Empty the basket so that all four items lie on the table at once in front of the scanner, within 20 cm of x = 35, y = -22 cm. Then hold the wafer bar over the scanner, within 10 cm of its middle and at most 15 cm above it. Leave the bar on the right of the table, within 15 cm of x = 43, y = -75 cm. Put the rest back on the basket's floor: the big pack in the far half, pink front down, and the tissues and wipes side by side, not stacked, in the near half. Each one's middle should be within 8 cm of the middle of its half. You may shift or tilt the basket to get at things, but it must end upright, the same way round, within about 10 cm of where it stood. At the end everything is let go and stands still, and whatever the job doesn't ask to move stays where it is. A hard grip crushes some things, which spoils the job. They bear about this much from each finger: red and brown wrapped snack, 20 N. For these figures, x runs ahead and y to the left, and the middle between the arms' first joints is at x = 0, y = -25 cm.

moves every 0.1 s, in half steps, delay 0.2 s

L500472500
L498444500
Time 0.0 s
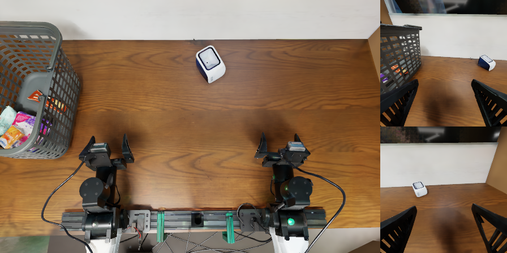C570 R566674308507507600600497494097 L435674308495510599600497505096

L488404516485494492500
L478364530476488487500
L466356545461482480500
L457364553456476476500
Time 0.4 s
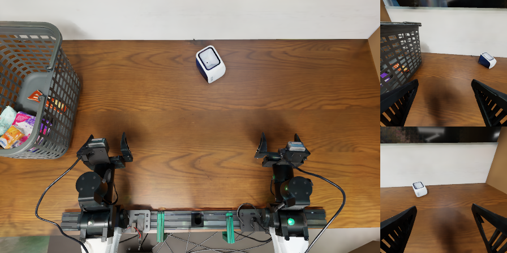C570 R566674308507507600600497494097 L434667310494525597600495507096

L449364562455472472500
L443364567457470472500
L420368575464468475500
L401376582470466478500
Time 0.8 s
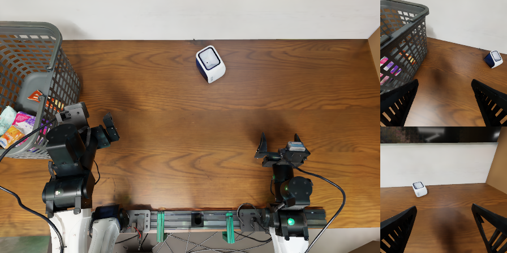C570 R566674308507507600600497494097 L426652318487562578596488526096

L381398583484468486490
L369412582495470493490
L361440571504472499488
L354456568511474504492
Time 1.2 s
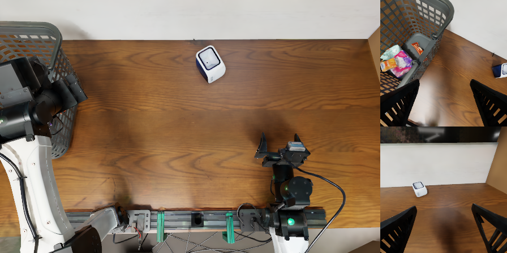C570 R566674308507507600600497494097 L407638331480578559587486547087

L353474560513474508488
L350482563514476510492
L355506560509474507489
L357528558504472501492
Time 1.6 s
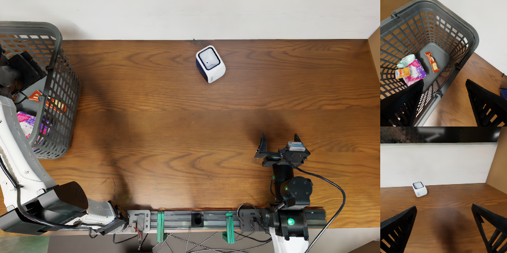C570 R566674308507507600600497494097 L382637342470576557578485561073

L382566548495470491492
L400592537487468484495
L438620521478468473500
L464632514475470469500
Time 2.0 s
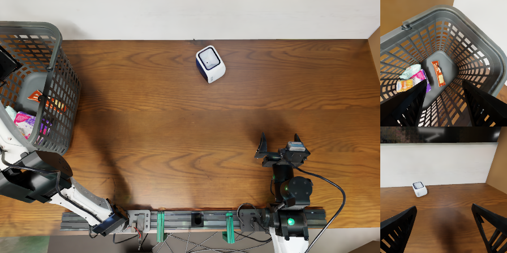C570 R566674308507507600600497494097 L363649351467581549568484571062

L481638509473470466500
L487638508473472466500
L488630512480476473500
L490622518487480480500
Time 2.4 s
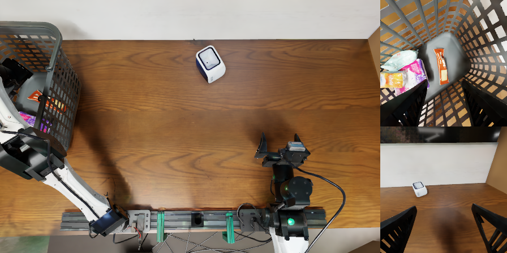C570 R566674308507507600600497494097 L361675351482595527555487583061

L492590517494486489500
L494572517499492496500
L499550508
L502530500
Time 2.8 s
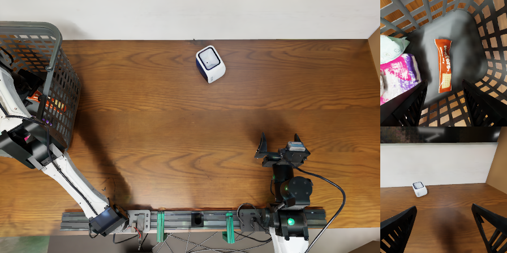C570 R566674308507507600600497494097 L359692354487597520547488587061

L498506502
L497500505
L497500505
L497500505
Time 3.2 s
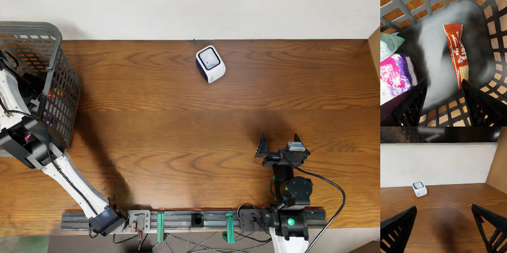C570 R566674308507507600600497494097 L360696353488598518546489588061

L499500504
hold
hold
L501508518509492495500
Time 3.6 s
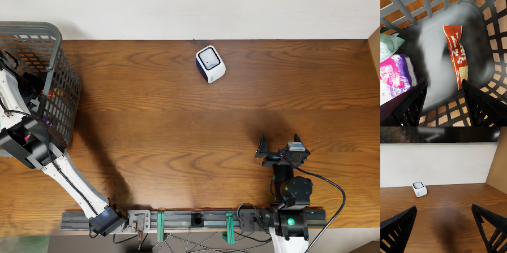C570 R566674308507507600600497494097 L360696353488597519546489588061

L503514534517484489500
L510526551523474480500
L515540562526466472500
L516556554522470472500
L517560546519476475500
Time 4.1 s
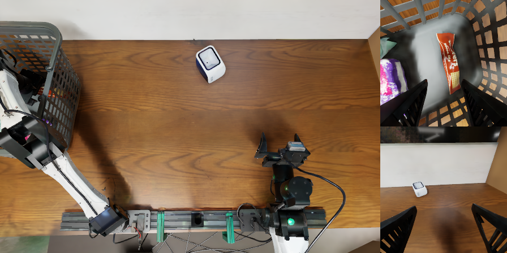C570 R566674308507507600600497494097 L359698360489595530536476590061

L518556526511486482500
L520558509502492486500
L520548499497496490500
L514530502497500494500
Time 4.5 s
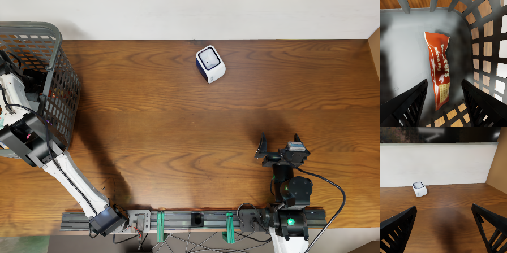C570 R566674308507507600600497494097 L359705366493592538524465590061

L514522502497502496495
L512520502497502496495
L510522499495502497495
L509522495493502497495
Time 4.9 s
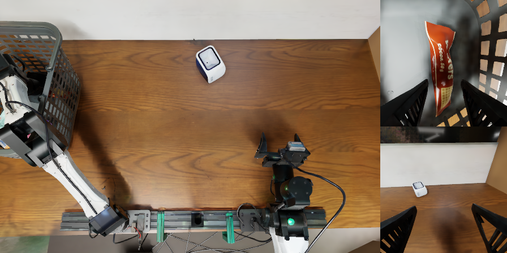C570 R566674308507507600600497494097 L359707366494592538522464591057

L508524485488502500495
L504524473480500501495
L501524464474500502495
L490518463475500508495
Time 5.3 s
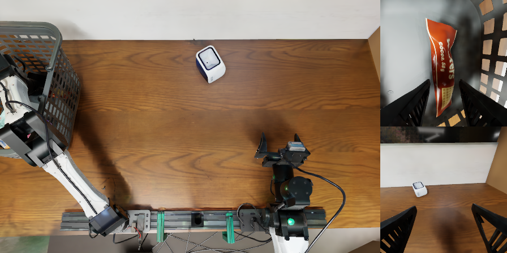C570 R566674308507507600600497494097 L361709364496594535521467592051

L483510466477500511495
L481510464477502511495
L482510472481502511500
L483514482487504510500
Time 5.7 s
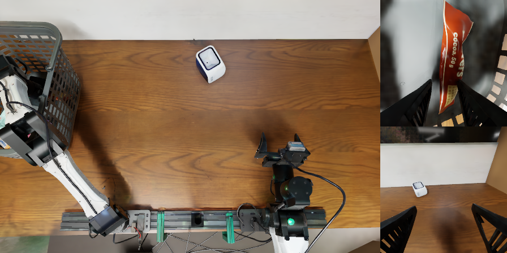C570 R566674308507507600600497494097 L361709359496597525520476595044

L486514488489504508495
L488514490489502508495
L489514492491502507495
L488514490491502507500
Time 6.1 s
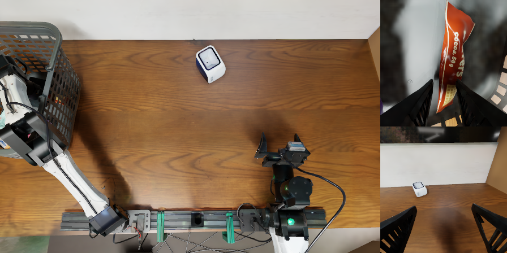C570 R566674308507507600600497494097 L361709358494597523521478595039

L490514489493502505500
L493512491492502503500
L497512492494500503500
L497512494
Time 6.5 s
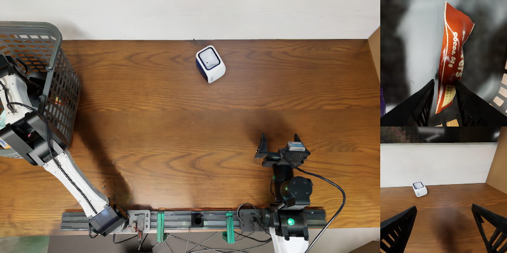C570 R566674308507507600600497494097 L360709358492597522523481595037

L499512494
L499512494
L499512494
L499512494
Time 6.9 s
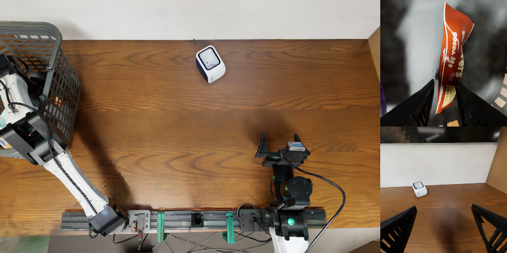C570 R566674308507507600600497494097 L360709358491597521523482596037

L499512494
L499512494
L499512494
L499512494
L499512494498500498495
L499512494498500498495
L499512494498498498495
L499512492
L499512492
L499512490
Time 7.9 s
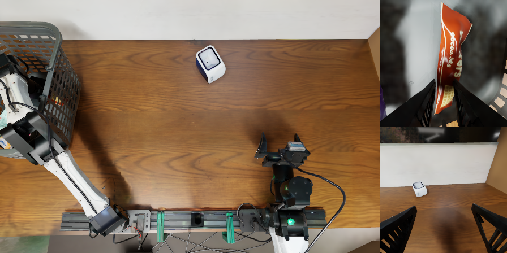C570 R566674308507507600600497494097 L360709359491597521524481595031

L499512490
L499512490
L499512490
L499512490
L499512490
L499512490
L499512490
L499512490
L499512490
L499512490
L495512482
L494510475
L491510465
L490508457
L489508451495498497500
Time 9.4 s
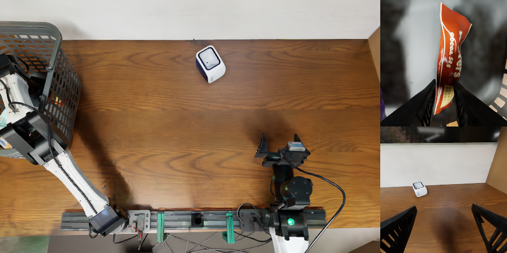C570 R566674308507507600600497494097 L360709359491597522524481595031

L486508449493496495500
L489500453493496495500
L492492463493496495500
L493484467495496495500
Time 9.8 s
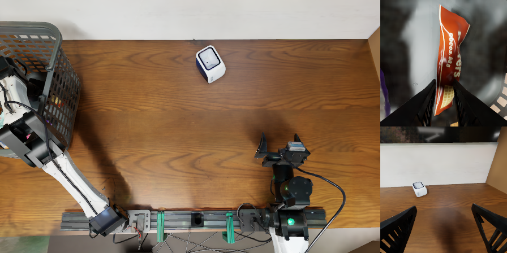C570 R566674308507507600600497494097 L359709357490597523525480595031

L493478469495494497500
L493480483494500499518
L495482495490504501518
L493486509492506503520
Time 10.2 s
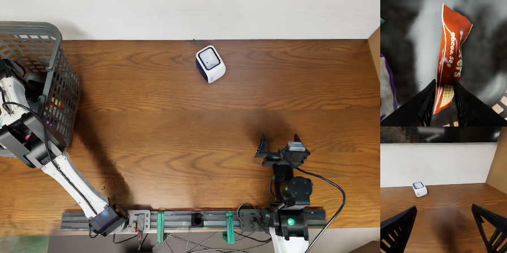C570 R566674308507507600600497494097 L359709353492598518524485596039

L495488521499508504511
L497490521502506502505
L505504518
L510510515503502495500
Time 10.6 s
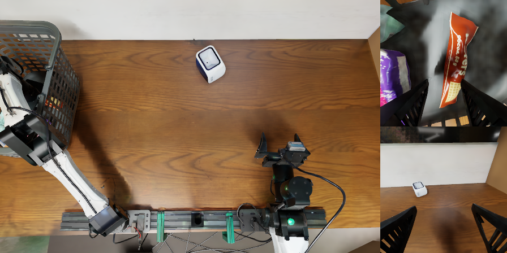C570 R566674308507507600600497494097 L356706352489599512527491596058

L512498514505502495500
L514492514505502495500
L512492514507502495500
L512492512507502495500
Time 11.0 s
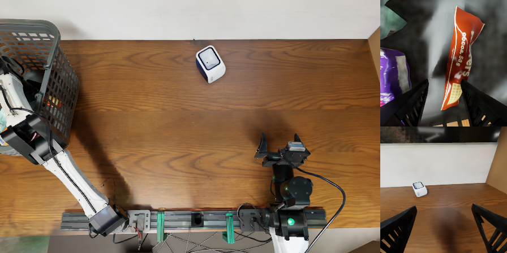C570 R566674308507507600600497494097 L356708353489599511527493596058

L512494512505502495500
L510494511506502497500
L507492509
L505494505
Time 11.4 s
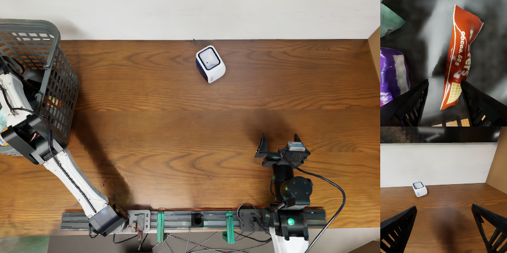C570 R566674308507507600600497494097 L357708353490599511528492596058

L502494500
L499494496
L499494496
L497492496
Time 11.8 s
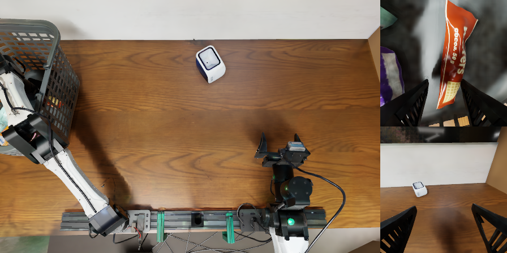C570 R566674308507507600600497494097 L358709354491599513528490595058

L498490498
L498488498
L498486498
L498486498
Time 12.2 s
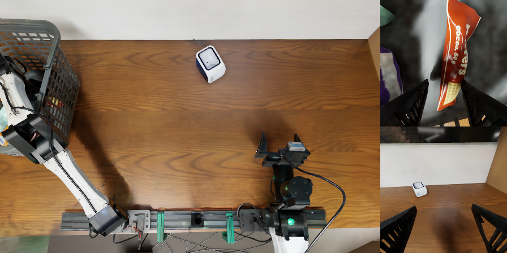C570 R566674308507507600600497494097 L358710354491599513528490595058

L498488498
L498488498
L498488500
L498490500
L498490500
L498490500
L498494500
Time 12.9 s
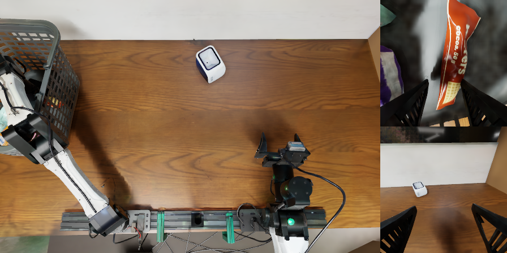C570 R566674308507507600600497494097 L358709354491599513528490595058

hold
hold
hold
L498502512503508504500
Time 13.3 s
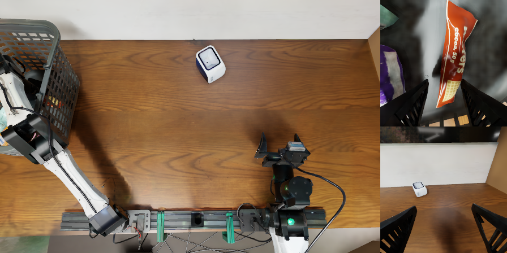C570 R566674308507507600600497494097 L358708354491599513529490595058

L497504523507518507500
L495510523509518509500
L504518516509514509500
L509520509505508503500
L513516504
L509510507
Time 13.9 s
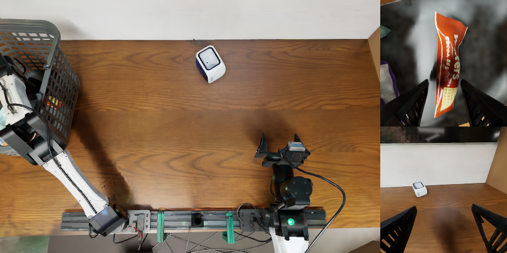C570 R566674308507507600600497494097 L356710357487597519534486593058

L507508507
L505504507502504502495
L505504507502504502495
L507502505500504500495
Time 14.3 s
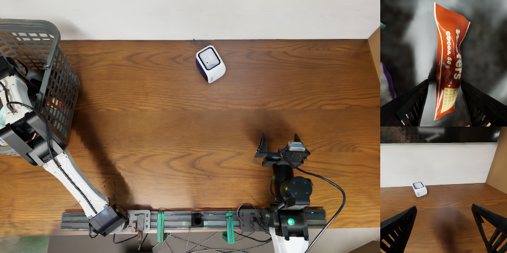C570 R566674308507507600600497494097 L357711357487597519535487593056

L505502507500504500495
L505500507500504500495
L503500506500502500495
L499500504500500500495
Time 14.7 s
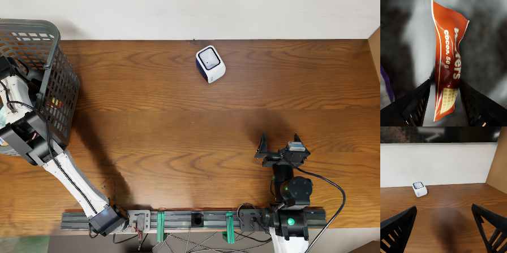C570 R566674308507507600600497494097 L357711357487597519536487592049

L498500502500500500495
L496500503502500502495
L496502503502500502495
L498502500500500500495
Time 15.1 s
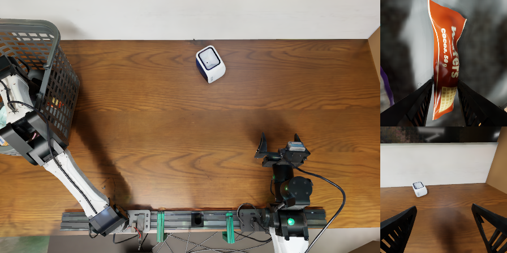C570 R566674308507507600600497494097 L358711357487597519536487592042

L500504498500500500495
L500504498500500500495
L500504498
L499504496
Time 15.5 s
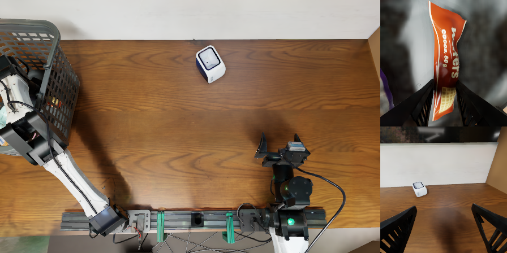C570 R566674308507507600600497494097 L357711358487597520537486592037

L499504496
L501504496
L501504496
L501502496
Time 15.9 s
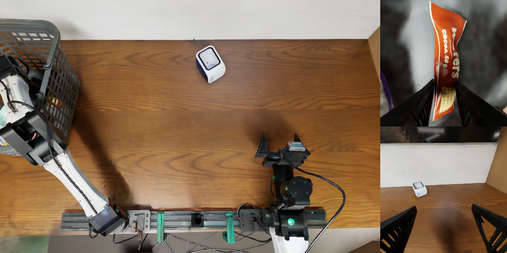C570 R566674308507507600600497494097 L357711358486597520537486592037

L501502496
L501502496
L502502498
hold
L502474498502500498500
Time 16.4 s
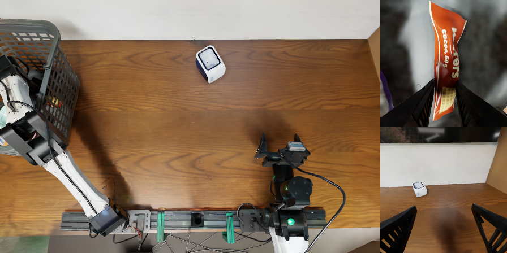C570 R566674308507507600600497494097 L357711358486597520537486592037

L502448498504500499500
L498392502513502504500
L488340514524504515500
L479292519537510529500
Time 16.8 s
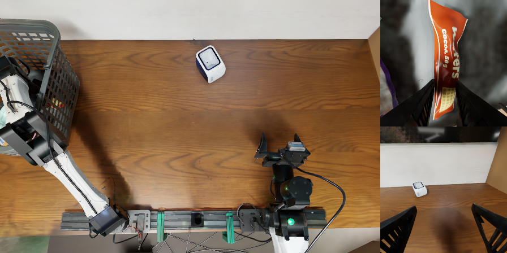C570 R566674308507507600600497494097 L360710355490598516537488592037

L472270518540514538500
L473274508539516545500
L472292500535516545500
L477308493531518546500
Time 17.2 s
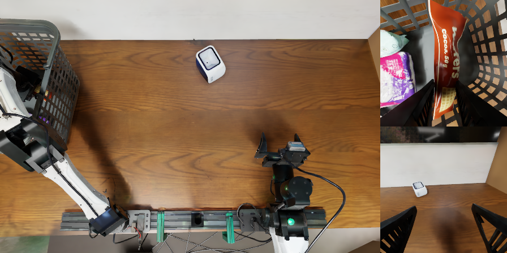C570 R566674308507507600600497494097 L359679357479592534545478587037

L482314487527518546500
L506314485525522547500
L528310484525524545500
L572330481520530537500
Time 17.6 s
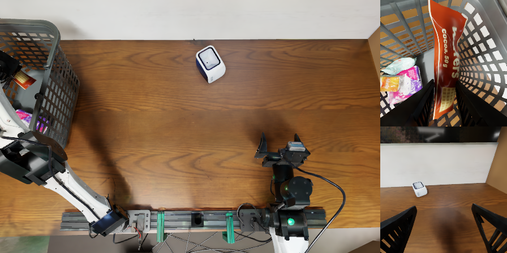C570 R566674308507507600600497494097 L359654356467580549558476578037

L607356482515534530500
L645408484503538518500
L659456482493538505500
L660500486486536498500
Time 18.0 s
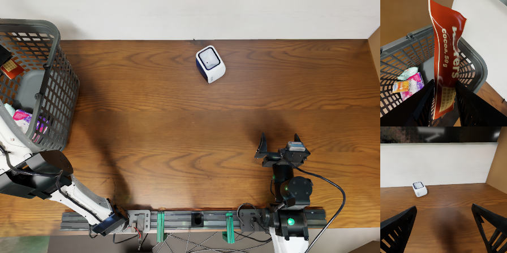C570 R566674308507507600600497494097 L374629352465570563574480564037

L656520491485534494500
L656532491485530494500
L654534489485528494500
L648544488485522496500
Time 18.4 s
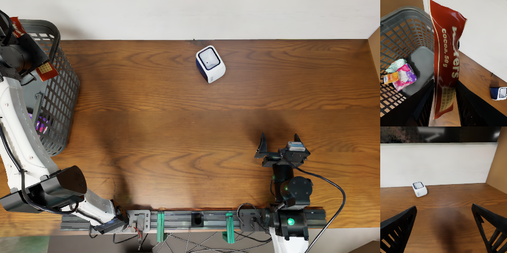C570 R566674308507507600600497494097 L403632350481577562586483548037

L640552489485518496500
L632566492485514496500
L627572499488512498500
L623580500488508498500
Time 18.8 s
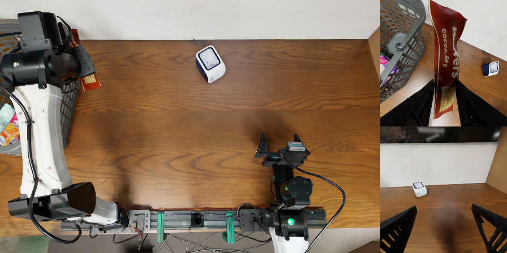C570 R566674308507507600600497494097 L431642347495583555593484533037

L619586500486508498500
L617588501486506500500
L618592505486506500500
L621604508484506500500
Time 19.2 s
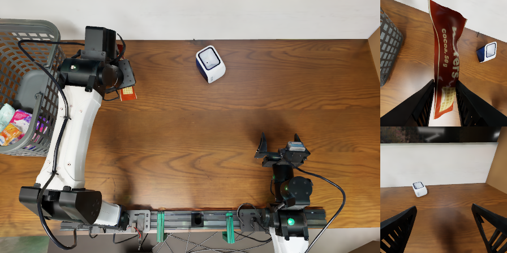C570 R566674308507507600600497494097 L454655346503588548596485522037

L621620510478506501500
L621624508476508504500
L623622508478508503500
L625620508480508501500
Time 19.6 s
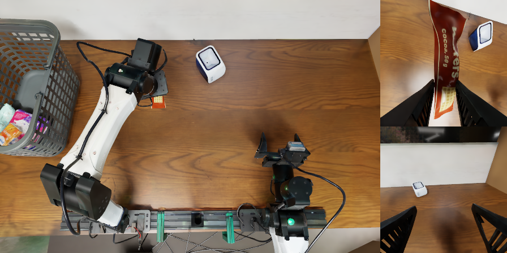C570 R566674308507507600600497494097 L476671345508592539598485513037

L627616509482510501500
L631608511484510498500
L638596516485510494500
L624588518489508494500
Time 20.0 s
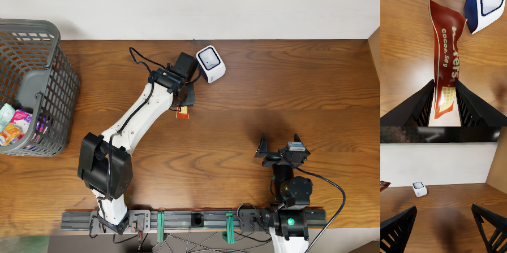C570 R566674308507507600600497494097 L496691343509596527599490505037

L606590517491506493500
L571586514493502495500
L547582515497500494500
L526570514
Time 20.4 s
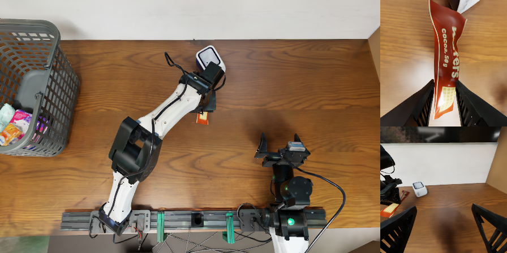C570 R566674308507507600600497494097 L512706344512597520599488499037

L515570506
L503564493492496503500
L501556492491496505500
L503544493492496503500
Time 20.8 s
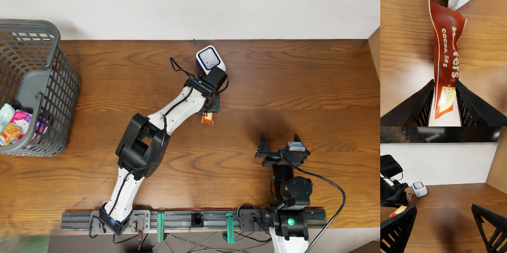C570 R566674308507507600600497494097 L515711346515596522599485499037

L503536495494496503500
L503536495494498503500
L503536495494498503500
L503530495494498503500
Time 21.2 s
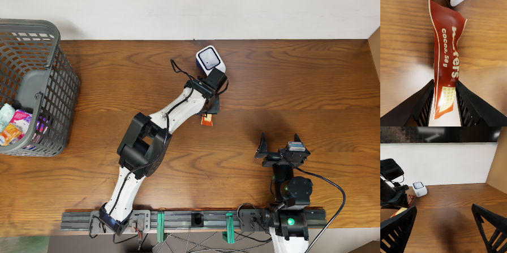C570 R566674308507507600600497494097 L515713346515597522599485499037

L504516497
L505502503
L505494505
L505494505
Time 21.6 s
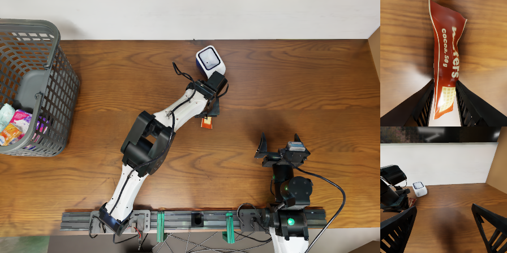C570 R566674308507507600600497494097 L515717345513597519599487501037

L505494505
L505494505
L505494505
L503494504
L502496502
hold
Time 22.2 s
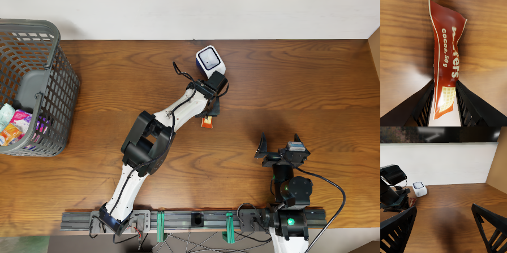C570 R566674308507507600600497494097 L515717345513597519599487501037

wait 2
L500498500500500500524
L500498498500500500524
L500500498500500500513
hold
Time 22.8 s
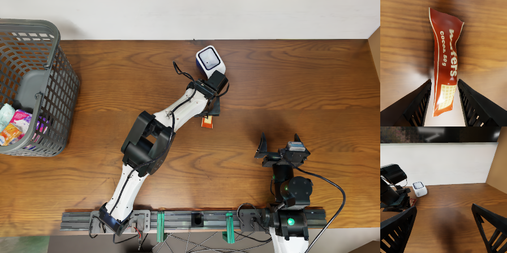C570 R566674308507507600600497494097 L515716346513597520599486501059

L498472498
L498442498
L488398502504498499500
L481362505509498495500
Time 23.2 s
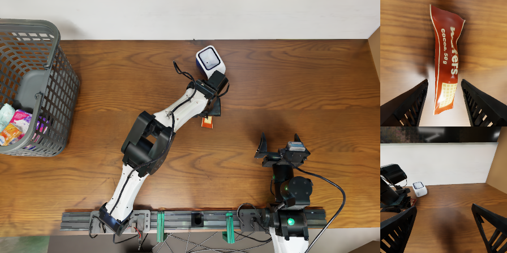C570 R566674308507507600600497494097 L514715344511598516599489501060

L440344503517494493500
L410334505525492492500
L370344499526488496496
L346374487521486503500
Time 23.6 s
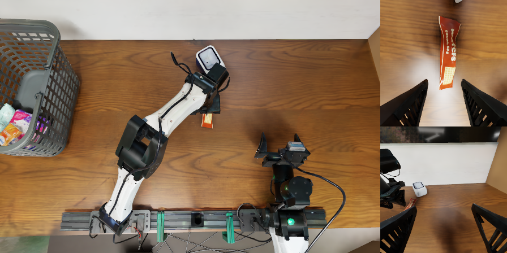C570 R566674308507507600600497494097 L510697343513597520599486502060

L341398479517488508495
L343404477516488510500
L343402477516490510500
L345400477518490510500
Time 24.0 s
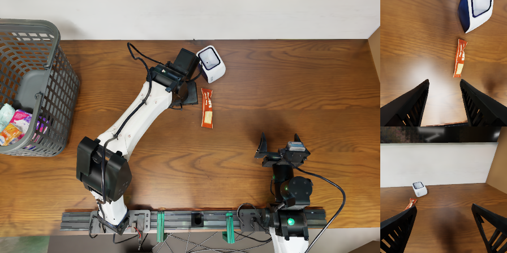C570 R566674308507507600600497494097 L487677341512595529598484510055

L347400474518492510500
L348404470518492510500
L348404472518492510495
L352398474519492507495
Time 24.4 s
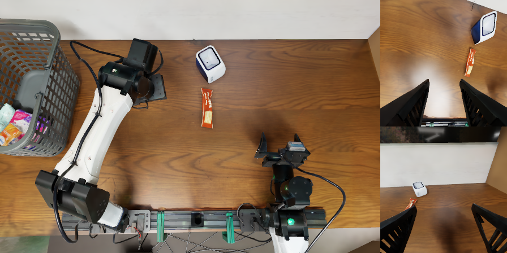C570 R566674308507507600600497494097 L463661338507593536597486518055

L354396473519492507495
L356400471519492507500
L354412467518492510500
L351424464516490512500
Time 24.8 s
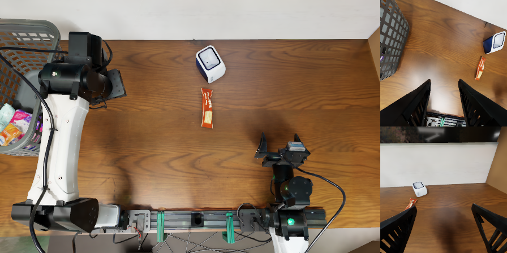C570 R566674308507507600600497494097 L437647334499591542595488529048

L348438458512488514500
L348448456509486517500
L348464456505484518500
L344480461500484516500
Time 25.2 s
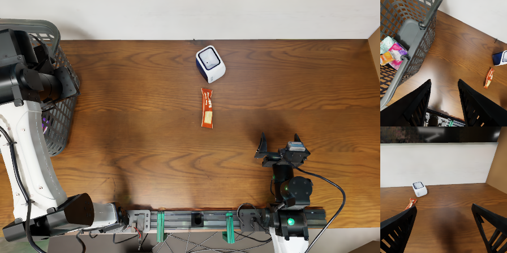C570 R566674308507507600600497494097 L410637328488588546591491541048

L344496461496482515500
L348502460494482513500
L379526461491486507500
L406548466490488501500
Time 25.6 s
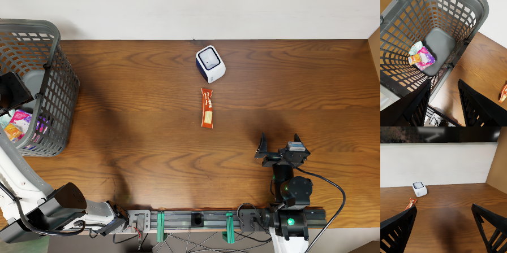C570 R566674308507507600600497494097 L383635321475587543584497555048

L441582472487492494500
L463618471482494487500
L484618476484498486500
L495596479491500491500
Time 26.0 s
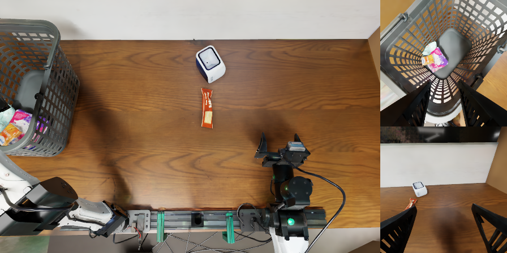C570 R566674308507507600600497494097 L370645318473589537579499561048

L512550470
L526516456
L530486447505500505500
L530478447507500507500
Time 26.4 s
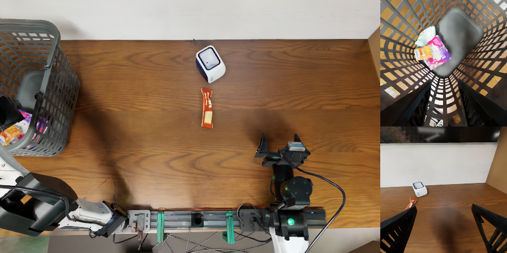C570 R566674308507507600600497494097 L371660315478593530579498561048

L530486447505502505500
L531496449
L533502449
L535502448
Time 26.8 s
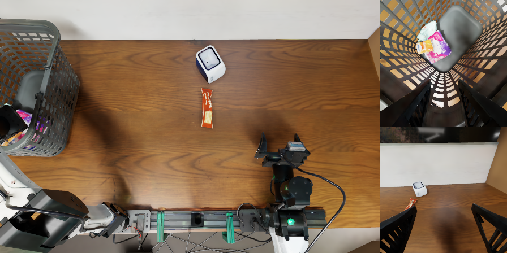C570 R566674308507507600600497494097 L375657309476591533579499562048

L538508446
L538516444495502495500
L530520455493502495500
L521522465491502495500
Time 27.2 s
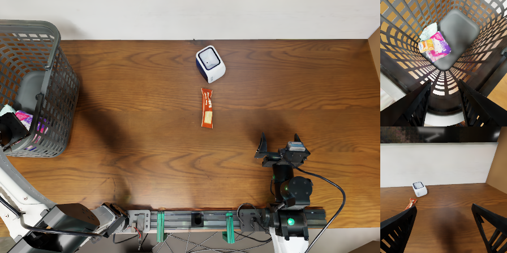C570 R566674308507507600600497494097 L378654304473589537579499561048

L501520492491502495500
L486516512491502495500
L472512528491502495500
L463506538493500497500
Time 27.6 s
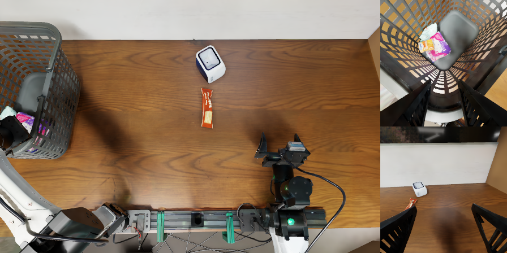C570 R566674308507507600600497494097 L379654303474590536579498561048

L476496526
L487490510
L496490499
L497494496
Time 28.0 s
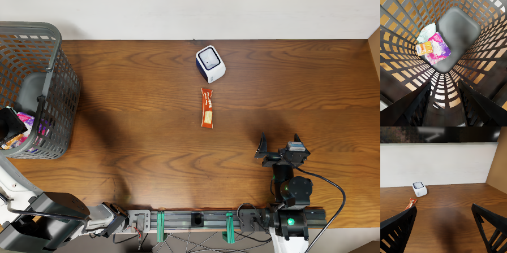C570 R566674308507507600600497494097 L375656309477591534580498561048

L497496496
L497496494
L497496494
L497496496
L498496498
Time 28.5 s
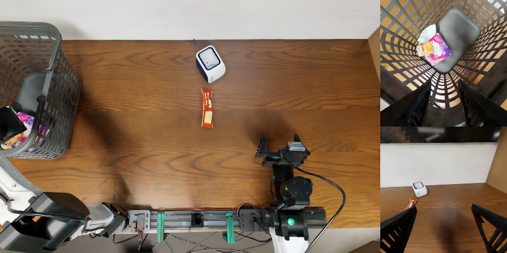C570 R566674308507507600600497494097 L375655308476591533579498561048

L500496498
hold
hold
L512504484
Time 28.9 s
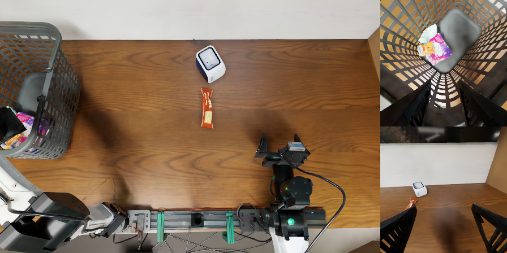C570 R566674308507507600600497494097 L374655308476591533579499561048

L524510468
L536514454
L539516450
L533514453
L533520451
L537528450495502493500
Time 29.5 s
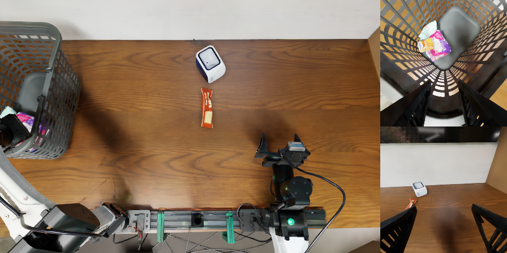C570 R566674308507507600600497494097 L379654303472589536579500562048

L539534448493504491500
L539536448490504489500
L539538450490504489500
L533540461488504488500
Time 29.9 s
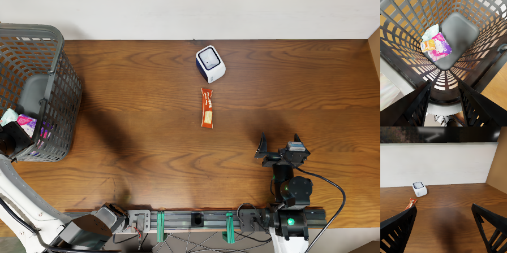C570 R566674308507507600600497494097 L383652298470588538578500562048

L524540470488504488500
L517542479488504488500
L517542479488504488500
L517542479488504488500
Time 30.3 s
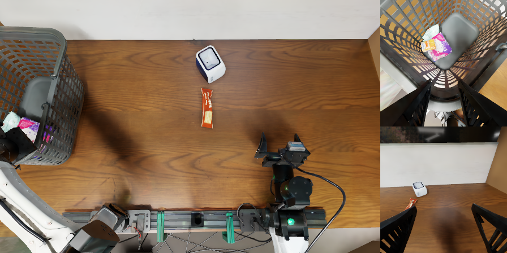C570 R566674308507507600600497494097 L385652295470587538578500562048

L517542479488504488500
L513540482488504488500
L514540484488502488500
L514540484488502488500
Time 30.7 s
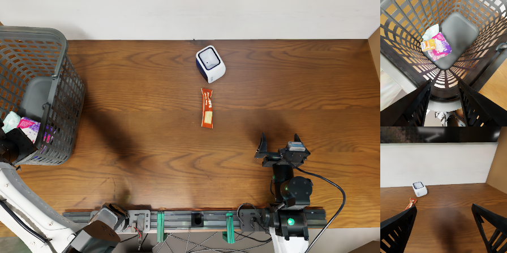C570 R566674308507507600600497494097 L385652295470587538579500562048

L514540484488502488500
L514540484488502488500
L512520484488502488500
L510498486488502488500
L503470493490502489500
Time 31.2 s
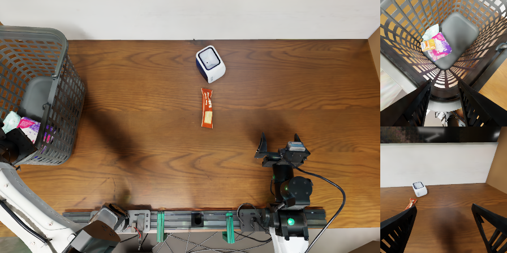C570 R566674308507507600600497494097 L385652294471588538579500561048

L490444503
L470452527499506506500
L449466552502510514500
L427486580497520519500
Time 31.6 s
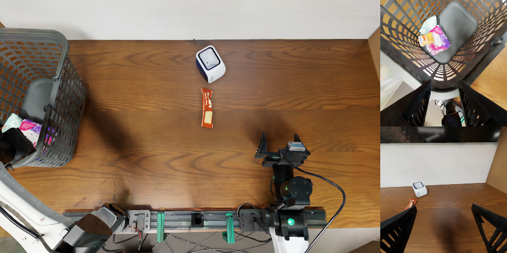C570 R566674308507507600600497494097 L387646293477592533579498561048

L410490604493526523500
L401492620492532526500
L397494625490536528500
L395510621484540529500
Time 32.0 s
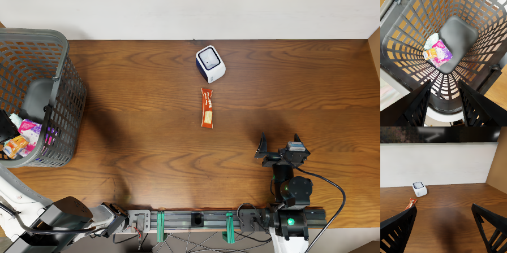C570 R566674308507507600600497494097 L374645308474591532585506552048

L396528617480544529500
L407566597468546527500
L419596579459548524500
L432618557453548521500
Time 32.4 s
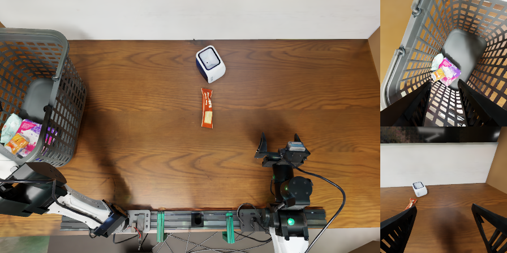C570 R566674308507507600600497494097 L358650326469590529592521533048

L436630546448546520500
L442622533456538517500
L446614528466530515500
L456588519481520511500
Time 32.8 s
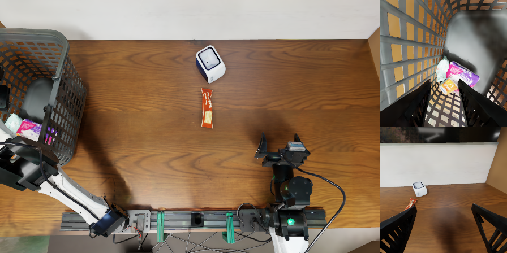C570 R566674308507507600600497494097 L349672334469594512595531505048

L469576509487512506500
L484558502490508501500
L490544501492504499500
L494534501494502499500
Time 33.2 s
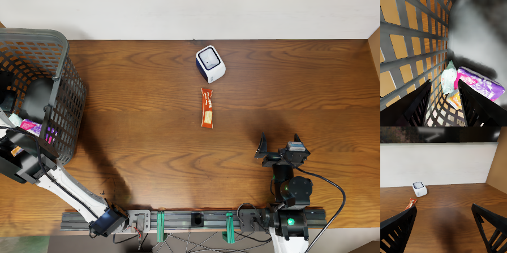C570 R566674308507507600600497494097 L343681336464593509593536495048

L494528503
L497528505
L497528505
L498526502
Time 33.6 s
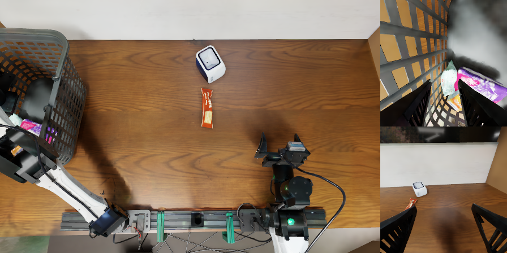C570 R566674308507507600600497494097 L343682336464593508593537494048

L498518500
L500508500
hold
hold
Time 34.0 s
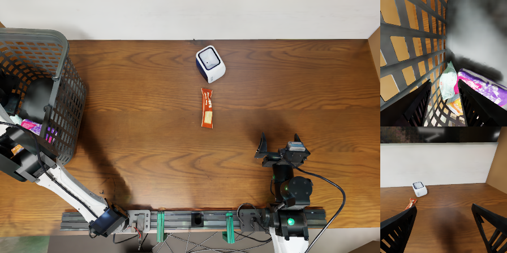C570 R566674308507507600600497494097 L342686336465593507593536493048

L500496500
L500496500
L500496500
L500496500
L500496500
L500496500
L500496500
L500496500
L500496500
L500496500
L500496500
L500496500
L500496500
L500496500
L493516491
L485536484
L491548481
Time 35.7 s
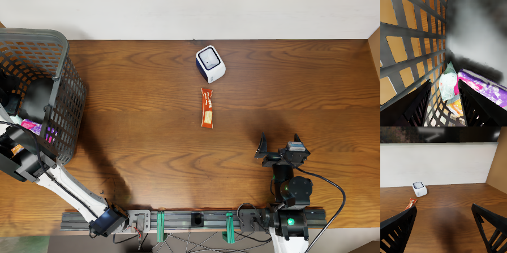C570 R566674308507507600600497494097 L342688337464593507593536494048

L491538479502498500500
L492522487
L497512492
L501504494
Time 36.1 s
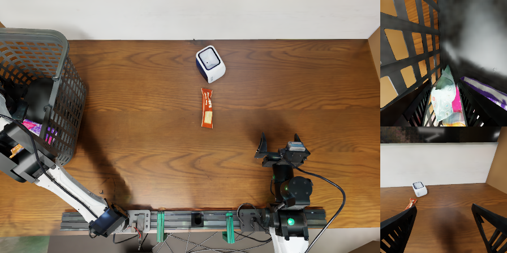C570 R566674308507507600600497494097 L341700335465594506593535493048

L503504493
L503504493
L505504493
L505502493
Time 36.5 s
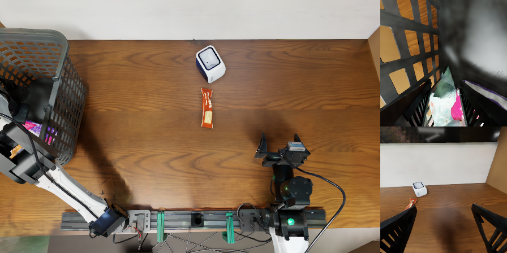C570 R566674308507507600600497494097 L341701335464593507593537493048

L505500493
L503498493500498498495
L503498493502498498495
L503496495502500498490
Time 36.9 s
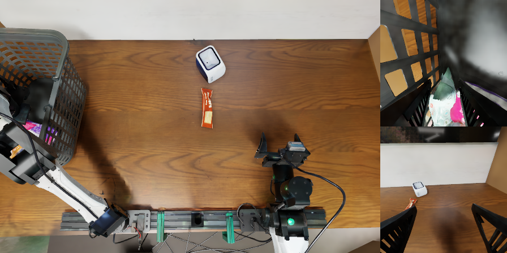C570 R566674308507507600600497494097 L341702335464593507593537493046

L501494496502500498490
L498490498502500500490
L498488500502500502490
L498488500502500502490
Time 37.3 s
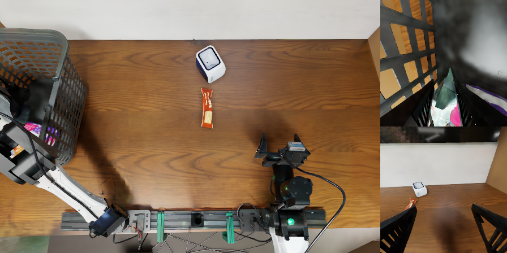C570 R566674308507507600600497494097 L341703334465593506593536493035

L498490502502500500490
L498490502502500500495
L499492504502500502495
L497490507502500502495
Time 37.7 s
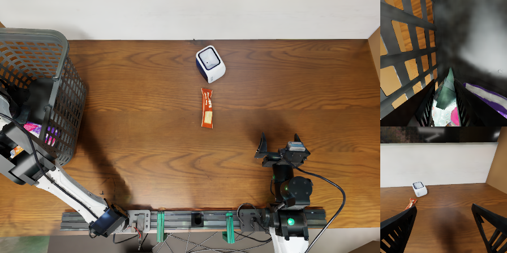C570 R566674308507507600600497494097 L342702333465594506593535493034

L497492507502500502505
L497492507
L497492507
L497492507
L497492507
L497494505
hold
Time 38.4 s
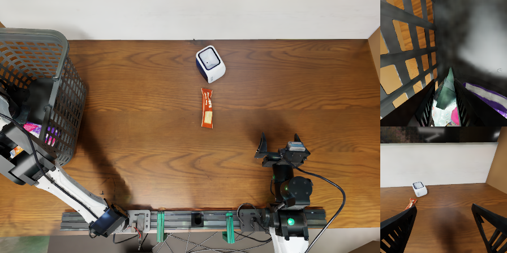C570 R566674308507507600600497494097 L341702333465594506593535494034

hold
L505476507
L510450515
L514420528505500503500
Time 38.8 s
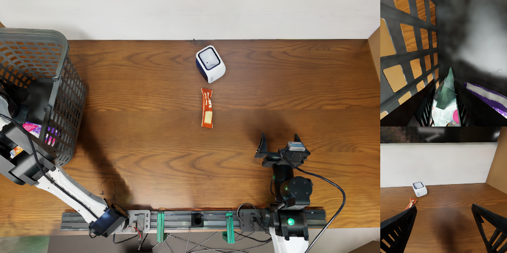C570 R566674308507507600600497494097 L342700333466594506594535493034

L522406537507500503500
L541392546513504506500
L551382555522508509500
L546370536525516517500
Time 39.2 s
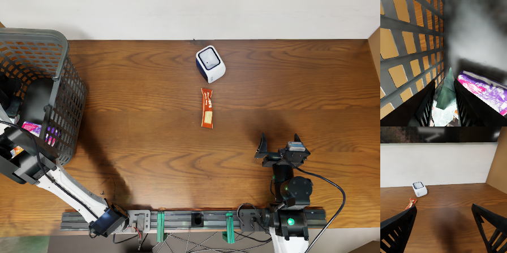C570 R566674308507507600600497494097 L344683337464593509593537494034

L534342521530524526500
L523324505534530535500
L521330495530536538500
L537356488521542533500
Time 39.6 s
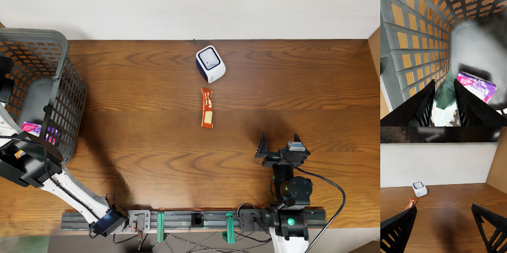C570 R566674308507507600600497494097 L349655342453583530586551494034

L547382489515546530500
L574410483508552525500
L598422477505554521500
L627448471500556514500
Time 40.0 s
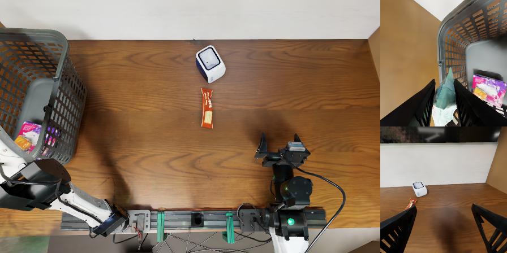C570 R566674308507507600600497494097 L358626339445564554570570488034

L645468470497556509500
L662504474490554501500
L664526475485552496500
L662544476481548495500
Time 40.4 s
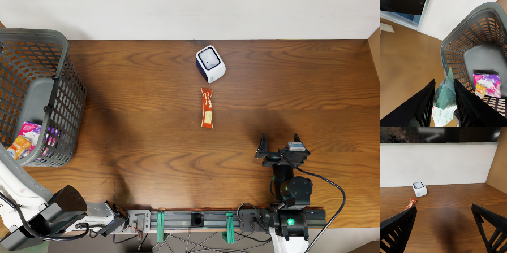C570 R566674308507507600600497494097 L380612330456557569559577474033

L658552476481546493500
L654564475479544493500
L652576475476542491500
L646592476473538492500
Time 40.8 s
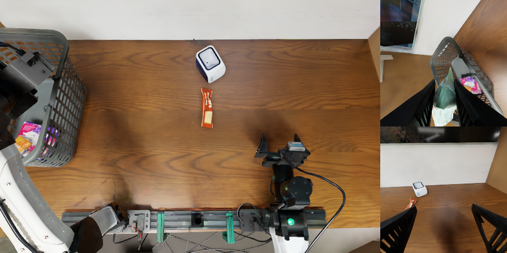C570 R566674308507507600600497494097 L410614322476562575550574455033

L636606478471534492500
L624622477469528493500
L616634479467524493500
L610642481465522493500
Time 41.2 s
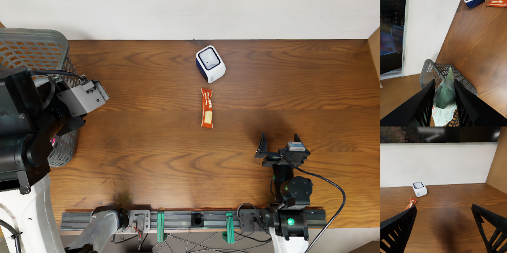C570 R566674308507507600600497494097 L437625316500569572537567436033

L609646486467520493500
L607650484467520495500
L608652480465522495500
L608650476465522495500
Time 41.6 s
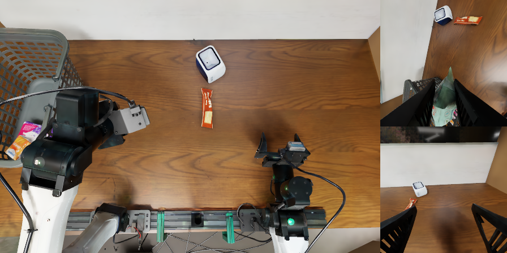C570 R566674308507507600600497494097 L458644311516578560525555421033

L611650473465524497500
L615658471463526497500
L618666466459526498500
L615666460459528498500
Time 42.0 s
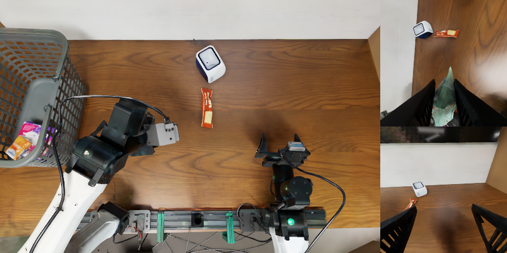C570 R566674308507507600600497494097 L477662308529583548513546412033

L613664457459528498500
L594658456462526500500
L576654456464522501500
L543642461470514504500
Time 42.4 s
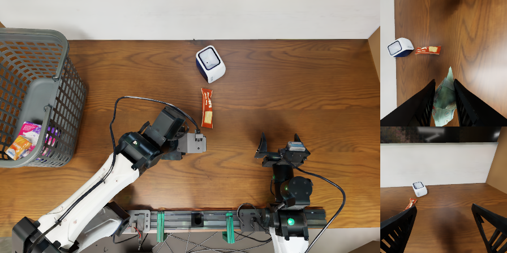C570 R566674308507507600600497494097 L497682305539587531499534406033

L519632463477508508500
L499618466481504509500
L491608469483502509500
L488586472483502511500
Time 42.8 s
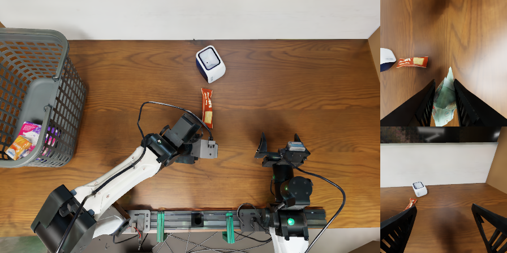C570 R566674308507507600600497494097 L505696303543587524494529404033

L486568472483502511500
L488554473485500508500
L488550473487500508500
L486550476487500508500
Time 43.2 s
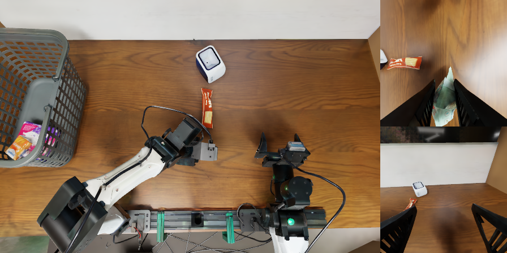C570 R566674308507507600600497494097 L505701303543588522493528404033

L486550474487500510500
L489542479489502508500
L494524487493500505500
L495514493
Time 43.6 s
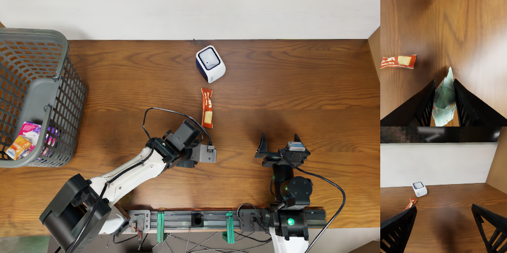C570 R566674308507507600600497494097 L504705301540590519493524403033

L497510492
L497508492
L497506494
L498502498
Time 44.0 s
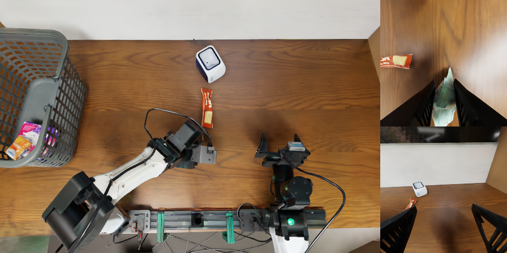C570 R566674308507507600600497494097 L503707300539590518492522403032

hold
hold
L500498502502500500505
hold
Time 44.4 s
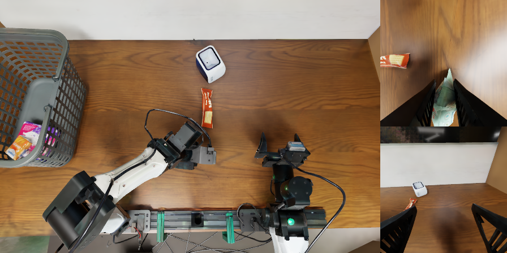C570 R566674308507507600600497494097 L503707300539591517493521403032

L500498502502500500540
L500496502502502500540
L500496502502502500523
L500498502
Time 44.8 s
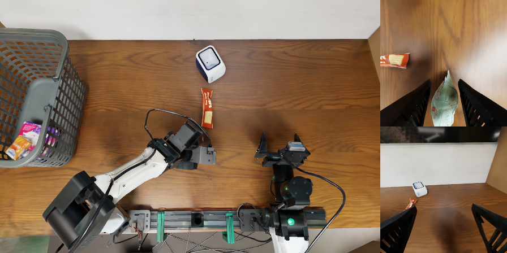C570 R566674308507507600600497494097 L503707300539591517493521403070

L500468502
L500440502
L506386511505500495500
L521332529514500486500
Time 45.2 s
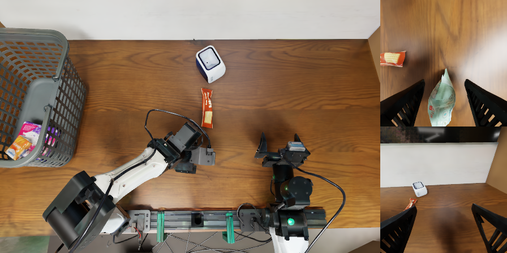C570 R566674308507507600600497494097 L500708296533594511492515401072

L496324541522494487500
L464342544525490492500
L417366551529482502500
L390374559533478507500
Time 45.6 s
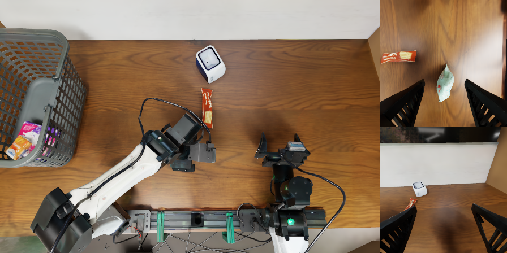C570 R566674308507507600600497494097 L498687297534593513494516401072

L374374561538478512500
L368372562541478514500
L364374561539480518500
L361376555537480521500
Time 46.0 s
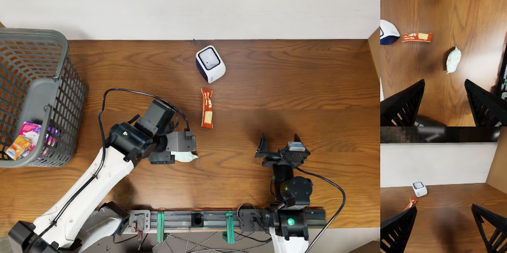C570 R566674308507507600600497494097 L478672303525593526507525403072

L358378552538480523500
L355378548536480523500
L351382543534482525500
L350388539530482526500
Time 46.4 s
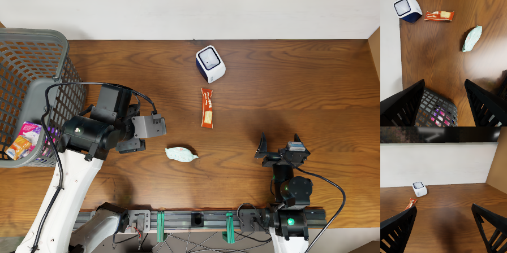C570 R566674308507507600600497494097 L455656311512591540520537409072

L346404535525482529500
L344418536518482528500
L337432530512482527500
L338440528510482525500
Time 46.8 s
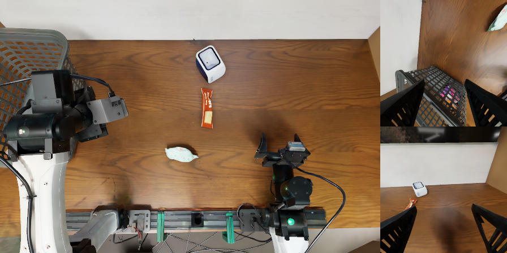C570 R566674308507507600600497494097 L430642317495585552529551419072

L340452524508482523500
L340460524507482519500
L338468522505482519500
L336474523503482518500
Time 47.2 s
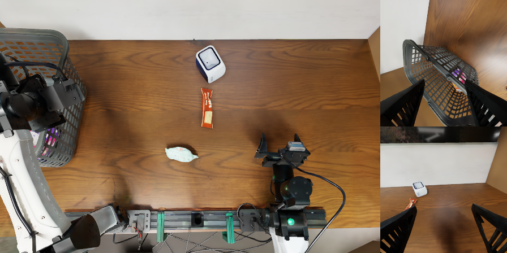C570 R566674308507507600600497494097 L402637321479584550537554425072

L336488514496478517505
L333500509494476515505
L343528491481470509500
L348550472472466504500
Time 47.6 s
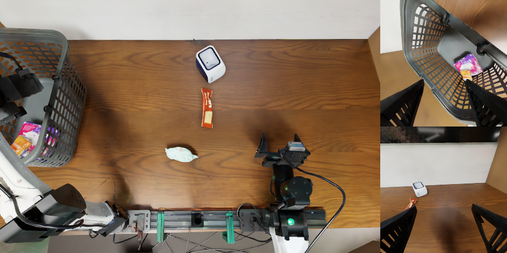C570 R566674308507507600600497494097 L375638325469584545545554429076

L377582452459462496500
L399602434452462491500
L426616424448462488500
L436618421447460486500
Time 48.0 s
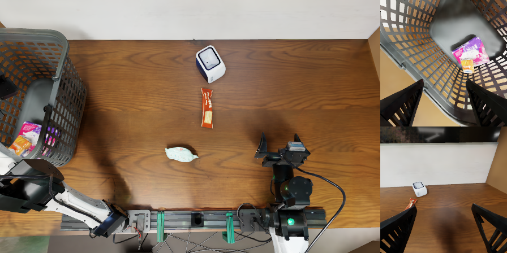C570 R566674308507507600600497494097 L357654320471594520560534428076

L449616429454464489500
L453614440463470493500
L467592456476480502500
L477576469484488504500
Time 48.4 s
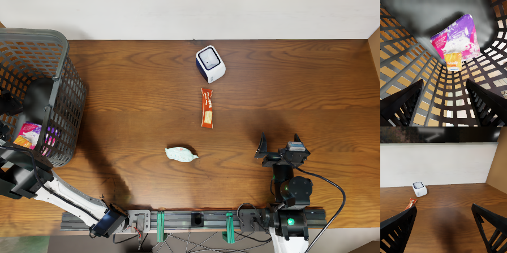C570 R566674308507507600600497494097 L351676311482598492574508433076

L485544478490492503500
L487512480493494505500
L484496486497494507500
L484496486497496507500
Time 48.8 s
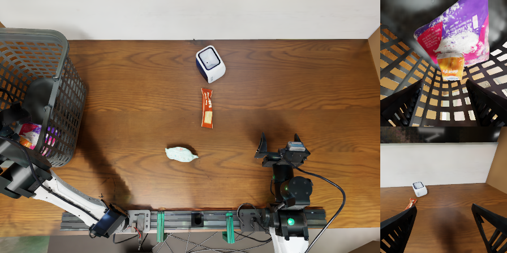C570 R566674308507507600600497494097 L350686309484598486576503435076

L484496486497496507500
L486496486497496507500
L488496486497496505500
L493496491
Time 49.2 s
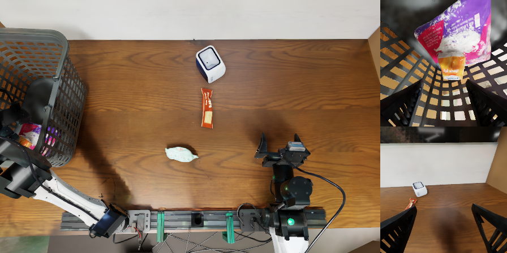C570 R566674308507507600600497494097 L349686308483597485576504436076

L495494497
L498496500
L498496500
L498496500
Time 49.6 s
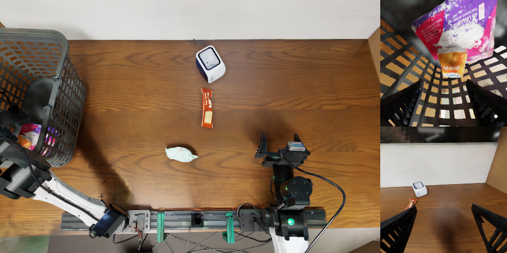C570 R566674308507507600600497494097 L348686307482597484577504437076

L500496502
L500496502
hold
L500496502
L500496502
L498496502
hold
L498496502
hold
L498496502
hold
L498496502
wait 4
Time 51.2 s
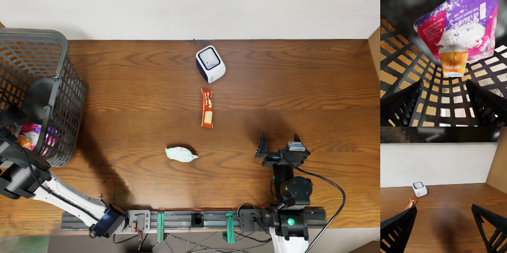C570 R566674308507507600600497494097 L347685307481597484577505437076

L514512502507490491500
L529524504514480484500
L533548507517476479500
L541572504517476475500
L533576503513484482500
L527570502508490487500
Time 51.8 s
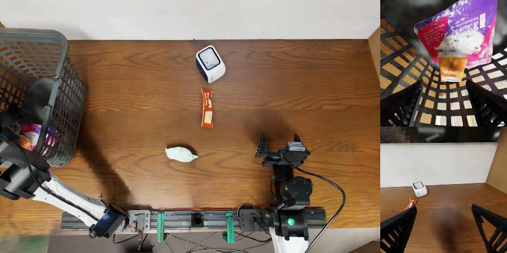C570 R566674308507507600600497494097 L349691308488599488583504444076

L520542499505494491500
L518520497503498493500
L516512498501498496495
L514510498501500496495
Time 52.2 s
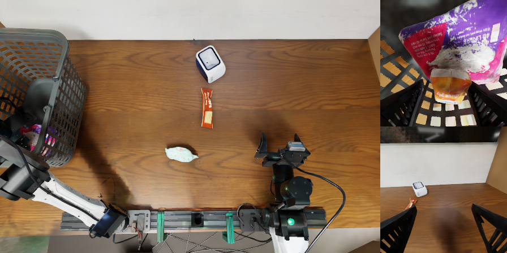C570 R566674308507507600600497494097 L351698308492599491585502448076

L514508498501500496490
L514508498501500496490
L510506499502500498490
L508504501502500498490
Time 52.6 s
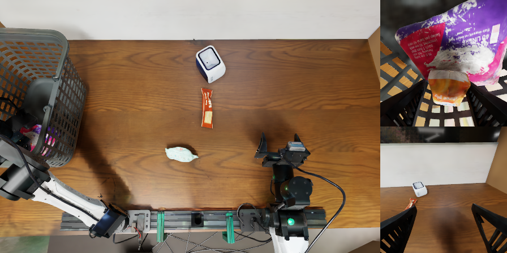C570 R566674308507507600600497494097 L352699308493599490585501448064

L504502501502500498490
L503502504502500498490
L502502502502500500490
L500502502502500500490
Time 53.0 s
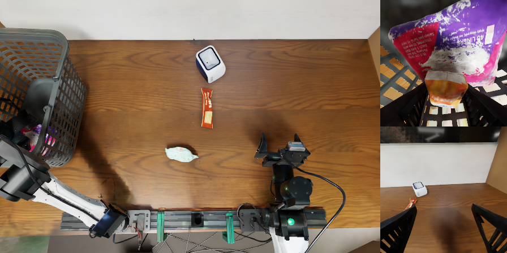C570 R566674308507507600600497494097 L353699307494599491585501448052

L500502502500500500490
L500500502500500500495
L500502502500500500495
L500500502500500500495
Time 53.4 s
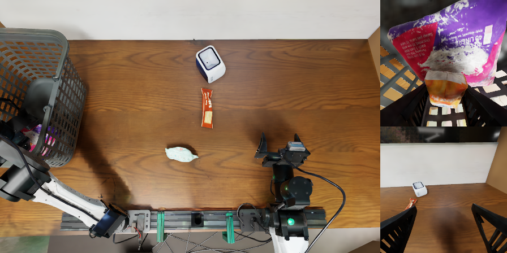C570 R566674308507507600600497494097 L353699307493599491585501448050

L500500500500500500505
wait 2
L500472500
L502444500
L500390510507502505500
L491350522515506516500
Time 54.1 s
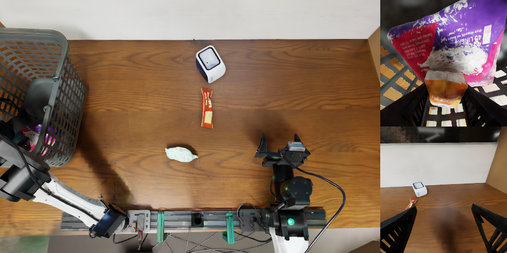C570 R566674308507507600600497494097 L354697307496599490586498448050

L490328540527514530500
L498318551536520541500
L509310559543526546500
L519310562546532548500
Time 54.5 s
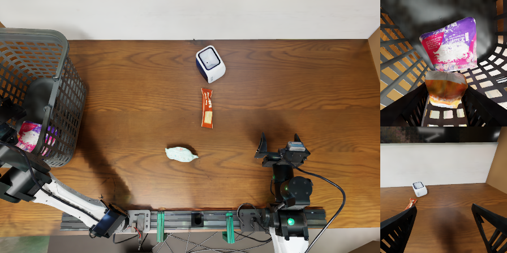C570 R566674308507507600600497494097 L353676311487599501584512447050

L536322567545534546500
L557334568542536540500
L593360569535540531500
L617380567532540524500
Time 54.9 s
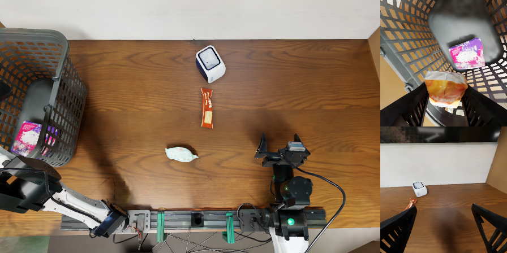C570 R566674308507507600600497494097 L358649322467590529569544443050

L640412560524538513500
L653444550517536504500
L656478545508532497500
L656496543503528491500
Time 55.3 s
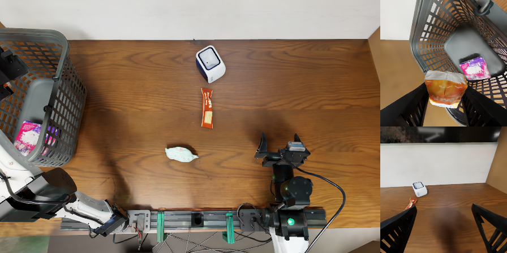C570 R566674308507507600600497494097 L380632334469580551551560438050

L656512539499524492500
L653522534495522493500
L644542527490520498500
L633556525484516502500
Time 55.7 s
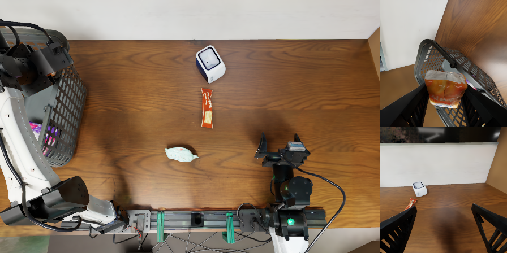C570 R566674308507507600600497494097 L409634343485582556541557428050

L618580519477514508500
L608594518473512512500
L589620517466510517500
L580642520461508522500
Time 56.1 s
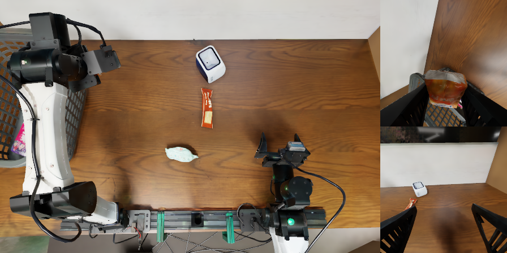C570 R566674308507507600600497494097 L434644346496586550530549418050

L571654518457508525500
L569656516457510527500
L569652514459512526500
L569650514460512528500
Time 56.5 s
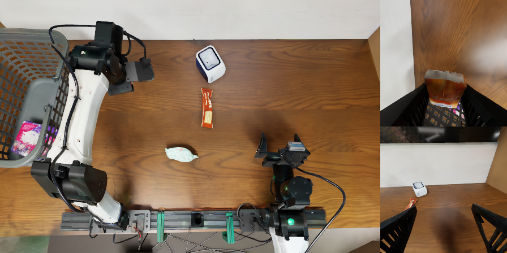C570 R566674308507507600600497494097 L451667349494595531518531407049

L569648514462512528500
L572638520464514528500
L558616522475512522505
L546604523483512519500
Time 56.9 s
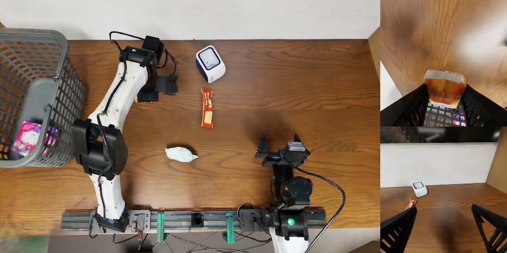C570 R566674308507507600600497494097 L465693349486599506507507401049

L523586517490508516500
L509576517496504513500
L500564514500504512500
L493560507500502512500
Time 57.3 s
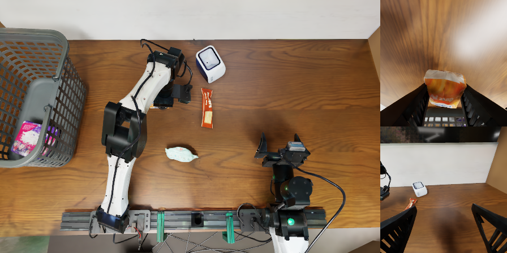C570 R566674308507507600600497494097 L473709351483598498503498400048

L490548498498504512500
L486538490494504513500
L487528492494504513500
L489526494496504513500
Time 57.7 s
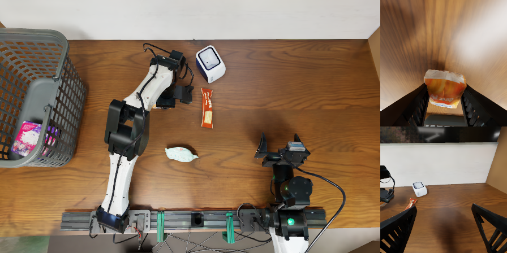C570 R566674308507507600600497494097 L473714353483599500503500400048

L489524494496504513500
L489526494496504513500
L489522494496502511500
L491514495497502509500
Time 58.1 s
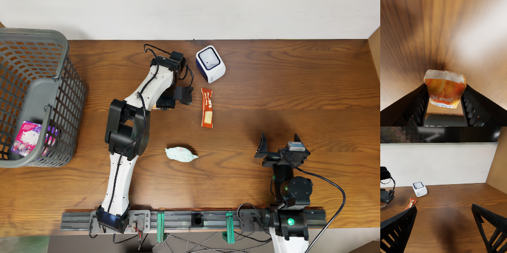C570 R566674308507507600600497494097 L473715352481598499503500400048

L494504499
hold
hold
hold
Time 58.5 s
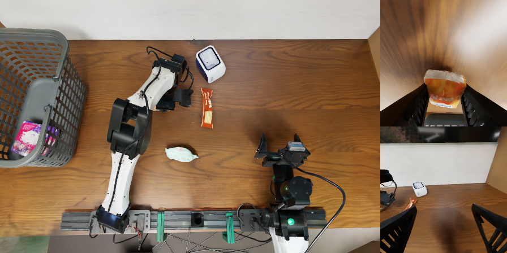C570 R566674308507507600600497494097 L471717352477597499502499400048

L502498500500500500540
L502498500500500500540
L502500500500500498523
hold
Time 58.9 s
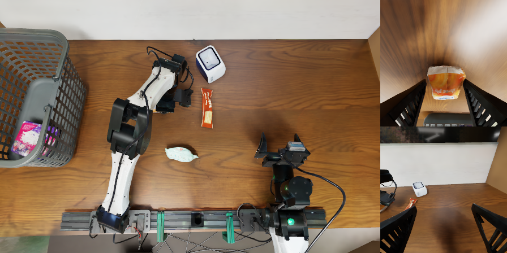C570 R566674308507507600600497494097 L472717352477597499502499400087

L502470500
L502442498
L501390508506498497500
L501348522515498494500
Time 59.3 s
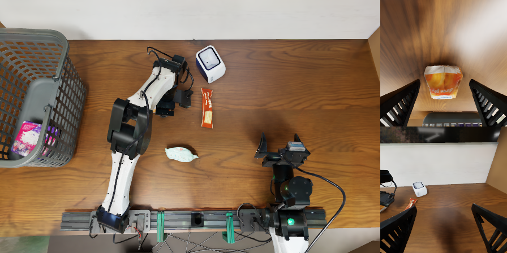C570 R566674308507507600600497494097 L470716349475597494502494400089

L473328522530490487500
L444322520546484481500
L414314509553478478500
L394316498553474478500
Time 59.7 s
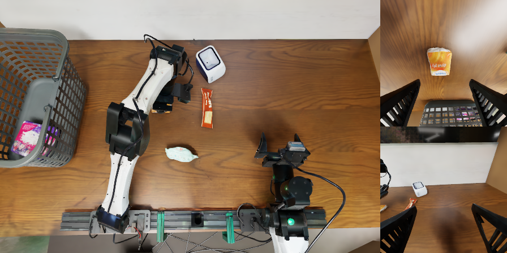C570 R566674308507507600600497494097 L469697350477597499504500400089

L393330488549474478500
L399344485547476479500
L400352483547478477500
L398352479547478477500
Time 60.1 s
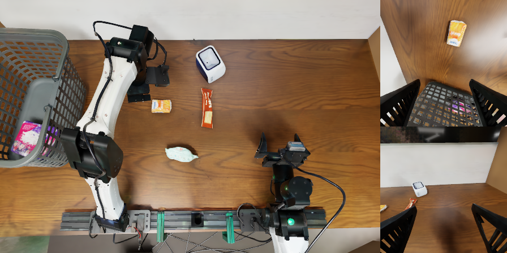C570 R566674308507507600600497494097 L450670350484596523521526406089

L391358474546478481500
L387366472544478483500
L378378470539476488495
L370384469537476490495
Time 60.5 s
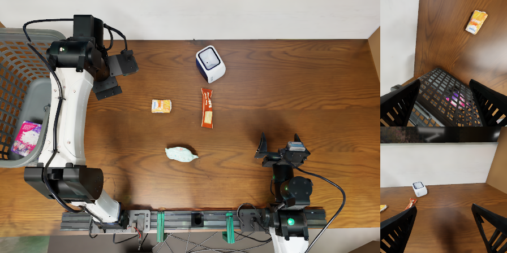C570 R566674308507507600600497494097 L430651347486591540539542418089

L363396464534476495490
L360406456530476500492
L359422452525476504490
L357436451520476509493
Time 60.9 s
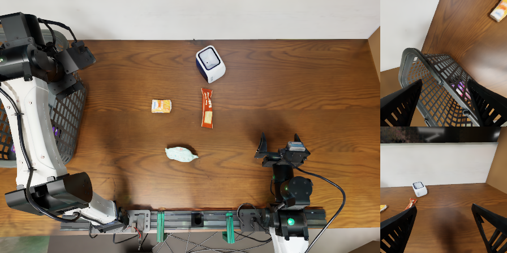C570 R566674308507507600600497494097 L404642343480586547555549433078

L357460451511476508490
L353480453505474505492
L359516450495470497490
L366540443488468490494
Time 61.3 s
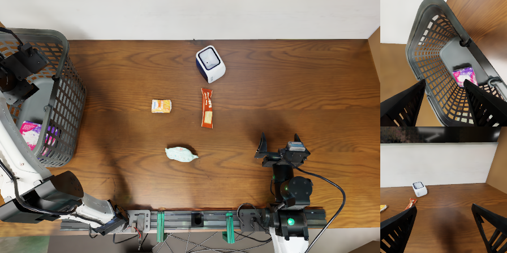C570 R566674308507507600600497494097 L379637334468583546564554446065

L400570438481466479495
L426590436475466471500
L458608437470466464500
L472618437470462460500
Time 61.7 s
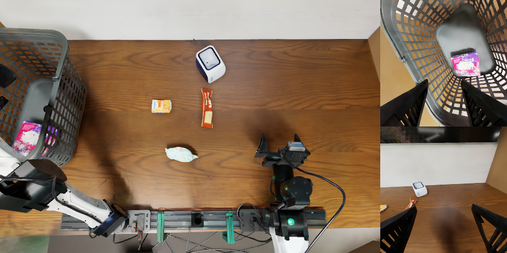C570 R566674308507507600600497494097 L361652323473593525580536452058

L482616448474466461500
L489620453478470463500
L494602471488480472500
L497580482495488481500
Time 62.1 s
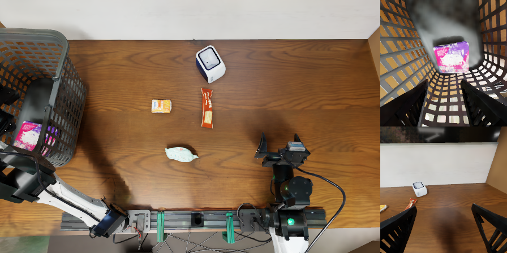C570 R566674308507507600600497494097 L358673314493600504592508462058

L497540496504492489500
L500514500507494493500
L498502500508494497500
L498500500508494497500
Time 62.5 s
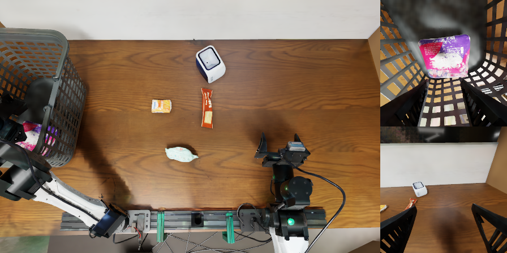C570 R566674308507507600600497494097 L358683312500600499594499465058

L498498500506494497500
L498494500506496497500
L498494502
L498494502
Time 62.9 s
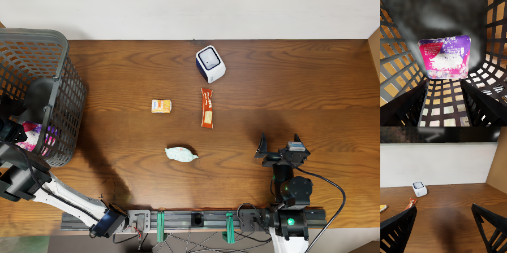C570 R566674308507507600600497494097 L358684312502600501594499467058

L498496502
L498496502
L498496500
L498496500
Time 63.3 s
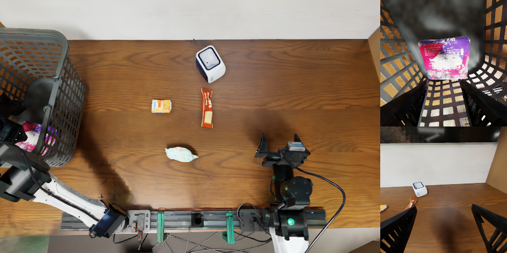C570 R566674308507507600600497494097 L358684312503600502595498467058

L498496500
L498496500
L498496500
L498496500
L498496500
L498496500
L498496500
L498496500
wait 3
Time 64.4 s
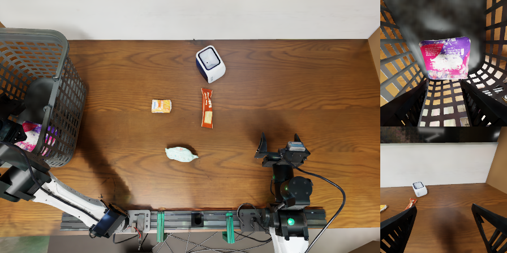C570 R566674308507507600600497494097 L357683312502600502595499467058

hold
L499514482498492500495
L497528464496486501495
L501550453494482499494
L507554452492482501500
L509552466494488503500
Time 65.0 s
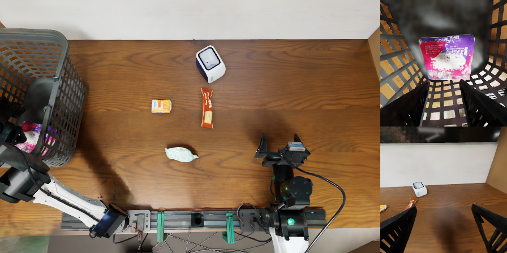C570 R566674308507507600600497494097 L356689309503600501596498472052

L511552478496494503500
L510544484
L510536486
L510522486
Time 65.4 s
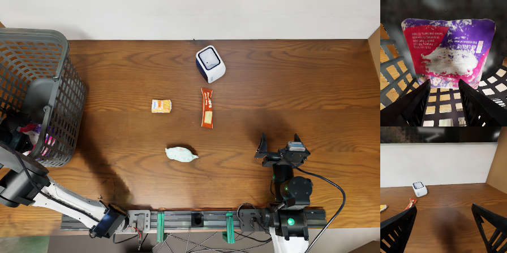C570 R566674308507507600600497494097 L356699307502600501597498476050

L510520486
L510518486494498499500
L510518486494498499500
L513518506498496500500
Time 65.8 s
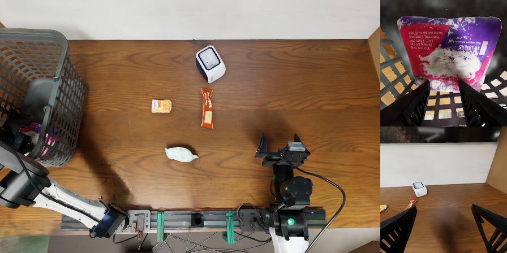C570 R566674308507507600600497494097 L356699307501600502597499476050

L516518528504496499500
L520518552508496501500
L523518571512496502500
L529518589516496500500
L535518596518496497500
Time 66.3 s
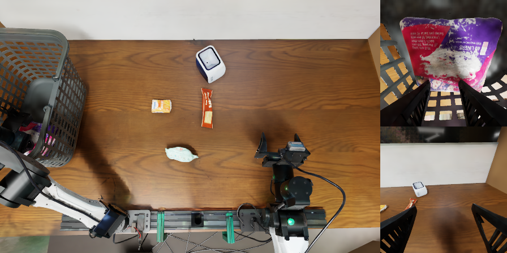C570 R566674308507507600600497494097 L355699310498600504598503479050

L535520598519496495500
L532524594519494493500
L532526592517494493500
L532528592517496493500
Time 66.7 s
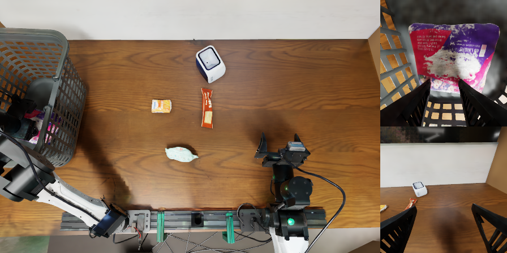C570 R566674308507507600600497494097 L357698324493599514598509481050

L534528594517496493500
L536528592515496494500
L536530592515496492500
L536530592515496494500
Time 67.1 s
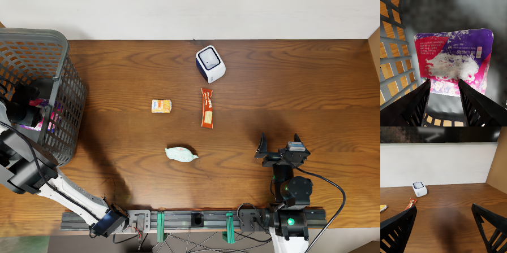C570 R566674308507507600600497494097 L359698337490597524598514485050

L536530590515496494500
L535532586513496494500
L534532578511498492500
L532534568509498493500
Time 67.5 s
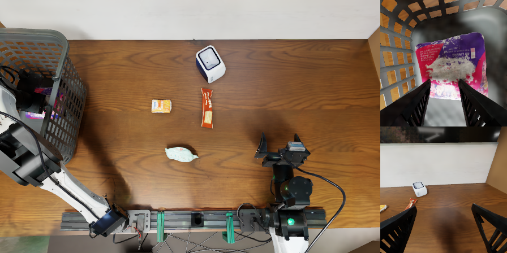C570 R566674308507507600600497494097 L360697350488593533598517489050

L529534544505500491500
L526534526501500492500
L522510511499502492500
L521486507499502492500
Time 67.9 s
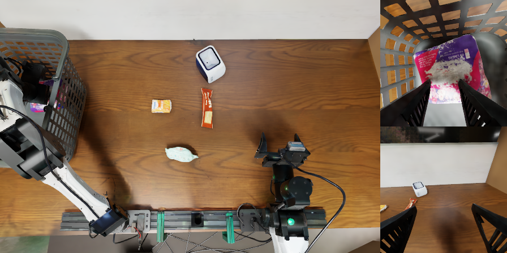C570 R566674308507507600600497494097 L362697357487592538598517491050

L520470501502490484500
L514460502507476479500
L510468499515452463511
L507474493519432451511
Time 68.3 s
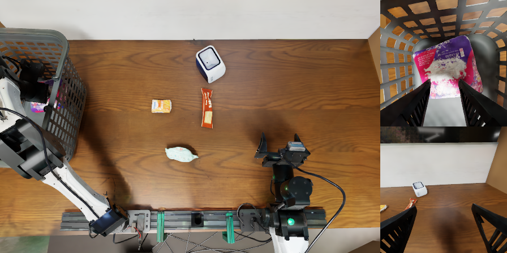C570 R566674308507507600600497494097 L364693356491593536599511495050

L504480485523416438515
L504480483524406432510
L511484482526404427514
L518482483526402427510
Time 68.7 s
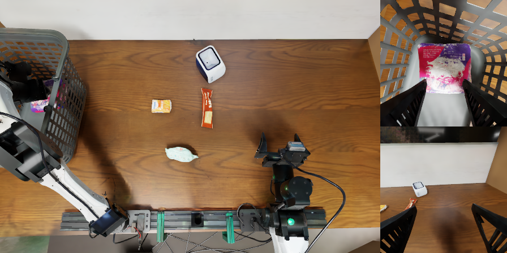C570 R566674308507507600600497494097 L362692354500590543594485532069

L520478483525402425513
L519476481525402425509
L517478479524408428511
L519482479520416430508
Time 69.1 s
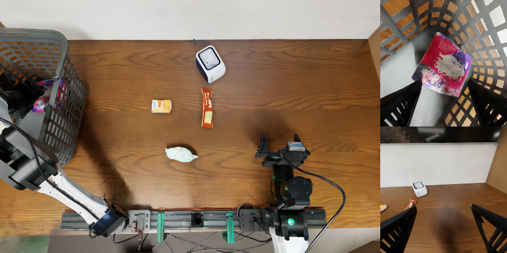C570 R566674308507507600600497494097 L361692351504583555558453567086

L520484483516432443508
L520486487513446454500
L519486489507466469500
L517486491505482481500
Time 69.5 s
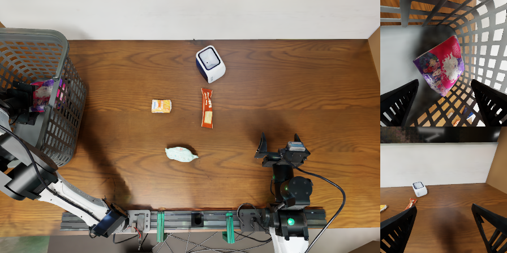C570 R566674308507507600600497494097 L361692349503577564514436576096

L513486492505492491500
L513486492503496495500
L513486492
L511486494
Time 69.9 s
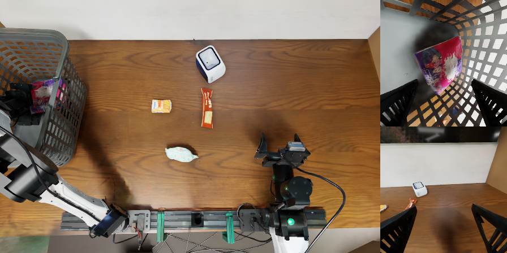C570 R566674308507507600600497494097 L361692349504576565503435576096

L508488497
L506494499
L504502497
L504504499
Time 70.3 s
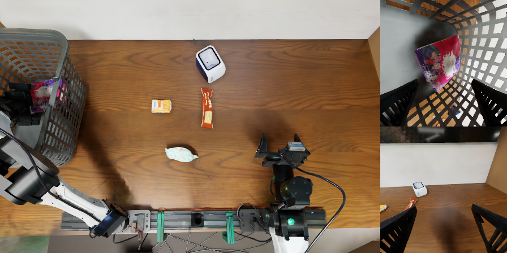C570 R566674308507507600600497494097 L363689348504575566502434575096

hold
hold
hold
L500520500506502499500
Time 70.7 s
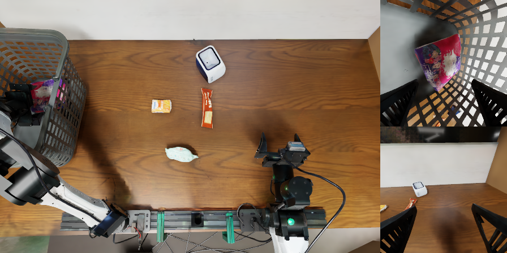C570 R566674308507507600600497494097 L363690348504575566502434575096

L500542498512504500500
L503566495512506496500
L505578495509506495500
L506572499507504493500
L508578501503504491500
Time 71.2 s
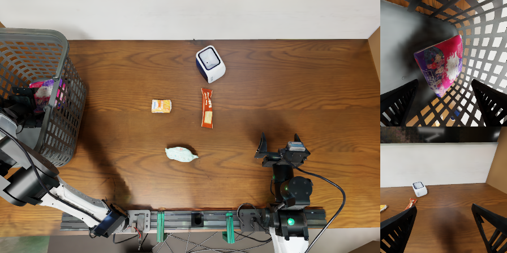C570 R566674308507507600600497494097 L362695349503568573505427568096

L508572499496502488500
L507562495492500489500
L506548497493500491500
L504540499493500491500
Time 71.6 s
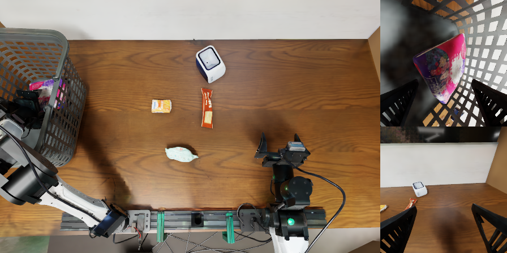C570 R566674308507507600600497494097 L363699349504566575506425565096

L503540510493500491500
L503540520495500493500
L503538532497500492500
L500530542503500493500
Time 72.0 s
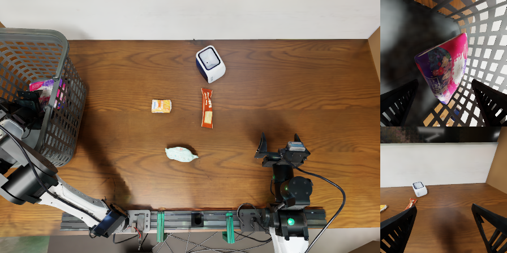C570 R566674308507507600600497494097 L363700349504566575505425566096

L502522552505502495500
L502518554507502495500
L504518554507502495500
L504520554509502495500
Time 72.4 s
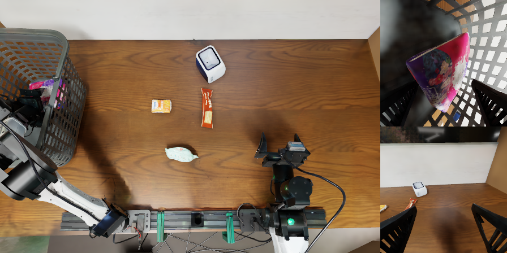C570 R566674308507507600600497494097 L363701354504563577504423563096

L507520558507502495500
L507520558503502493500
L507518547
L505516536
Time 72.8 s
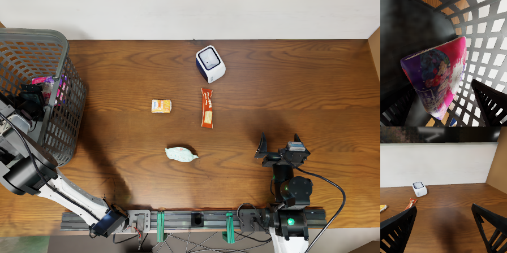C570 R566674308507507600600497494097 L363702360505560580503420560096

L502518526
L500516524
L503512518
L503508510
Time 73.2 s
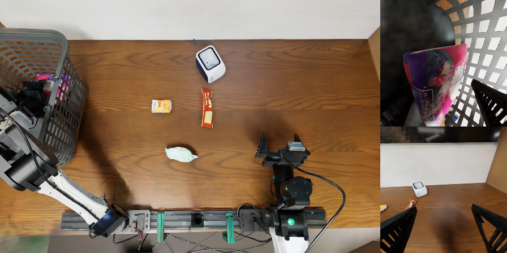C570 R566674308507507600600497494097 L363703363506560580502420560096

L505508505
L503508504
L503508504
L503496504
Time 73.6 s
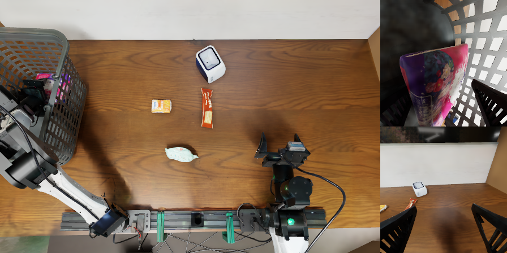C570 R566674308507507600600497494097 L363703364506559580502420559096

L504484501
L502468502
L501452504
L499438504
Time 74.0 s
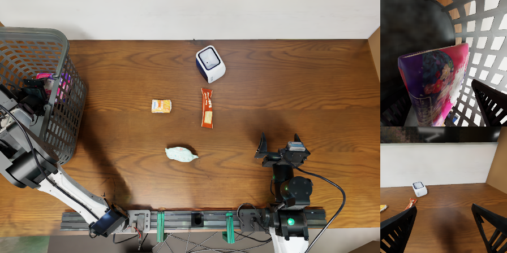C570 R566674308507507600600497494097 L364703364507561579501421561096

L495424505507500505500
L495422507507500507500
L493418509509500509500
L494420511512500510500
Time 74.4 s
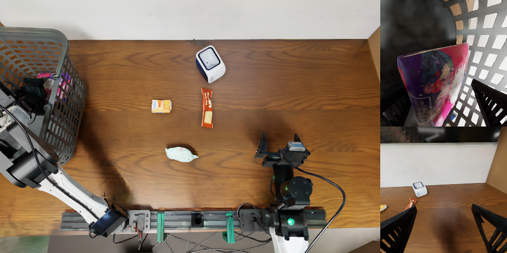C570 R566674308507507600600497494097 L364702364509563577499423564096

L494422511512500510500
L496426511512500510500
L494426511512500510500
L495438505512500510495
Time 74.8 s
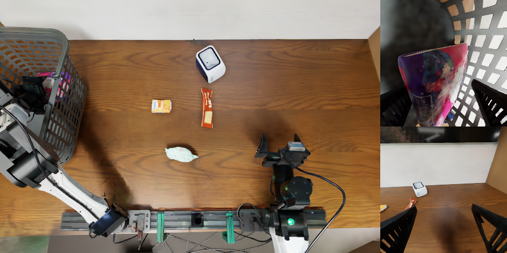C570 R566674308507507600600497494097 L364700365509564577499423564096

L494448499512500510495
L493458491511500508490
L495468482511500508490
L499472480509500507490
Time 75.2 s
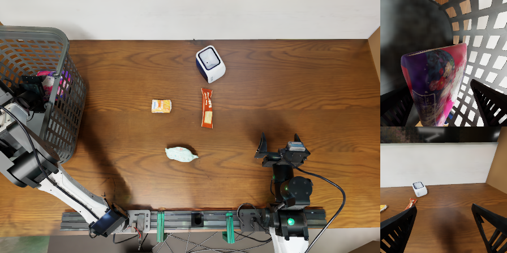C570 R566674308507507600600497494097 L364699366508563578500422563089

L499468480507500503490
L497462482507500503490
L497458482507500505490
L497458482507500505490
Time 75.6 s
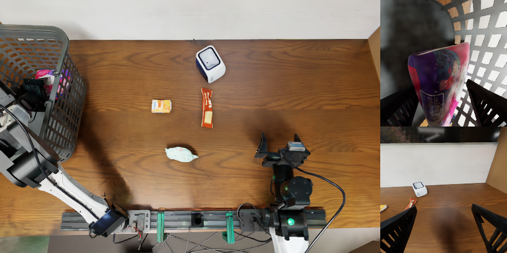C570 R566674308507507600600497494097 L364701365508562578501422562074

L498458484507500505490
L499458490507500505490
L497466494507502503490
L499478496505502503490
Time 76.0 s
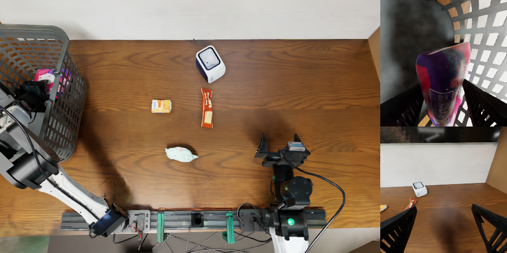C570 R566674308507507600600497494097 L364698364507561579501421561061

L502490500502502502490
L502500498500500500490
L500506498500500500490
L500508498498500500495
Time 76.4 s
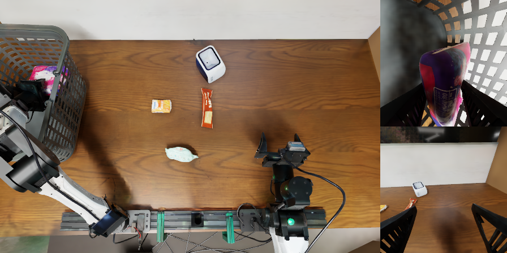C570 R566674308507507600600497494097 L364695364507559580503420559055

L500506498498500500495
L498506498498498500495
L498506498498498498505
L498506498
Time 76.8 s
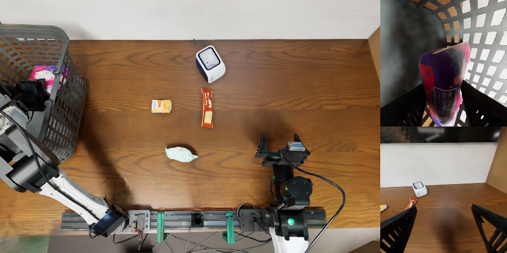C570 R566674308507507600600497494097 L364695364507559580503419559055

L498506498
L498506498
L498506498
L500506498
L498504498
L498504498
L498504500
hold
L498504500
hold
L498504500
hold
L497486478
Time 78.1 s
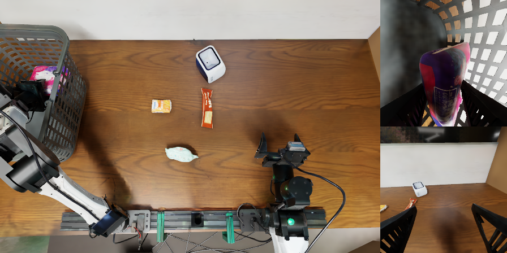C570 R566674308507507600600497494097 L364695364507560580502420560055

L497468456
L494424432497506507500
L489374425496512517500
L483326452497526533500
L475292483499538549500
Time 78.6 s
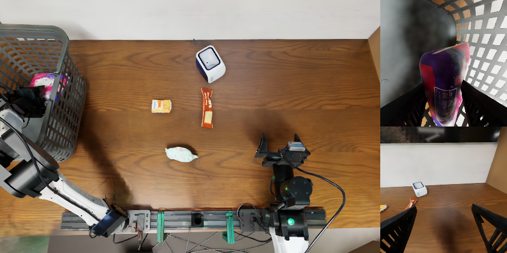C570 R566674308507507600600497494097 L365693352510568573496427568055

L476280502501544563500
L480294501500542569500
L494324501499538573500
L507356505499534575500
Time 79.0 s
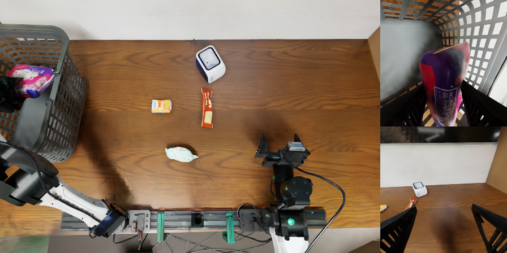C570 R566674308507507600600497494097 L364657347508573568521432570055

L533380507500532579500
L554382508504532582500
L590392495504542582500
L620384476507550586500
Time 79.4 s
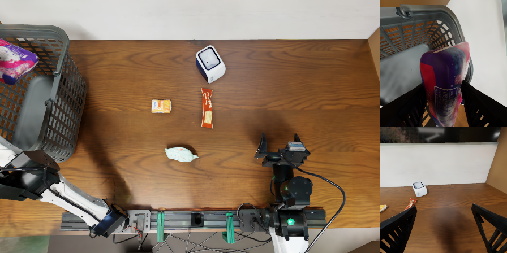C570 R566674308507507600600497494097 L369635348492572569554445564055

L644412464500562581500
L652448463493568576500
R484506513486500500500 L651488467484572569500
R469510525474500502500 L647514472478574566500
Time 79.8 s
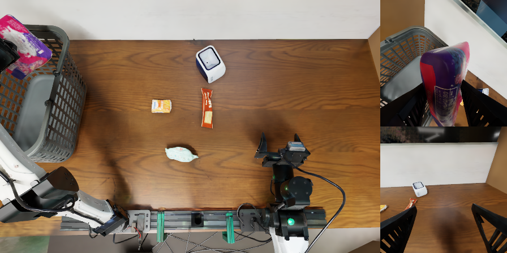C570 R566674308507507600600497494097 L393618344487564575587471540055

R450512542454502503492 L645534470476580566500
R445502553446508502492 L643546467478584568500
R441498563440512503490 L632566462480592572500
R439500566440514503494 L622584462483598573500
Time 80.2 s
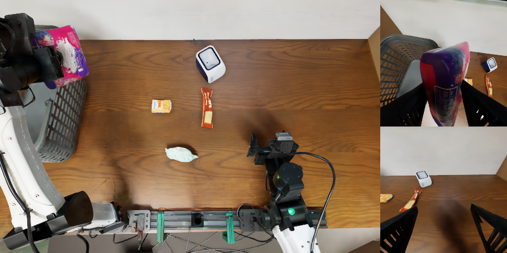C570 R556680313500535594600495502089 L420622339499570571600502500055

R432496571442514507491 L600606469487602575500
R424496572443512509494 L587622473489604576500
R418496575443510511492 L569638472489606574500
R408498576441506513494 L558646471491608572500
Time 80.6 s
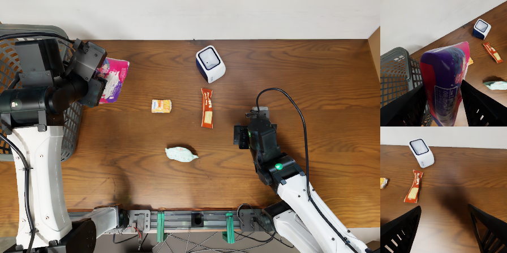C570 R545685323505573568600492501078 L440639333509578563581531450055

R400504576440504515491 L550650472492608570500
R394508573438502517494 L552650472494608568500
R393516571440500517492 L545640475495598561500
R393522569440500517495 L537632476496586553500
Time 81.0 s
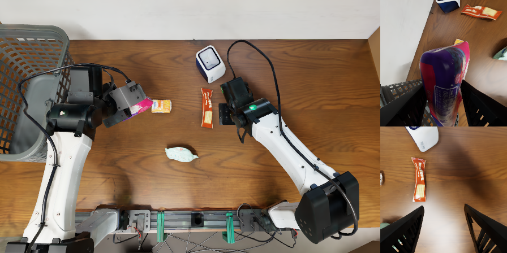C570 R533687334507594533600492500067 L450665329513585552531546417055

R409544556452500515495 L522614485498562539500
R424562544466500515500 L512608488496542527500
R450568518479500511500 L505592491494524517500
R468566505489500508500 L503584491492514511500
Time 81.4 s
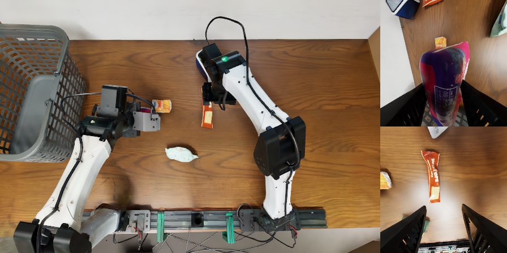C570 R521694344504600503600496500060 L455683326513587548492549413055

R480540499497500505500 L503556491493510507500
R488528490494498503500 L503534493495506505500
R492522485492498501500 L505520495497506505500
R492520487494498501500 L504516497497506505500
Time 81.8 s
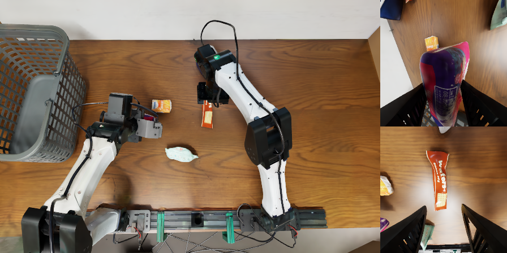C570 R518700346500600501600500500060 L455691325512588546487547413055

R494518489494498499500 L505518495495506505500
R494518487494498499500 L503518495496504503500
R494514489 L504516497
R497514490 L502510498
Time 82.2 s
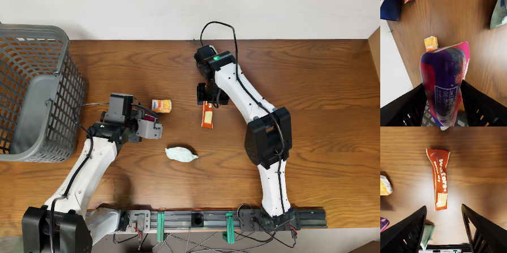C570 R517700346500600501600500500060 L455692325512588546485547413055

R499510496 L502504500
R502506498
hold
hold
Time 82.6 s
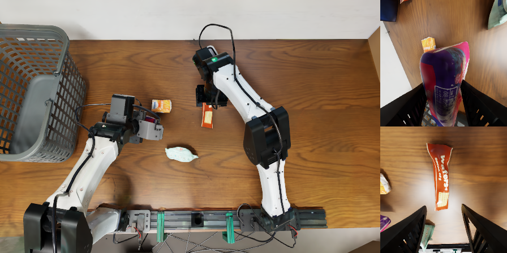C570 R517702345500600498600500501060 L455693325512589545484546413055

L500506500
L500512500
L500514498
L500516498
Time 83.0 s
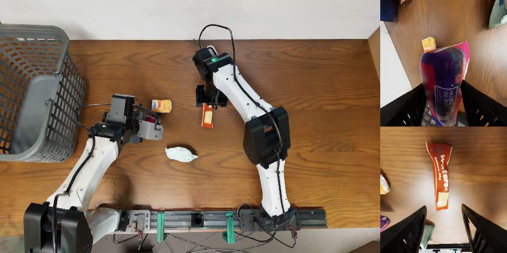C570 R517702345500600498600500501060 L455694325512588545484547413055

L500516498
L500514498
L500514498
L500514500
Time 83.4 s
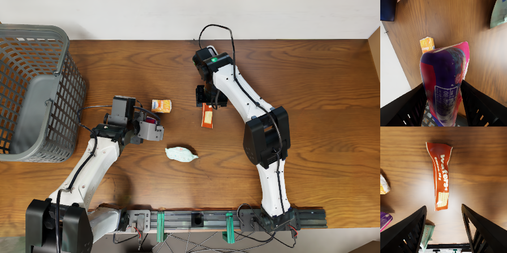C570 R517702345500600498600500501060 L455697325512589545484546413055

L500514498
L499516496
L499518496
L499520496
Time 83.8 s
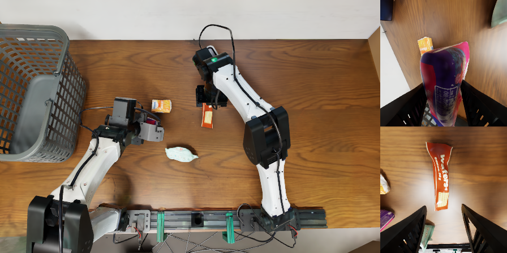C570 R517702345500600498600500501060 L455698326512588546484547413055

L499524496
L500500500500500500500
L500500500
hold
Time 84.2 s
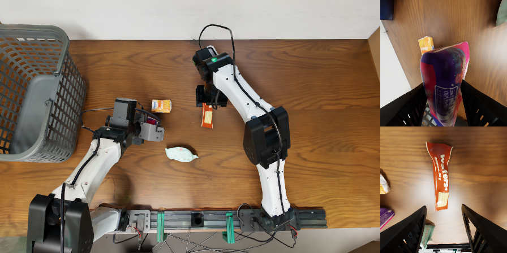C570 R517702345500600498600500501060 L455699327511587548484549414055

hold
L500500500500500500519
L500502498500500500519
L500502498500500500535
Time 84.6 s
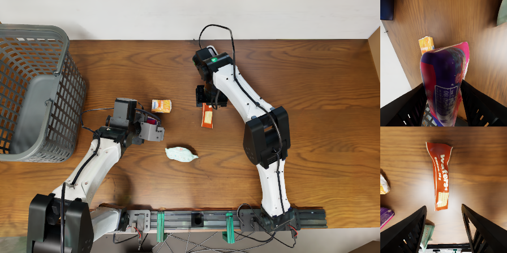C570 R517702345500600498600500501060 L455699327511587548484549414062

L500500498500500500525
L500498498500500500512
L500496498
L500482498488500502500
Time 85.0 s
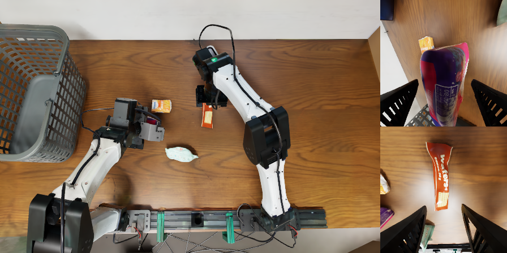C570 R517702345500600498600500501060 L455699327511587548484549414096

L500468498477500506500
L503446518477500506500
L504434530481500505500
L504436526481500507500
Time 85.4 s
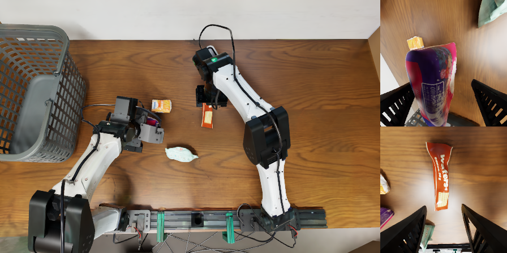C570 R517702345500600498600500501060 L455698323508594532482533407096

L504440524479500507500
L504442524479500507500
L504442524479500507500
L506458523491500505500
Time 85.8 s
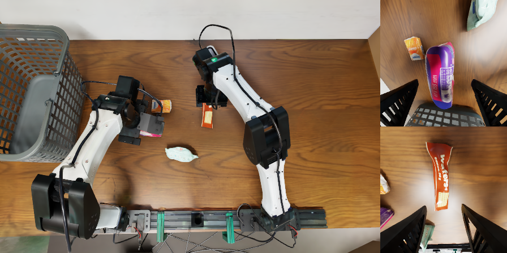C570 R517702345500600498600500501060 L455690323504599513481513403096

L506474523
L502484516506500501500
L502486512
L502486512
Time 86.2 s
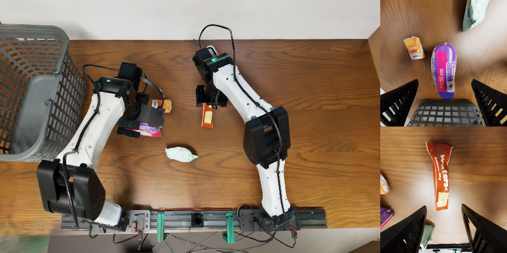C570 R517702345500600498600500501060 L455687324502600507481507402096

L502486512
L501488510
L501494506
hold
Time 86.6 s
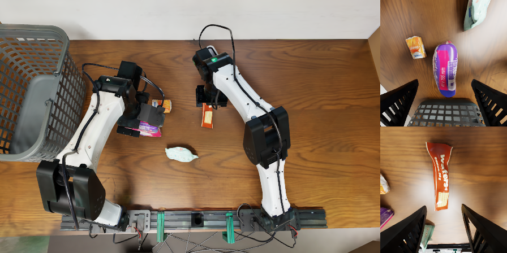C570 R517702345500600498600500501060 L455685325502600508481508402096

hold
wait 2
R496520517500504500500 L500498500498480498500
R491542532500508500500 L500496500497462496500
R489568532500508500500 L500496500497428496500
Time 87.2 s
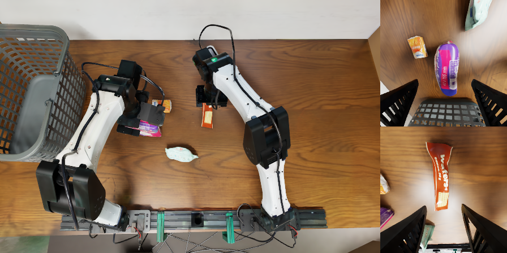C570 R517702345500600498600500501060 L455685326502600508482508402096

R488582528502506502500 L500494500495402495500
R494570517 L498494500495382495500
R500564502 L496494503495372495500
R501546496 L496494503495366495500
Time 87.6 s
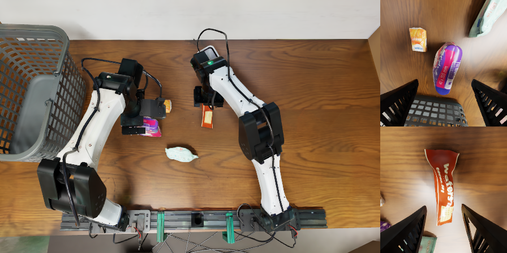C570 R515713349499600500600501498060 L455684326500600505521505402096

R501530496 L498492502495364495500
R500516500 L498492502495362495500
R498512502 L498492502495360495500
R498512502 L497496505497360494500
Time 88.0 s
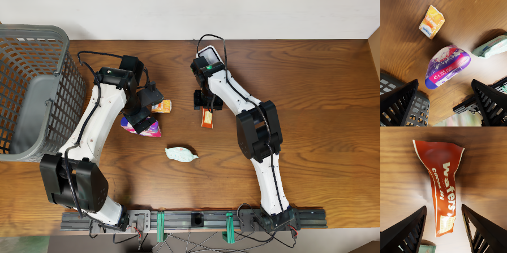C570 R515717348500600499600500498060 L455683326499600501575501434096

R498512502 L498498502497360496500
R498508502 L500500500499360496500
L498502502499358496500
L498504500499358496500
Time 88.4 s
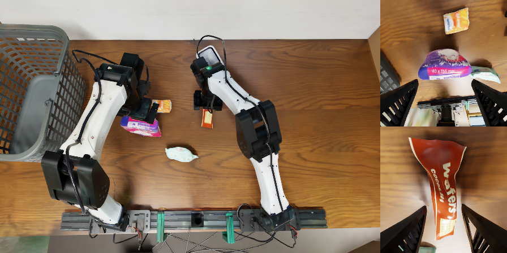C570 R515719348500600498600500498060 L455682326499600500600501494096

L498504500499358496500
L498504500499358496500
L498506500499358496500
L498506500499368496500
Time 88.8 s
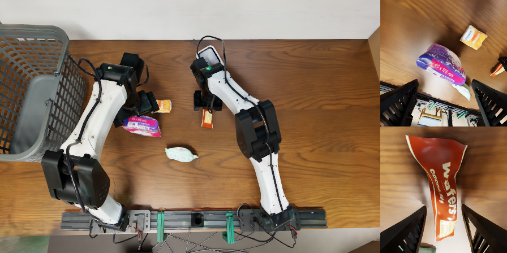C570 R515719348500600498600500498060 L455682326499600499582501557096

L498508500499380496500
L498508500500404498500
L496508501500424498500
R500498502500500500495 L496508499500450498500
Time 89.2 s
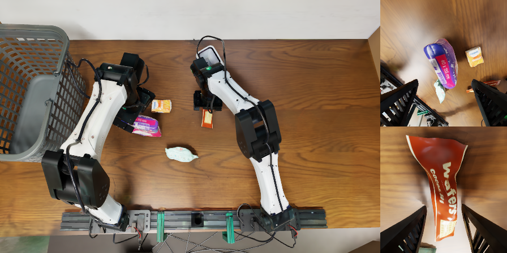C570 R515719348500600498600500498060 L455682326500600499537501593096

R500498502500500500495 L496508499500470498500
R498496502500500500495 L496508499498484498500
R498496502500500500495 L496508499498490498500
R500496502500500500495 L496508499498494498500
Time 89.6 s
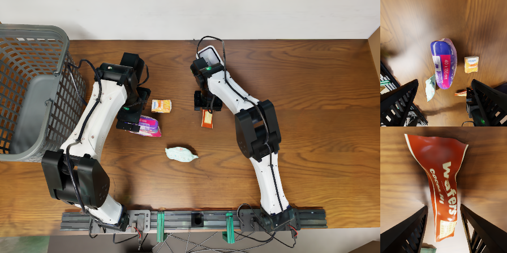C570 R515720348500600498600500498055 L455682326500600500519500598096

R500498500500500500495 L496508499498494498500
R500498498500500500495 L496506499
R500498498500500500495 L498506498
R502498500500500500495 L498506498
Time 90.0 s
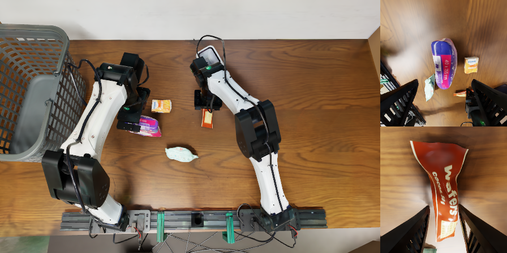C570 R515719349500600498600500498047 L455682326500600499517501599096

R502500500500500500495 L500506498
R500498498500500500495 L497504496
R500498498500500500495 L499504496
R500498500500500500495 L499504496
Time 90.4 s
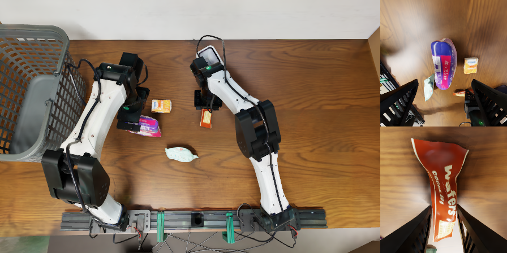C570 R515719349500600498600500498040 L455683326501600499516500599096

R502498500500500500495 L499504496
L499502496
hold
hold
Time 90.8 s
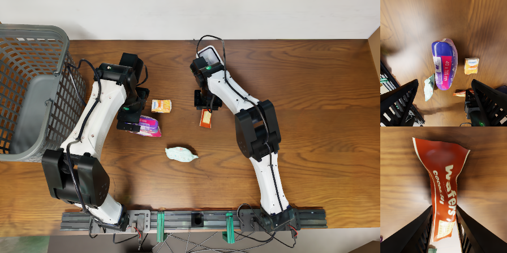C570 R515719349500600498600500498037 L454683326500600499516501599096

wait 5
R500474500506496501500
R500446500510492500500
R500398502521486503500
R501352508531480505500
R513336534544474508500
R527344557549470505500
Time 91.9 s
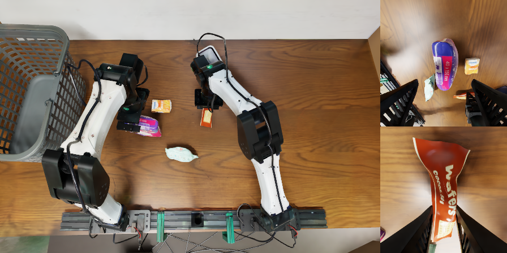C570 R515710349497600504600503501036 L454683326500600499516501599096

R548382588553468502500
R566410618559470499500
R565428638558474497500
R553436638552476496500
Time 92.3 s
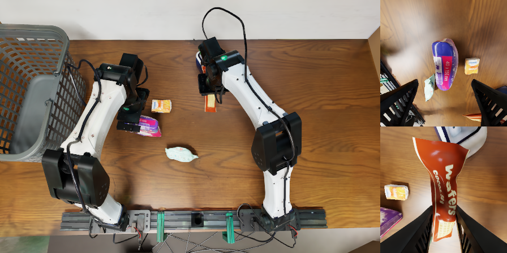C570 R518691363488595531599507515036 L454683326500600499516501599096

R519452629540480496500
R492482625528484498500
R481514592514488496500
R483524565506492497500
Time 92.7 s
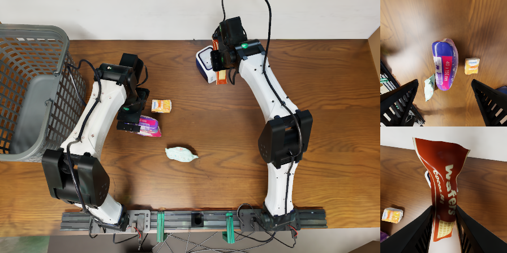C570 R524681385486584553597502523036 L454683326500600499516501599096

R491510538506494499500
R494492525508496501500
R496488515506496501500
R498488514506498501500
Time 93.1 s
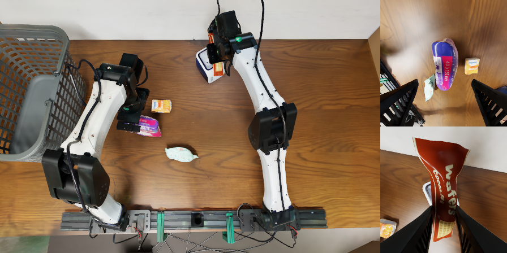C570 R523686391485584552597501526036 L454683326500600499516501599096

R498496510
R500502510
R499502508
R499500506
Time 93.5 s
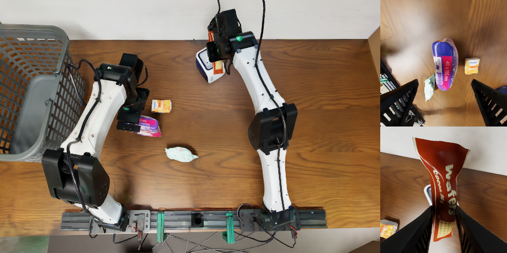C570 R522684392485583554597501526036 L454683326500600499516501599096

R501500504
R503498504
hold
hold
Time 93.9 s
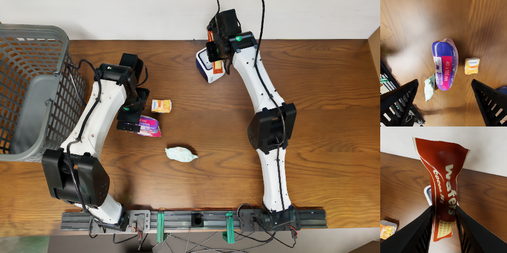C570 R522684393484583554596501527036 L454683326500600499516501599096

hold
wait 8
R525496488496504499500
R551492478494510499500
R599484457488518498500
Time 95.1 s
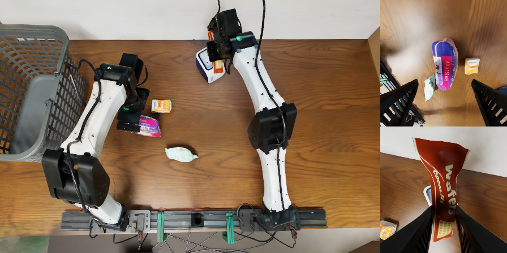C570 R523684393484582554596501527036 L454683326500600499516501599096

R632470438483524496500
R651448427486528498500
R651438425488530500500
R645462418482526499500
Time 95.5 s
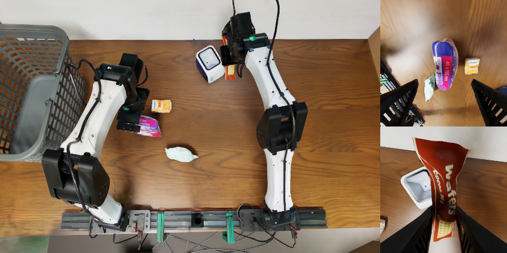C570 R542687387492588546599501515036 L454683326500600499516501599096

R639490415476524500500
R634518411472520502500 L501518504488504502500
R632530411472518502500 L501538508477508506500
R626534410470516502500 L502568512477508506500
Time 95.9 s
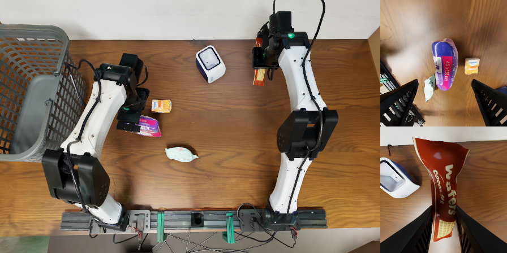C570 R568686376500594535600501498036 L454683325500600498516502599096

R622536411470514502500 L502586516486508502500
R619546414470512504500 L499578506494506501500
R616564412466510505500 L497576492492504501500
R607582415463510508500 L497552492494504501500
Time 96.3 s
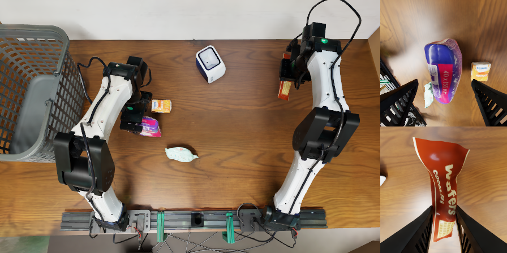C570 R592691364502598521599501485036 L454694326498599488518512598096

R599592420463508508500 L499532496494504501500
R580580441474504504500 L500516500496504501495
R568564455482502501500 L500514502498502500495
R546556469490498498500 L500514502498502500495
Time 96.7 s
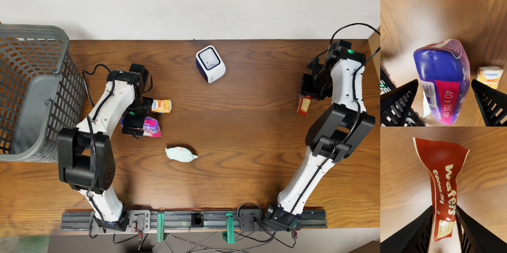C570 R611705351497600503597503476036 L454699325498599487518513597095

R531562477491496497500 L500514502496502501495
R519562475492496499500 L500512502496502501495
R509566464486496502500 L500510502498502500495
R501552465486498502500 L501502504500502500495
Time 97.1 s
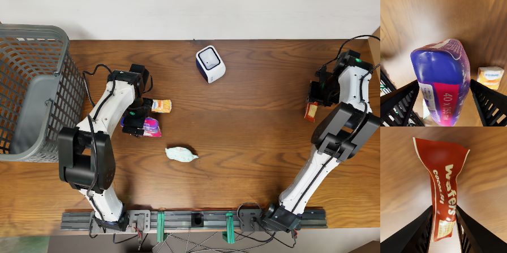C570 R619712350499600505597502475036 L454701325498599485519515597087

R495534468486498502500 L501498504502500500495
R492520475488498502500 L500498502502500500495
R492518477490498501500 L500498502500500500495
R492518477490498501523 L500498502500500500495
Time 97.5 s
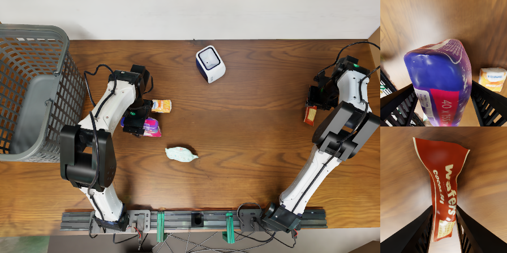C570 R620717349498600503597502476036 L454701325498599485519515597081

R492516477490498501523 L500498502500500500495
R493514479492498499513 L500498502502500500495
R496510484494500499500 L500498502500500500495
R497502492 L500498500500500500495
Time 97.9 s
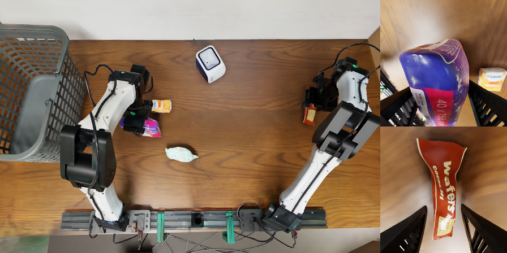C570 R619718347498600500597502476059 L454701325498599485519515597074

R500494502 L500498502500500500495
R498494502 L500498502502500500495
R498496502 L501498504502500500495
R498494502 L500498502500500500495
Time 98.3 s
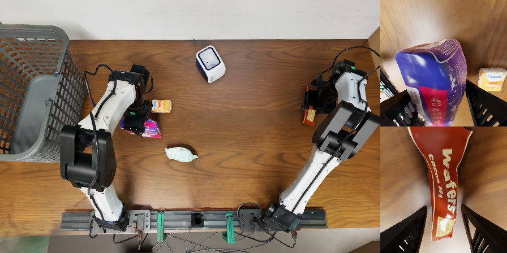C570 R619719346498600498597501476059 L454701325498599485519515597067

R500494502 L500498502500500500495
R500494502 L501498504502500500495
R500494502 L501498504502500500495
R500496502 L500498502500500500495
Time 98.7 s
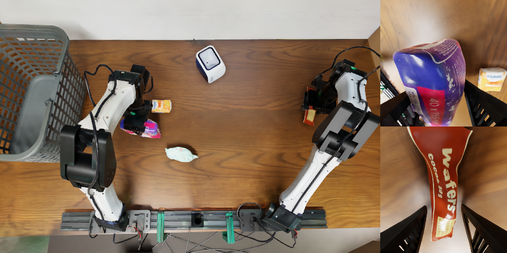C570 R619719346498600498597501476059 L454701325498599485519515597063

R500496502 L500498502500500500508
R500496502 L501498504
R500496502
R500496502
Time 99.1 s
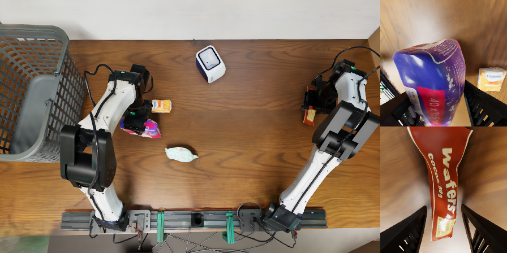C570 R619720346498600498597501476059 L454701325498599486519514597062

R500496502
R500496502
R500496502
R500496502
R500496500
R500496502
R500496500
R500494500
R500496500
R500496502
hold
R497466494 L500470498502500502506
R494434489 L500442498506500501500
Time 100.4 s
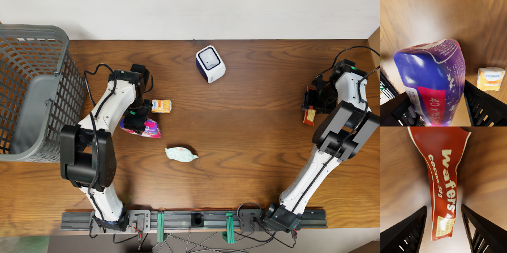C570 R619719346498600498597501476059 L454701325498599486520514597062

R492390485 L497392505516502502500
R495362491506498497500 L491350509526502500500
R502374502509498495500 L477316520545508501500
R505402507511498494500 L465306525559514503500
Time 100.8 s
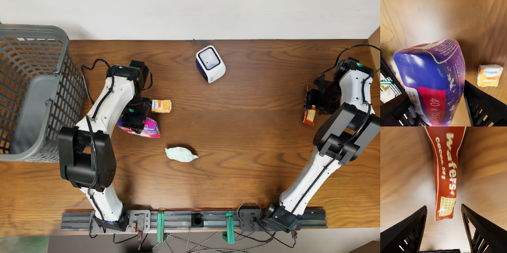C570 R616706341496600494597503476059 L454690325497599485520515597061

R505450507508498497500 L451312524566522506500
R503480506 L437320522566524510500
R503494506 L428326521567526514500
R505494505 L424328517567526514500
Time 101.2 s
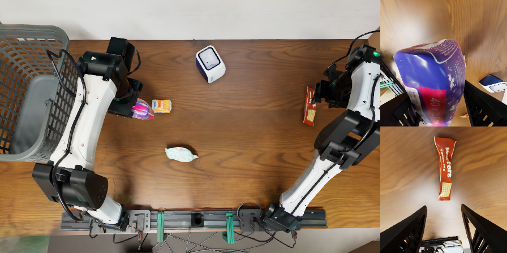C570 R616695341498600498597501476059 L450660330498598518528483594061

R505494505 L408336522565524517500
R505494505 L398342521563522517500
R505496505 L382368522553518518500
R503500504 L376388523545516518500
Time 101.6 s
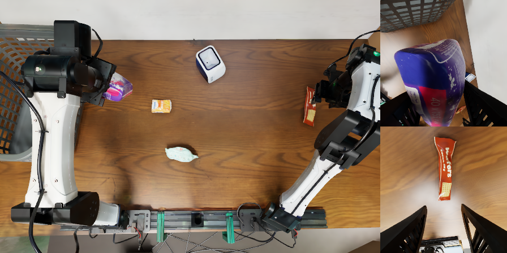C570 R617694341498600499597501476059 L434635336495586551537454581061

L366418524535510517500
L361444533527506516500
L356484540516502510500
R500504500 L354504540511498504500
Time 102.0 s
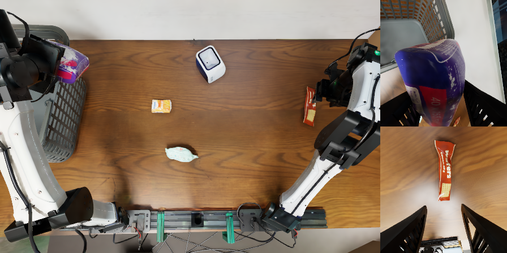C570 R617693342499600500597501477059 L409620340485572568541442570061

R502504500 L358524535509498495500
R502506500 L363536533508498487500
R500506500 L386570525501500469500
R500508498 L408598522497502456500
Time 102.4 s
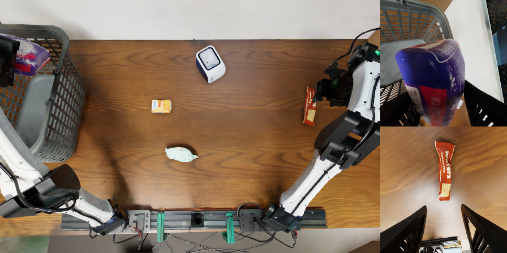C570 R617693342499600500597501477059 L381625346481571568535440572061

R500508498 L440624519498506448506
R500508498 L457632523504508447500
R500508498 L480640525514510456500
R500508498 L492654529518508459500
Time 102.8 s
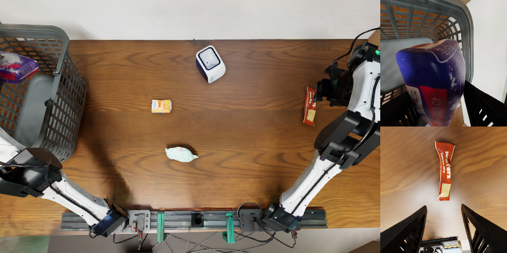C570 R617693342499600500597501477059 L365646349496576564519437576060

R500508498 L514662528523508466500
R500506498 L526646526530506473500
R500506498 L533620519527504476500
R500506498 L535594515521502479500
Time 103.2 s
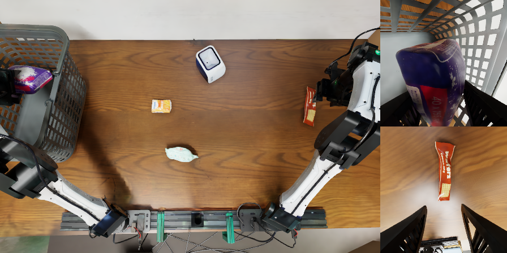C570 R617693342499600500597501477059 L360677357506568573514427567060

L525572517516502483500
L522578513508502483500
L521582507501502482500
L521574505500502484500
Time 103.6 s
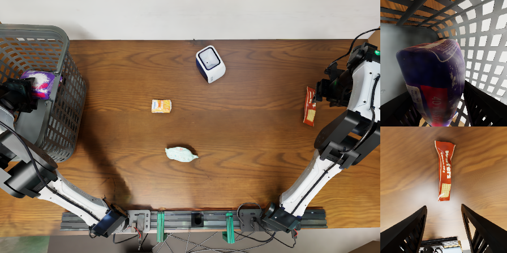C570 R617693342499600499597501477059 L360690360507560580512420559060

L520548501498502486500
L520528497498502488500
L518516495500502490514
L518514495501502492514
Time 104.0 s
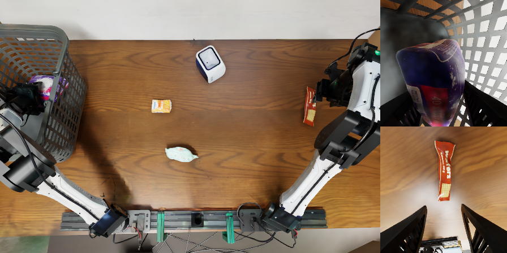C570 R617694342499600499597501477059 L360698362509560579509420559060

L518516495501502492524
L518520495501502492517
L518524495499502492516
L519526493499502492508
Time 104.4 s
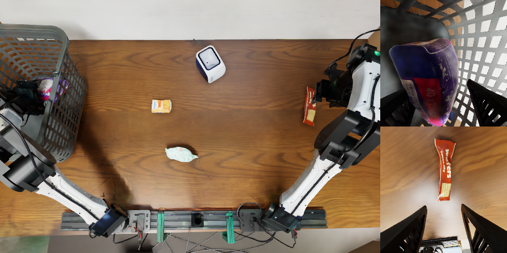C570 R617694341498600499597501477059 L360698362509559580509420559089

L516528471489502494500
L517530449477502493500
L512512433467502499500
L498478434469502509500
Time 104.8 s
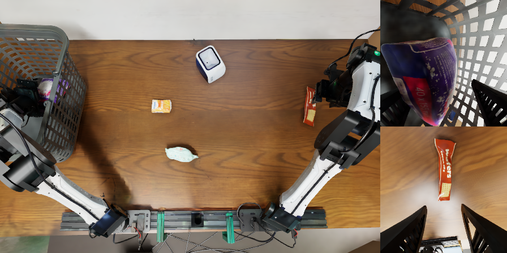C570 R617694341498600499597501477059 L363701359513564576506423564096

L481436452476502518500
L475414465483500521500
L472414488497502523500
L477428497505500521500
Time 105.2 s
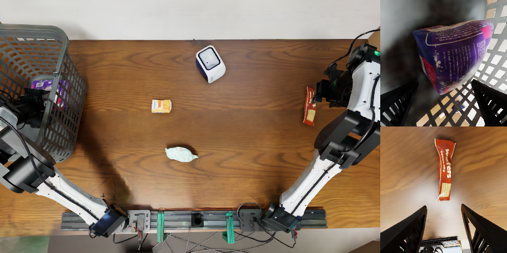C570 R617694341498600499597501477059 L365703349517578560504439579096

L485448496506500515500
L491460495505500509500
L491460495505500507500
L491460497507500507500
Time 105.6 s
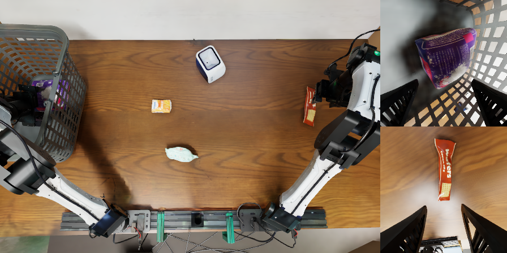C570 R617694341498600499597501477059 L363699349513579559508439579096

L491462497507498507500
L494470499505498505500
L498486500
hold
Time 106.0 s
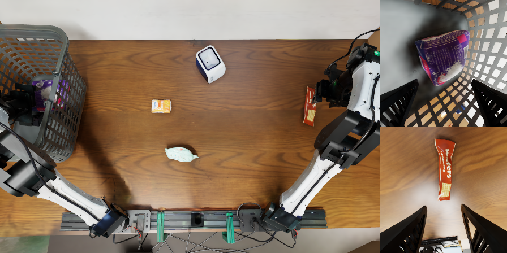C570 R617694341498600499597501477059 L363693349511578561510438578096

L500508500
L500508500
L500508500
L500508500
L500508500
L500508500
L500508500
L500506500
L500508500
L500506500
L500506500
L500506500
L500506500
L500506500
L500506500
L500480500
L500454500
L498402500499504506500
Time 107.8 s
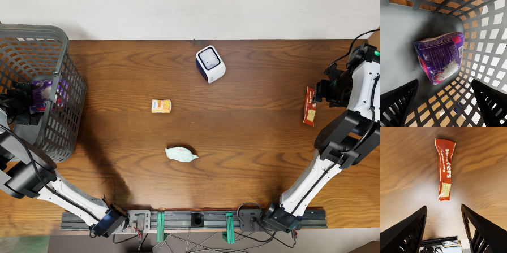C570 R617694341498600499597501477059 L363692349511578561510438578096

L496362503500506516500
L490346503499520545500
L490350500496532569500
L491358495489542589500
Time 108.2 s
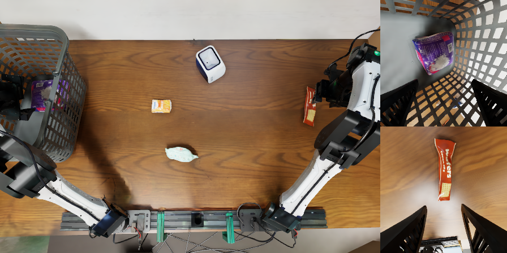C570 R617694341498600499597501477059 L361674348508580559512440579096

L499356494485548599500
L517348491485556605500
L534344483484564608500
L578356480483576602496
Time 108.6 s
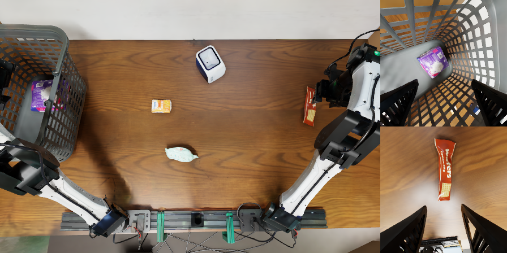C570 R617694341498600499597501477059 L360657350486583555551458575096

L612370481482586596500
L647408482481590578492
L661446484479588562494
L666484487475586548493
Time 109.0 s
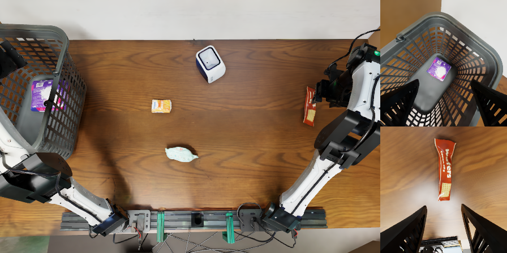C570 R617694341498600499597501477059 L376636349472576559588495548090

L668506489473584538495
L668524487471584535494
L666534487472586532500
L660550488470588531495
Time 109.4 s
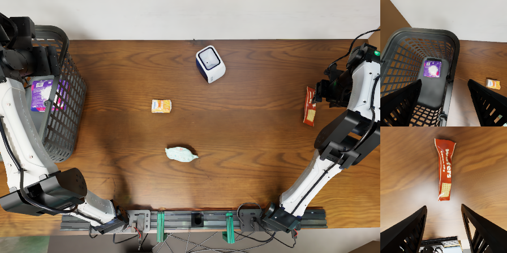C570 R617694341498600499597501477059 L404636350484579560599516505082

L654564487470588529500
L642584489468588527500
L632604490464588528500
L620628494457586527500
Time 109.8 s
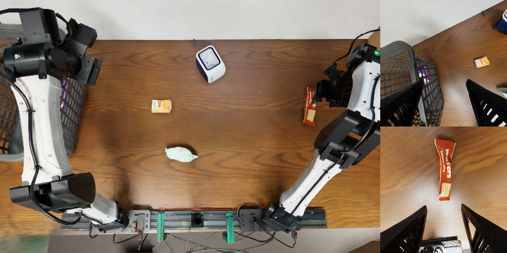C570 R617694341498600499597501477059 L431644351499586552587526458078

L615646497455586525500
L609652496455584525500
L608648494455586525500
L606644492457586525500
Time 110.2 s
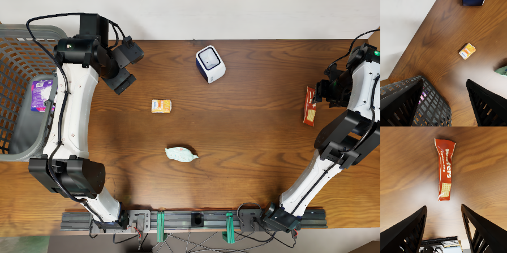C570 R617694341498600499597501477059 L450664353507595531558522422078

L605634498461586522500
L587616503472574516500
L571608503479562511500
L540588500489540508500
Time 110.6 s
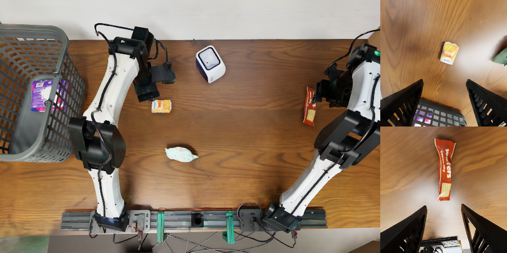C570 R617694341498600499597501477059 L467689352503600504520503402078

L522570501497524505500
L509540493496514503500
L503528479492510503500
L505520479492510503500
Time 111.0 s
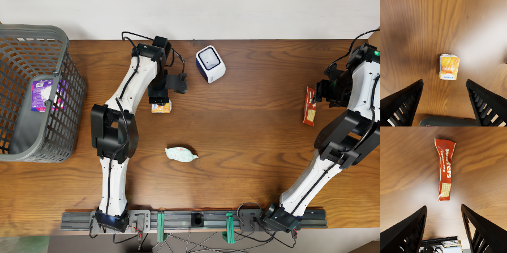C570 R617694341498600499597501477059 L472700355501600502506502400078

L505520479492508501500
L505518479492508501500
L505518479492506501500
L506512485494506501500
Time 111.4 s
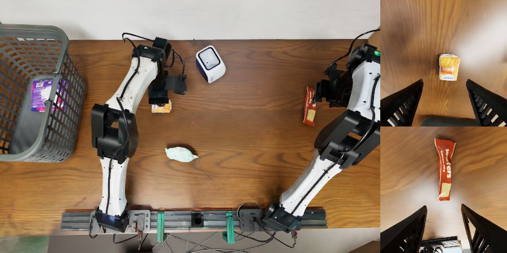C570 R617694341498600499597501477059 L471701354501600501504501400078

L505506491
L503504495
L501504496
hold
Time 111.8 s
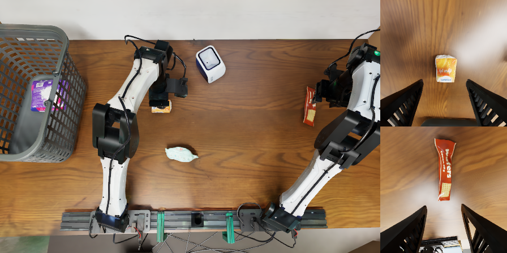C570 R617694341498600499597501477059 L472703352500600499502499400078

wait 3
L498522498
L498544498500496500500
L495560497
L493566497498494500500
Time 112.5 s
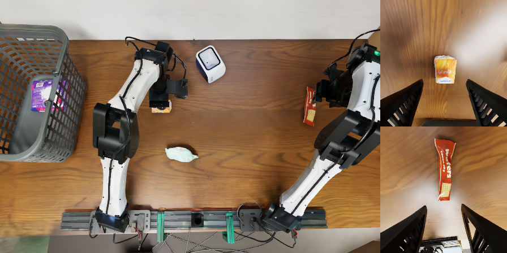C570 R617694341498600499597501477059 L472706352500600499502499400078

L493560497498492500500
L493554497498492500500
L494532499500492500500
L494512501500494500500
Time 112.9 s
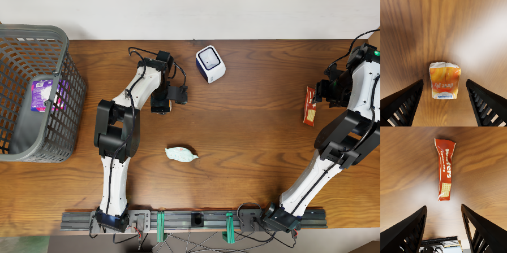C570 R617694341498600499597501477059 L472717351500600498502498400078

L496502503500494500495
L497498505502494500495
L497498505502494500490
L497500505502494500490
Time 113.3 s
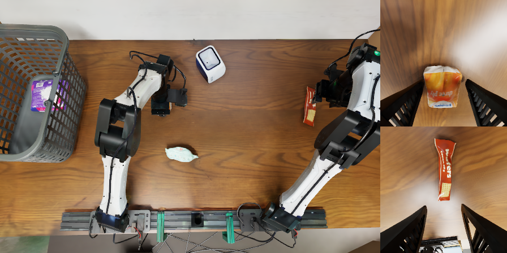C570 R617694341498600499597501477059 L472718351500600498502498400073

L497498505502494500490
L496498503500496500490
L498498502500498500490
L500498502500500500490
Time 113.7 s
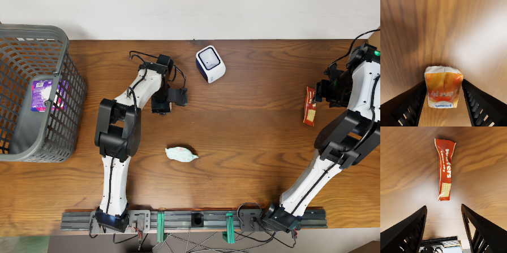C570 R617694341498600499597501477059 L472718351500600498504498400058

L500498502500500500490
L500498502500500500490
L500498502500500500490
L500498502500500500490
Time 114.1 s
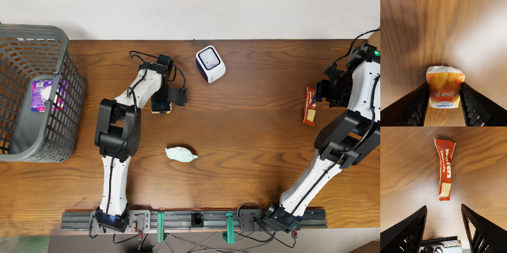C570 R617694341498600499597501477059 L472718351500600498505498400047

L500498502500500500495
L501498504502500500495
L501498504502500500495
L500498502500500500505
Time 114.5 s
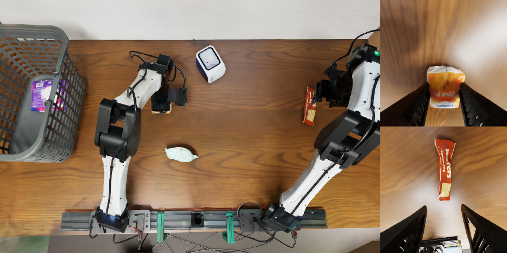C570 R617694341498600499597501477059 L472719351500600498505498400046

hold
L501498504
L501498504
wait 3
L500468502
L500440502
L491392507510498499500
L483354509516494498500
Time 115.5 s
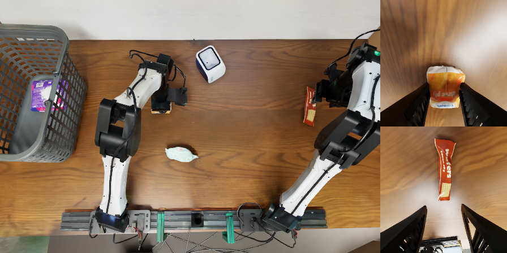C570 R617694341498600499597501477059 L471716350499600495505495400046

L455324507530484496500
L432302516547474491500
L410300507553466490500
L399320487547464493500
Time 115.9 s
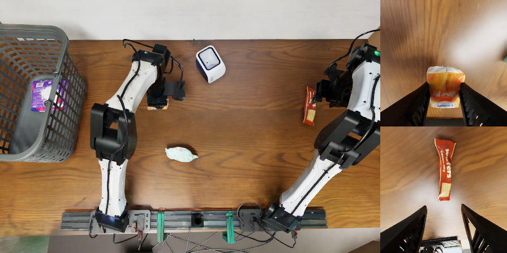C570 R617694341498600499597501477059 L467696351501600503510503401046

L398346479542464494500
L399358477540464494500
L397360475540462496500
L395356473542462496500
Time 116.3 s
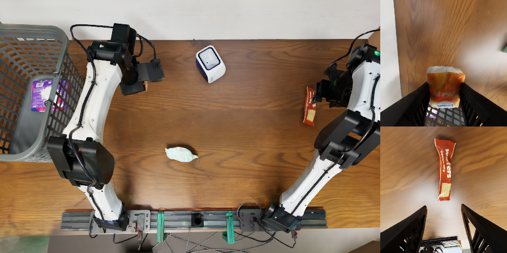C570 R617694341498600499597501477059 L451668351503596528530526408046

L387358472540462496500
L378358472540460496500
L367370465536458499500
L361384460534458499500
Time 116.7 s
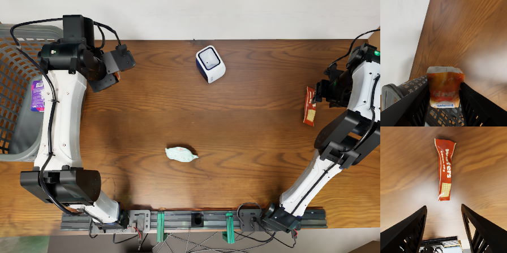C570 R617694341498600499597501477059 L431649349496589545549541423046

L354406455527458502500
L353424451522460501500
L355450449514462502500
L355474451508462501500
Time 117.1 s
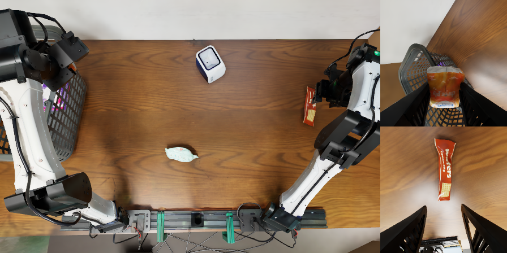C570 R617694341498600499597501477059 L404636344481583553566551445046

L361516452497462494500
L367552451490460487500
L397592449481460479500
L425614444478460473500
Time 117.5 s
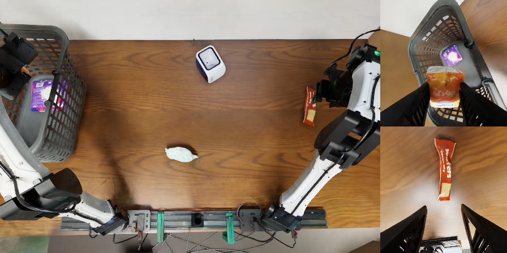C570 R617694341498600499597501477059 L378636335469583546579550463046

L467644444472464464500
L492664445468464460500
L511672450467466458500
L521670450469468458500
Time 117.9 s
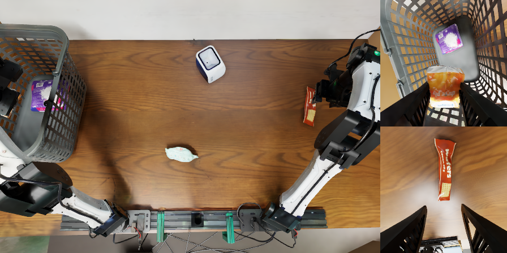C570 R617694341498600499597501477059 L369657326477593527592530474046

L523664450470470460500
L525658452472470460500
L525642462479476467500
L524628470486480474500
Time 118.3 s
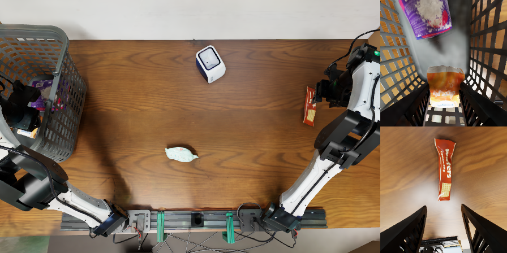C570 R617694341498600499597501477059 L372684319495600506599506485046

L521604481493486481500
L520592485496490486500
L518578487499494490500
L518568485499496492500
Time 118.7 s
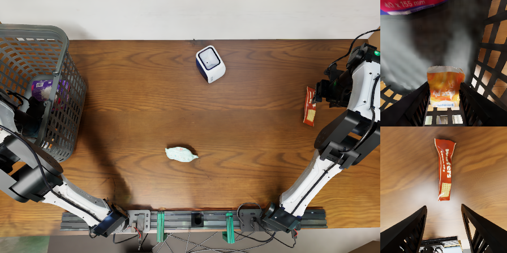C570 R617694341498600499597501477059 L373703317503600500600497492046

L516544487499498492500
L516526487499498492500
L515514490499498494500
L515512490499498494500
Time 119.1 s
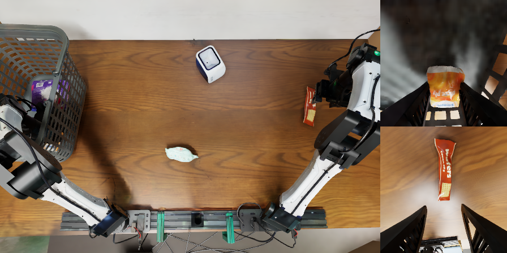C570 R617694341498600499597501477059 L374710316504600499600496493046

L513512490499498494500
L513512490499498494500
L511510492
L507506495
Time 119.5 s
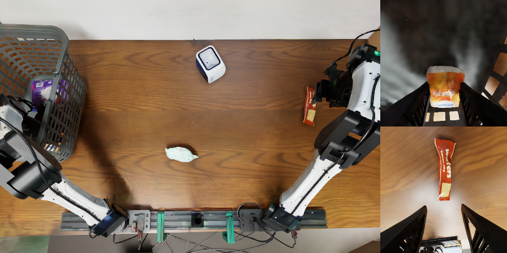C570 R617694341498600499597501477059 L374711316505600499600495493046

hold
hold
hold
hold
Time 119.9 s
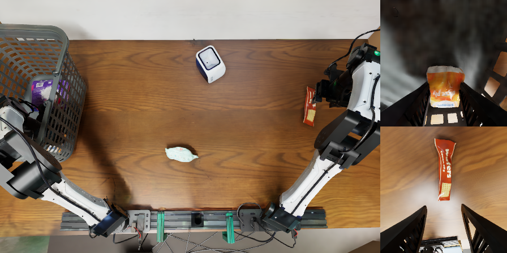C570 R617694341498600499597501477059 L375711315506600499600494494046

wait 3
L502498498500500500525
L502498498500500500525
L500498498500500500515
L494492503
L488464504
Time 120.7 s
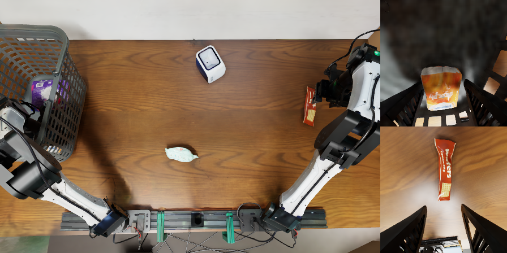C570 R617694341498600499597501477059 L376712315508600499600492494070

L484436502
L469384511505502507500
L454342527515506516500
L450316544527516532500
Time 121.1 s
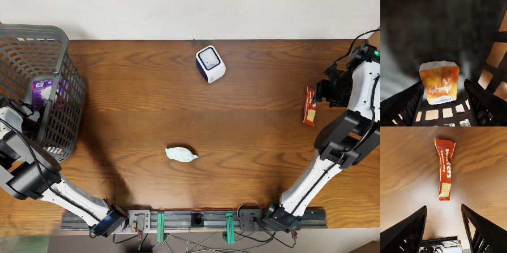C570 R617694341498600499597501477059 L377707312512599494599488496070

L453306553535526543500
L462300556538534553500
L466300556537540557500
L484304553535544557500
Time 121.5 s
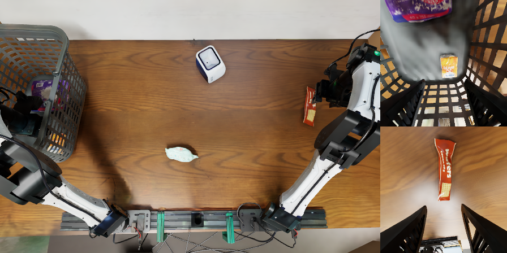C570 R617694341498600499597501477059 L370681319498600509599502490070

L496304551535548559500
L530314538533552556500
L559322530532556554500
L601348515527562546500
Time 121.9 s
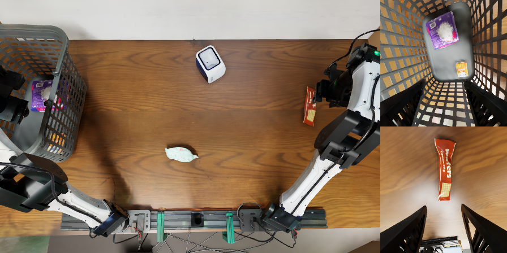C570 R617694341498600499597501477059 L369656327479593529592530473070

L632374501524564539500
L659422484514562526505
L669460479507560517505
L668490477500556510500
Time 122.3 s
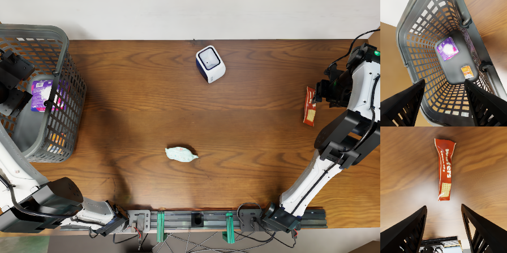C570 R617694341498600499597501477059 L388636327474583549573551453073

L664504473495554509500
L661518468491550507500
L656528461487546508500
L645542458481542511500
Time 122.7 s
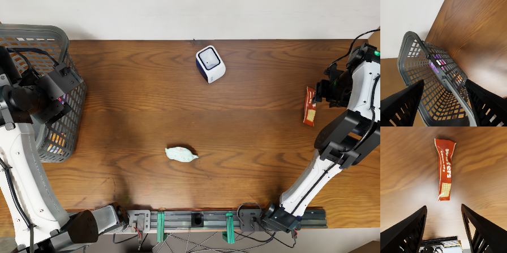C570 R617694341498600499597501477059 L418638324489584553554550432075

L635552458479538511500
L627564457475532512500
L621572456473530512500
L617576458472528512500
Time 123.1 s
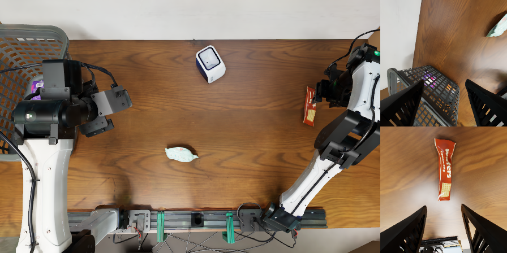C570 R617694341498600499597501477059 L445648317501591542530540413075

L615582460470528513500
L616590464468528515500
L618594464466530513500
L620592466468530513500
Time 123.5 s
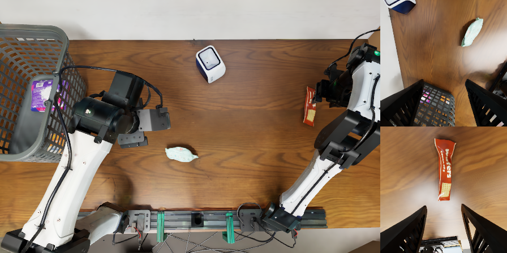C570 R617694341498600499597501477059 L467662309504597523509523403075

L624592465469532511500
L609594470475526506500
L589594475478522503500
L550582482486512502500
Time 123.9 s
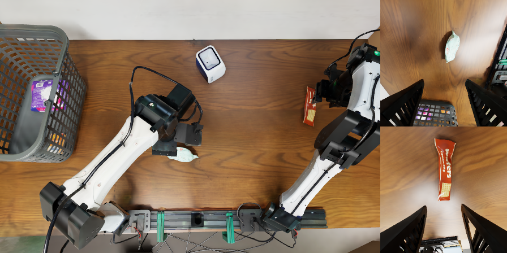C570 R617694341498600499597501477059 L486679303500600505489505401075

L527572488492506501500
L511542490
L507520493
L509506495
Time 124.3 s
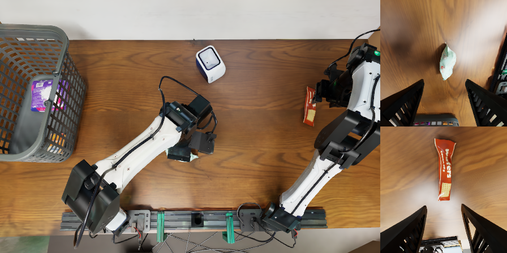C570 R617694341498600499597501477059 L491691302500600499486499401075

L510504497
L510504499
L510502499
L508502499
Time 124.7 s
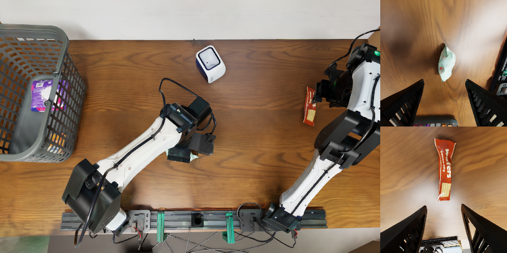C570 R617694341498600499597501477059 L491692301500600499486499401075

L506502501
L504500501
L503498504
L502496502
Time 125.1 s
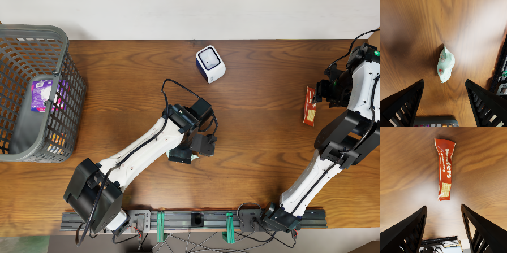C570 R617694341498600499597501477059 L492692301499600498485498401075

L502496502
L502498502
L501496504
L501498504
L501498504
L501498504
L501498504
L501496504
L501496504
L501498504
L500498502
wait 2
L498520502502504500500
L496542503500508500500
L489568494498512502500
L475590481493516509500
L472594478491518509500
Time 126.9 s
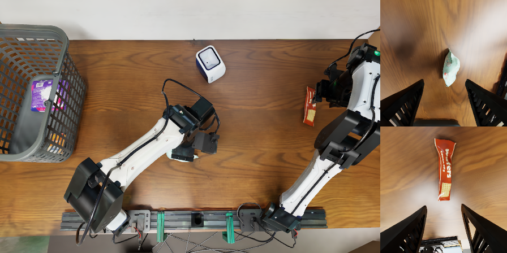C570 R617694341498600499597501477059 L495695304503600503483504402075

L472592478491520509500
L473580480491518509500
L471572480491516507500
L473548482493510507500
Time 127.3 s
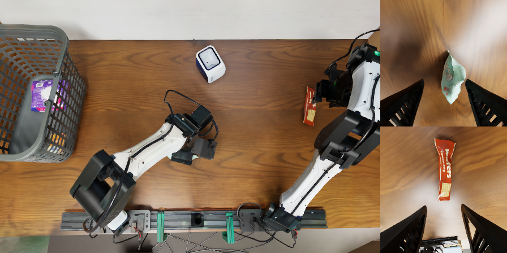C570 R617694341498600499597501477059 L494708303502600502475502403075

L473530482493506507500
L477518483495504505495
L479518483495502505495
L477516483495502505490
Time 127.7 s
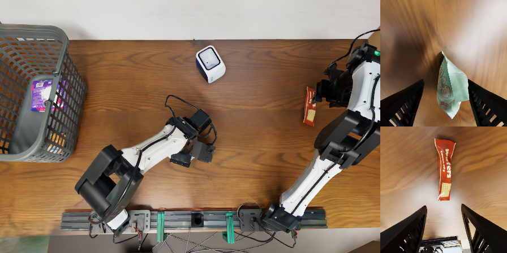C570 R617694341498600499597501477059 L494712303502600501471502404073

L479516483495502505490
L484510488497502505490
L491504495498500502490
L496502499500500500490
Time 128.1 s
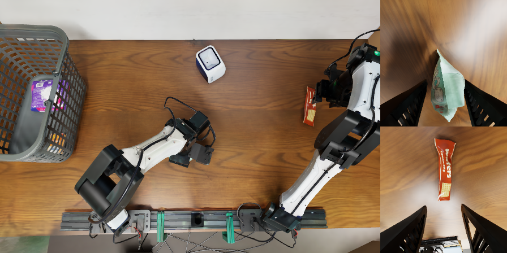C570 R617694341498600499597501477059 L492714301500600499470499405060

L496500499500500500490
L498500500500500500490
L500498502500500500490
L502496502500500500490
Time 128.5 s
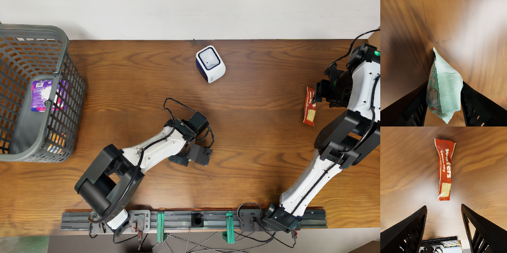C570 R617694341498600499597501477059 L491715300499600499470499405045

L502496502500500500490
L502496502500500500490
L502498502500500500490
L502496502502500500490
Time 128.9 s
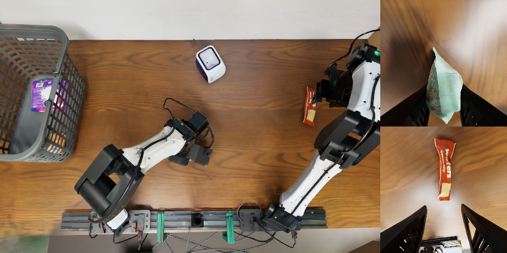C570 R617694341498600499597501477059 L491715300499600499470499405038

L502496502502500500495
L502498502500500500495
L502498502500500500495
L503498504502500498505
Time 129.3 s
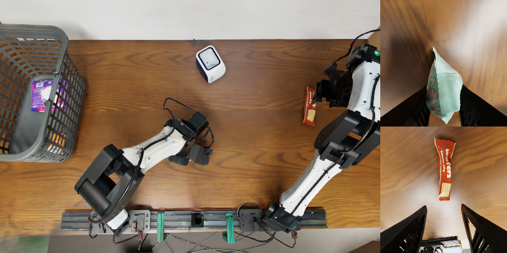C570 R617694341498600499597501477059 L491715300499600499470499405037

L505498503
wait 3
L502468502
L502440502
L496390511508496497500
L491354522515492492500
L461344536528482488500
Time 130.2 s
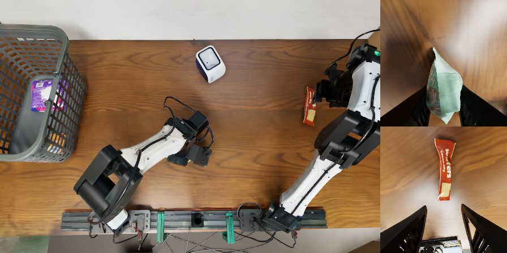C570 R617694341498600499597501477059 L489709298496600495470494405037

L434354544536474486500
L404366545541468490500
L396372546542466494500
L392372547542466494500
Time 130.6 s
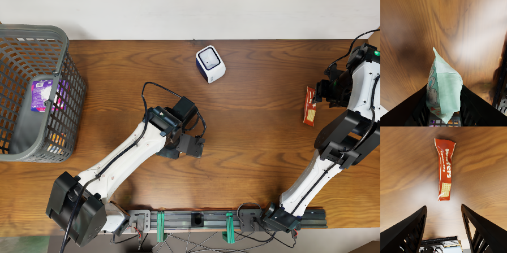C570 R617694341498600499597501477059 L479685303502600508483509402037

L389374545542466496500
L389374543542468496500
L389374539542468496500
L386374537540470498500
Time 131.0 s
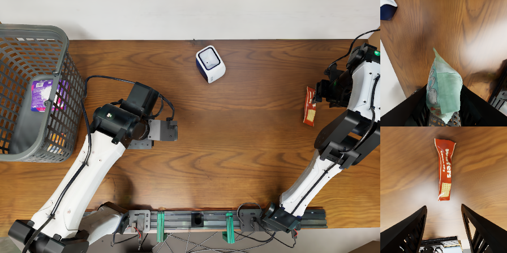C570 R617694341498600499597501477059 L461664310502595530505530405037

L386376535538470498500
L382386534536470499500
L377396532534468497500
L373410531530468496500
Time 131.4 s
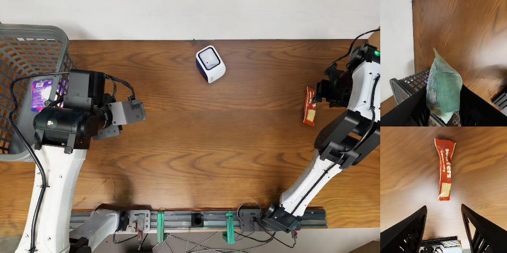C570 R617694341498600499597501477059 L439645317494587550526549417037

L372422535526470496500
L367446542519470495500
L361460545518470495500
L355474544516468496500
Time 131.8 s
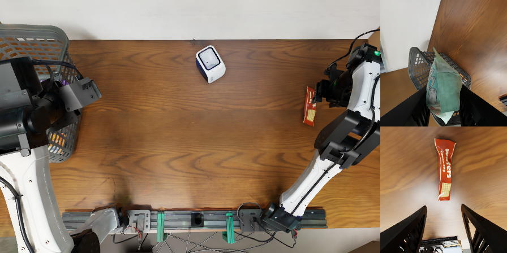C570 R617694341498600499597501477059 L414631321480578559544561434037

L352482540514466496500
L352498536510464497500
L349510535507462495500
L354540526500456488500
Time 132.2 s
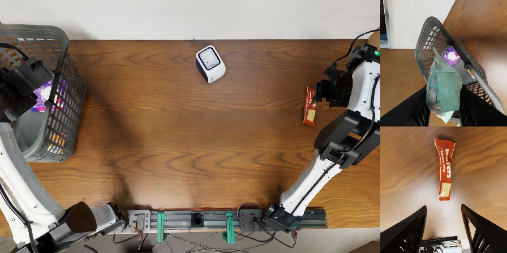C570 R617694341498600499597501477059 L388628327467575558558564450037

L357564515495450482500
L377598500487446478500
L395620487482444474500
L426638477475448469500
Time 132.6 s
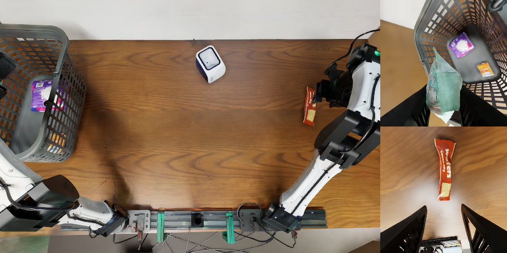C570 R617694341498600499597501477059 L365638330461580546573557462037

L449650467473450468500
L466662461470452464500
L477676455468454462500
L483680454466458461500
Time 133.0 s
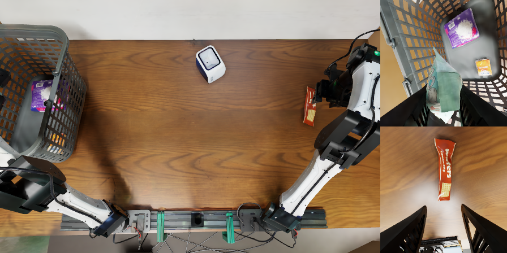C570 R617694341498600499597501477059 L355660326467591525588539474037

L487680455466460463500
L490658463471466470500
L495640468478472477500
L496618476486480486500
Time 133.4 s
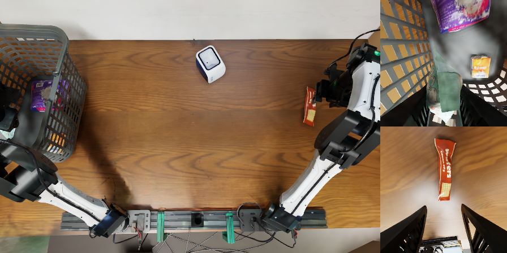C570 R617694341498600499597501477059 L352686320483598505597518486037

L497606482491486491500
L500592484491492493500
L504586483491494493500
L504564485493494495500
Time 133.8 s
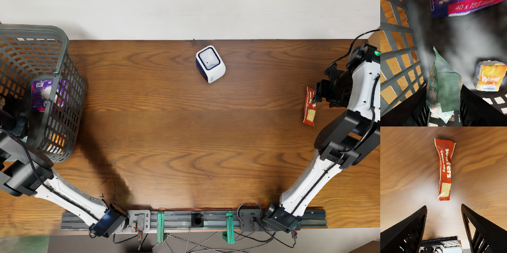C570 R617694341498600499597501477059 L351700319487599501599513492037

L506546485493494495500
L504532485493494495500
L504528485493496497500
L504528487493496497500
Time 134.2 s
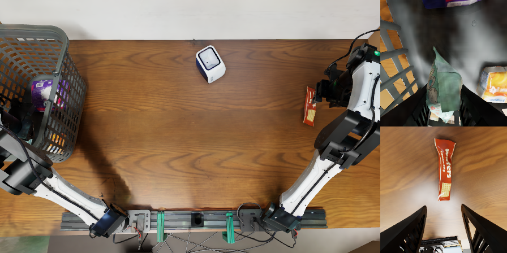C570 R617694341498600499597501477059 L351705319487599500599513492037

L504528487493496497500
L502524490495496497500
L501518492
L501510496
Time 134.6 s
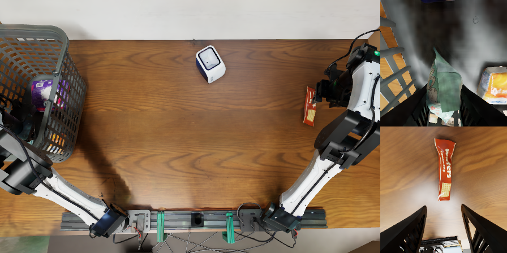C570 R617694341498600499597501477059 L351707318488599498599512493037

L502504498
L502504498
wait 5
L502502498498500498534
L502500498498500498534
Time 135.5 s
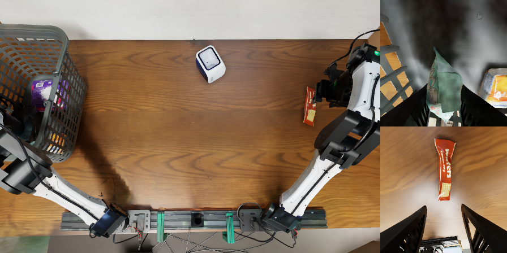C570 R617694341498600499597501477059 L351708317488599498599512494038

L500498500500500500519
L500496502
L504468501
L507442503
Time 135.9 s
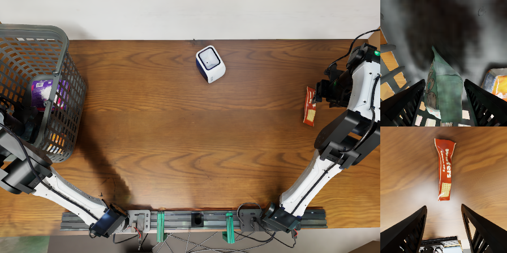C570 R617694341498600499597501477059 L352709317489599497599511493070

L505408509
L493376523510500511500
L495340537518502515500
L501314544525502520500
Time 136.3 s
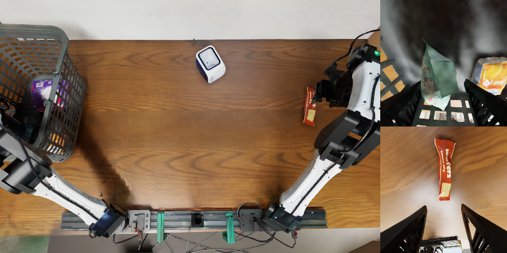C570 R617694341498600499597501477059 L355703314495599491600505494070

L507296564541502528500
L516286581554504534500
L529284587560506536500
L539288585564506533500
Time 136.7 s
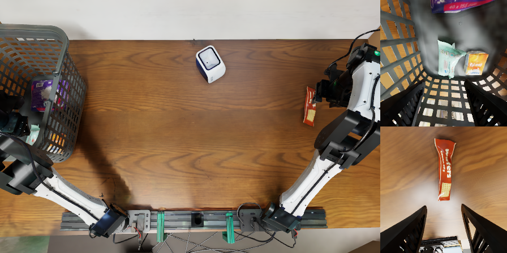C570 R617694341498600499597501477059 L354680319486599501599514496070

L542306577559506528500
L543322568554506524500
L538354553545506520500
L536378541539506514500
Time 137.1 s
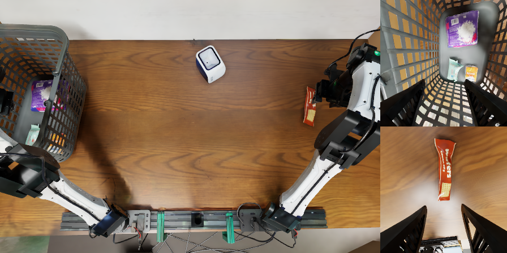C570 R617694341498600499597501477059 L356655331471592525595530500070

L530410524528506510500
L527430516521506507500
L526448512515506504500
L526448510515506506500
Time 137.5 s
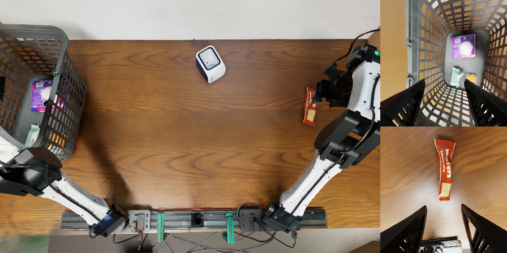C570 R617694341498600499597501477059 L358646334467588534594534503070

L522452513515506506500
L522458513513506504500
L522460509513506504500
L515462504511504504500
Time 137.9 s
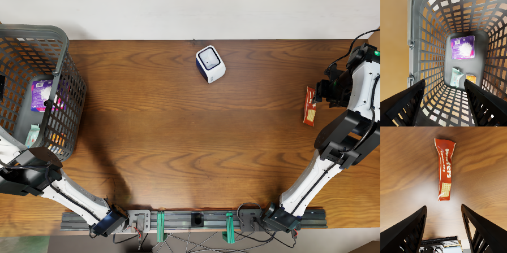C570 R617694341498600499597501477059 L359645335467587536594534502070

L508472499507502503500
L502488500
hold
L500506500
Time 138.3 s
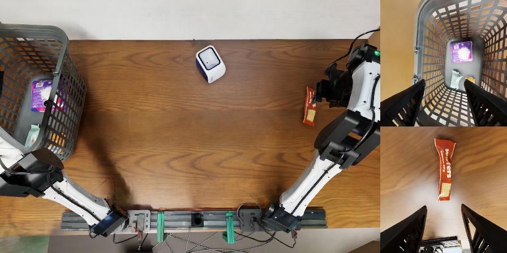C570 R617694341498600499597501477059 L361639336466584541593536503070

L500506500
L498506500
L498506502
L496508503
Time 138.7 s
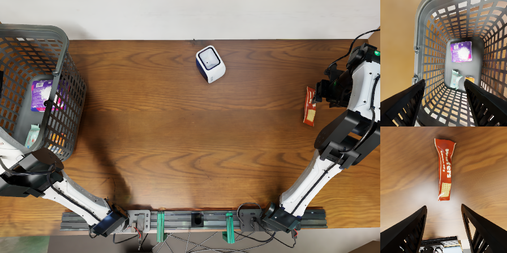C570 R617694341498600499597501477059 L361639336466585541593536503070

L498508502
L498508502
L496508501
L496508501
L498506500
L496508501
L496506501
L498506500
L498506500
L498506500
L498506500
L498506500
L498506500
L498504500
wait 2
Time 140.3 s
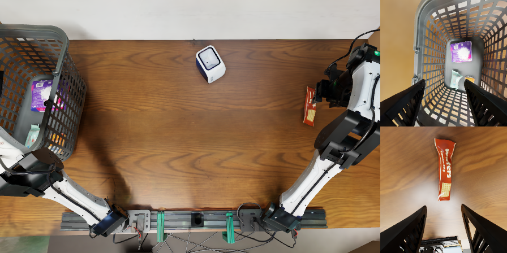C570 R617694341498600499597501477059 L361639336466585541593536502070

hold
hold
hold
hold
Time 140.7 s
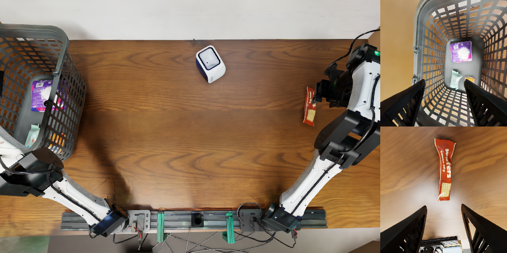C570 R617694341498600499597501477059 L361640336466585541593536502070

done
